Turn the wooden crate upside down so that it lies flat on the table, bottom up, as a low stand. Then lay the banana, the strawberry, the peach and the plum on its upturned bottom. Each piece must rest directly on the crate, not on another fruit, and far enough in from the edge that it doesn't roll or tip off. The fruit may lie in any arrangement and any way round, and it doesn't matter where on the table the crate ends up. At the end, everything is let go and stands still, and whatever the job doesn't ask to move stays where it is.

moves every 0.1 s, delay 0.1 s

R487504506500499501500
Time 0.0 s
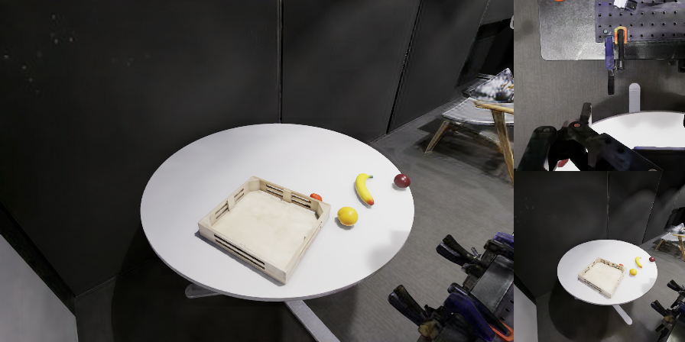C535 R621562351518598490417509444088e657466252

R474509512500498501500
R461513518500496502500
R465511516499497501500
R462511518499498501500
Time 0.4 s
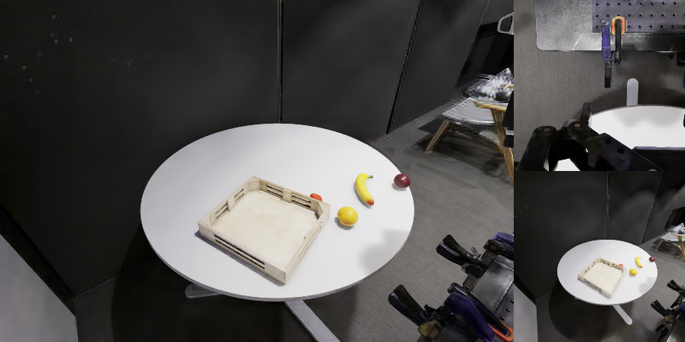C535 R614564354517598492420509441088e656464257

R459510521499498502500
R453511523499498503500
R462509518
R461510519499499501500
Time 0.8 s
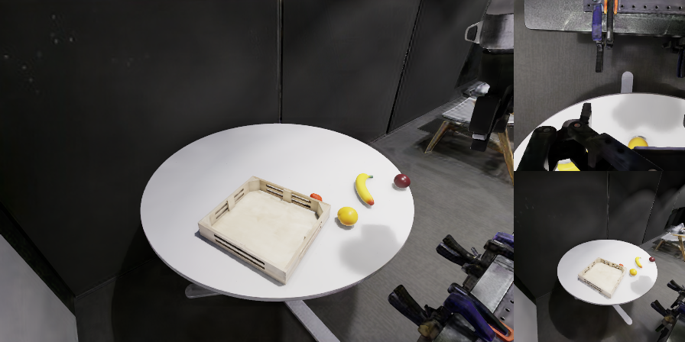C535 R605567358515599493421507439088e652460265

R458511521499498502500
R453512523500498502500
R461510518
R460511519499499502500
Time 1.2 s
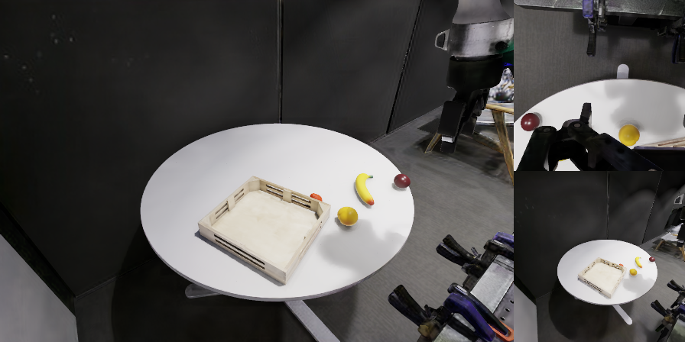C535 R594571364514599494423507436088e646457275

R457511520499498502500
R453512523499497503500
R461510519
R459511519499498502500
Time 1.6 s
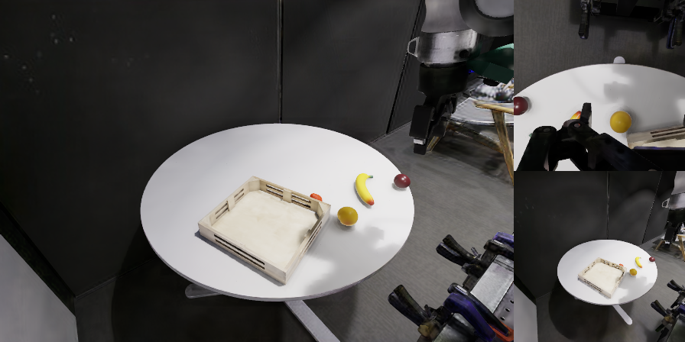C535 R585574368512599494425505434088e640456283

R457512520500498502500
R452513522500498503500
R460511518
R459512519499499502500
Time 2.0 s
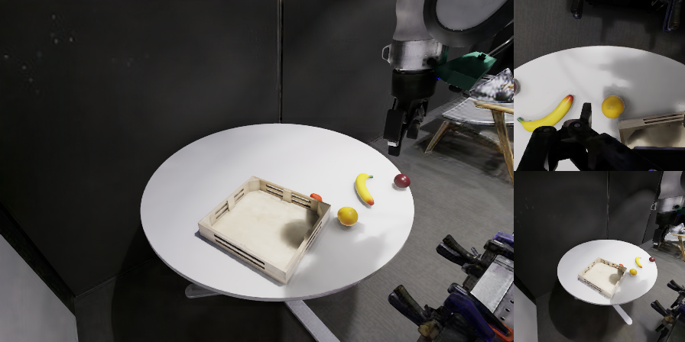C535 R575577373511599495428505431088e634456292

R457513521500498502500
R452513523500498503500
R460511518
R459512519499498502500
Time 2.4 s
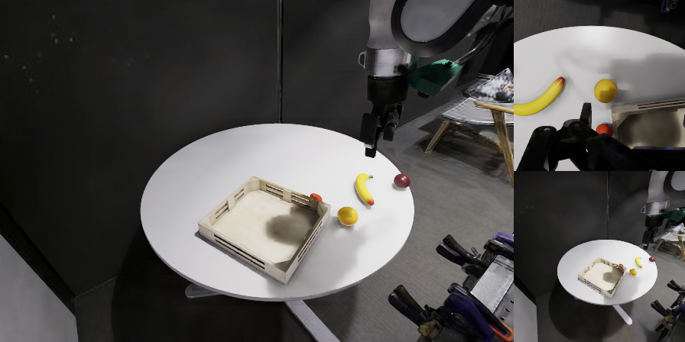C535 R565580378510599496430504429088e627457299

R456512520500498503500
R451513522500497503500
R459511518500498503500
R458512519499498503500
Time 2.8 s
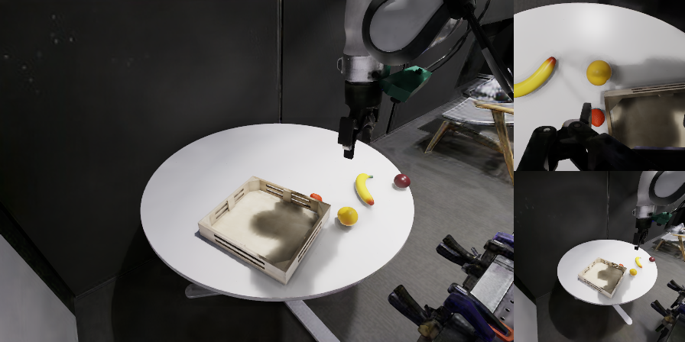C535 R555584382508600497432503427088e620460307

R457513521500498503500
R452514523500497503500
R460511518500498502500
R458512519500498502500
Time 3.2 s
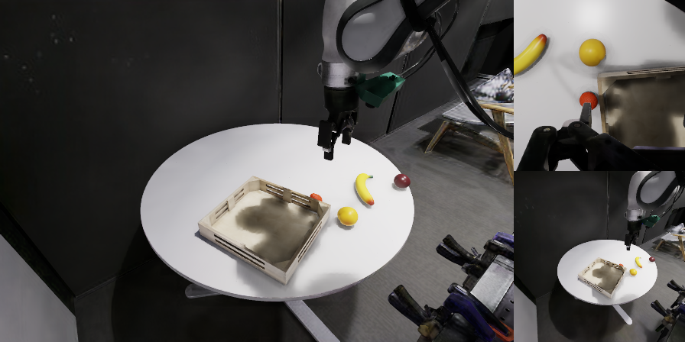C535 R545587387506600497434502425088e614463313

R456513521500497503500
R452513524500497503500
R461511520500497502500
R459512521500497502500
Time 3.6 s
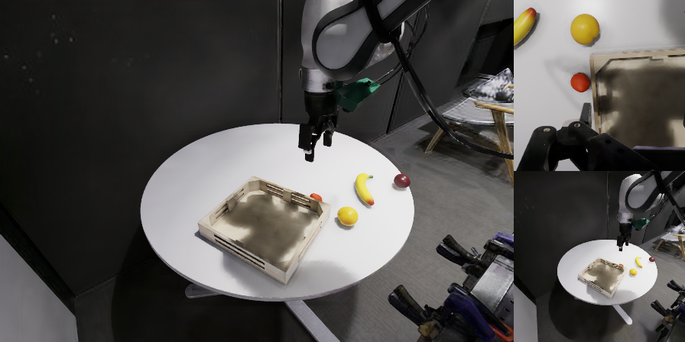C535 R534591391505600498436501423088e608468319

R458513522501496502500
R455513523501496502500
R462511520501496502500
R466510519501496501500
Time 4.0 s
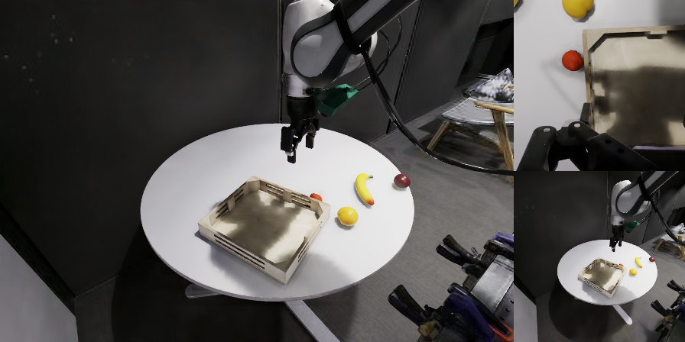C535 R522595397502600499438500421088e601474325

R470508518501496501500
R473506517501496500500
R476505515500496500500
R480504512500496499500
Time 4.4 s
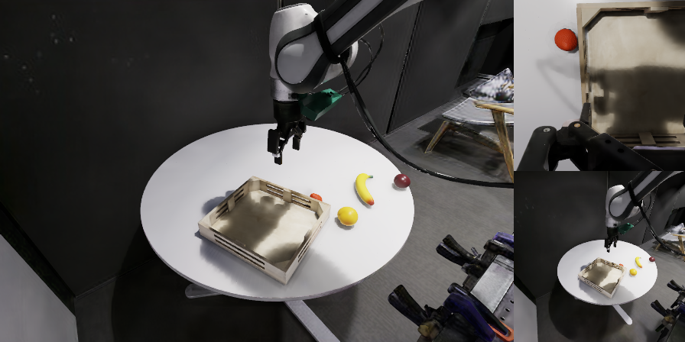C535 R516597400500600499439500420088e597479329

R484503510500497499500
R487502509500497499500
R489501508500497499500
R489501507500497498500
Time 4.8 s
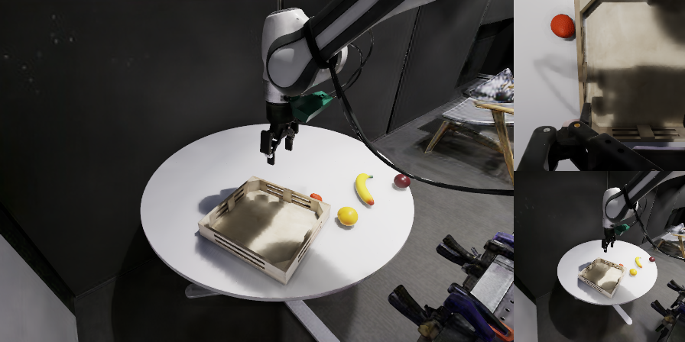C535 R511599402499600500441499420088e595482331

R489501507500497498500
R491500505500497498500
R494500504
R497499503
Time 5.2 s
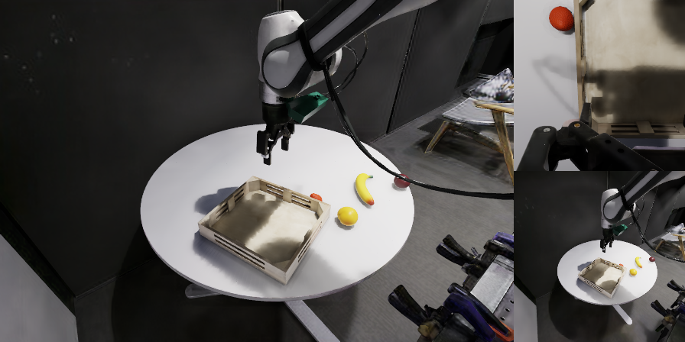C535 R509599403499600500441499419088e593484332

R498498503
R499497502
R499497502
R498498502
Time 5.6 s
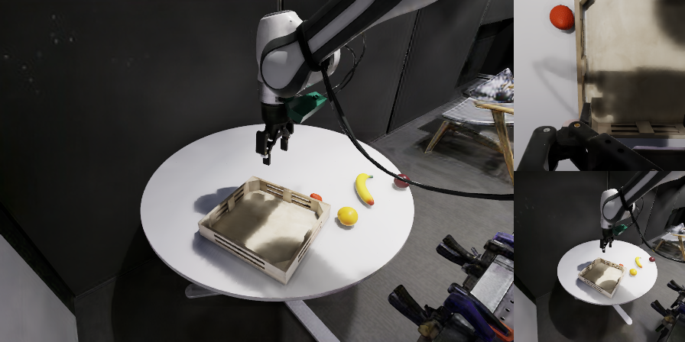C535 R509599404499600500442500419088e593485332

R498499501
hold
hold
hold
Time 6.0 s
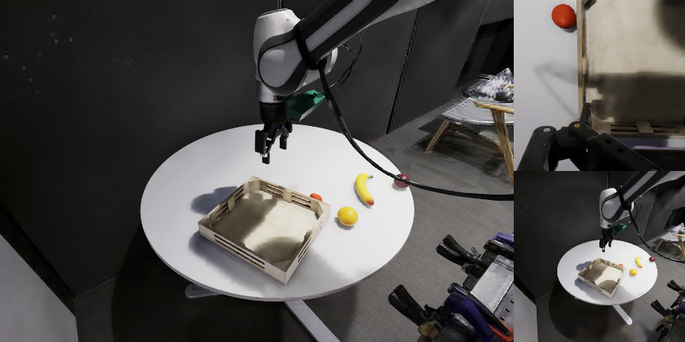C535 R508599404500600500443500418088e592486332

hold
hold
hold
R506512506500500500460
R511525512500501500460
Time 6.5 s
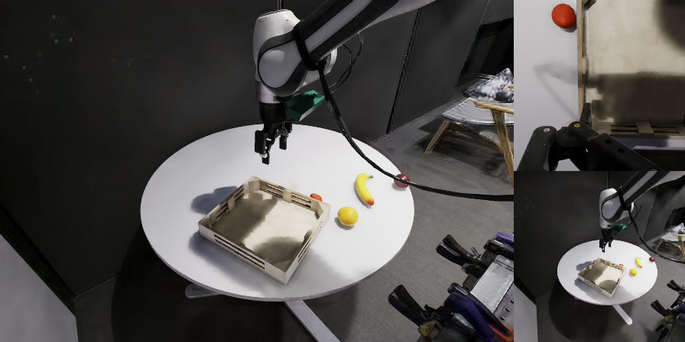C535 R508599404501600500443500418085e592487333

R515535517500501501460
R517543522501501501467
R516546525501500502476
R514545524502500502486
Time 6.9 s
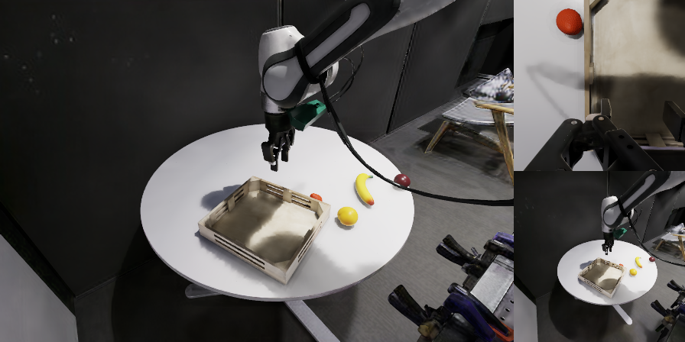C535 R513608407502600498443500418052e591490336

R511544523502500502495
R509544523502500502500
R508542522502501502500
R507544521502501503500
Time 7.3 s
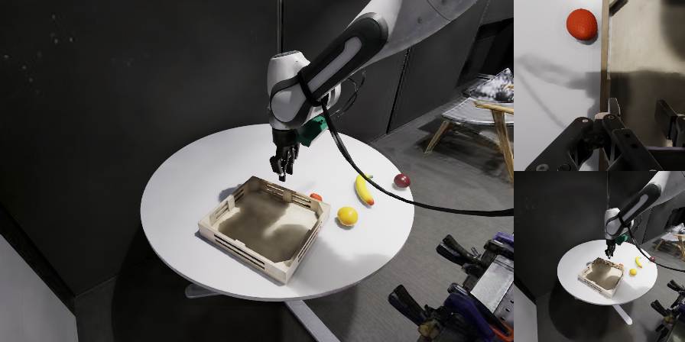C535 R518623412503600498443500418042e590497341

R506545520502501503500
R505543518502500503500
R502532515502500502500
R500527513503500502500
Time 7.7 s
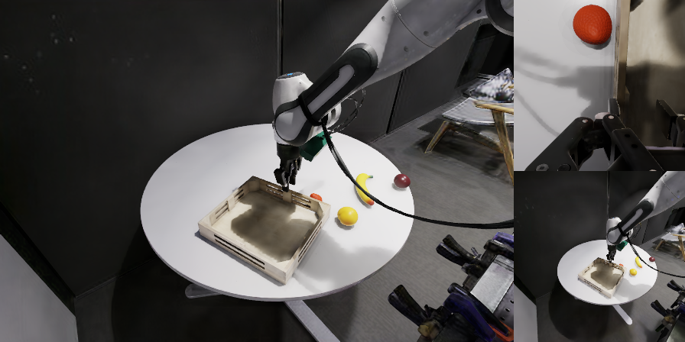C535 R520635415502600497443499418042e589504344

R498523511503500502500
R498521510503501502500
R498519509503501502500
R498517509503501502500
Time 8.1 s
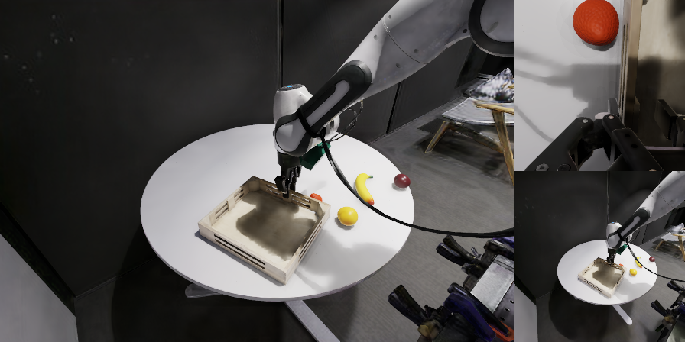C535 R520642415502600497443499418042e588510346

R499514509503501502500
R499512509503501502500
R499511509503500502500
R499511508503500502500
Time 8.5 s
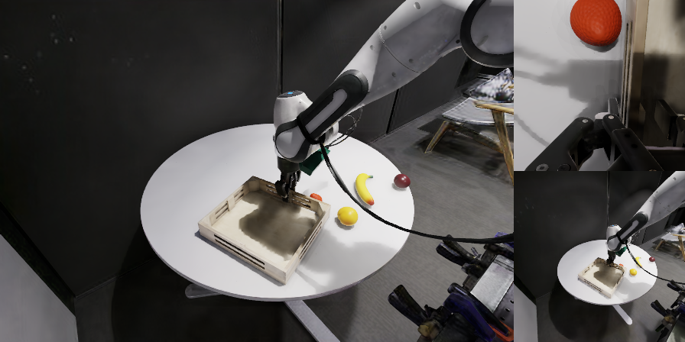C535 R520646416502600497443499418042e587512347

R499510508503500502500
R499507508503501502500
R499505508502501502500
R500502508
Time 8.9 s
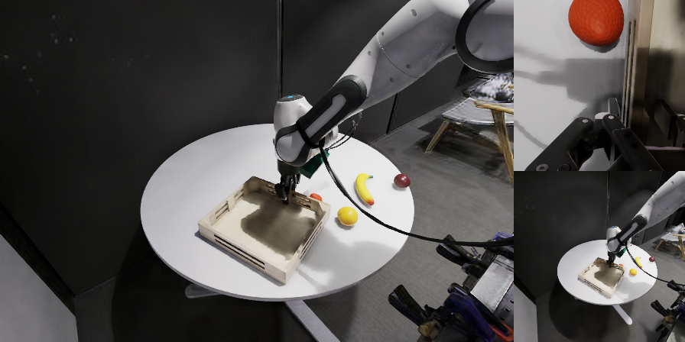C535 R520648416501600498443499418042e587514348

R500501508
R500501507
R501501506
R500502505
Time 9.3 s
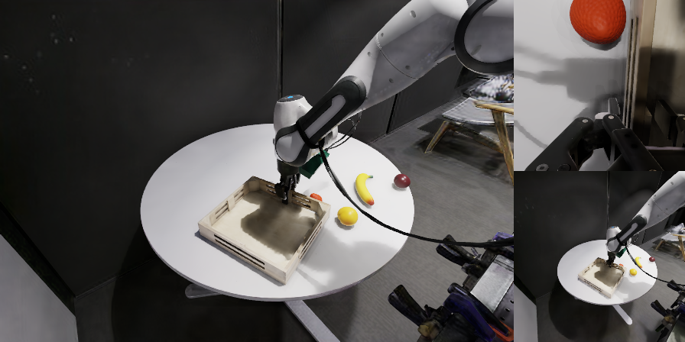C535 R520648417501600498443499418042e587515348

R500502503
hold
hold
hold
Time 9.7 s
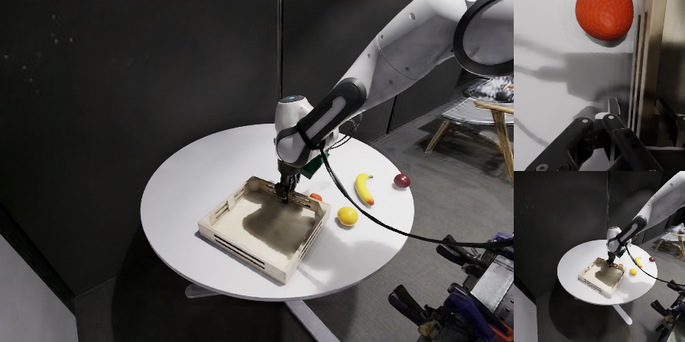C535 R520649418500600500442500418042e587515348

hold
hold
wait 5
R500499499500500500460
R501499499500500500460
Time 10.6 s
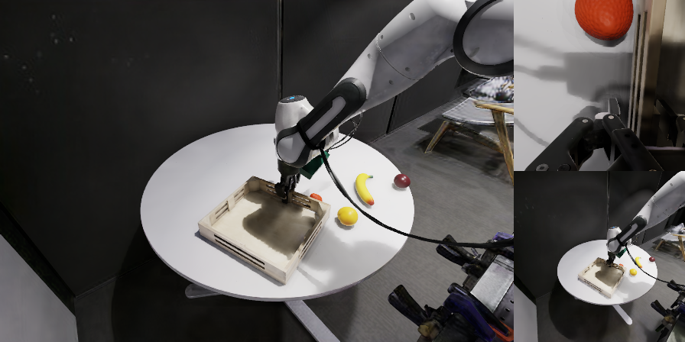C535 R520649418500600500442499418040e587515348

R501499499500500500461
R501499499500500500471
R501499499500499500480
R501499499500499499490
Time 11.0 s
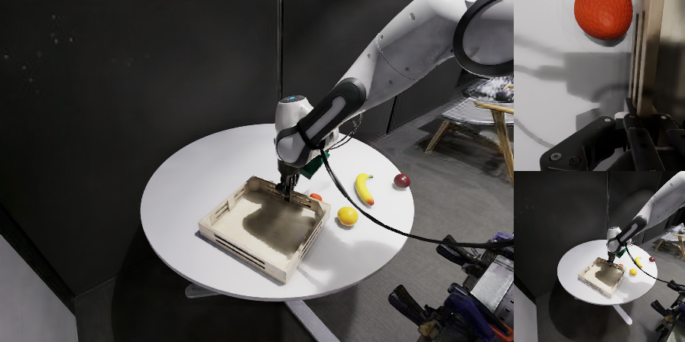C535 R520649418500600499442499419010e587515348

R501499499500499499490
R501499499500499499490
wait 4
R501485499503500498490
R500472498505500496490
R499452497510500493490
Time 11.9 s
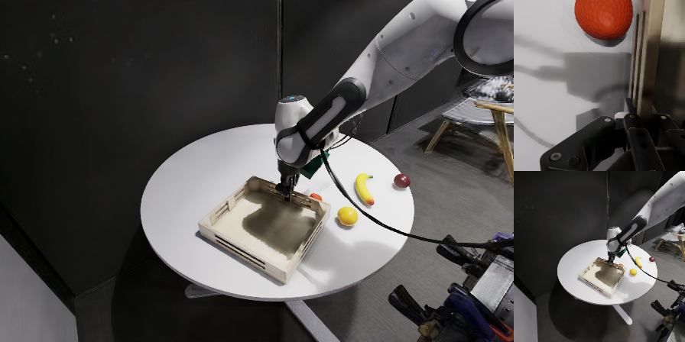C535 R520648418500600500443500418010e586514347

R498436496514501490490
R495423493518502488490
R493417490520502486490
R490418494521500485490
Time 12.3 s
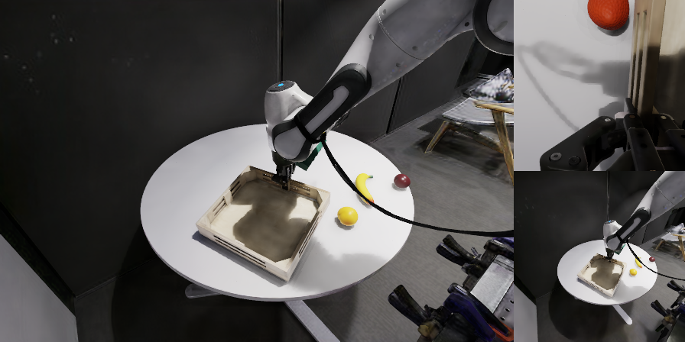C535 R518633418509599514446517417010e583504339

R487422501522499485490
R485430513522497486490
R483437524523496487490
R481444535524495488490
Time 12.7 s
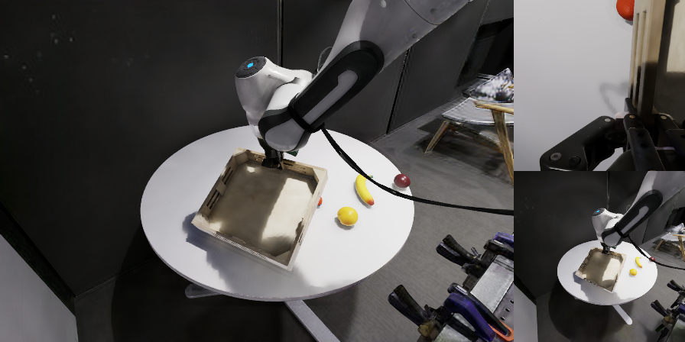C535 R513611417522591535455542421010e579495326

R477447542524494489490
R475452546525493489490
R472456548526492490490
R471462547527491491490
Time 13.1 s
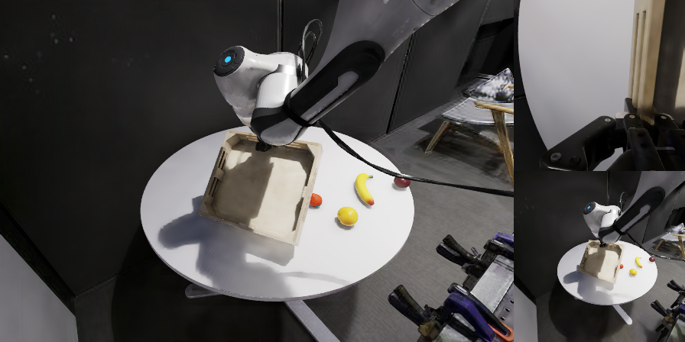C535 R508596426527578556469562428010e575495321

R470466546527491491490
R470470542527490492490
R470472539528489493490
R471476533528489495490
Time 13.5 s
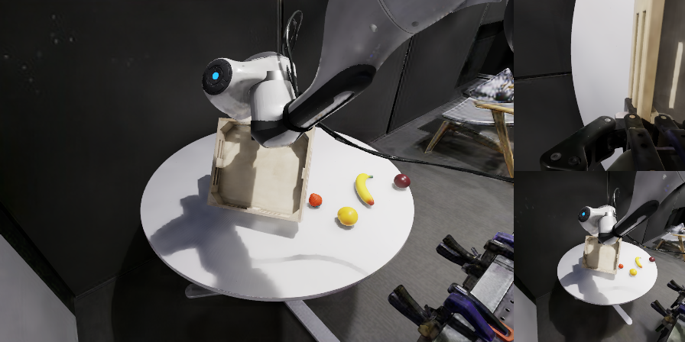C535 R504586437527560575483580442010e571500318

R471479528528488496490
R473483519529488497490
R475485511529488497490
R477490498529488498490
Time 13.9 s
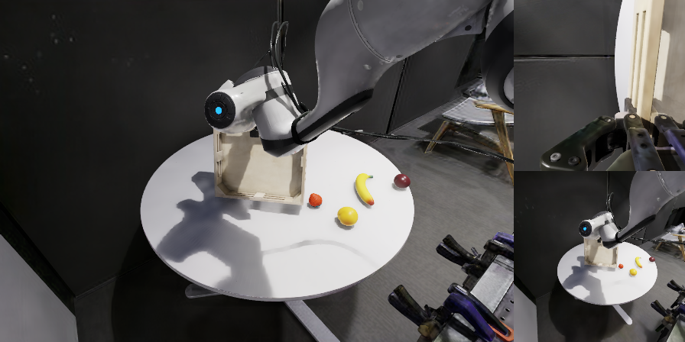C535 R500581444522537590494593463010e566506314

R480494488528489498490
R483496487521491500490
R486498487517493500490
R489498489514495501490
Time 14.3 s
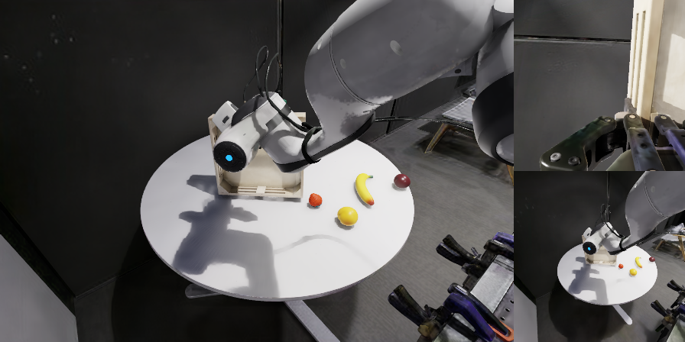C535 R497581441514516598500599484010e562512307

R491497491512496501490
R492497492511497501490
R492498492511497501490
R492499492510497501490
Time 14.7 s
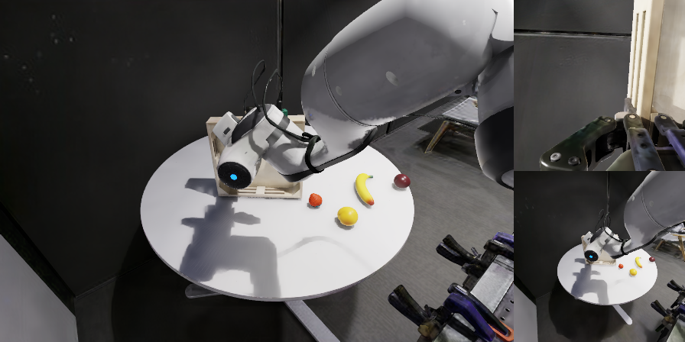C535 R496582438512508599501600492010e560515302

R492500491510497500490
R492500491510497500490
R492500493508497500490
R492500496507497501490
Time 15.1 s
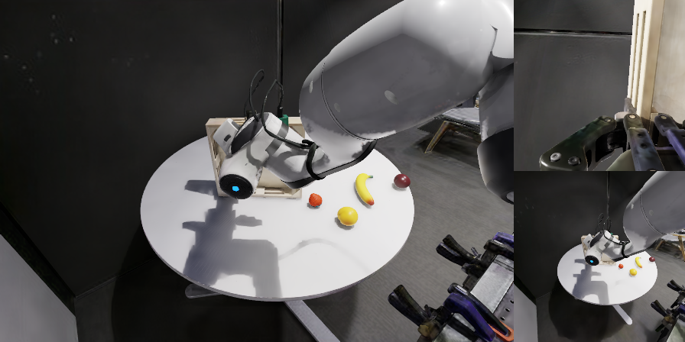C535 R496582436511504599501600496010e559516300

R492500498506498501490
R492500500505498501490
R491499500505498500490
R491499500505498500490
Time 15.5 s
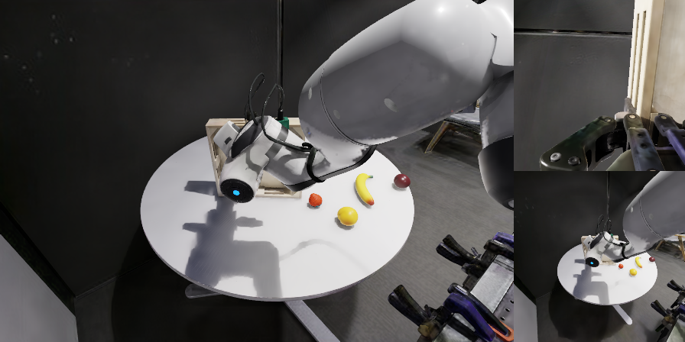C535 R496583435511502599501600498010e559517299

R491499500505498501490
R492499500503498501490
R494499500
R496500501
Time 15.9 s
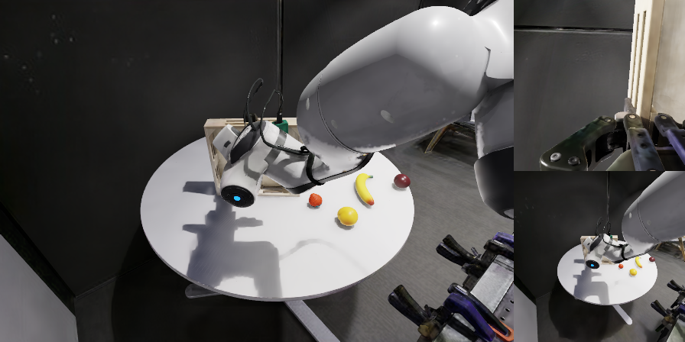C535 R494582435509498600501600502010e558518299

hold
hold
hold
R501500502
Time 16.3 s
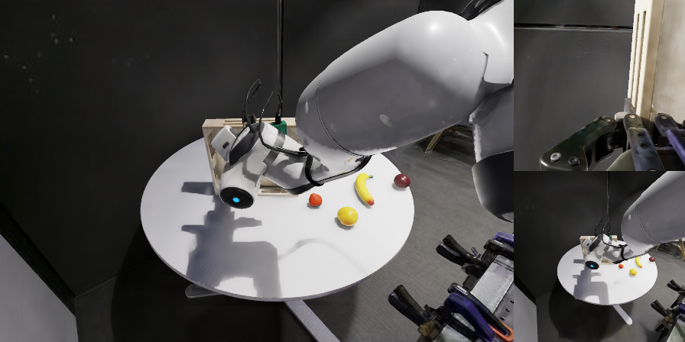C535 R493582435509498600501600502010e558519299

R501500502
R501500502
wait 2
R501501501496500500540
R500501500493500500540
R500502500488500501540
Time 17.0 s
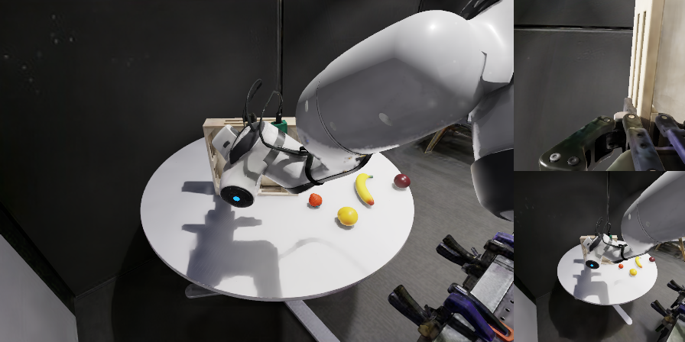C535 R494582436509498600500600502016e558518300

R501506500483500501540
R503510500477500500540
R505515498472501500540
R506517496469501501540
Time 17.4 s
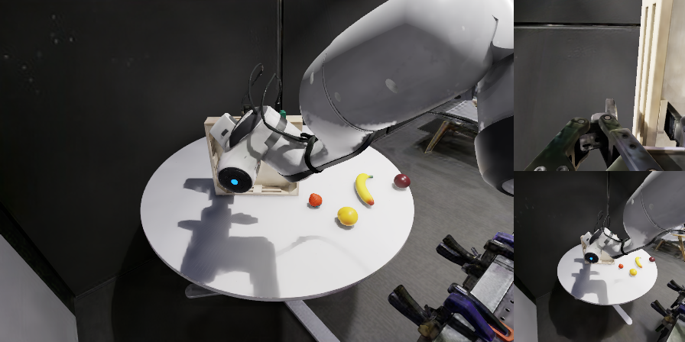C535 R492580438508508599498600492052e560514303

R505518493467501501532
R504518490467500501523
R503519488466499502514
R501519486467498502505
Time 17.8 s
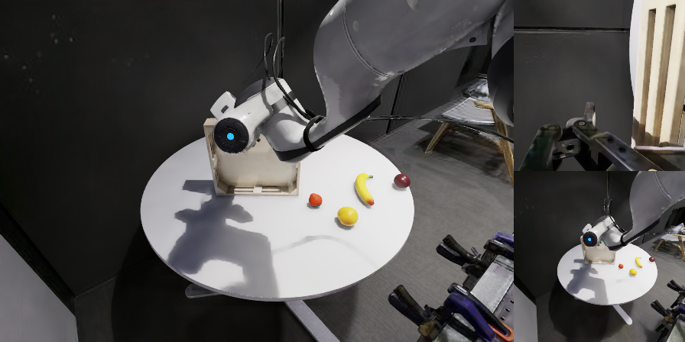C535 R494582440509534594496594466085e566505311

R500519485467498502500
R498519485468497502500
R495518484468497502500
R493518484469496503500
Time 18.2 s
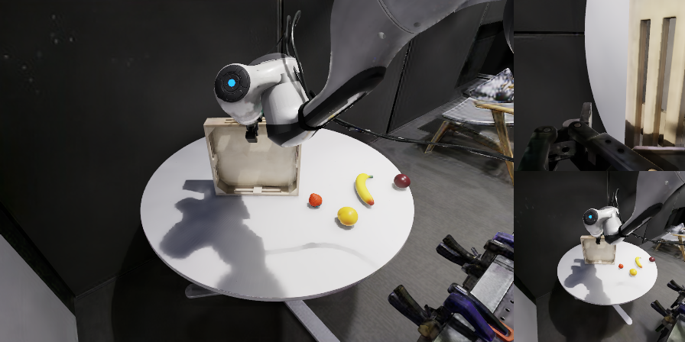C535 R495585440509560580493580441088e573499320

R493518484469497503500
R494518482470497502500
R494517481470497501500
R492515479470497501500
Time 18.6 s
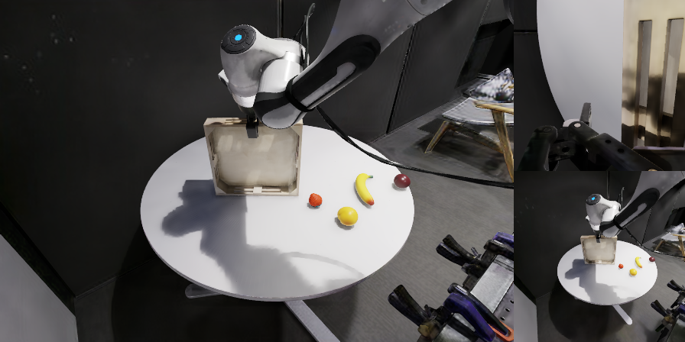C535 R496588440506580560490560421088e579498329

R490515478470497502500
R488515481478497502500
R487516485486496501500
R487517486491496501500
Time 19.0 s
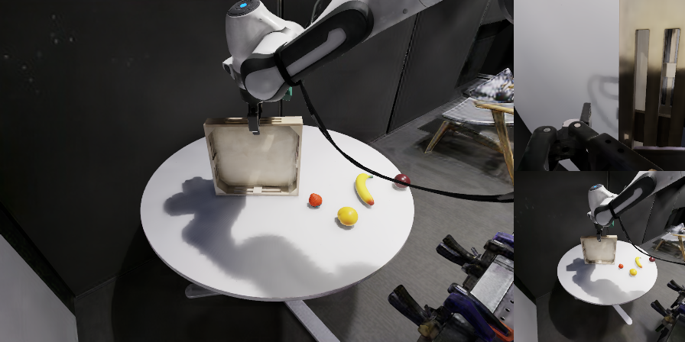C535 R497587438505592540489540409088e583500335

R487517485493497500500
R488515484494497500500
R489513485495497500500
R491510488496497500500
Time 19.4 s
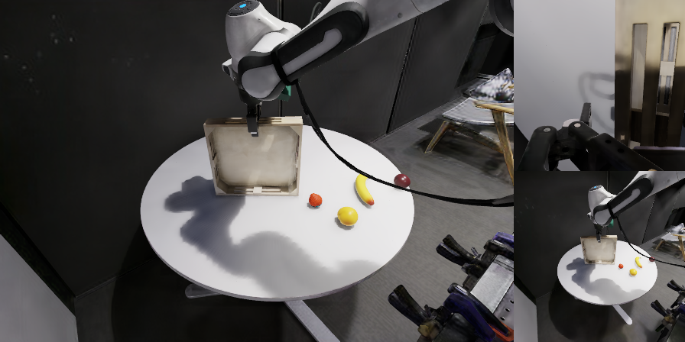C535 R495589436504593536490537407088e582502337

R495506493
R498502497
hold
hold
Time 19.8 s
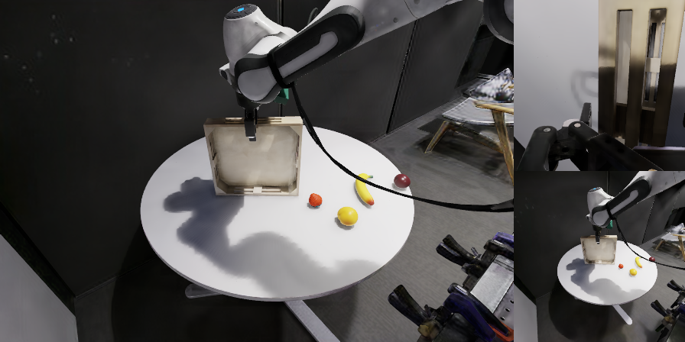C535 R494592434503594534492534406088e582503337

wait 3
R500502493
R499505487
R499505479
R500504473502501500500
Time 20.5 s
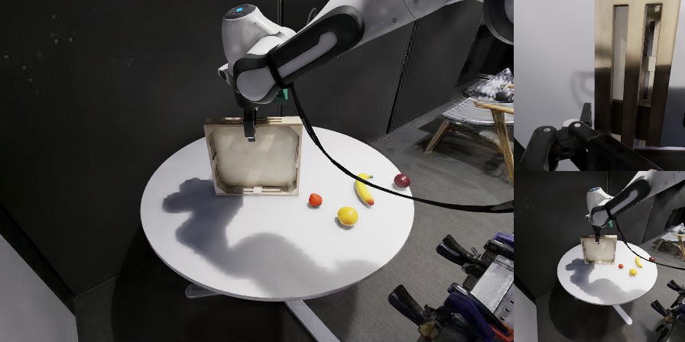C535 R493592433503594533493533406088e581503336

R501501465505502500500
R503498459508502500500
R506494460515501499500
R508492462520501499500
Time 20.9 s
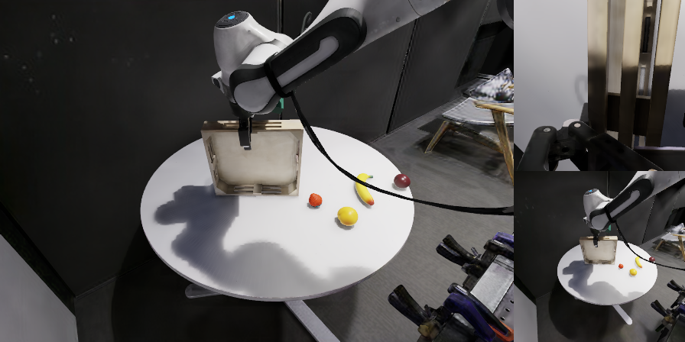C535 R489594423504593538493538408088e579499330

R511490465525501499500
R512490466527501499500
R512490466527500500500
R511491465527500500500
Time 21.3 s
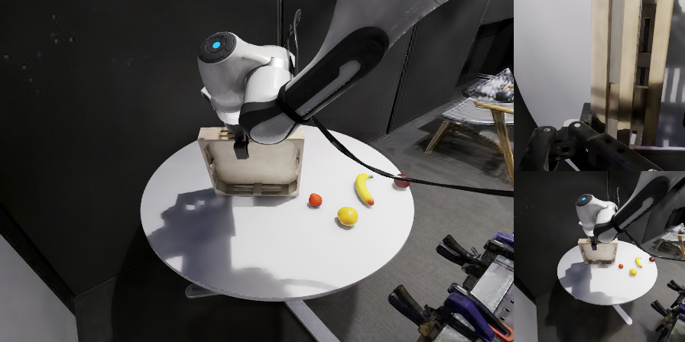C535 R488592414508579561495562422088e576492318

R510496461527499500500
R509500458527499501500
R510506455526499500500
R510509456527500500500
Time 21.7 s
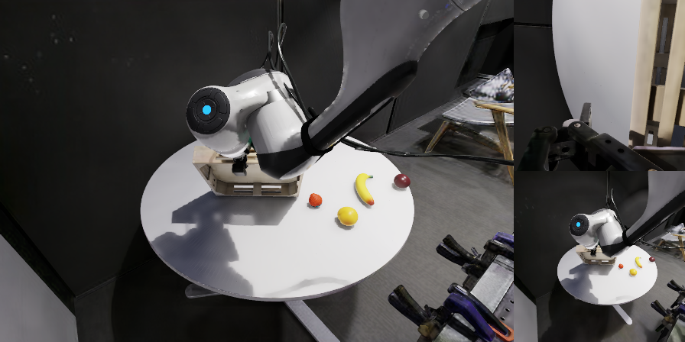C535 R488592404508561579496579439088e572491305

R508516459525500499500
R505521461523500500500
R504522467520499500500
R503525472516499500500
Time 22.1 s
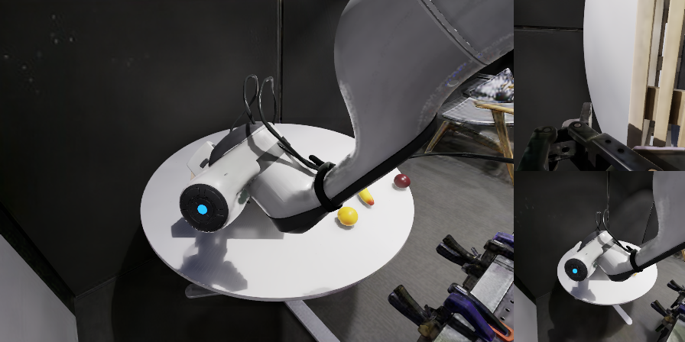C535 R489597389510541591497591459088e567495292

R502528475513499500500
R500530477511499500500
R498523485508498501500
R498528486506498501500
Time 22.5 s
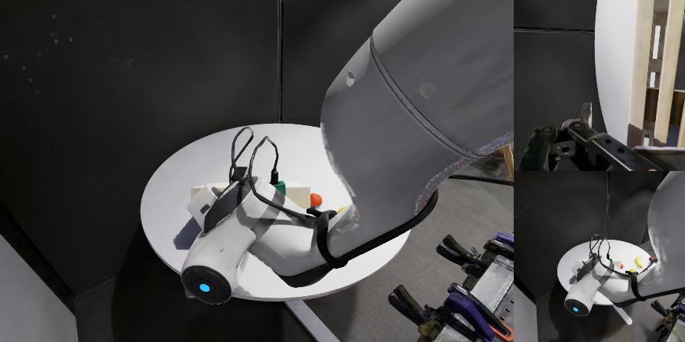C535 R489607379510529595499596471088e562504284

R498533486504499502500
R498538484
R499533488
R499537490494500502500
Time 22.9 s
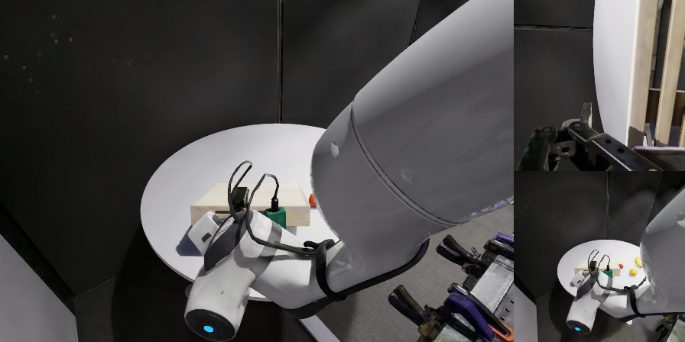C535 R488615374509527596499596473088e560510282

R500540491487500503500
R500532495486501503500
R500533497482501503500
R500536497478500503500
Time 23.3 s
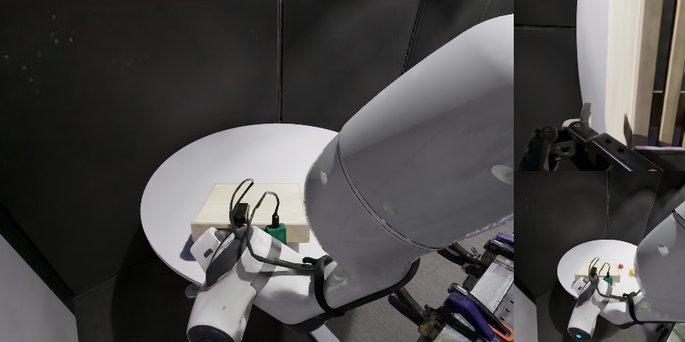C535 R488625371509534594498594466088e559514283

R500536497477500502500
R501532496478500502500
R501525494482500502500
R501520491486500502500
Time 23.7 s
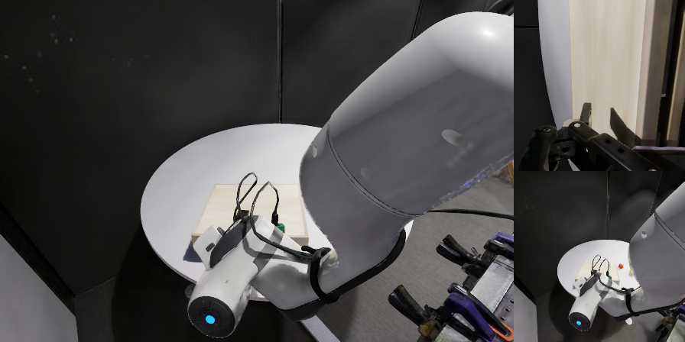C535 R488636371508550586496587450088e559514289

R501512483490499501500
R500507475493499501500
R499503468495499500500
R500500465496499500500
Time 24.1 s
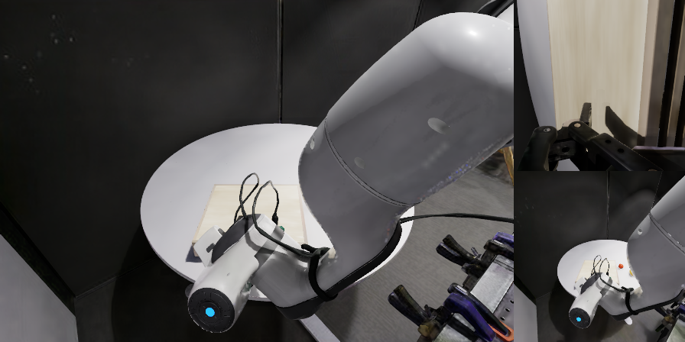C535 R487640366508557582495582444088e559514291

R501487465497500500500
R503475466
R511461478495504504500
R520451490492507508500
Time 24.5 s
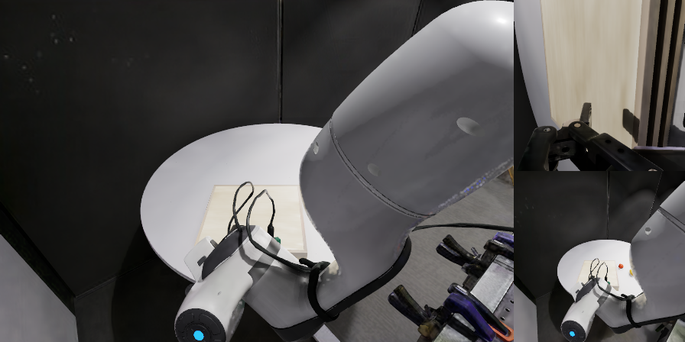C535 R484637358507557582494582443088e559512289

R534454504490509511500
R545461513488511513500
R548473515487511514500
R552483516487511514500
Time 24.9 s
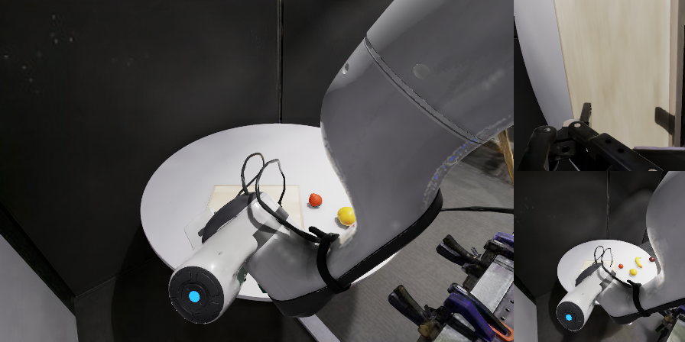C535 R487624361508562578481578440088e565500291

R553489515487511515500
R551492513487510514500
R551494513487511514500
R551495514487511514500
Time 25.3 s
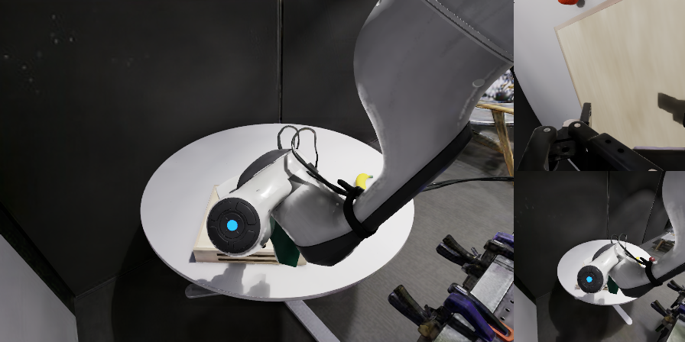C535 R500620371508571570463567436088e572489298

R548496512488511514500
R549497512488512514500
R549498512488512514500
R547499510488512513500
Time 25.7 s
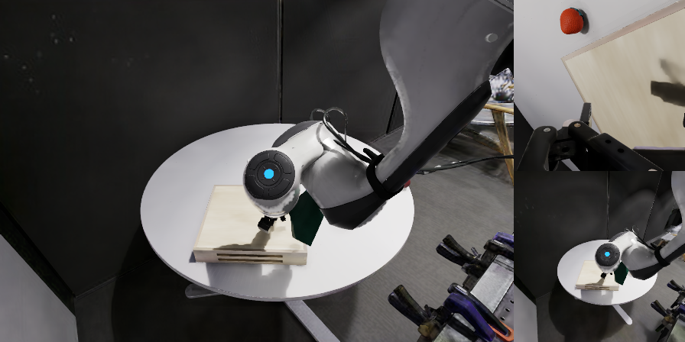C535 R512619379508578563447557437088e578483304

R547500510488512513500
R547501510488513513500
R544501508488513513500
R544502508488514513500
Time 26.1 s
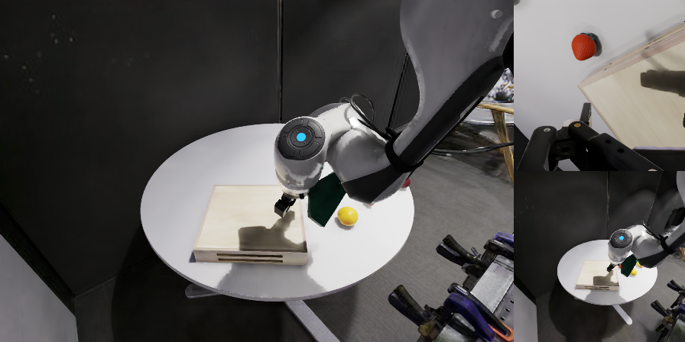C535 R522619387508583556436547439088e583480309

R544502508487515513500
R542502507488514512500
R542503508488513511500
R542503508488513511500
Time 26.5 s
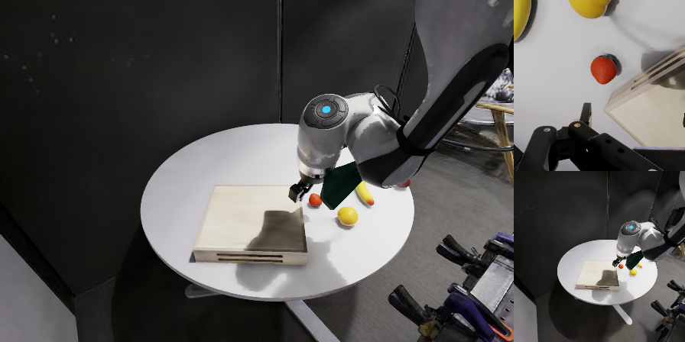C535 R534620395507588547422535448088e588478316

R539503506488512511500
R538503507488513511500
R538502507488513510500
R535501507489513510500
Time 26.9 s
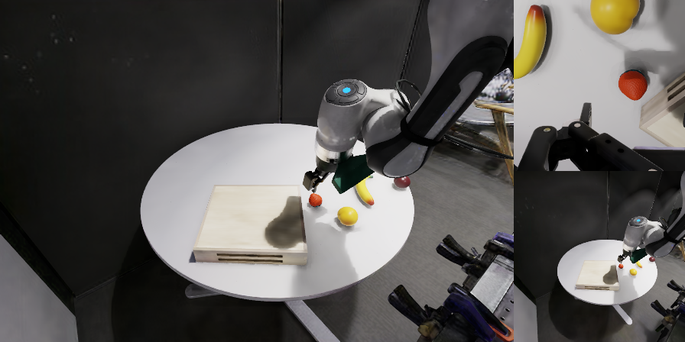C535 R548622404507593536411522459088e595478324

R535501508489513510500
R536502509489513509500
R534502509490513508500
R535502511490514507500
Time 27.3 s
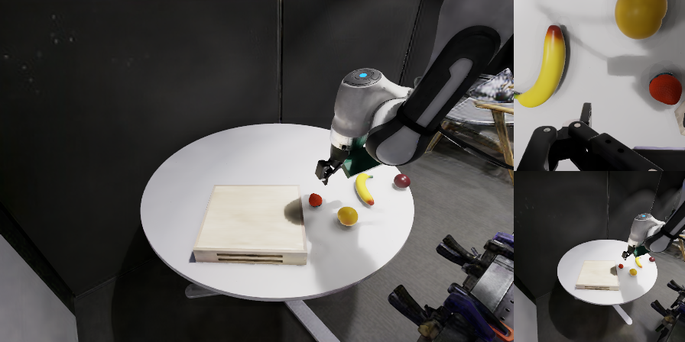C535 R559624411504597525405512472088e603478332

R536502513490514506500
R533503514490514505500
R533505517490514505500
R531507518490514504500
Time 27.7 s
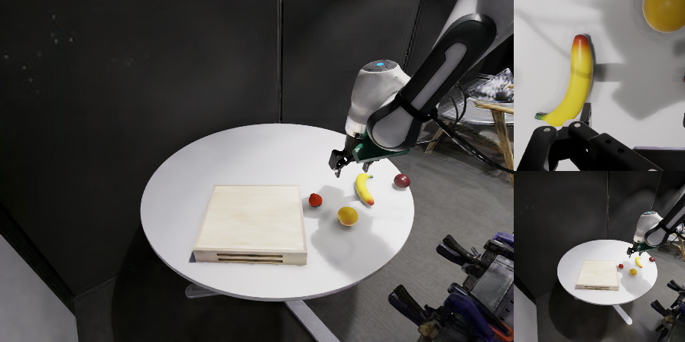C535 R571624417503599516401505487088e611479338

R529509517491513504500
R519508512493510503500
R515508509494508503500
R512507507495507502500
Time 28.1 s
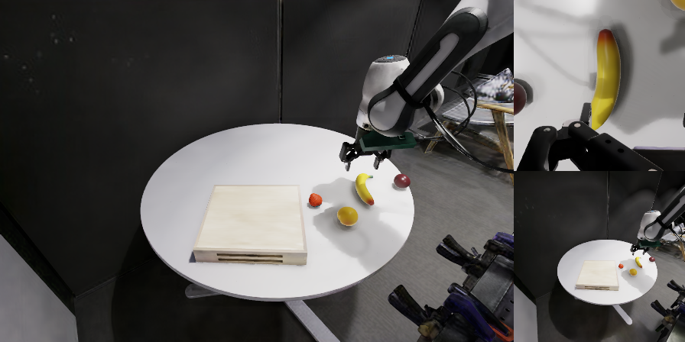C535 R580626423502600508400502499088e616481342

R511506506495507502500
R511505506495506501500
R509505504496505501500
R508504503496504501500
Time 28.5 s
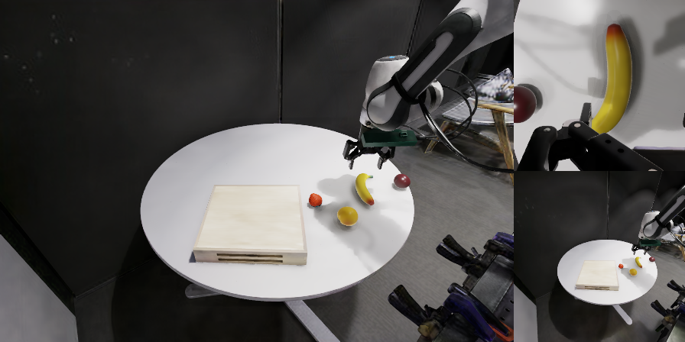C535 R583627426501600504400501506088e617482345

R507504502497504502500
R506503502497503502500
R507503502497503501500
R506503501497503501500
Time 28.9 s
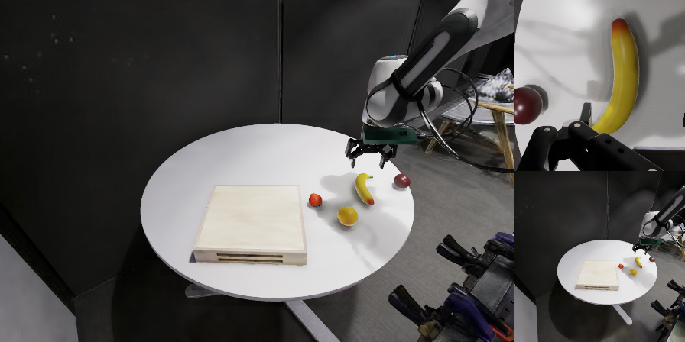C535 R585628427501600502400501510088e618484346

R503502500498502501500
R501502498
R500502496
R500501496
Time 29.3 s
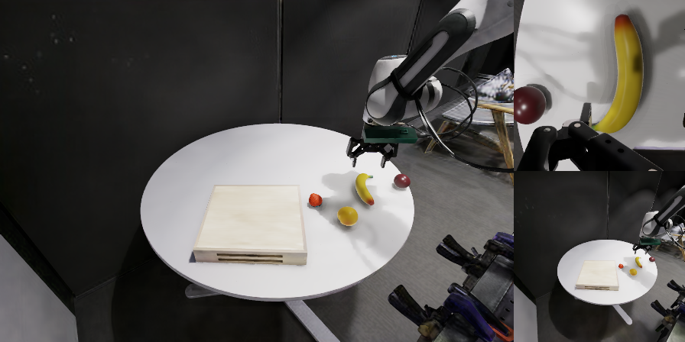C535 R586628429501600501401501512088e619484347

R500501496
R501501496
R501501497
R501500497
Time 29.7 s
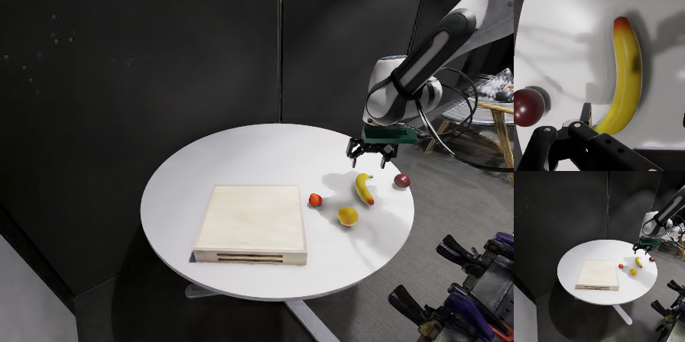C535 R586628428500600500401500512088e619484347

R501500498
R501500498
R501500498
R501500498
hold
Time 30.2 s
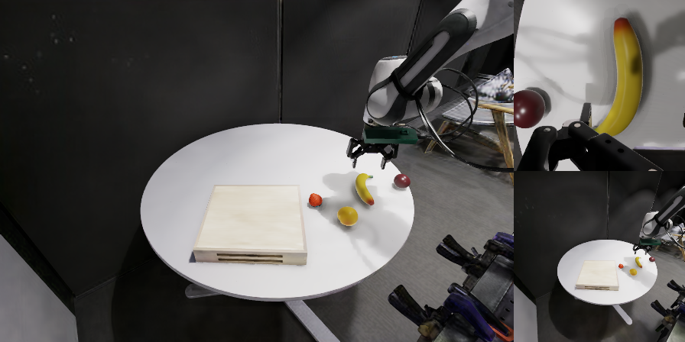C535 R586629428500600500401500512088e620485347

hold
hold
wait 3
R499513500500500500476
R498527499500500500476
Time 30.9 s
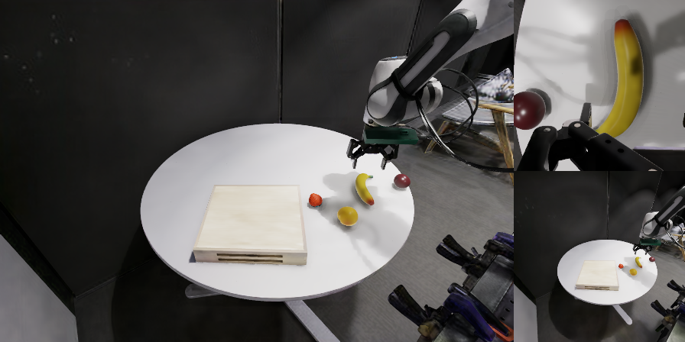C535 R587629427500600499401500512085e620485348

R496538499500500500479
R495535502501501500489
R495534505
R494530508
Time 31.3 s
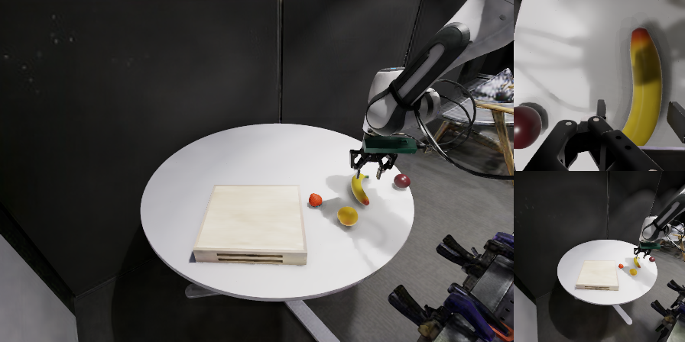C535 R587636425500600498401500512064e619488350

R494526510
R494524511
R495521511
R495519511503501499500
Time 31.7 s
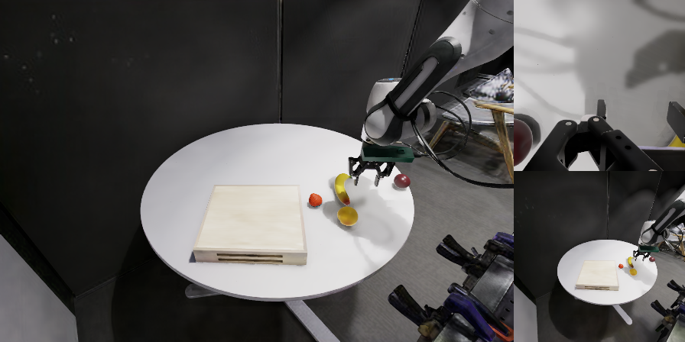C535 R586643424499600497401500512064e618492353

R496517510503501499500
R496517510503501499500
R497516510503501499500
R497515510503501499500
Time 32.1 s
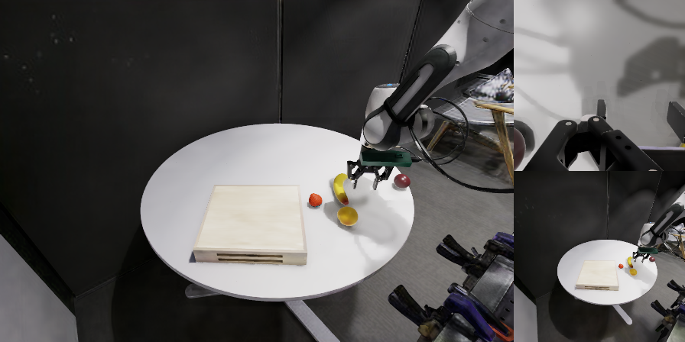C535 R586646424499600497401499512064e618495354

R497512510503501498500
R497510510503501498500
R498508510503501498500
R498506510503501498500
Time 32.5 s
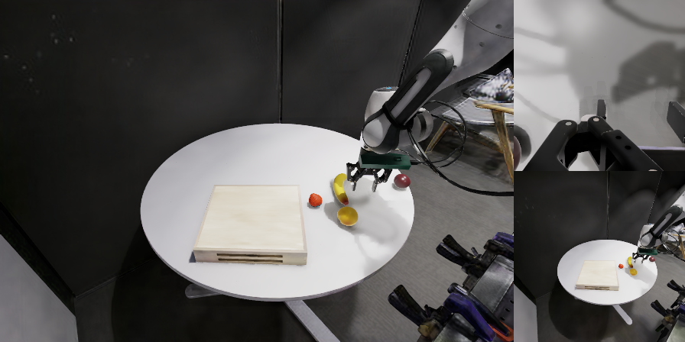C535 R585648424499600497401499512064e617496355

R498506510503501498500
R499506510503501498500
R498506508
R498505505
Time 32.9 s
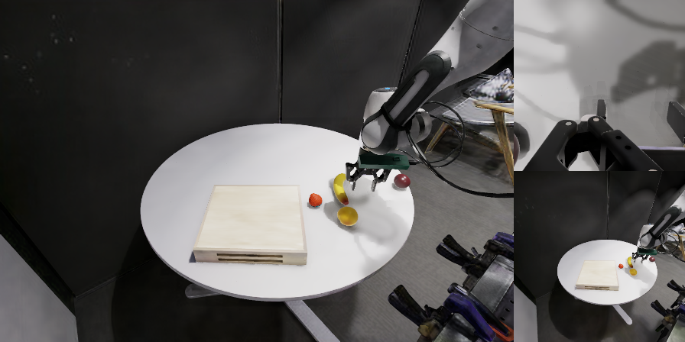C535 R585649426499600499401500512064e616497355

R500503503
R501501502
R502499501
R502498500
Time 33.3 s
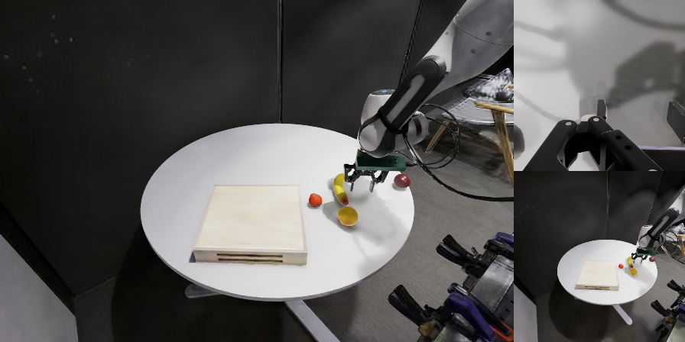C535 R585650427500600500401500513064e615498356

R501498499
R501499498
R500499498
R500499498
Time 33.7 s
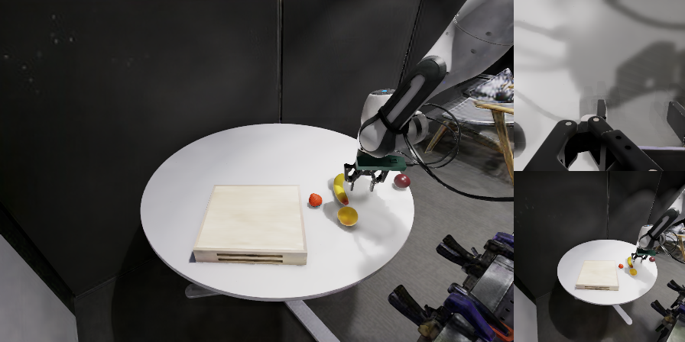C535 R585650427501600500401501513064e615498355

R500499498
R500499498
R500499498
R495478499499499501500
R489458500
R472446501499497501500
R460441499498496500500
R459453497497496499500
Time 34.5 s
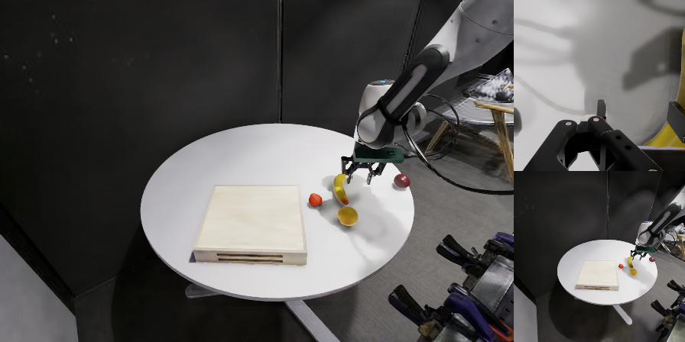C535 R580641429499600502401499511064e615494353

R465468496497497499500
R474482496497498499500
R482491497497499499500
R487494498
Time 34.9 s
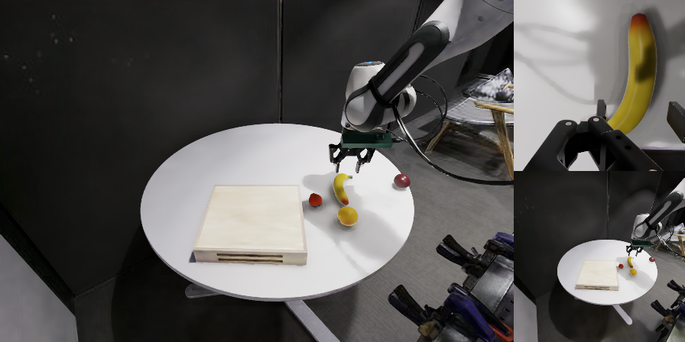C535 R570631429499600502400499508064e613490349

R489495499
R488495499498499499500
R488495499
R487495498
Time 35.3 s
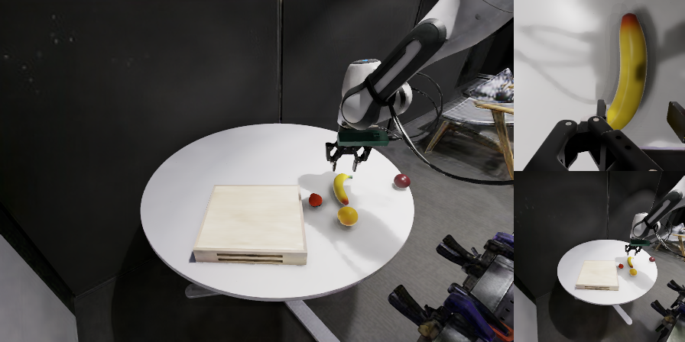C535 R567630430499600502400499507064e612490349

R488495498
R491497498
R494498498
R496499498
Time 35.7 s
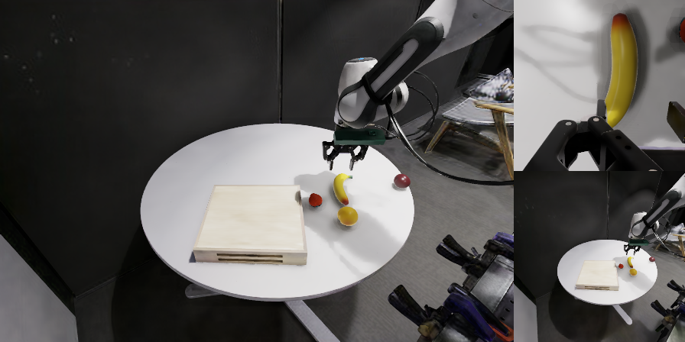C535 R564628430499600502400499507064e611490348

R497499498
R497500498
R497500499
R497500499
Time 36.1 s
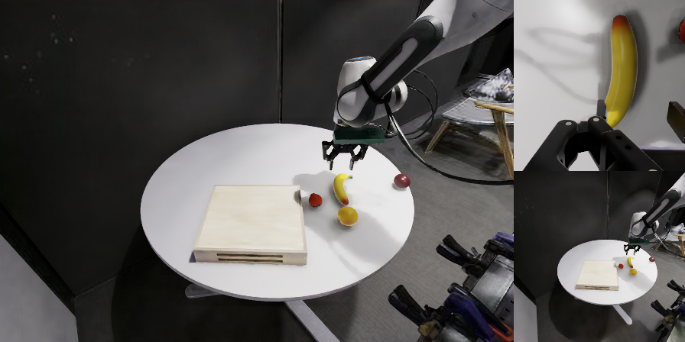C535 R564628430500600501400500506064e610490348

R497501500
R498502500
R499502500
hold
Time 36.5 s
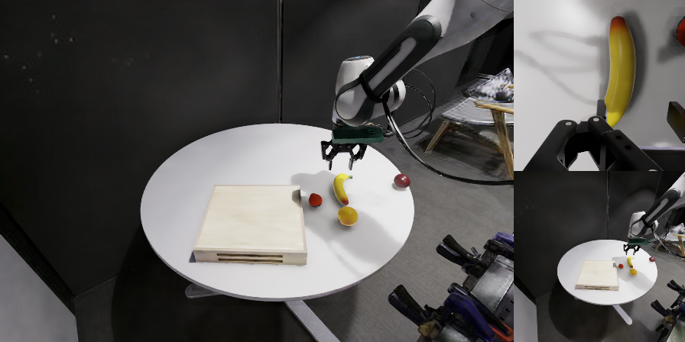C535 R564628429501600500400501506064e610490348

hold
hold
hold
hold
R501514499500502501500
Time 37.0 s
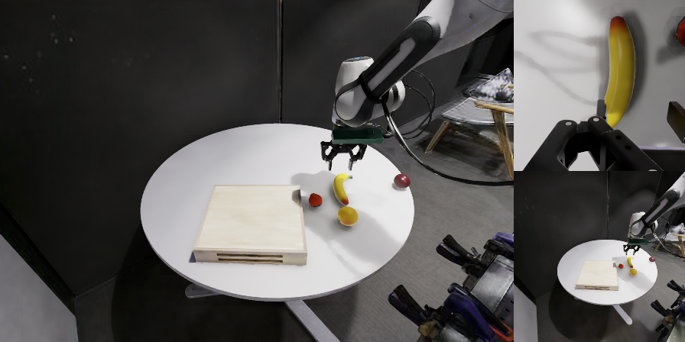C535 R564628429501600500400501507064e610491349

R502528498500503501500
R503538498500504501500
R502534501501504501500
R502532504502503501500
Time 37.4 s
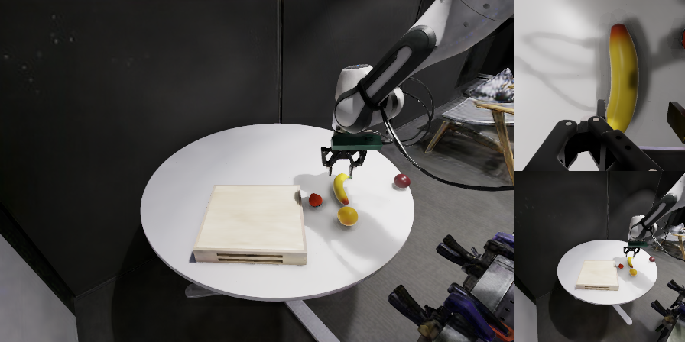C535 R564635427500600498400501509064e609493350

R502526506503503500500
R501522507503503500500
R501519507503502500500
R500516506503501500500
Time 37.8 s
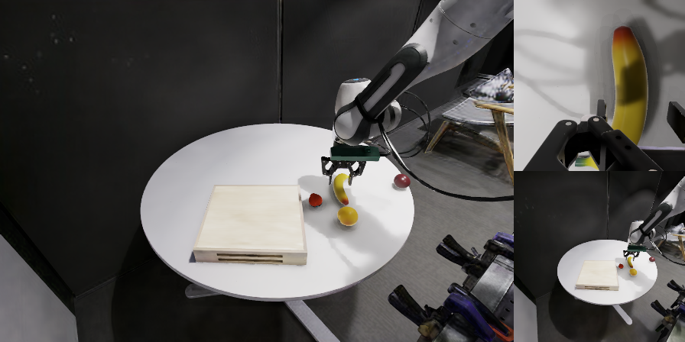C535 R565643427500600497401501513064e608498353

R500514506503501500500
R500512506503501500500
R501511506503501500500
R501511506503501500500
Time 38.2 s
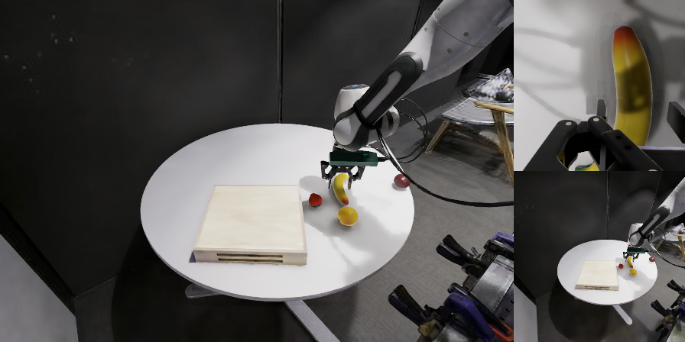C535 R565647427500600497401501513064e607501354

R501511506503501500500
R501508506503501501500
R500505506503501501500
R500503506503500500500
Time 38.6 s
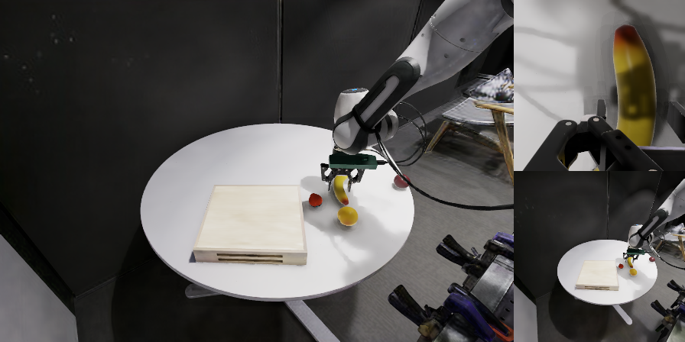C535 R565649427500600497401501514064e607503355

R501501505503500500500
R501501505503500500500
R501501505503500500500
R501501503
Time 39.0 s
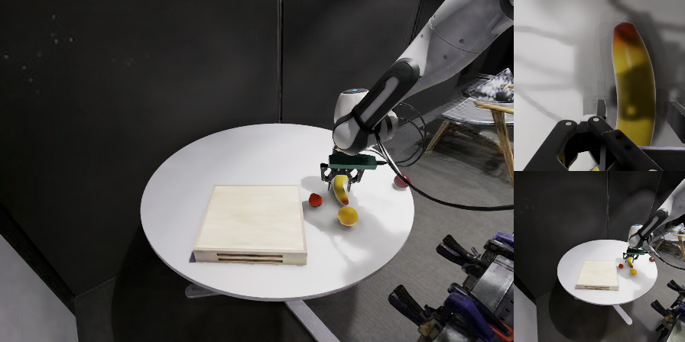C535 R565649428500600498401500515064e607503355

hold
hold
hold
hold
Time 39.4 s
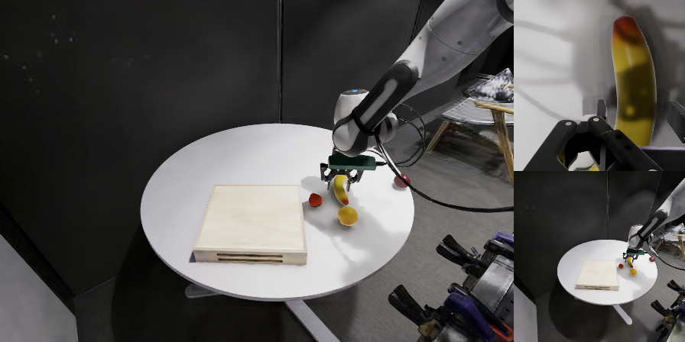C535 R565650429500600500401500514064e606503355

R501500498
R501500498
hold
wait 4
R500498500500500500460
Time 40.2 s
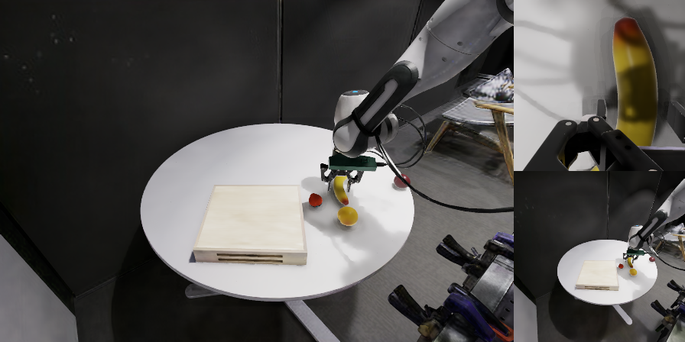C535 R565650428500600500401500515064e606503355

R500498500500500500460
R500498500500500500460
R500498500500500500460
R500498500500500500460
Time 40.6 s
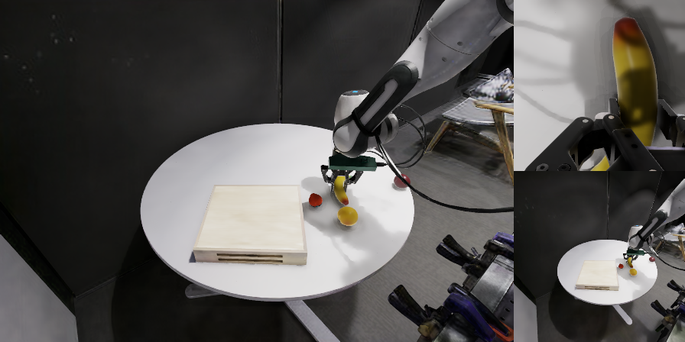C535 R565650428500600500401500515037e606503355

R500498500500500500467
R500499500500500500468
R501499500500500500469
R500499500500500500468
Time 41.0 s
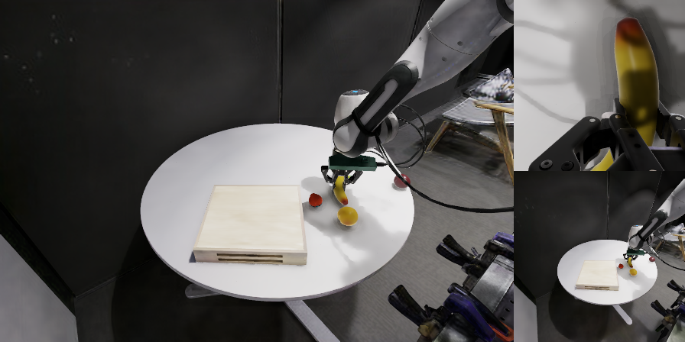C535 R565650428500600500401500515032e606503355

R500499500
R501499500
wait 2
R500487499
R499475499
R489461495
R480451489
R470454482
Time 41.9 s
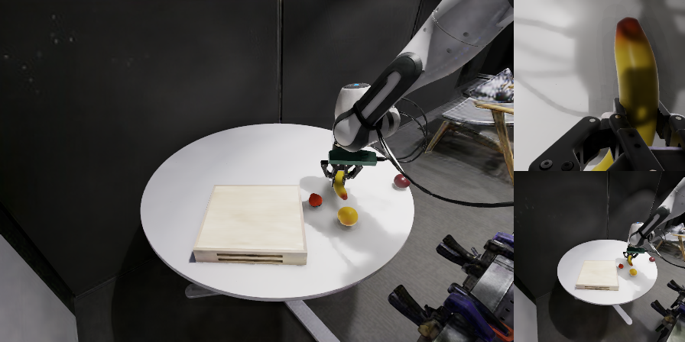C535 R563643429499600502401499515032e606499353

R463461477
R461470475
R460479476497500499490
R460484477
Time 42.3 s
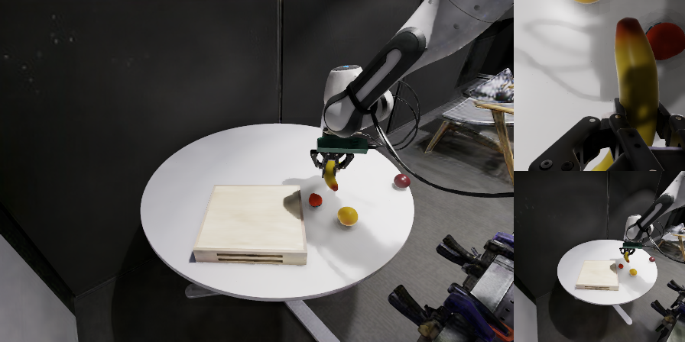C535 R552631425499600502401499514032e604492347

R460487479
R458489481
R456490483
R455491484
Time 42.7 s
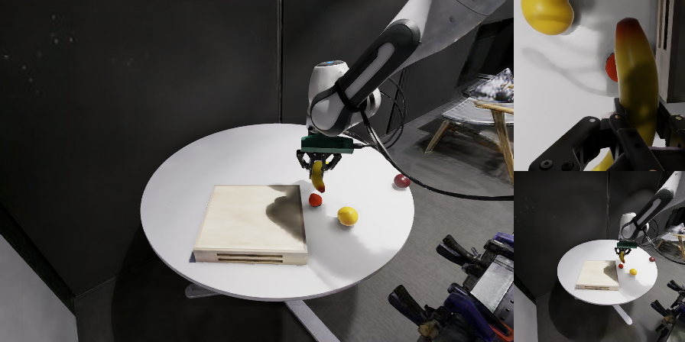C535 R540627418499600501401499514032e600490343

R454493485
R453495485
R452498486
R451502487
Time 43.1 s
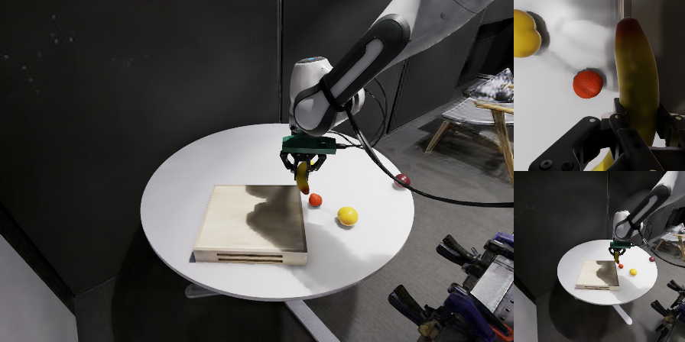C535 R527623412499600501401499514032e595491340

R450505488
R450507488
R449509488
R449510489
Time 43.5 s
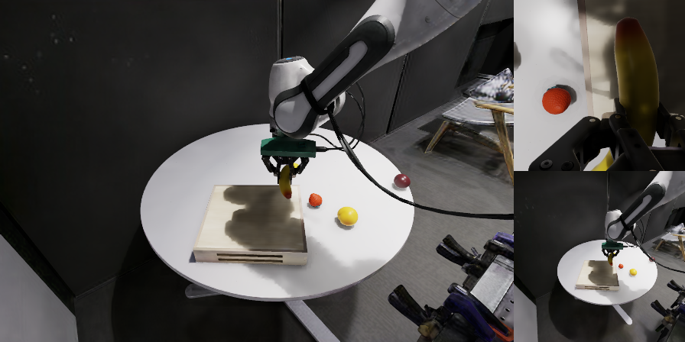C535 R514622406499600501401499514032e589493337

R449511489
R449512489
R449513489
R449514490
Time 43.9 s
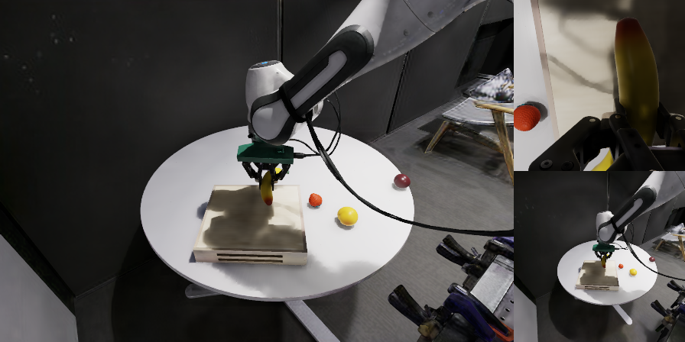C535 R500622400499600501401499514032e583499335

R449517490
R451519491
R454520492
R464518496
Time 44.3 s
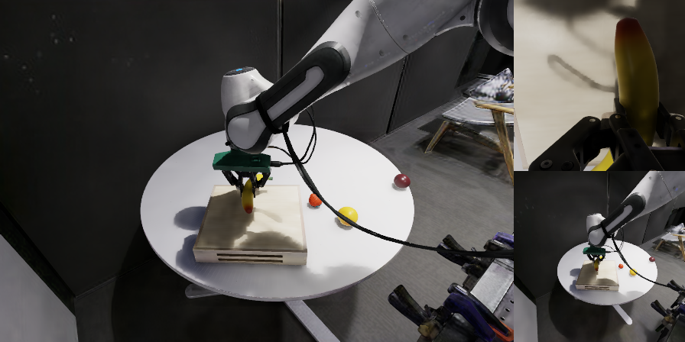C535 R486624395499600501401499514032e577507334

R472521499
R479523502
R484523503
R486522503
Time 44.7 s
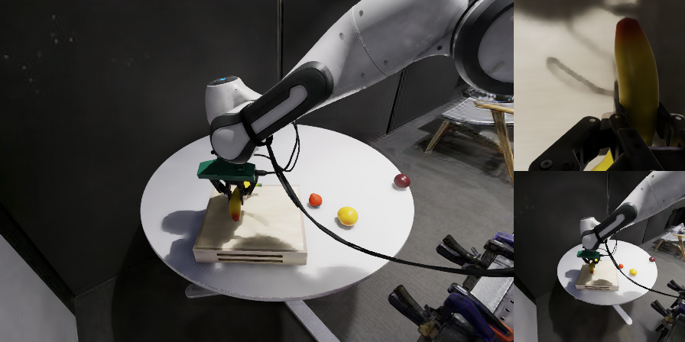C535 R478628392499600500401499514032e573515333

R488520503
R490517503
R491516502
R492515502
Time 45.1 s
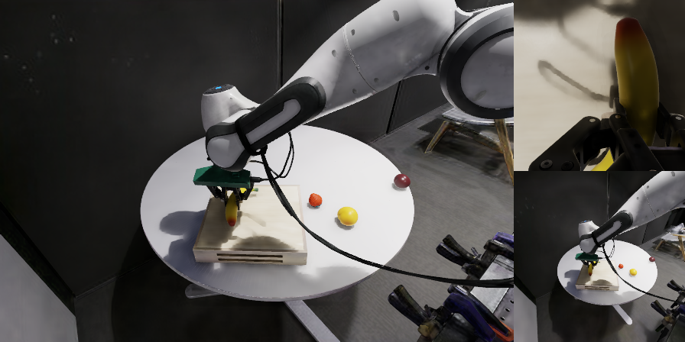C535 R475632392499600500401499514032e571521333

R492515502
R494513502
R495511503
R497509503
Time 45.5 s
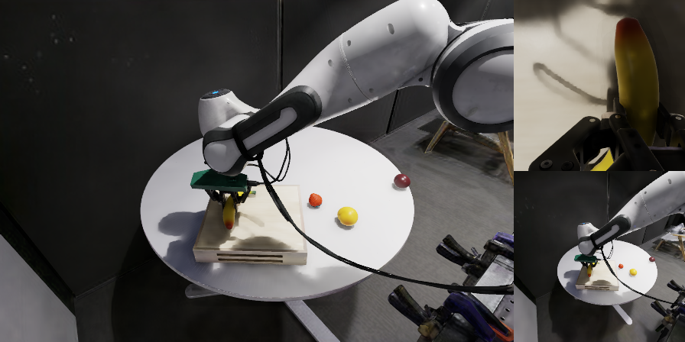C535 R473634391499600500401499514032e570525332

R499507504
R500507503
R500507503
R499505504
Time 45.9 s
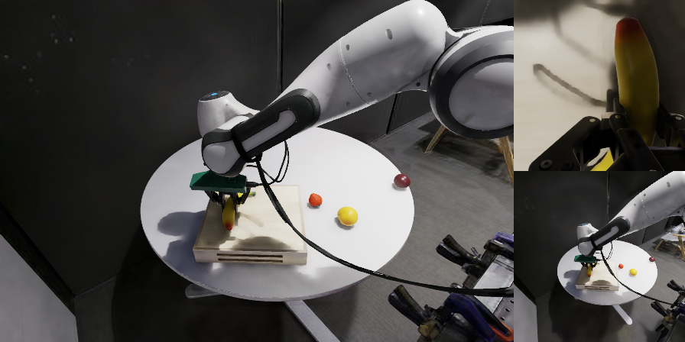C535 R474636391500600499401500514032e570527332

R496501505
R496499505
R497499503
R498499502
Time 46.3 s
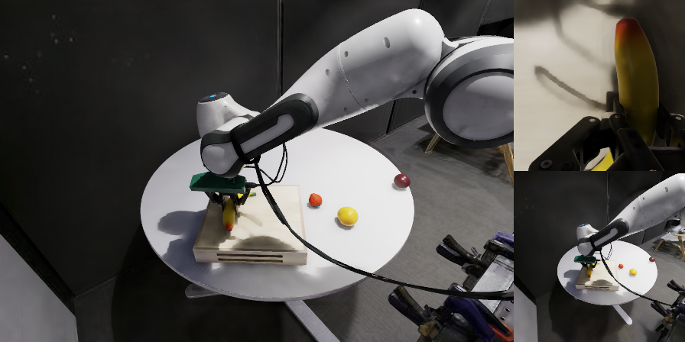C535 R473636392500600499401500515032e569529332

hold
hold
hold
hold
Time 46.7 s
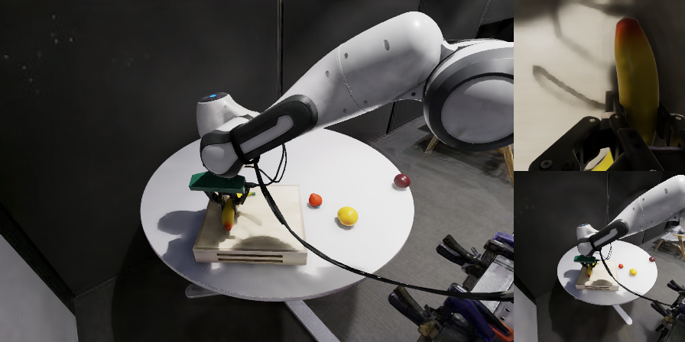C535 R473636392500600499401500515032e569530333

R501494500500500500538
R501489500500500500538
R506478500500499500538
R512468500500499500530
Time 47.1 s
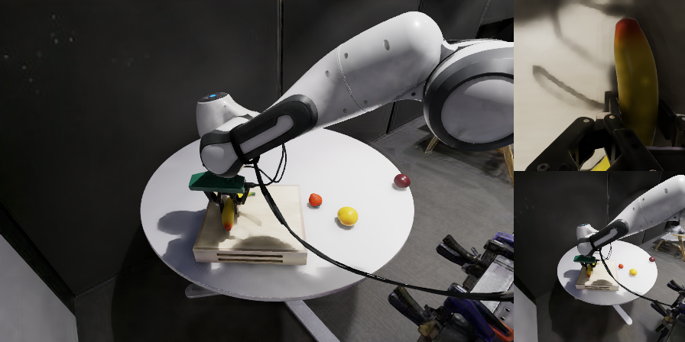C535 R472636392500600500401500515049e570528333

R527465499500499499521
R541465497500498499512
R545471496
R553478493500497499500
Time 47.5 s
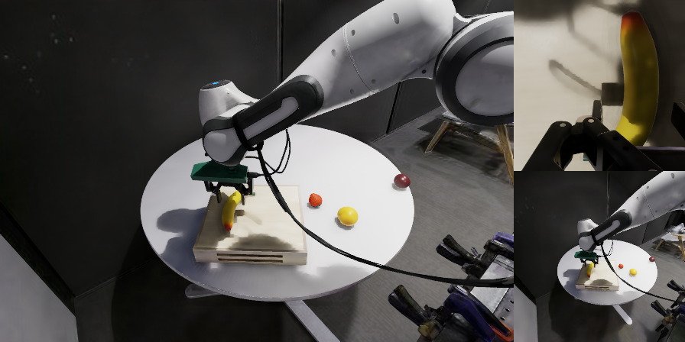C535 R476629394500600500401500516070e572521333

R558483491500496500500
R562485490500496500500
R550487490500496500500
R551487490500496500500
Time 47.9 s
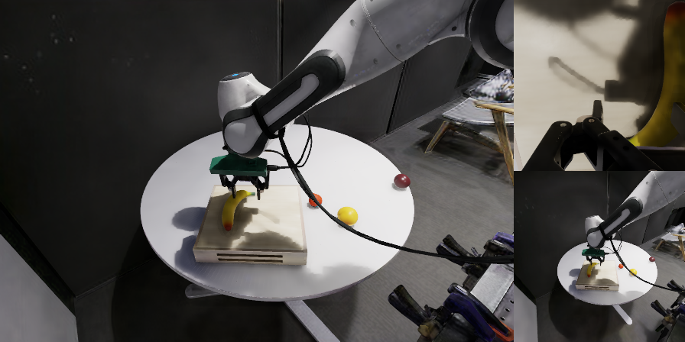C535 R490626394501600499401501515070e577506334

R552488490500496501500
R557490490500496501500
R547491491500497501500
R549491491501497501500
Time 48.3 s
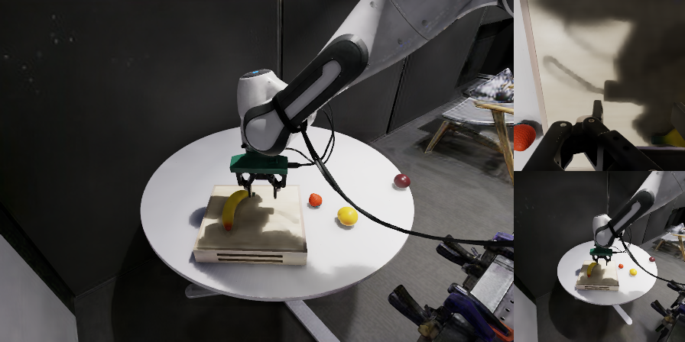C535 R502625394501600499401501513070e583498334

R551491491501497501500
R557492491501496501500
R547491493501497501500
R549491494501497502500
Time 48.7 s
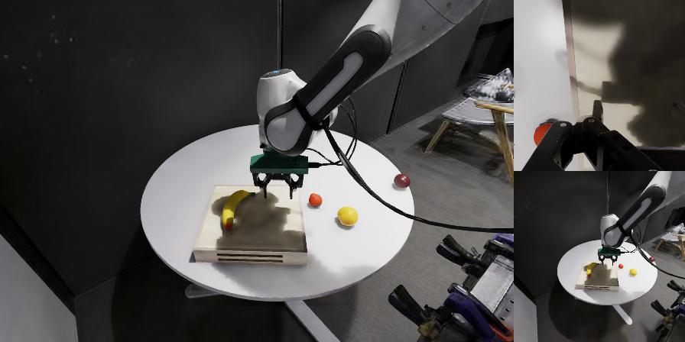C535 R513626393502600499401502512070e588491334

R551492494501497502500
R557494493501496502500
R546493493501497501500
R548493492501497501500
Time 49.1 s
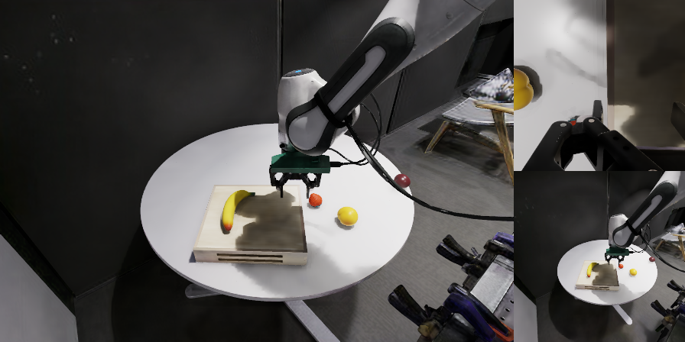C535 R525626393501600498401502511070e593487334

R549493492501497502500
R555495493502497502500
R546494494502498502500
R548494494501498501500
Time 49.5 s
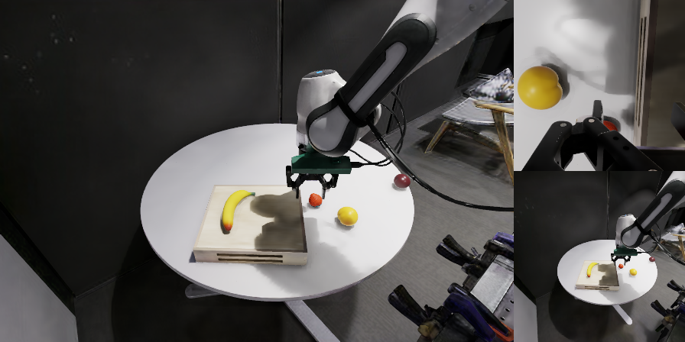C535 R536627393501600498400501509070e597483334

R550494493501497501500
R552495494502497501500
R545495494502497502500
R542495494502498502500
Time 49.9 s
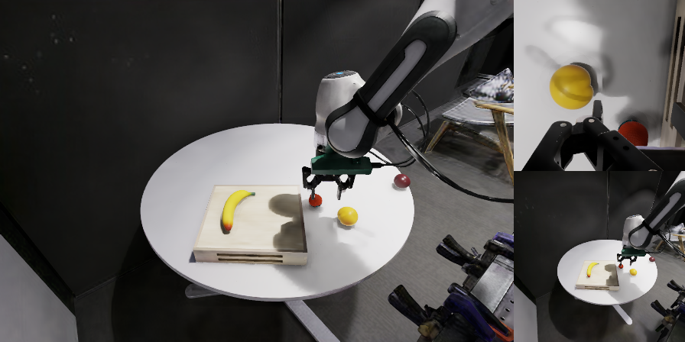C535 R545628393501600498400501508070e601480334

R538494494502498501500
R535494494
R532493495
R528493495502498501500
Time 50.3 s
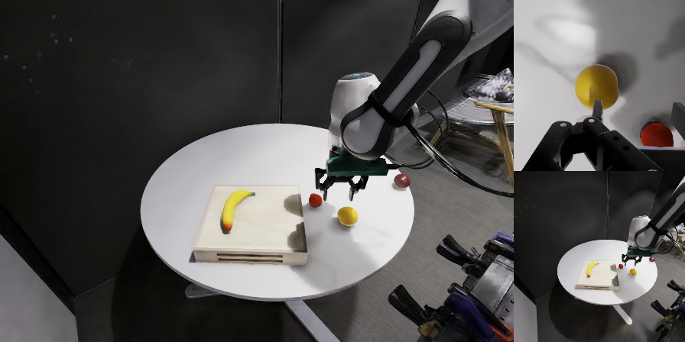C535 R554629392501600498400501508070e604478334

R525493496502498501500
R524493496502498502500
R523493496502498502500
R523493496
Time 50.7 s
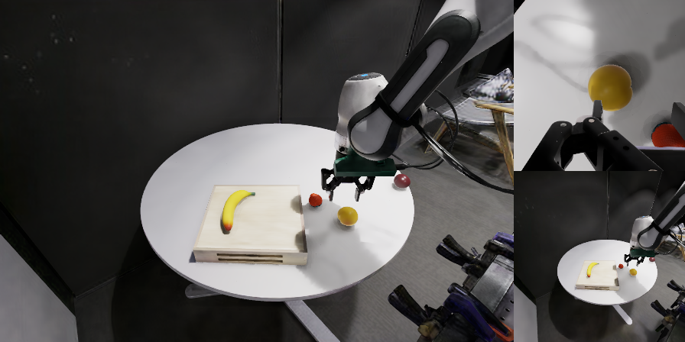C535 R557630392501600498400501507070e606478334

R522493496
R518492496
R515492495
R512492495
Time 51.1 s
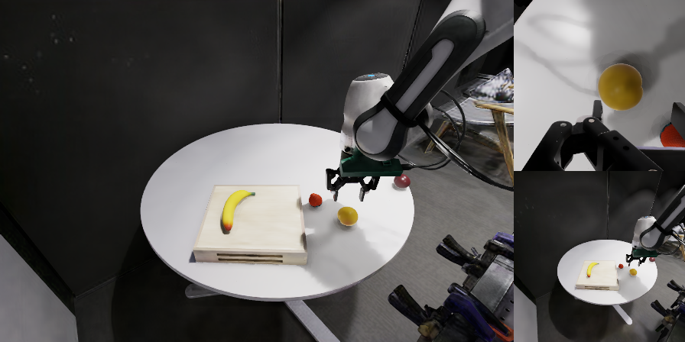C535 R561630392501600498400501506070e607477334

R511492495
R511492496
R511492496
R511493495
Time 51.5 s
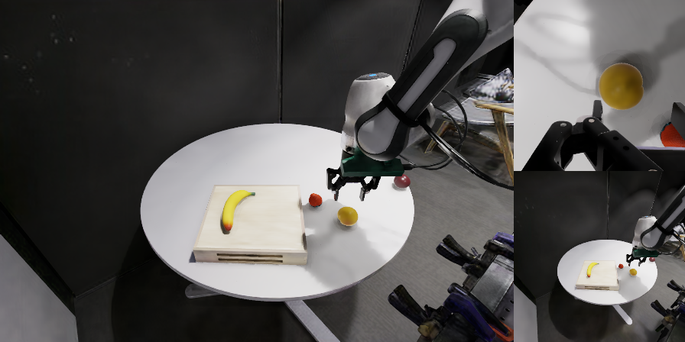C535 R561630392500600499400500506070e607477333

R509495495
R506498496
R502500498
hold
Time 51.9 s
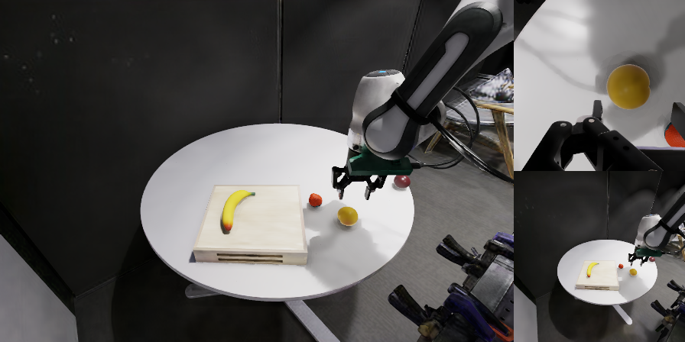C535 R564628391500600500400500505070e609474332

R498502501
R498502502
R498502502
R498502502
R498502502
R498502502
R498502502
R498502502
R498502501
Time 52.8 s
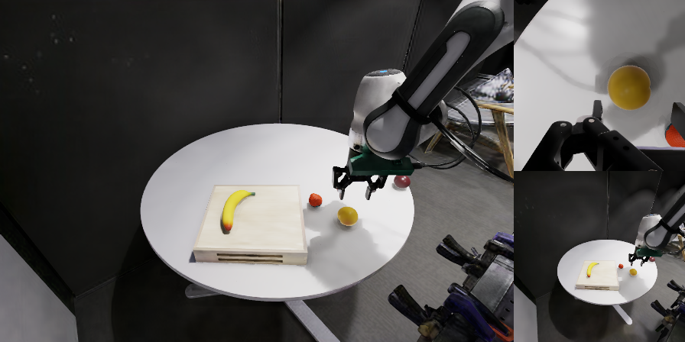C535 R564627391499600500400499505070e609474331

R499503501
R499502500
hold
hold
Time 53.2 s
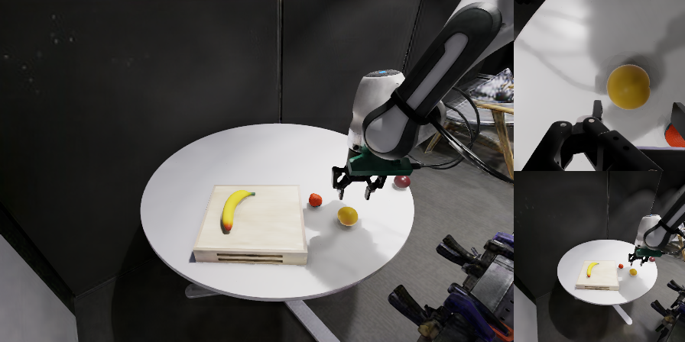C535 R564628391499600500400499505070e609475332

hold
hold
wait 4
R500515501500500499518
R500529501500500499518
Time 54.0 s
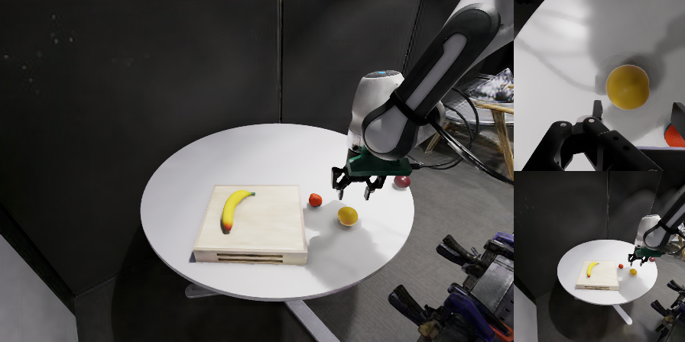C535 R563628391500600500400500505072e608475332

R499539502500500500515
R498535503500500500506
R497533504
R496527505
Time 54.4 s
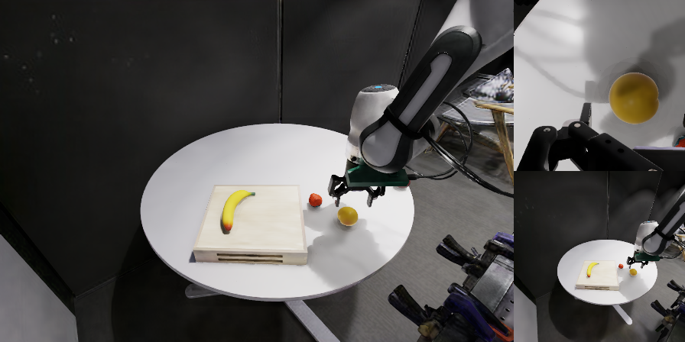C535 R564637391500600499400500505088e605480336

R496524505
R496520504
R497518504
R497515503
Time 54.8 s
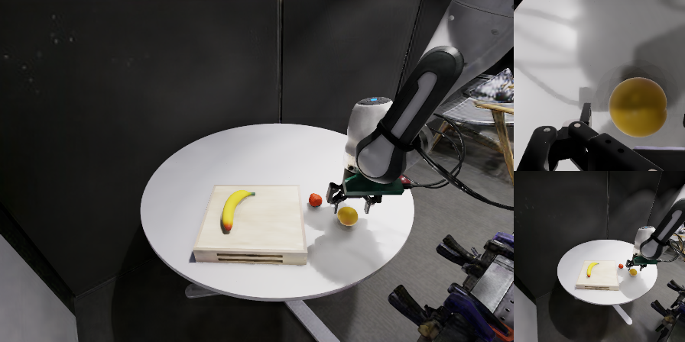C535 R563644391501600498400501505088e603485340

R498513503
R498512503
R498511503
R498510503
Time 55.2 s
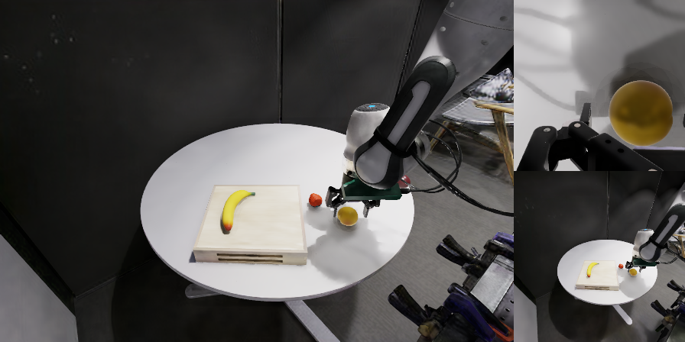C535 R563648391501600498400501505088e601488342

R498507502
R498505502
R498503502
R498502502
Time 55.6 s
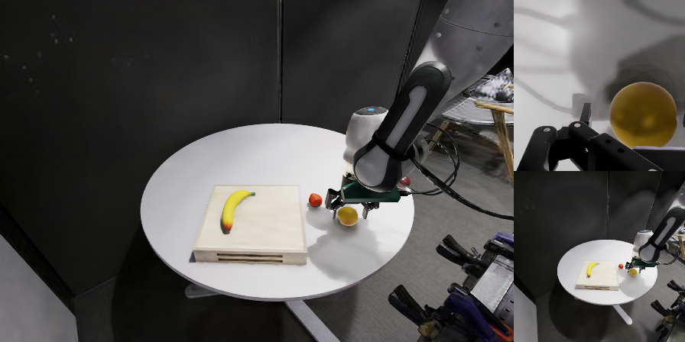C535 R563649392501600498400501505088e601489342

R498501501
R498501501
hold
hold
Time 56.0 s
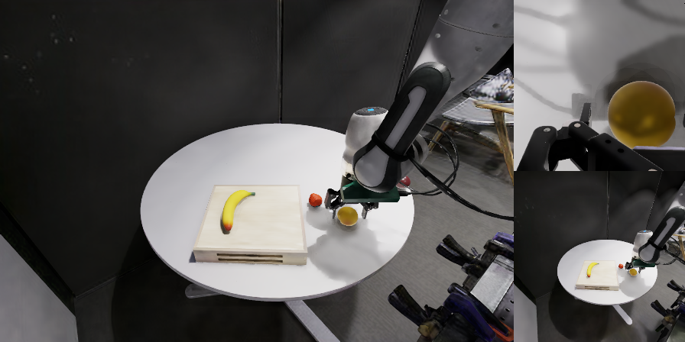C535 R563649392500600499400500505088e601489343

hold
hold
hold
hold
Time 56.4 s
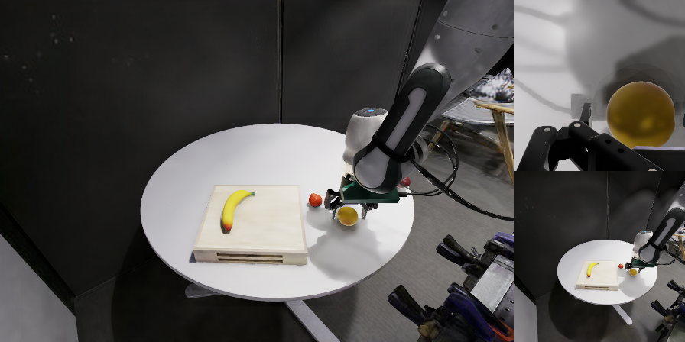C535 R563650392500600499400500505088e600489343

R500500500500501500460
R500500500500501500460
R500500500500501500460
R500500500500500500460
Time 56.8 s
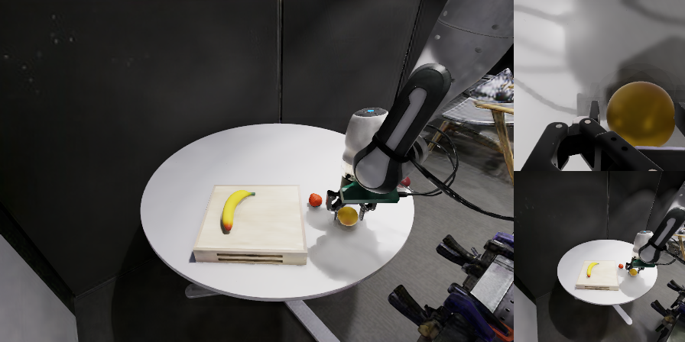C535 R563650392500600499400500506066e600489343

R500500500500500500460
R501500500500500500460
R501501499500500500460
R501501499500500500460
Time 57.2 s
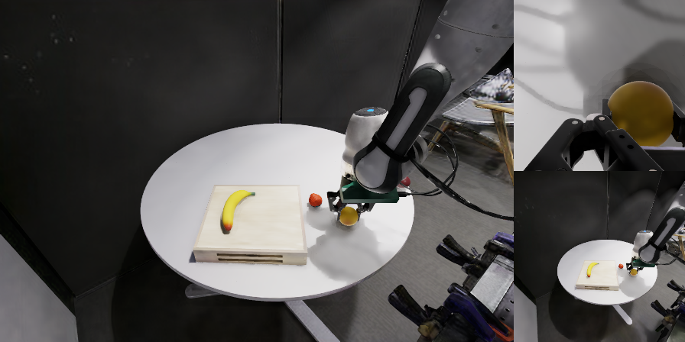C535 R563649392500600500400500506055e600489343

R501500499500500500460
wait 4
R499489500
R497478500
R483468502
R470458504
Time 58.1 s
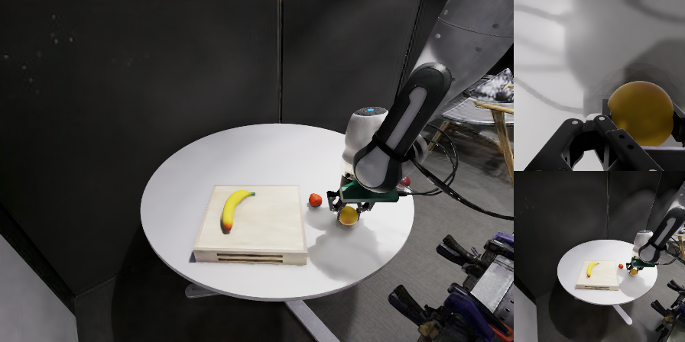C535 R562648393500600500400500506055e600489342

R459457503
R454460503
R455466503
R455472503
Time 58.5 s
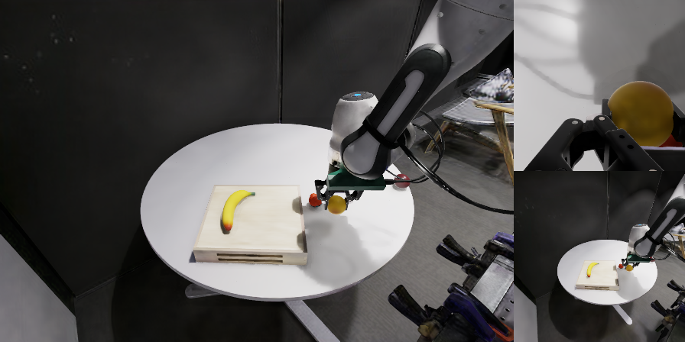C535 R551639395499600502400499505055e599485338

R455476504
R456479504497501499490
R453482505497501499490
R451486506497501499490
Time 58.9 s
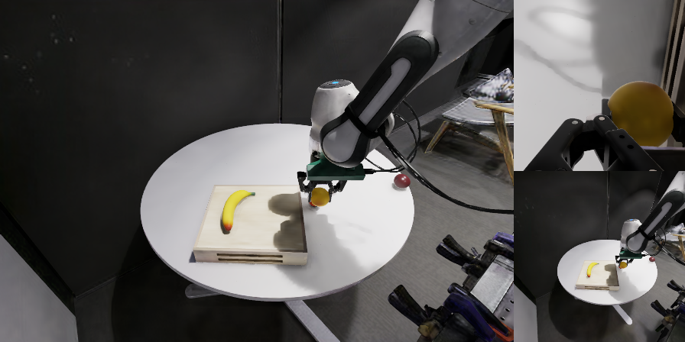C535 R537632397500600503400500505055e596486335

R451489506497501500490
R449493506497501500490
R450496506497501500490
R453498506496501499490
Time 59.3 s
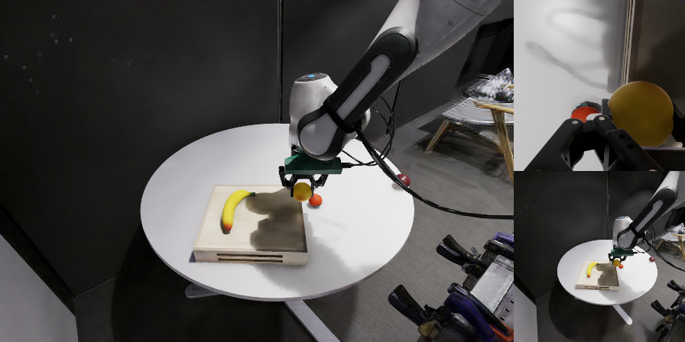C535 R524629399500600503400499505055e591489335

R462498505496501499490
R470504504496501500490
R477509502496501500490
R481511500496501500490
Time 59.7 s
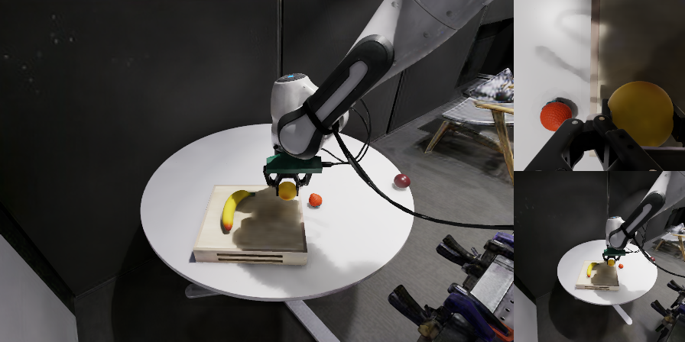C535 R516630401500600503400500505055e587494336

R483510499496501500490
R484507498497501500490
R485504498497501500490
R486503498497500500490
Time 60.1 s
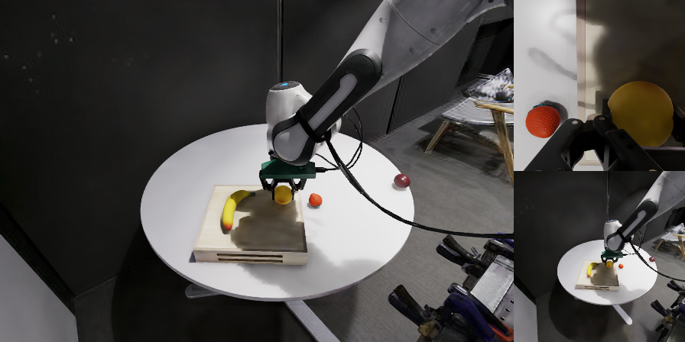C535 R513634402500600503400500505055e585499337

R487502498497500500490
R488502498497501500490
R490500498496501500490
R492499497496501499490
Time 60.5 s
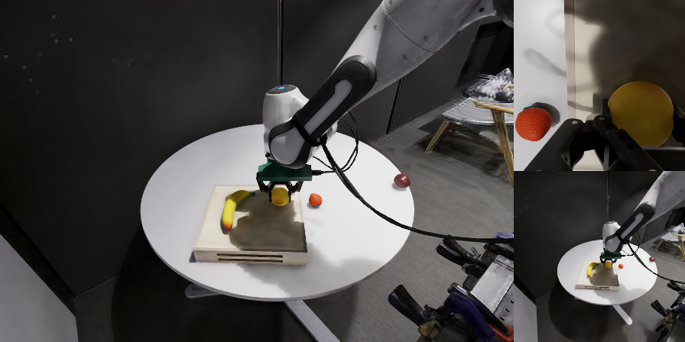C535 R511636402500600503400499505055e584501338

R493499496496501499490
R494499495496501500490
R494499495497500500490
R494499495497500500490
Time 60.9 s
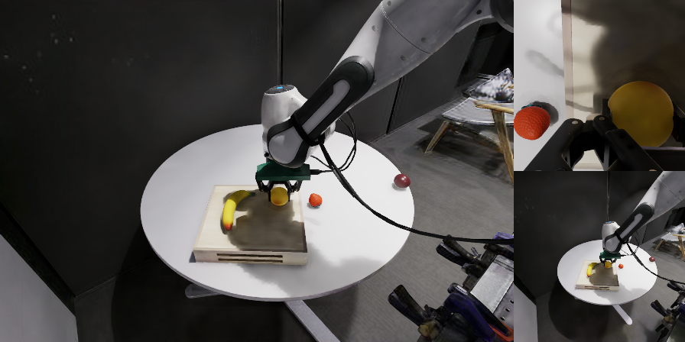C535 R511636403500600503400500505055e584502338

R494499495497500500490
R495499496
R497499497
hold
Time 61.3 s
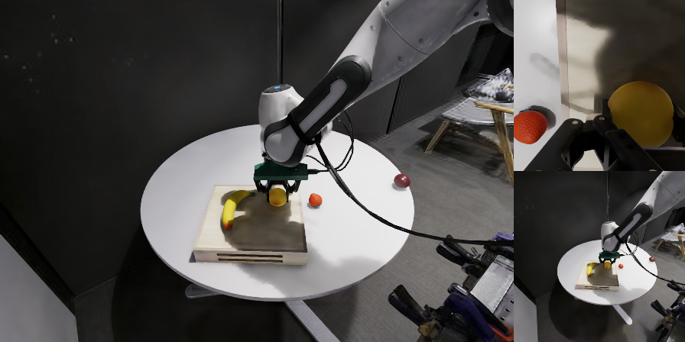C535 R509636402500600500400500506055e583502338

hold
hold
hold
R501494501500500500533
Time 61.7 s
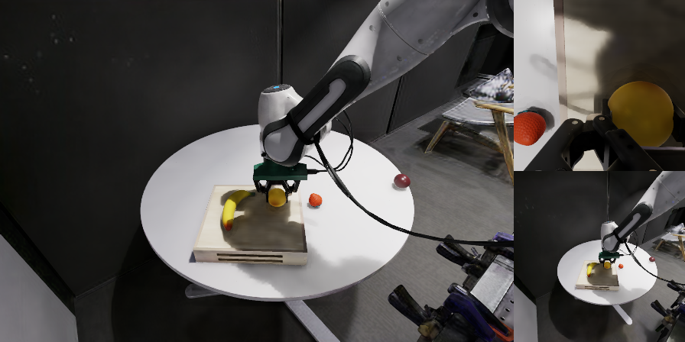C535 R509636401500600500400500506056e583503338

R501488501500500500533
R506475502500500500533
R511463503500500500525
R529456506500500500516
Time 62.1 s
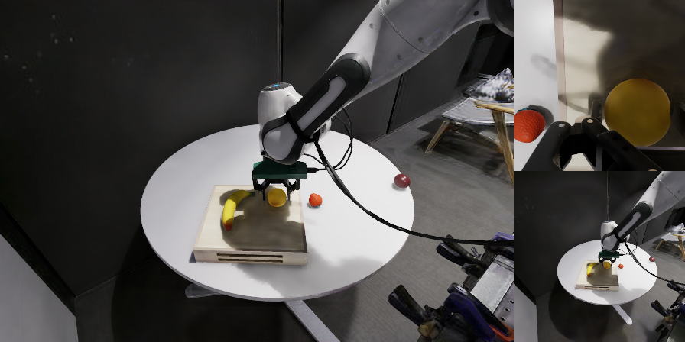C535 R509634402500600500400500506076e584501338

R547452509500500500507
R560461509
R565470508
R564478505
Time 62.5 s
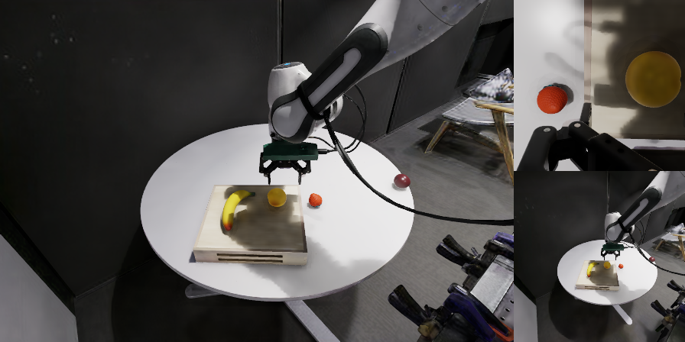C535 R517624407500600500400500505088e589494337

R549485500
R546488500
R546490502
R550491505
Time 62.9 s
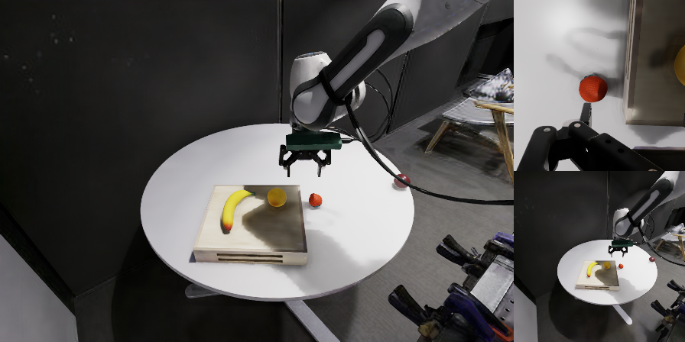C535 R533620409501600498400501505088e597487338

R543491505
R544492506
R546492506
R550493507
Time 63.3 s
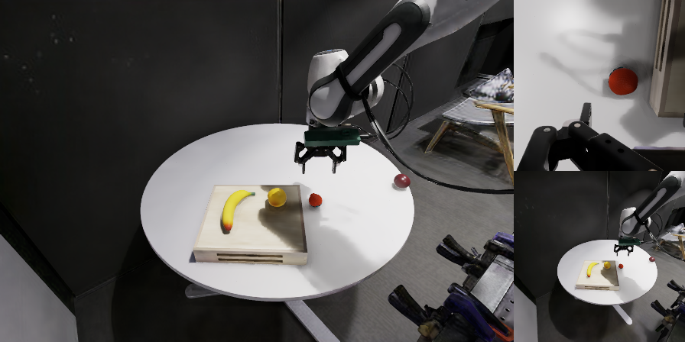C535 R543620412501600498400501505088e601484338

R542493505
R543494505
R544495505
R549495507
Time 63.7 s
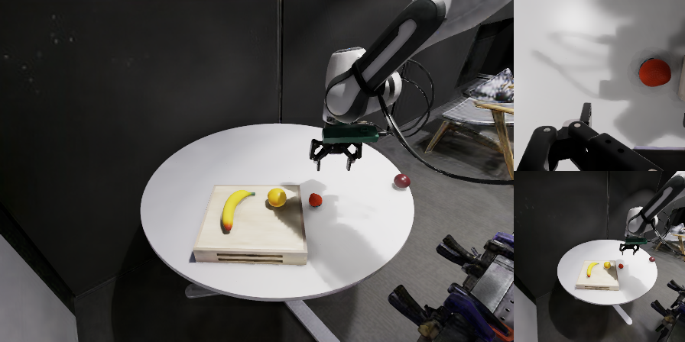C535 R556621416501600497400501505088e606482339

R541495505
R542495506
R543496506503500501500
R548497507503500501500
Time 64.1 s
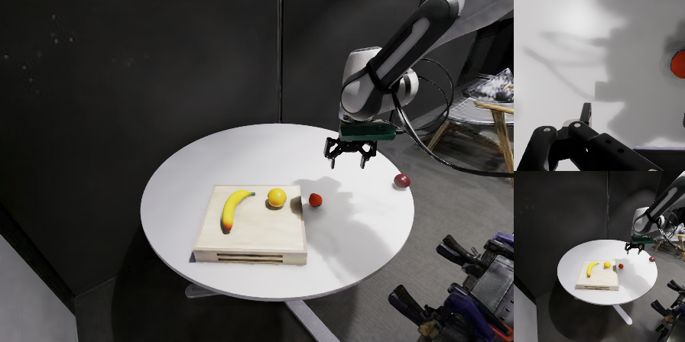C535 R567621419501600497400501505088e610481340

R540497505503500501500
R542497505503500501500
R543498506503500501500
R547498507503500501500
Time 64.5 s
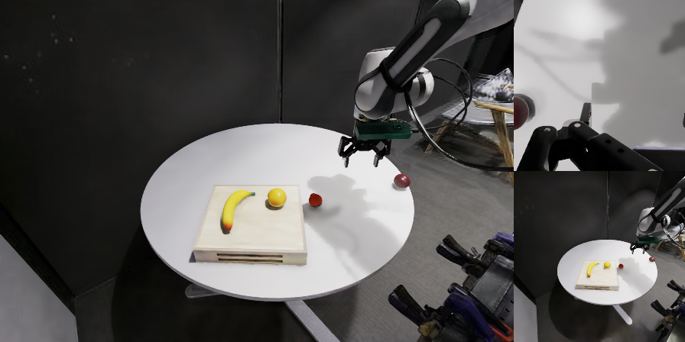C535 R579623422501600497400501505088e614480341

R539497505503500501500
R540498505503500501500
R541499506503500501500
R546500507503500501500
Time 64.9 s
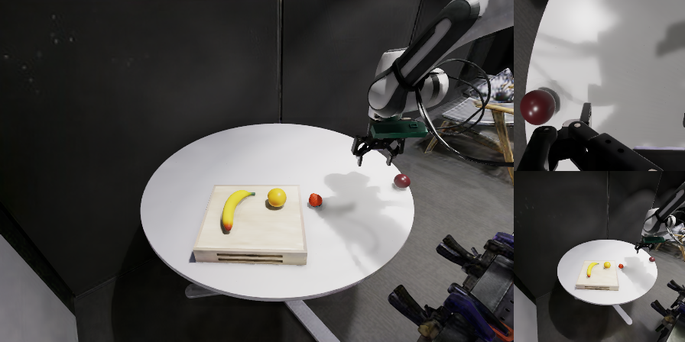C535 R591624425501600497400501505088e618480343

R539500506503500501500
R540501507503501501500
R541503508503500501500
R543505509503500501500
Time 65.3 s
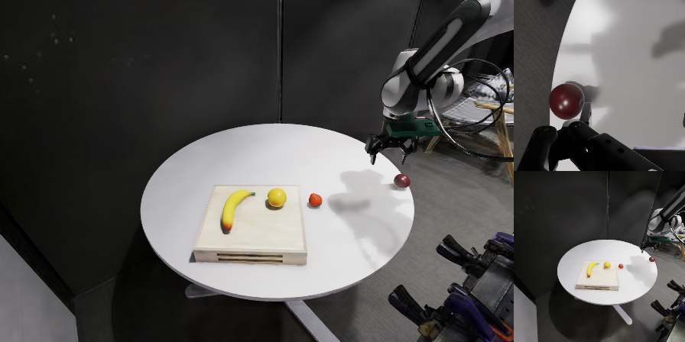C535 R602625427501600497400501505088e622480344

R538506508503500500500
R535506507503500500500
R529506507503500500500
R525505508503500500500
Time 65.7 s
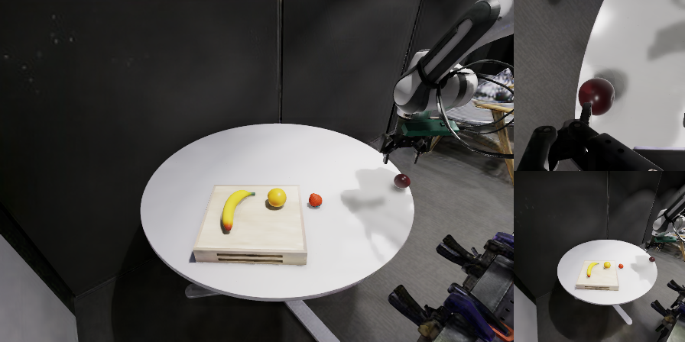C535 R614626429500600497400501505088e626481346

R522504508504500500500
R520504508504500500500
R517503508503500500500
R515503507503500500500
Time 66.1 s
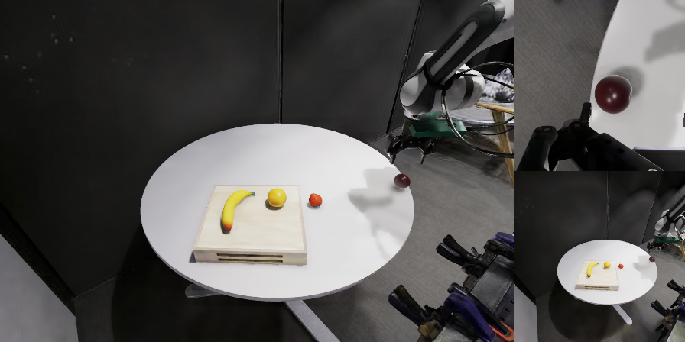C535 R619627430500600497400500505088e628482347

R514502508503500500500
R514502507503500500500
R514502507503501500500
R512502507503501500500
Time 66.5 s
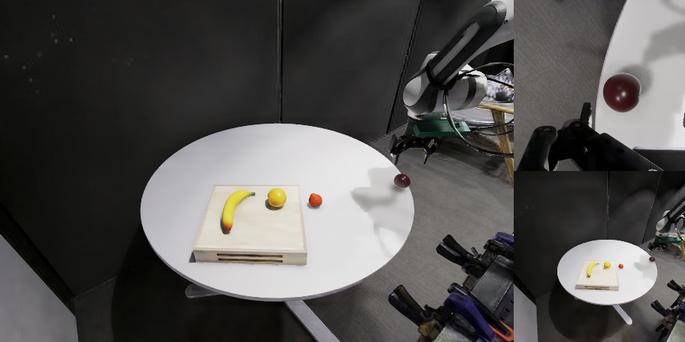C535 R621628431500600497400500505088e629482347

R509501506503500500500
R507501505503500500500
R505501505503500500500
R505500505503500500500
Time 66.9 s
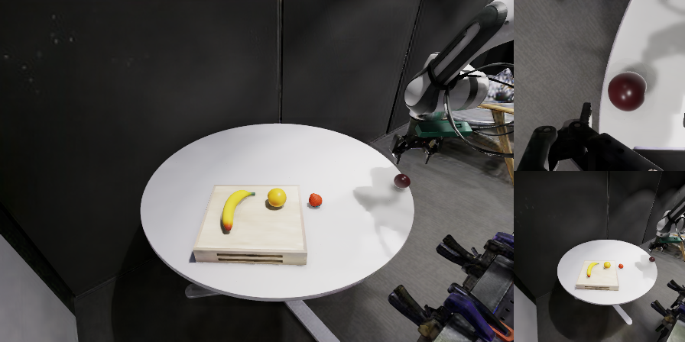C535 R623628431500600497400500505088e630483348

R505500505503500500500
R505500503
R504501501
R502500499
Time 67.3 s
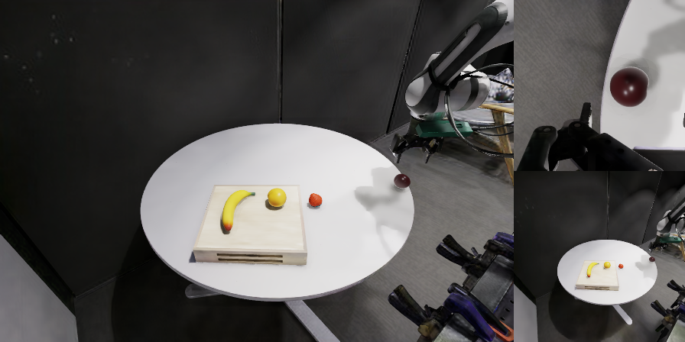C535 R624628433500600499400500505088e630483348

R501500498
R500500497
R500499497
R500499498
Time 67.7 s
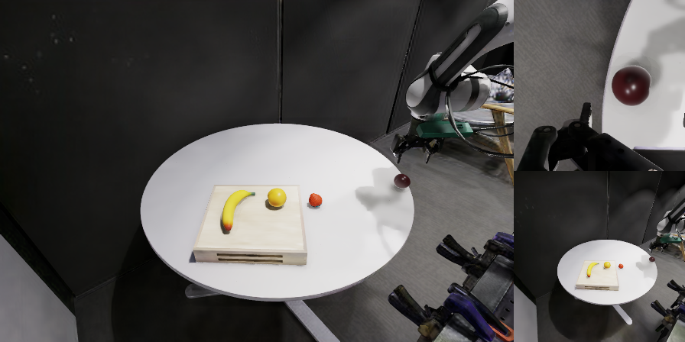C535 R624629433500600500400500505088e630483348

R500499498
R499498499
R499498499
R499498499
R499498499
R498513500500500500495
R497527501500500500495
R497537502
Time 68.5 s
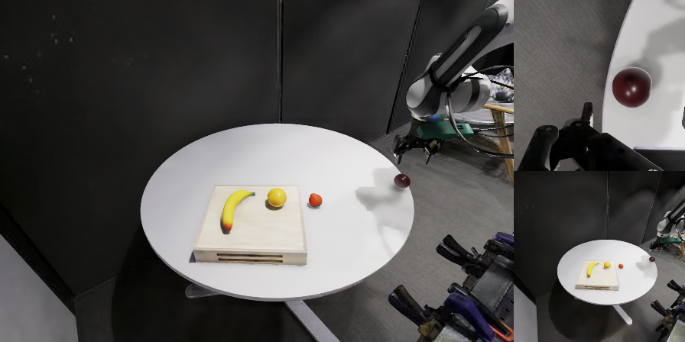C535 R624630432500600500400500505083e630484349

R496536503
R495535505
R494531508
R494527509
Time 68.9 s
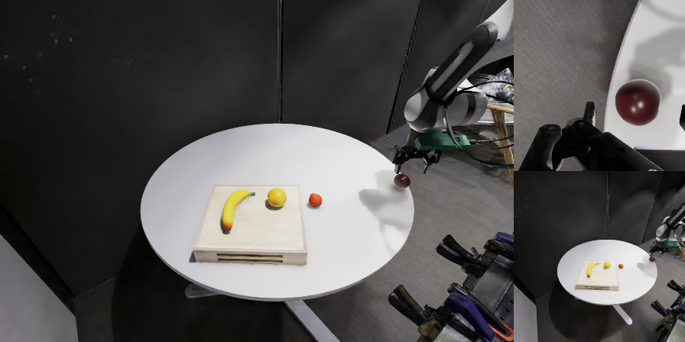C535 R624639431500600500400500505083e630488352

R494525510
R494522509
R494520509
R495518509
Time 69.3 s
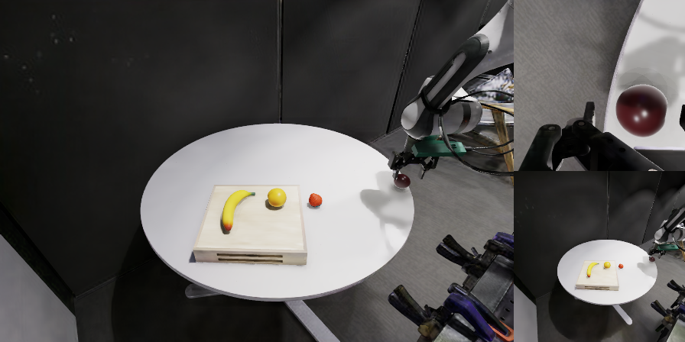C535 R624644431500600500400500505083e629492355

R495517509
R495517508
R494516508
R494513507
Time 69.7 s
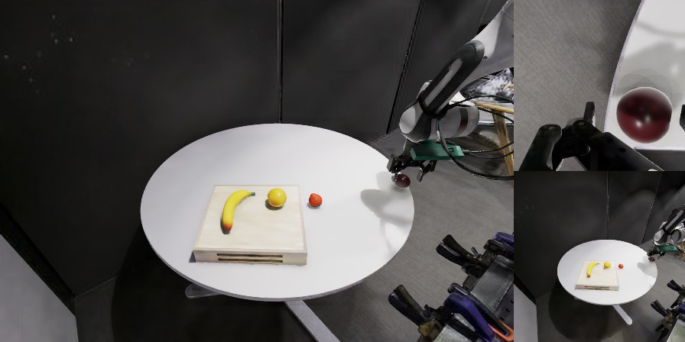C535 R624646432500600500400501505083e629494356

R494511507
R495509507
R495507507
R495507507
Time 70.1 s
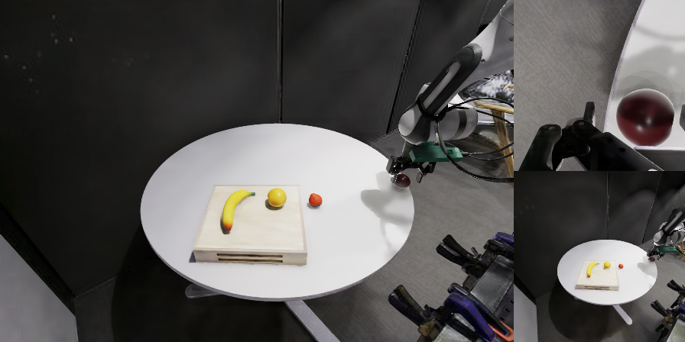C535 R624648432500600500400500505083e629495357

R495507507
R496507506
R497506504
R498503502
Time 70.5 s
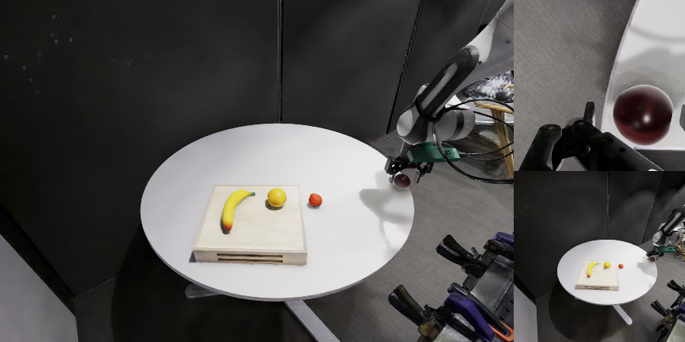C535 R623649433500600500400500505083e629496358

hold
hold
R500498499
R501498498
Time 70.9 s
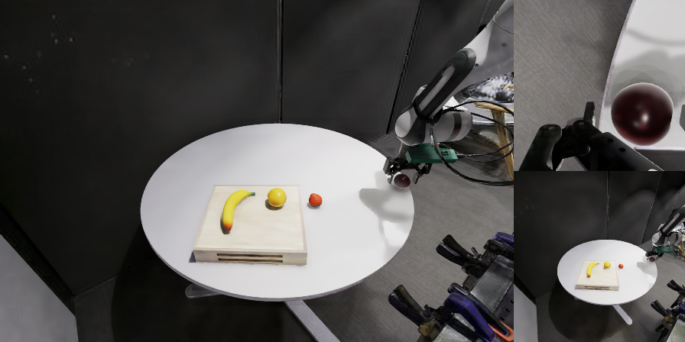C535 R623650434500600500400500505083e629497358

R501498498
R501498498
R501498498
R501498498
R501498498
R501498498500500500460
R501498498500500500460
R501498498500500500460
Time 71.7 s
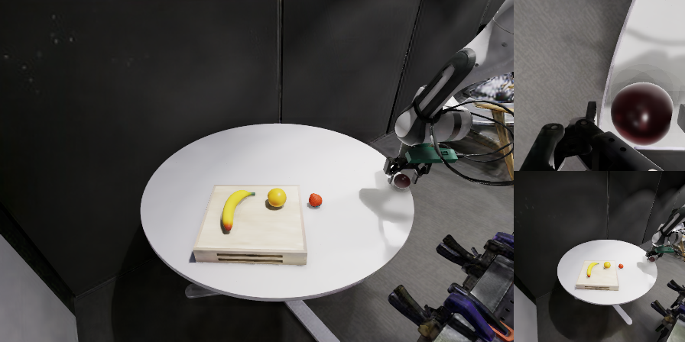C535 R623650434500600500400500505075e629497358

R501498498500500500460
R501498498500500500460
R501498497500500500460
R501499497499500500460
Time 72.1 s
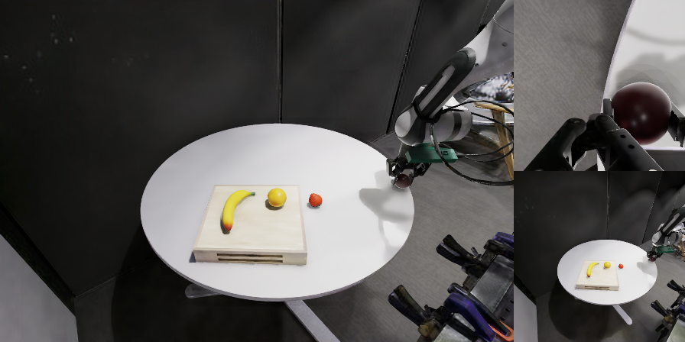C535 R623650434500600500400500505053e629497358

R501499498500500500460
hold
hold
hold
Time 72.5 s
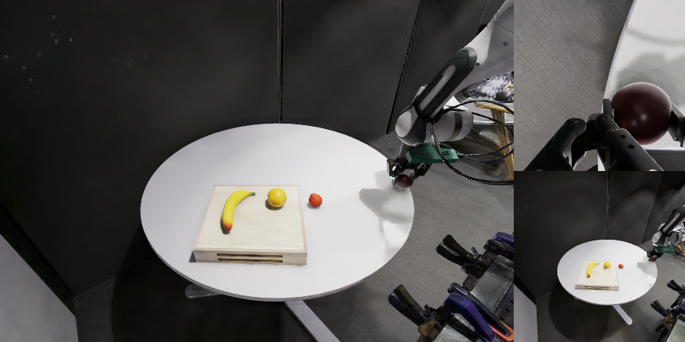C535 R623650433500600500400500505053e629497358

hold
R495489498
R491478496
R478474490500499500490
R466474483499498500490
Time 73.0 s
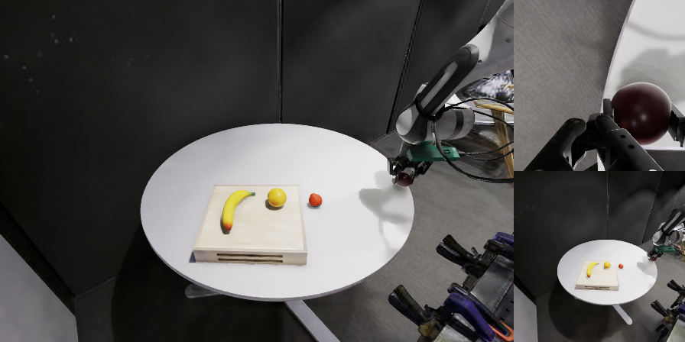C535 R622647433500600500400500505053e628495357

R458478478
R455482475499498499490
R455486474499498499490
R457487474500497499490
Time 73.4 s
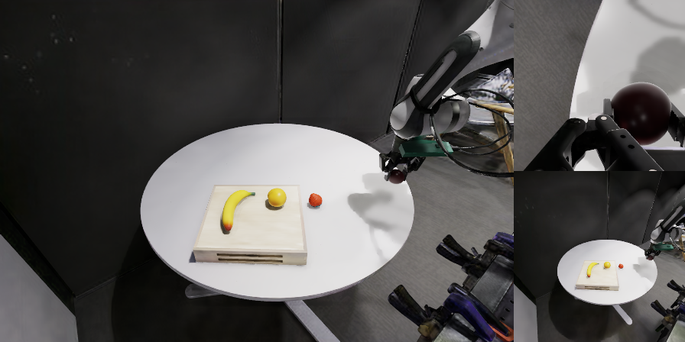C535 R611640428499600500400499502053e624489352

R468490481
R469491482
R467491483501498499490
R462491481
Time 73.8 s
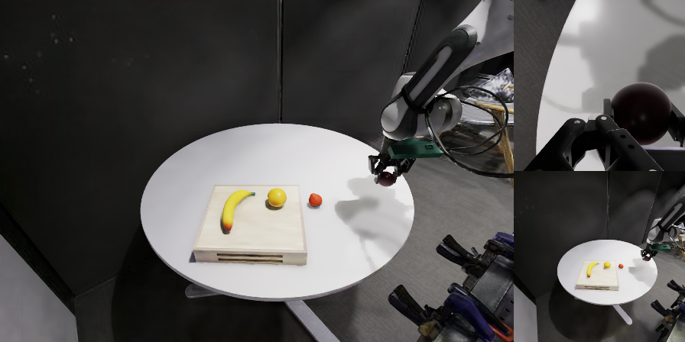C535 R599637421499600499400499500053e619485348

R467493485
R465493484501498499490
R464493483501497499490
R461492482501497499490
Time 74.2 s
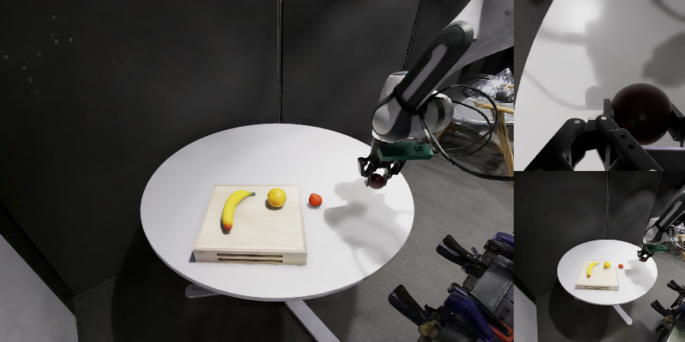C535 R589635416499600499400499498053e615483344

R468493485
R466493484
R465494483501498499490
R461494481501497499490
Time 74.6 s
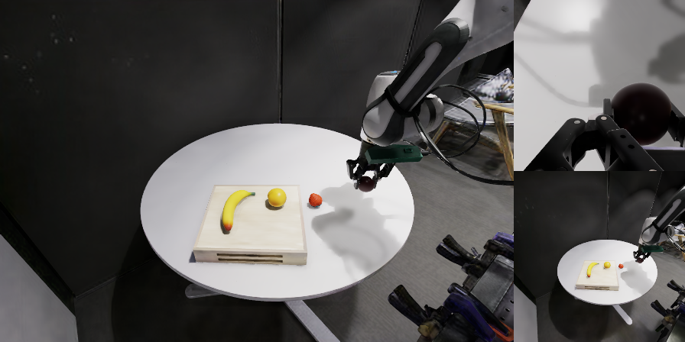C535 R578633411499600499400499496053e611481341

R467495484501497499490
R466495483501497499490
R464494483500497498490
R461494481500497498490
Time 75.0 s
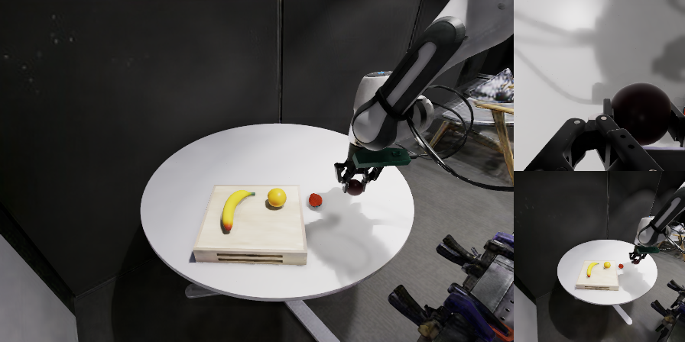C535 R567632405499600499400499493053e607481338

R467495485
R465495486501498499490
R463496486501497499490
R458496485501497498490
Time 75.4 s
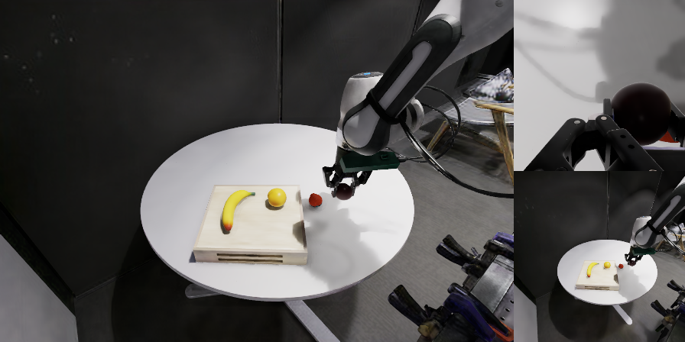C535 R557630399499600499400499491053e603480335

R464497488501498498490
R462497488501498498490
R461498488500497498490
R457499486500497498490
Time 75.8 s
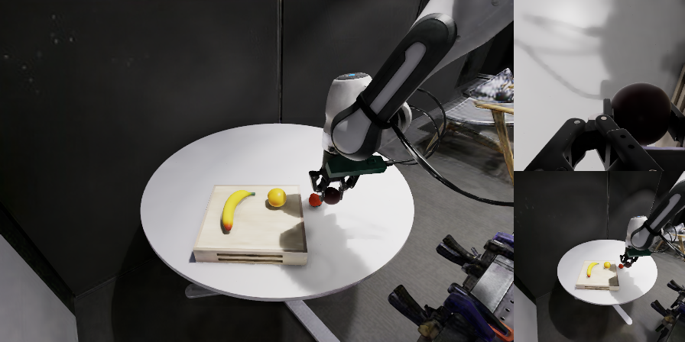C535 R547629393499600499401499489053e600480332

R464500490
R462503490501498499490
R460505489501497498490
R455506487501497498490
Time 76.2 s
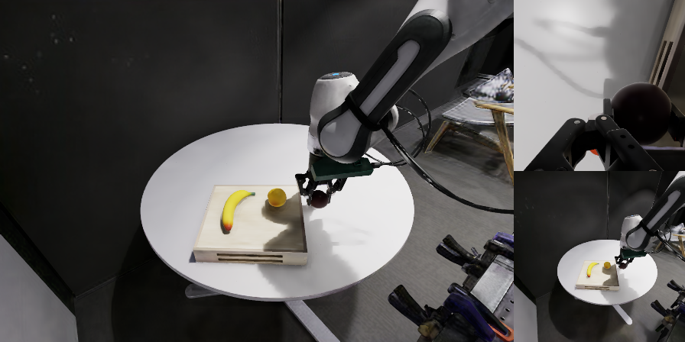C535 R536627387499600499401498486053e596480329

R461508490501498498490
R458510490501498498490
R457511489501497498490
R456512489501497498490
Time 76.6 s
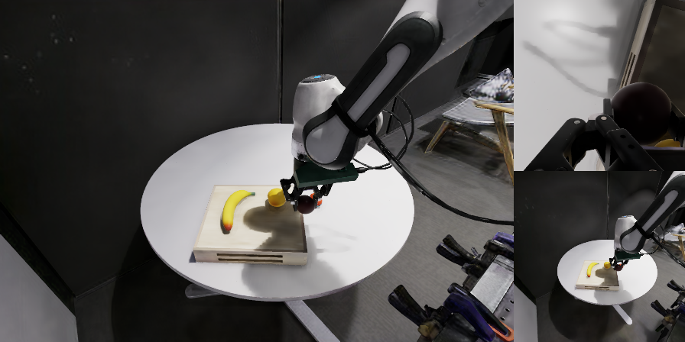C535 R526626382499600499401499484053e592481327

R460512491
R466517494
R473520498501499499490
R477522500
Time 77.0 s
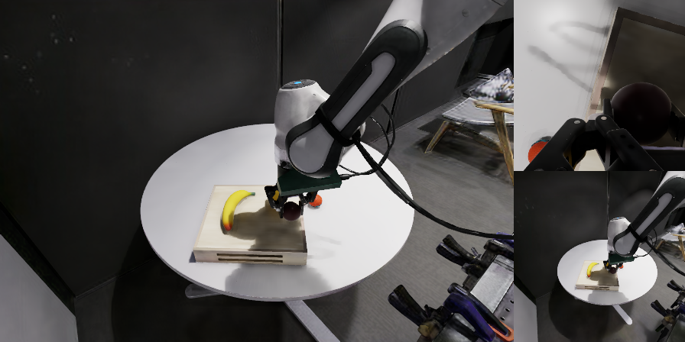C535 R516628376499600499402499482053e588485326

R480522501501499499490
R481520502
R482518502
R482516502502499499490
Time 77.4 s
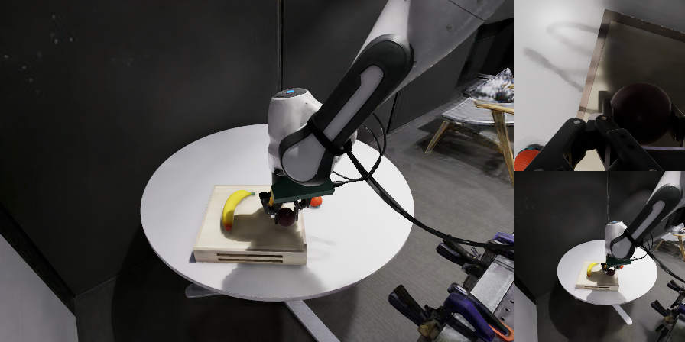C535 R513631375499600498402499481053e585487326

R483515502
R483515501
R485514502
R487513503
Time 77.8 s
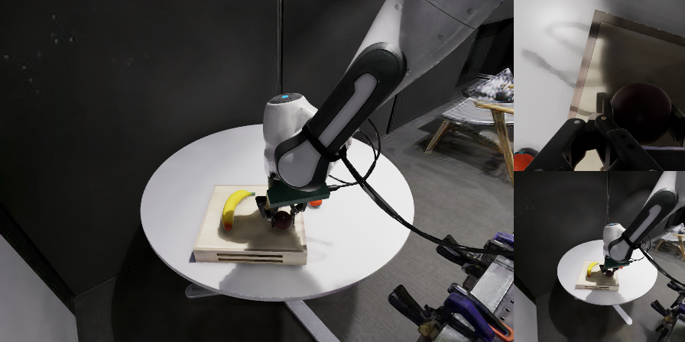C535 R511634374499600498402499481053e583489326

R489511504
R490510505
R491509505
R491509505
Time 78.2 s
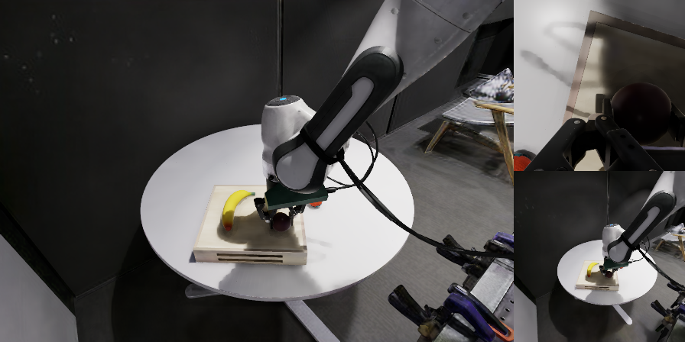C535 R510634374500600498402499480053e583490327

R492508504
R494506502
R497503501
R499501501
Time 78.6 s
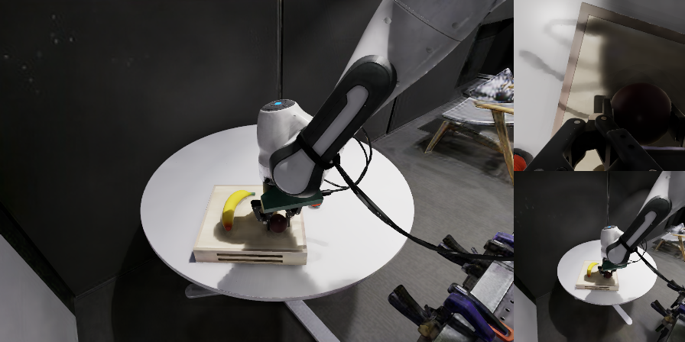C535 R508636375500600500402500480053e581492327

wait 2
R502500500
R502500500
R502500500
R502500500
R502500500
R502500500
R502500500
R502495500500499500531
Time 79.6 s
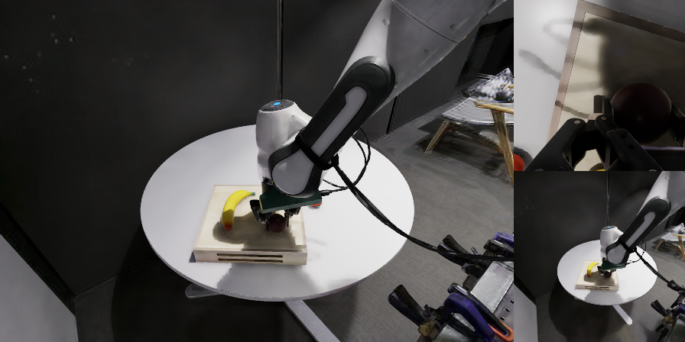C535 R507636375500600500402500480053e581493327

R502489500500499500531
R503481500500495500531
R502473501500491500522
R505463504500485500514
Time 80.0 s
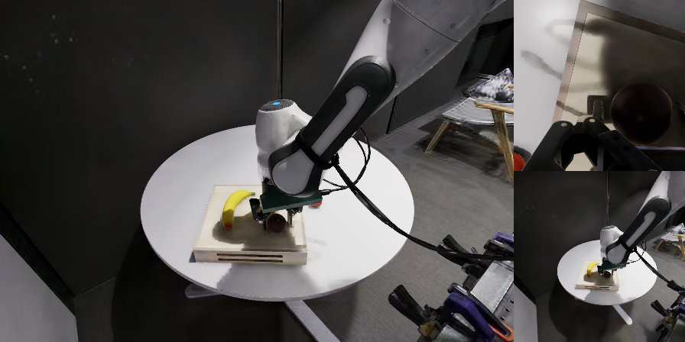C535 R508635375501600500402501478078e582492327

R508456506499481500505
R516455513499477501500
R523457518499475501500
R530467523498473501500
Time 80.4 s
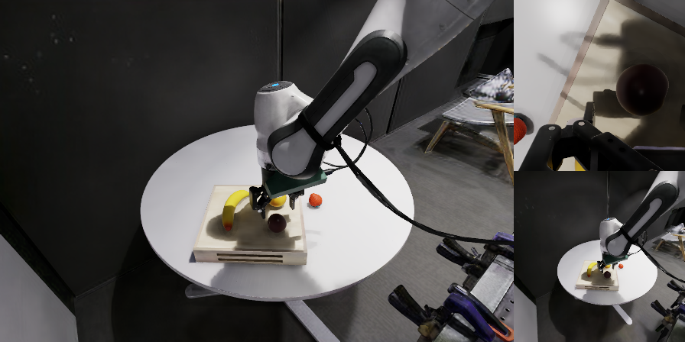C535 R510625380502600501409502459083e586487327

R535475525498472501500
R536485525498472502500
R535491525499472502500
R533497525499471502500
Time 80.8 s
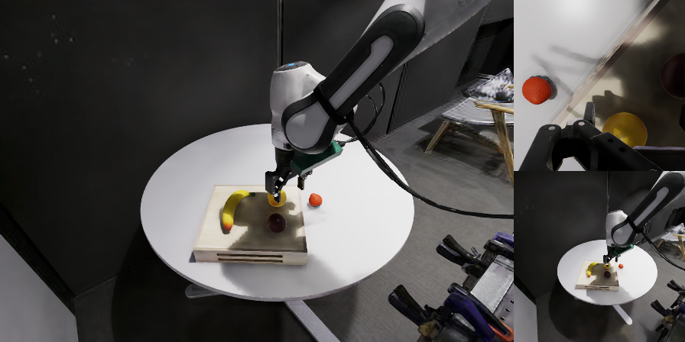C535 R519621389502600500420502440083e592484331

R531499525499471502500
R529502526499471503500
R527506527499471503500
R524509526500473503500
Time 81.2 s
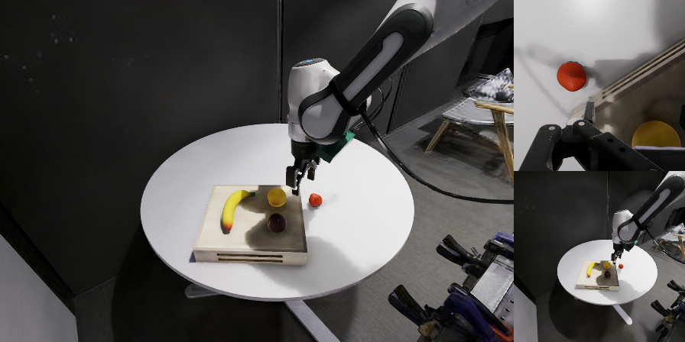C535 R530622399503600500440502420083e598484336

R519511523500476503500
R511510520500479504500
R501506514500485505500
R498504513501487505500
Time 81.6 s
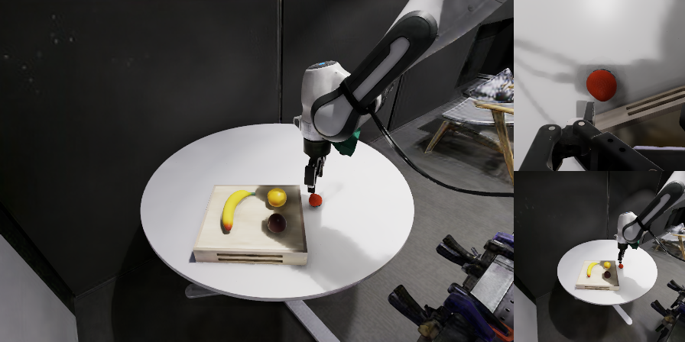C535 R539626405504600499458501409083e601486340

R496503513501489505500
R497503513501489505500
R497502513501490505500
R496502513501491505500
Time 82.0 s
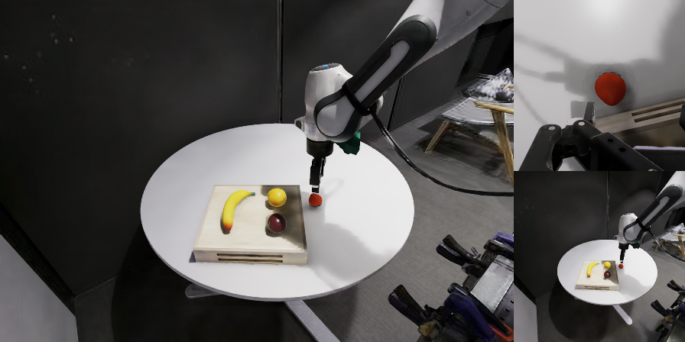C535 R542628408504600498467500406083e603488342

R496502512502492505500
R495502511502492505500
R495502511502492504500
R494500509501494504500
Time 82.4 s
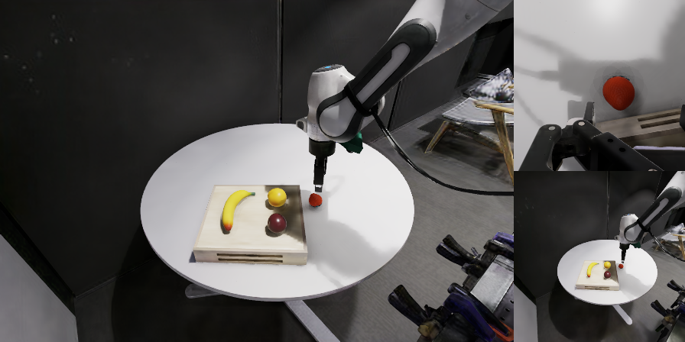C535 R544629410504600499473500404083e604489344

R492499508501495505500
R491498506501497505500
R491497505501497505500
R490497504501497504500
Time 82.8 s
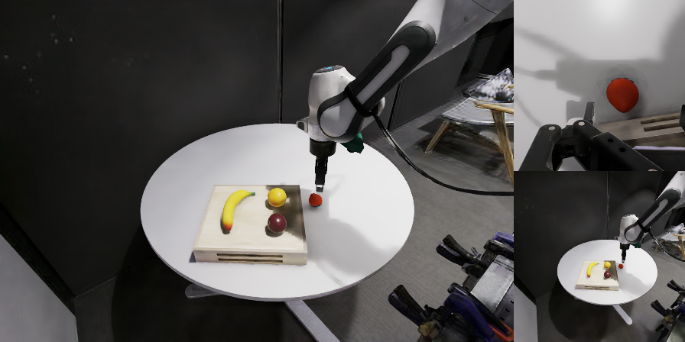C535 R544630411504600499475500403083e604489345

R490497504501497504500
R492498504501498504500
R495499503501499503500
R498500502
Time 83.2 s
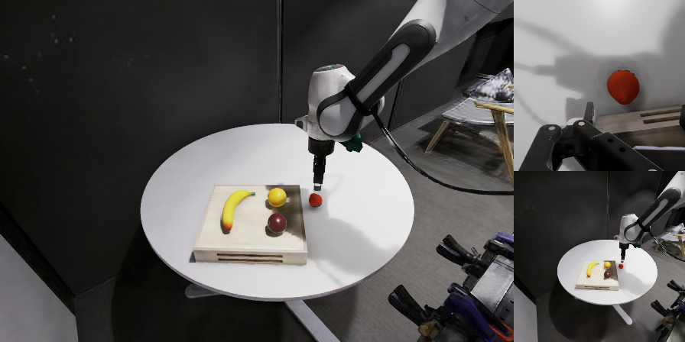C535 R542629412501600499477500403083e605489345

hold
hold
hold
hold
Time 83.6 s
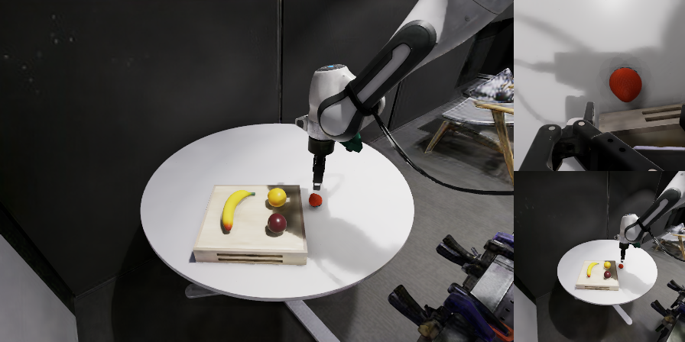C535 R542629412500600500477500403083e605490346

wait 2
R501515499500500500490
R502529500500500500490
R502539500500500499493
R503534502
R502530505
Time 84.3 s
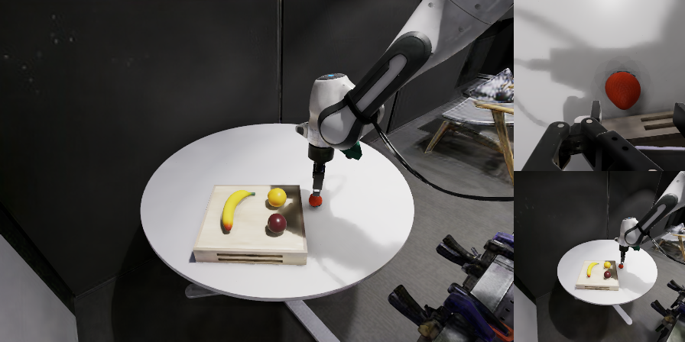C535 R542637410499600498477498403073e604494348

R501525507
R500521507
R500519507
R500516507
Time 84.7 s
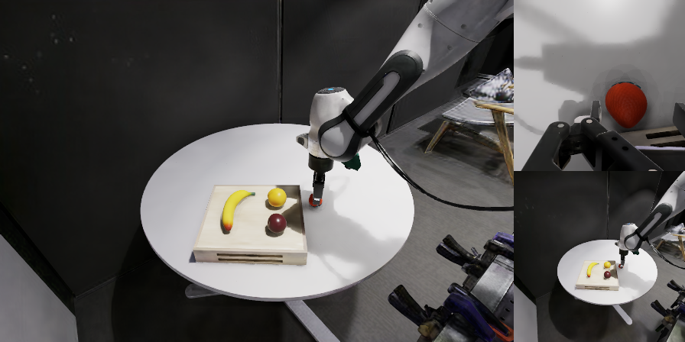C535 R542643411499600498477498403073e603498350

R500514507
R500512506
R501511506
R501511506
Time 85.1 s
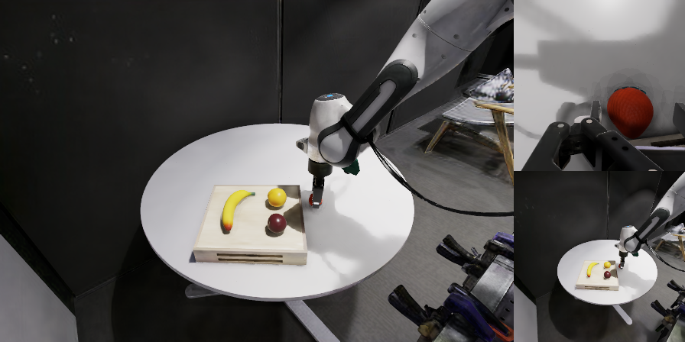C535 R542647411499600498478497403073e602501352

R501510506502500498500
R501508506502500498500
R501505505502500498500
R501503505502500498500
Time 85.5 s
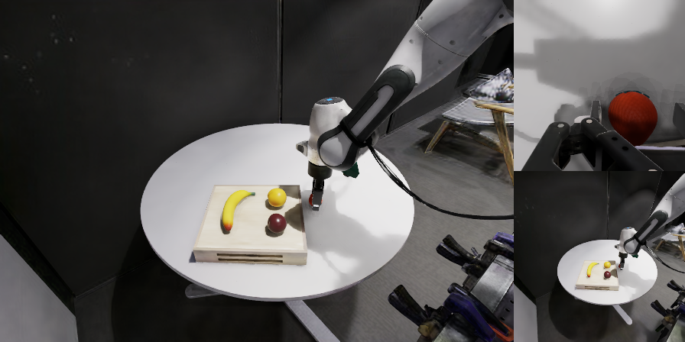C535 R542650411498600498477497403073e602503352

R501501505503500498500
R501501505503500498500
R501501505502500498500
R501501503
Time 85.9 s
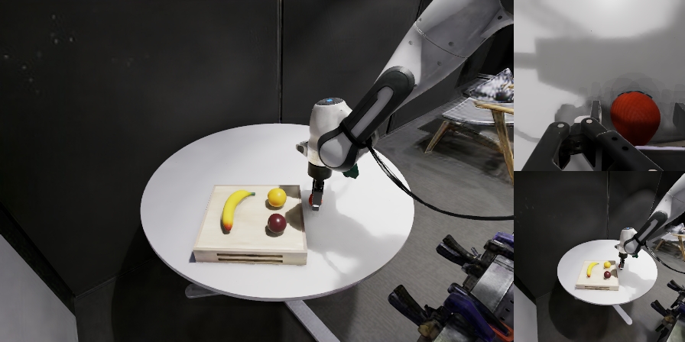C535 R543650412499600499478499402073e601503352

R500500502
hold
hold
hold
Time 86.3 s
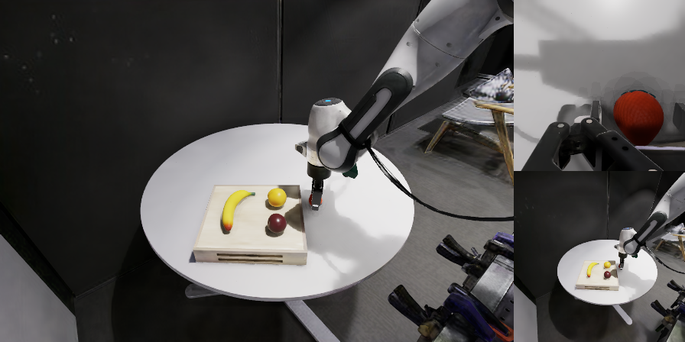C535 R542650412500600500478500402073e600503352

hold
hold
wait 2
R501500500500500500460
R501500500500500500460
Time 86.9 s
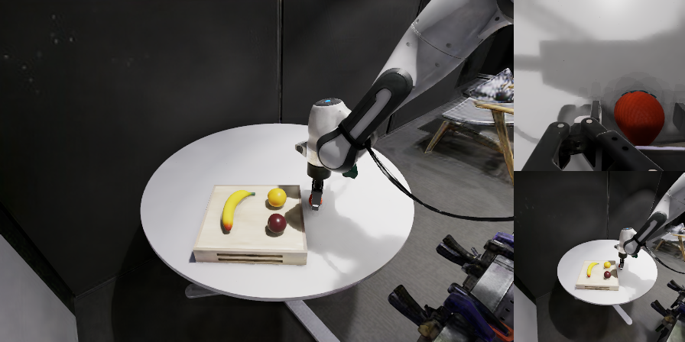C535 R542650412500600500477500403071e600503352

R501500500500500500460
R500500500500500500460
R500500500500500500460
R501500499500500500460
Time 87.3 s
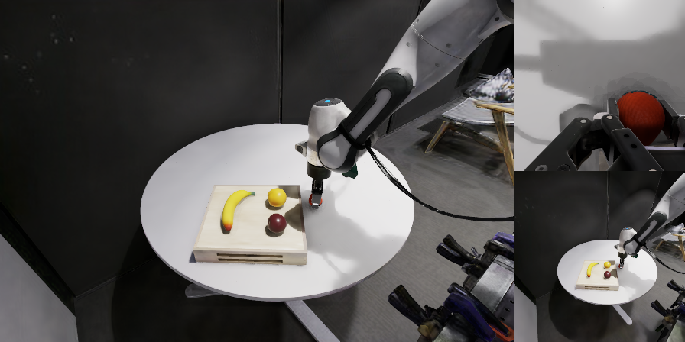C535 R542650412500600500477500403044e600503352

R500500499500500500460
R500500499500500500460
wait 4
R500488499
R500476499
R498458498
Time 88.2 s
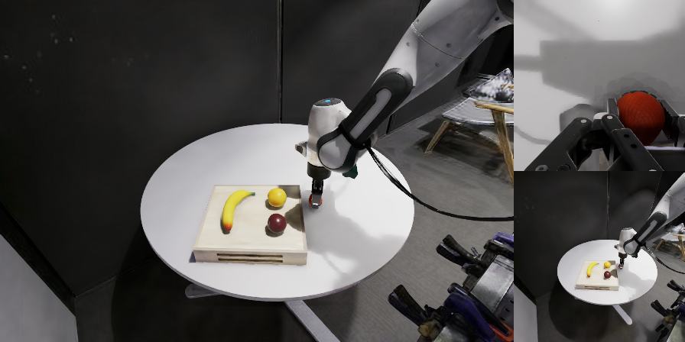C535 R542649413500600500477500403044e600502351

R496442496
R487432488
R479427480
R468434472
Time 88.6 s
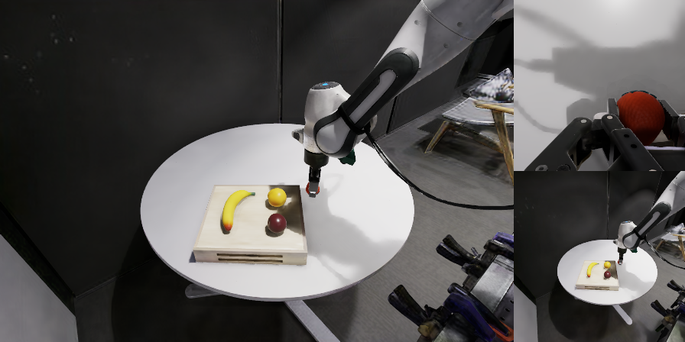C535 R539637415500600502478502403044e601496348

R459442467497501500490
R457457466497501500490
R457469469497501500490
R459477474
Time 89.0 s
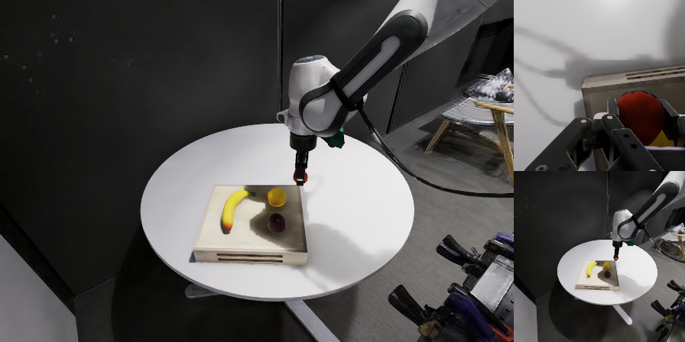C535 R526621408500600502478502402044e600489342

R459484478497501500490
R457488479497501500490
R456491480497501501490
R453499480497501501490
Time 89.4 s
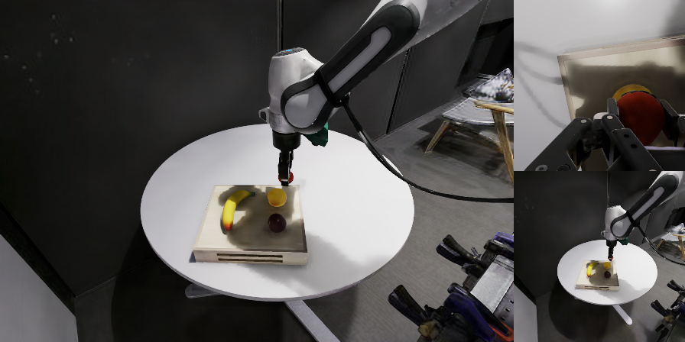C535 R515616401501600502478503402044e595489338

R452506480497501501490
R452510481497501501490
R456520484497501500490
R460527487497501500490
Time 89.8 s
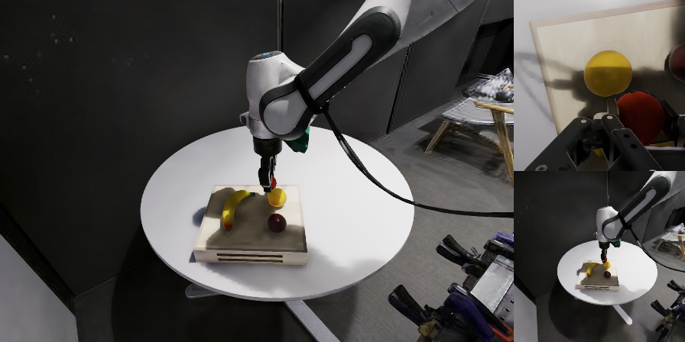C535 R502617395500600502478502403044e589493337

R466530490
R475524495
R484523500
R491520503
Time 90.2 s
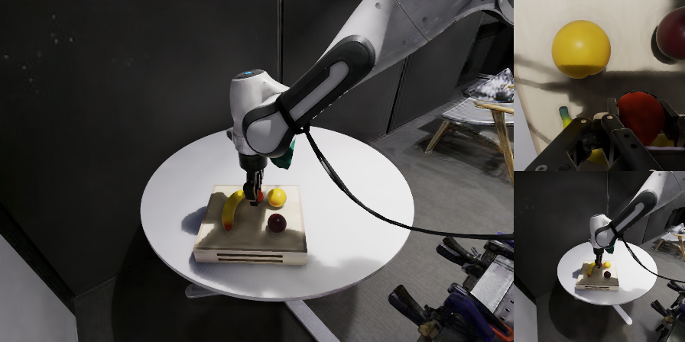C535 R493625390500600500477500403044e583501338

R494519504
R495517504
R494514503
R493511503
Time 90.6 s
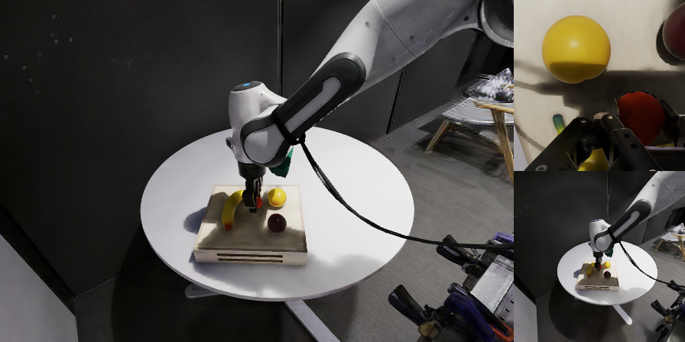C535 R493632390501600499477499403044e582506339

R493509503
R493509504
R493509504
R493509504
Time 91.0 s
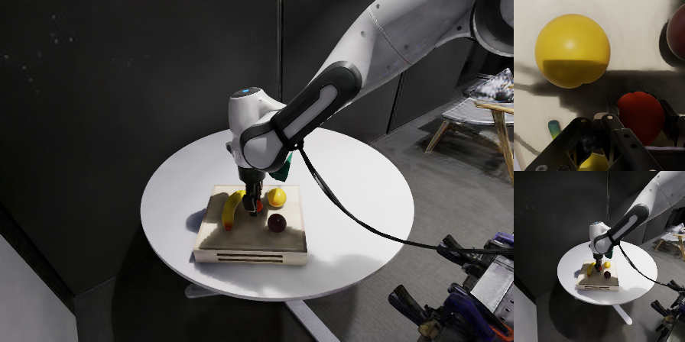C535 R493635390502600499477499403044e581508339

R493506504
R493503504
R493501504
R493499504
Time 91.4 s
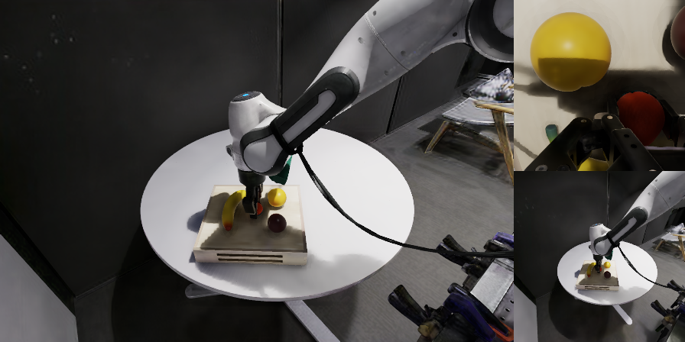C535 R493637390502600499477499403044e580510339

R495500503
R497500502
hold
hold
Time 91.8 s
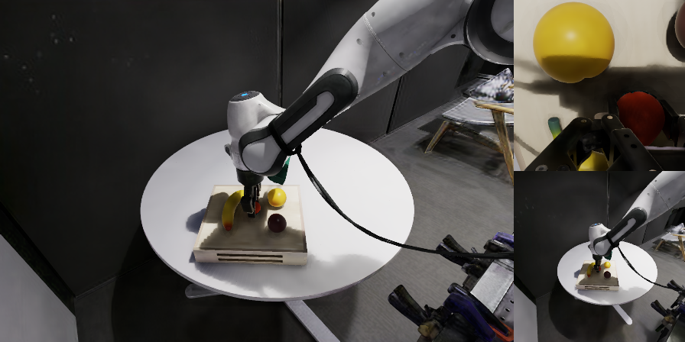C535 R491636391501600500477500403044e580510339

hold
R500495499500500500529
R500490499500500500529
R500479499500500500529
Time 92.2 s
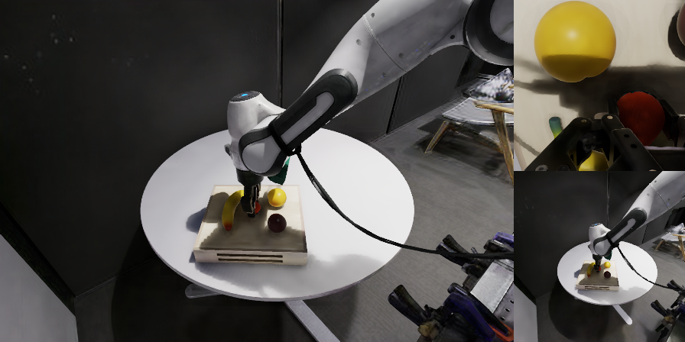C535 R491636391501600500477500403048e580510339

R501469498499500500522
R503454497499500500513
R506443494
R509432491497500498500
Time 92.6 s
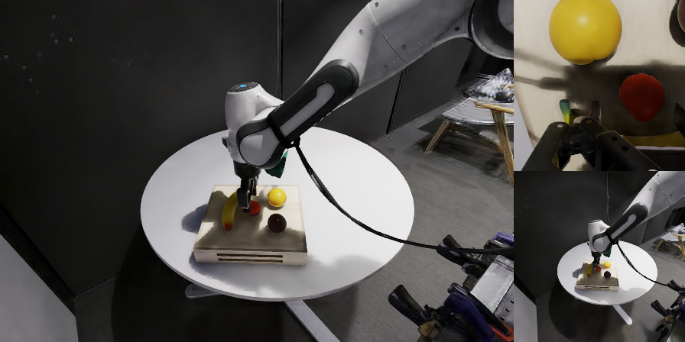C535 R488630394498600503477502403073e580508338

R512425487496500498500
R513444485496500498500
R515465484495499498500
R516486484495499498500
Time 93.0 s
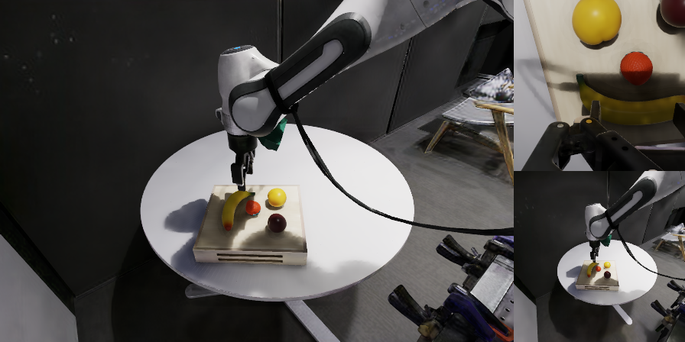C535 R487611395498600504476504403073e583499335

R516498484495499498500
R514500486495499498500
R512498487495499498500
R510495490496499499500
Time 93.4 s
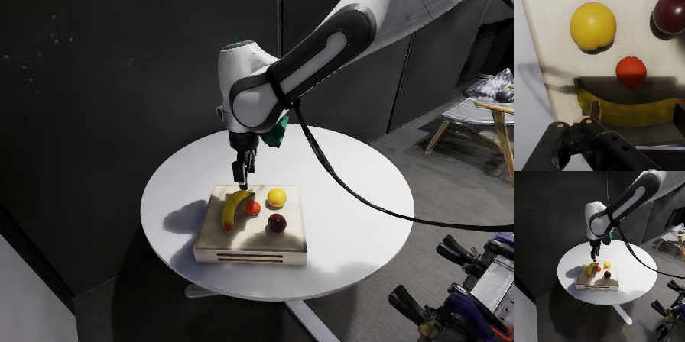C535 R489611393500600503476503403073e584497335

R507493493
R505494496
R502497498
R500500499
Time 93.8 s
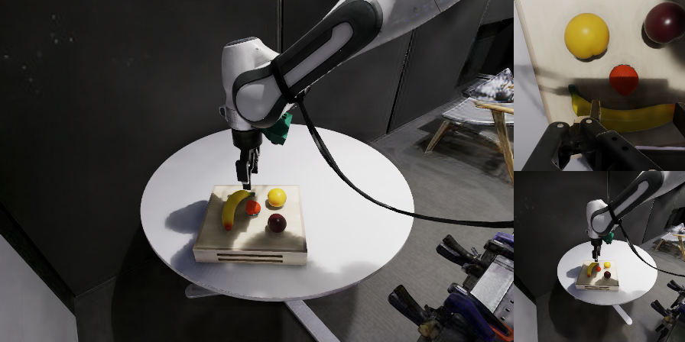C535 R491609391500600500477500403073e586495335

R499502500
R499502501
R498502502
R498501502
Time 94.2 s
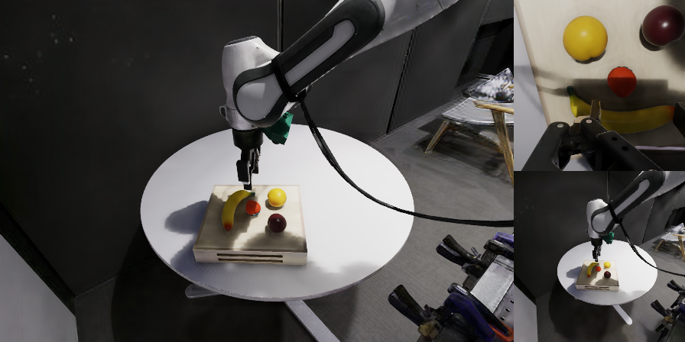C535 R491609391501600500477500403073e586495335

R498501502
R498501502
R498501502
R498501502
R498501502
R498501502
R498501502
R498501502
R498501502
R498501502
R498502501
R499502501
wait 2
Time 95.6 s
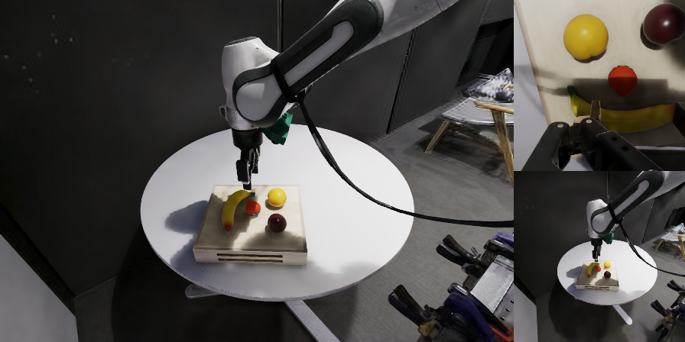C535 R491609391500600500477500403073e586495335

hold
hold
hold
hold
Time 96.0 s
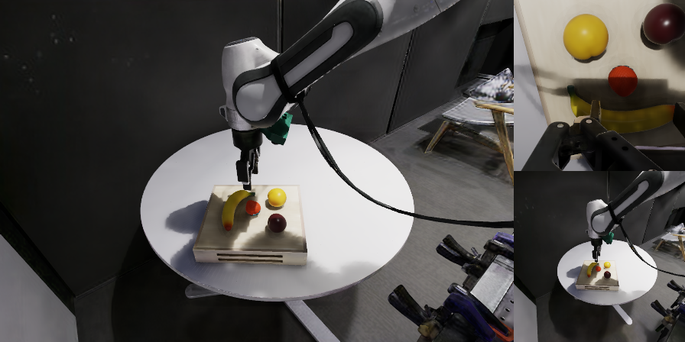C535 R491609391500600499477500403073e586495335

done
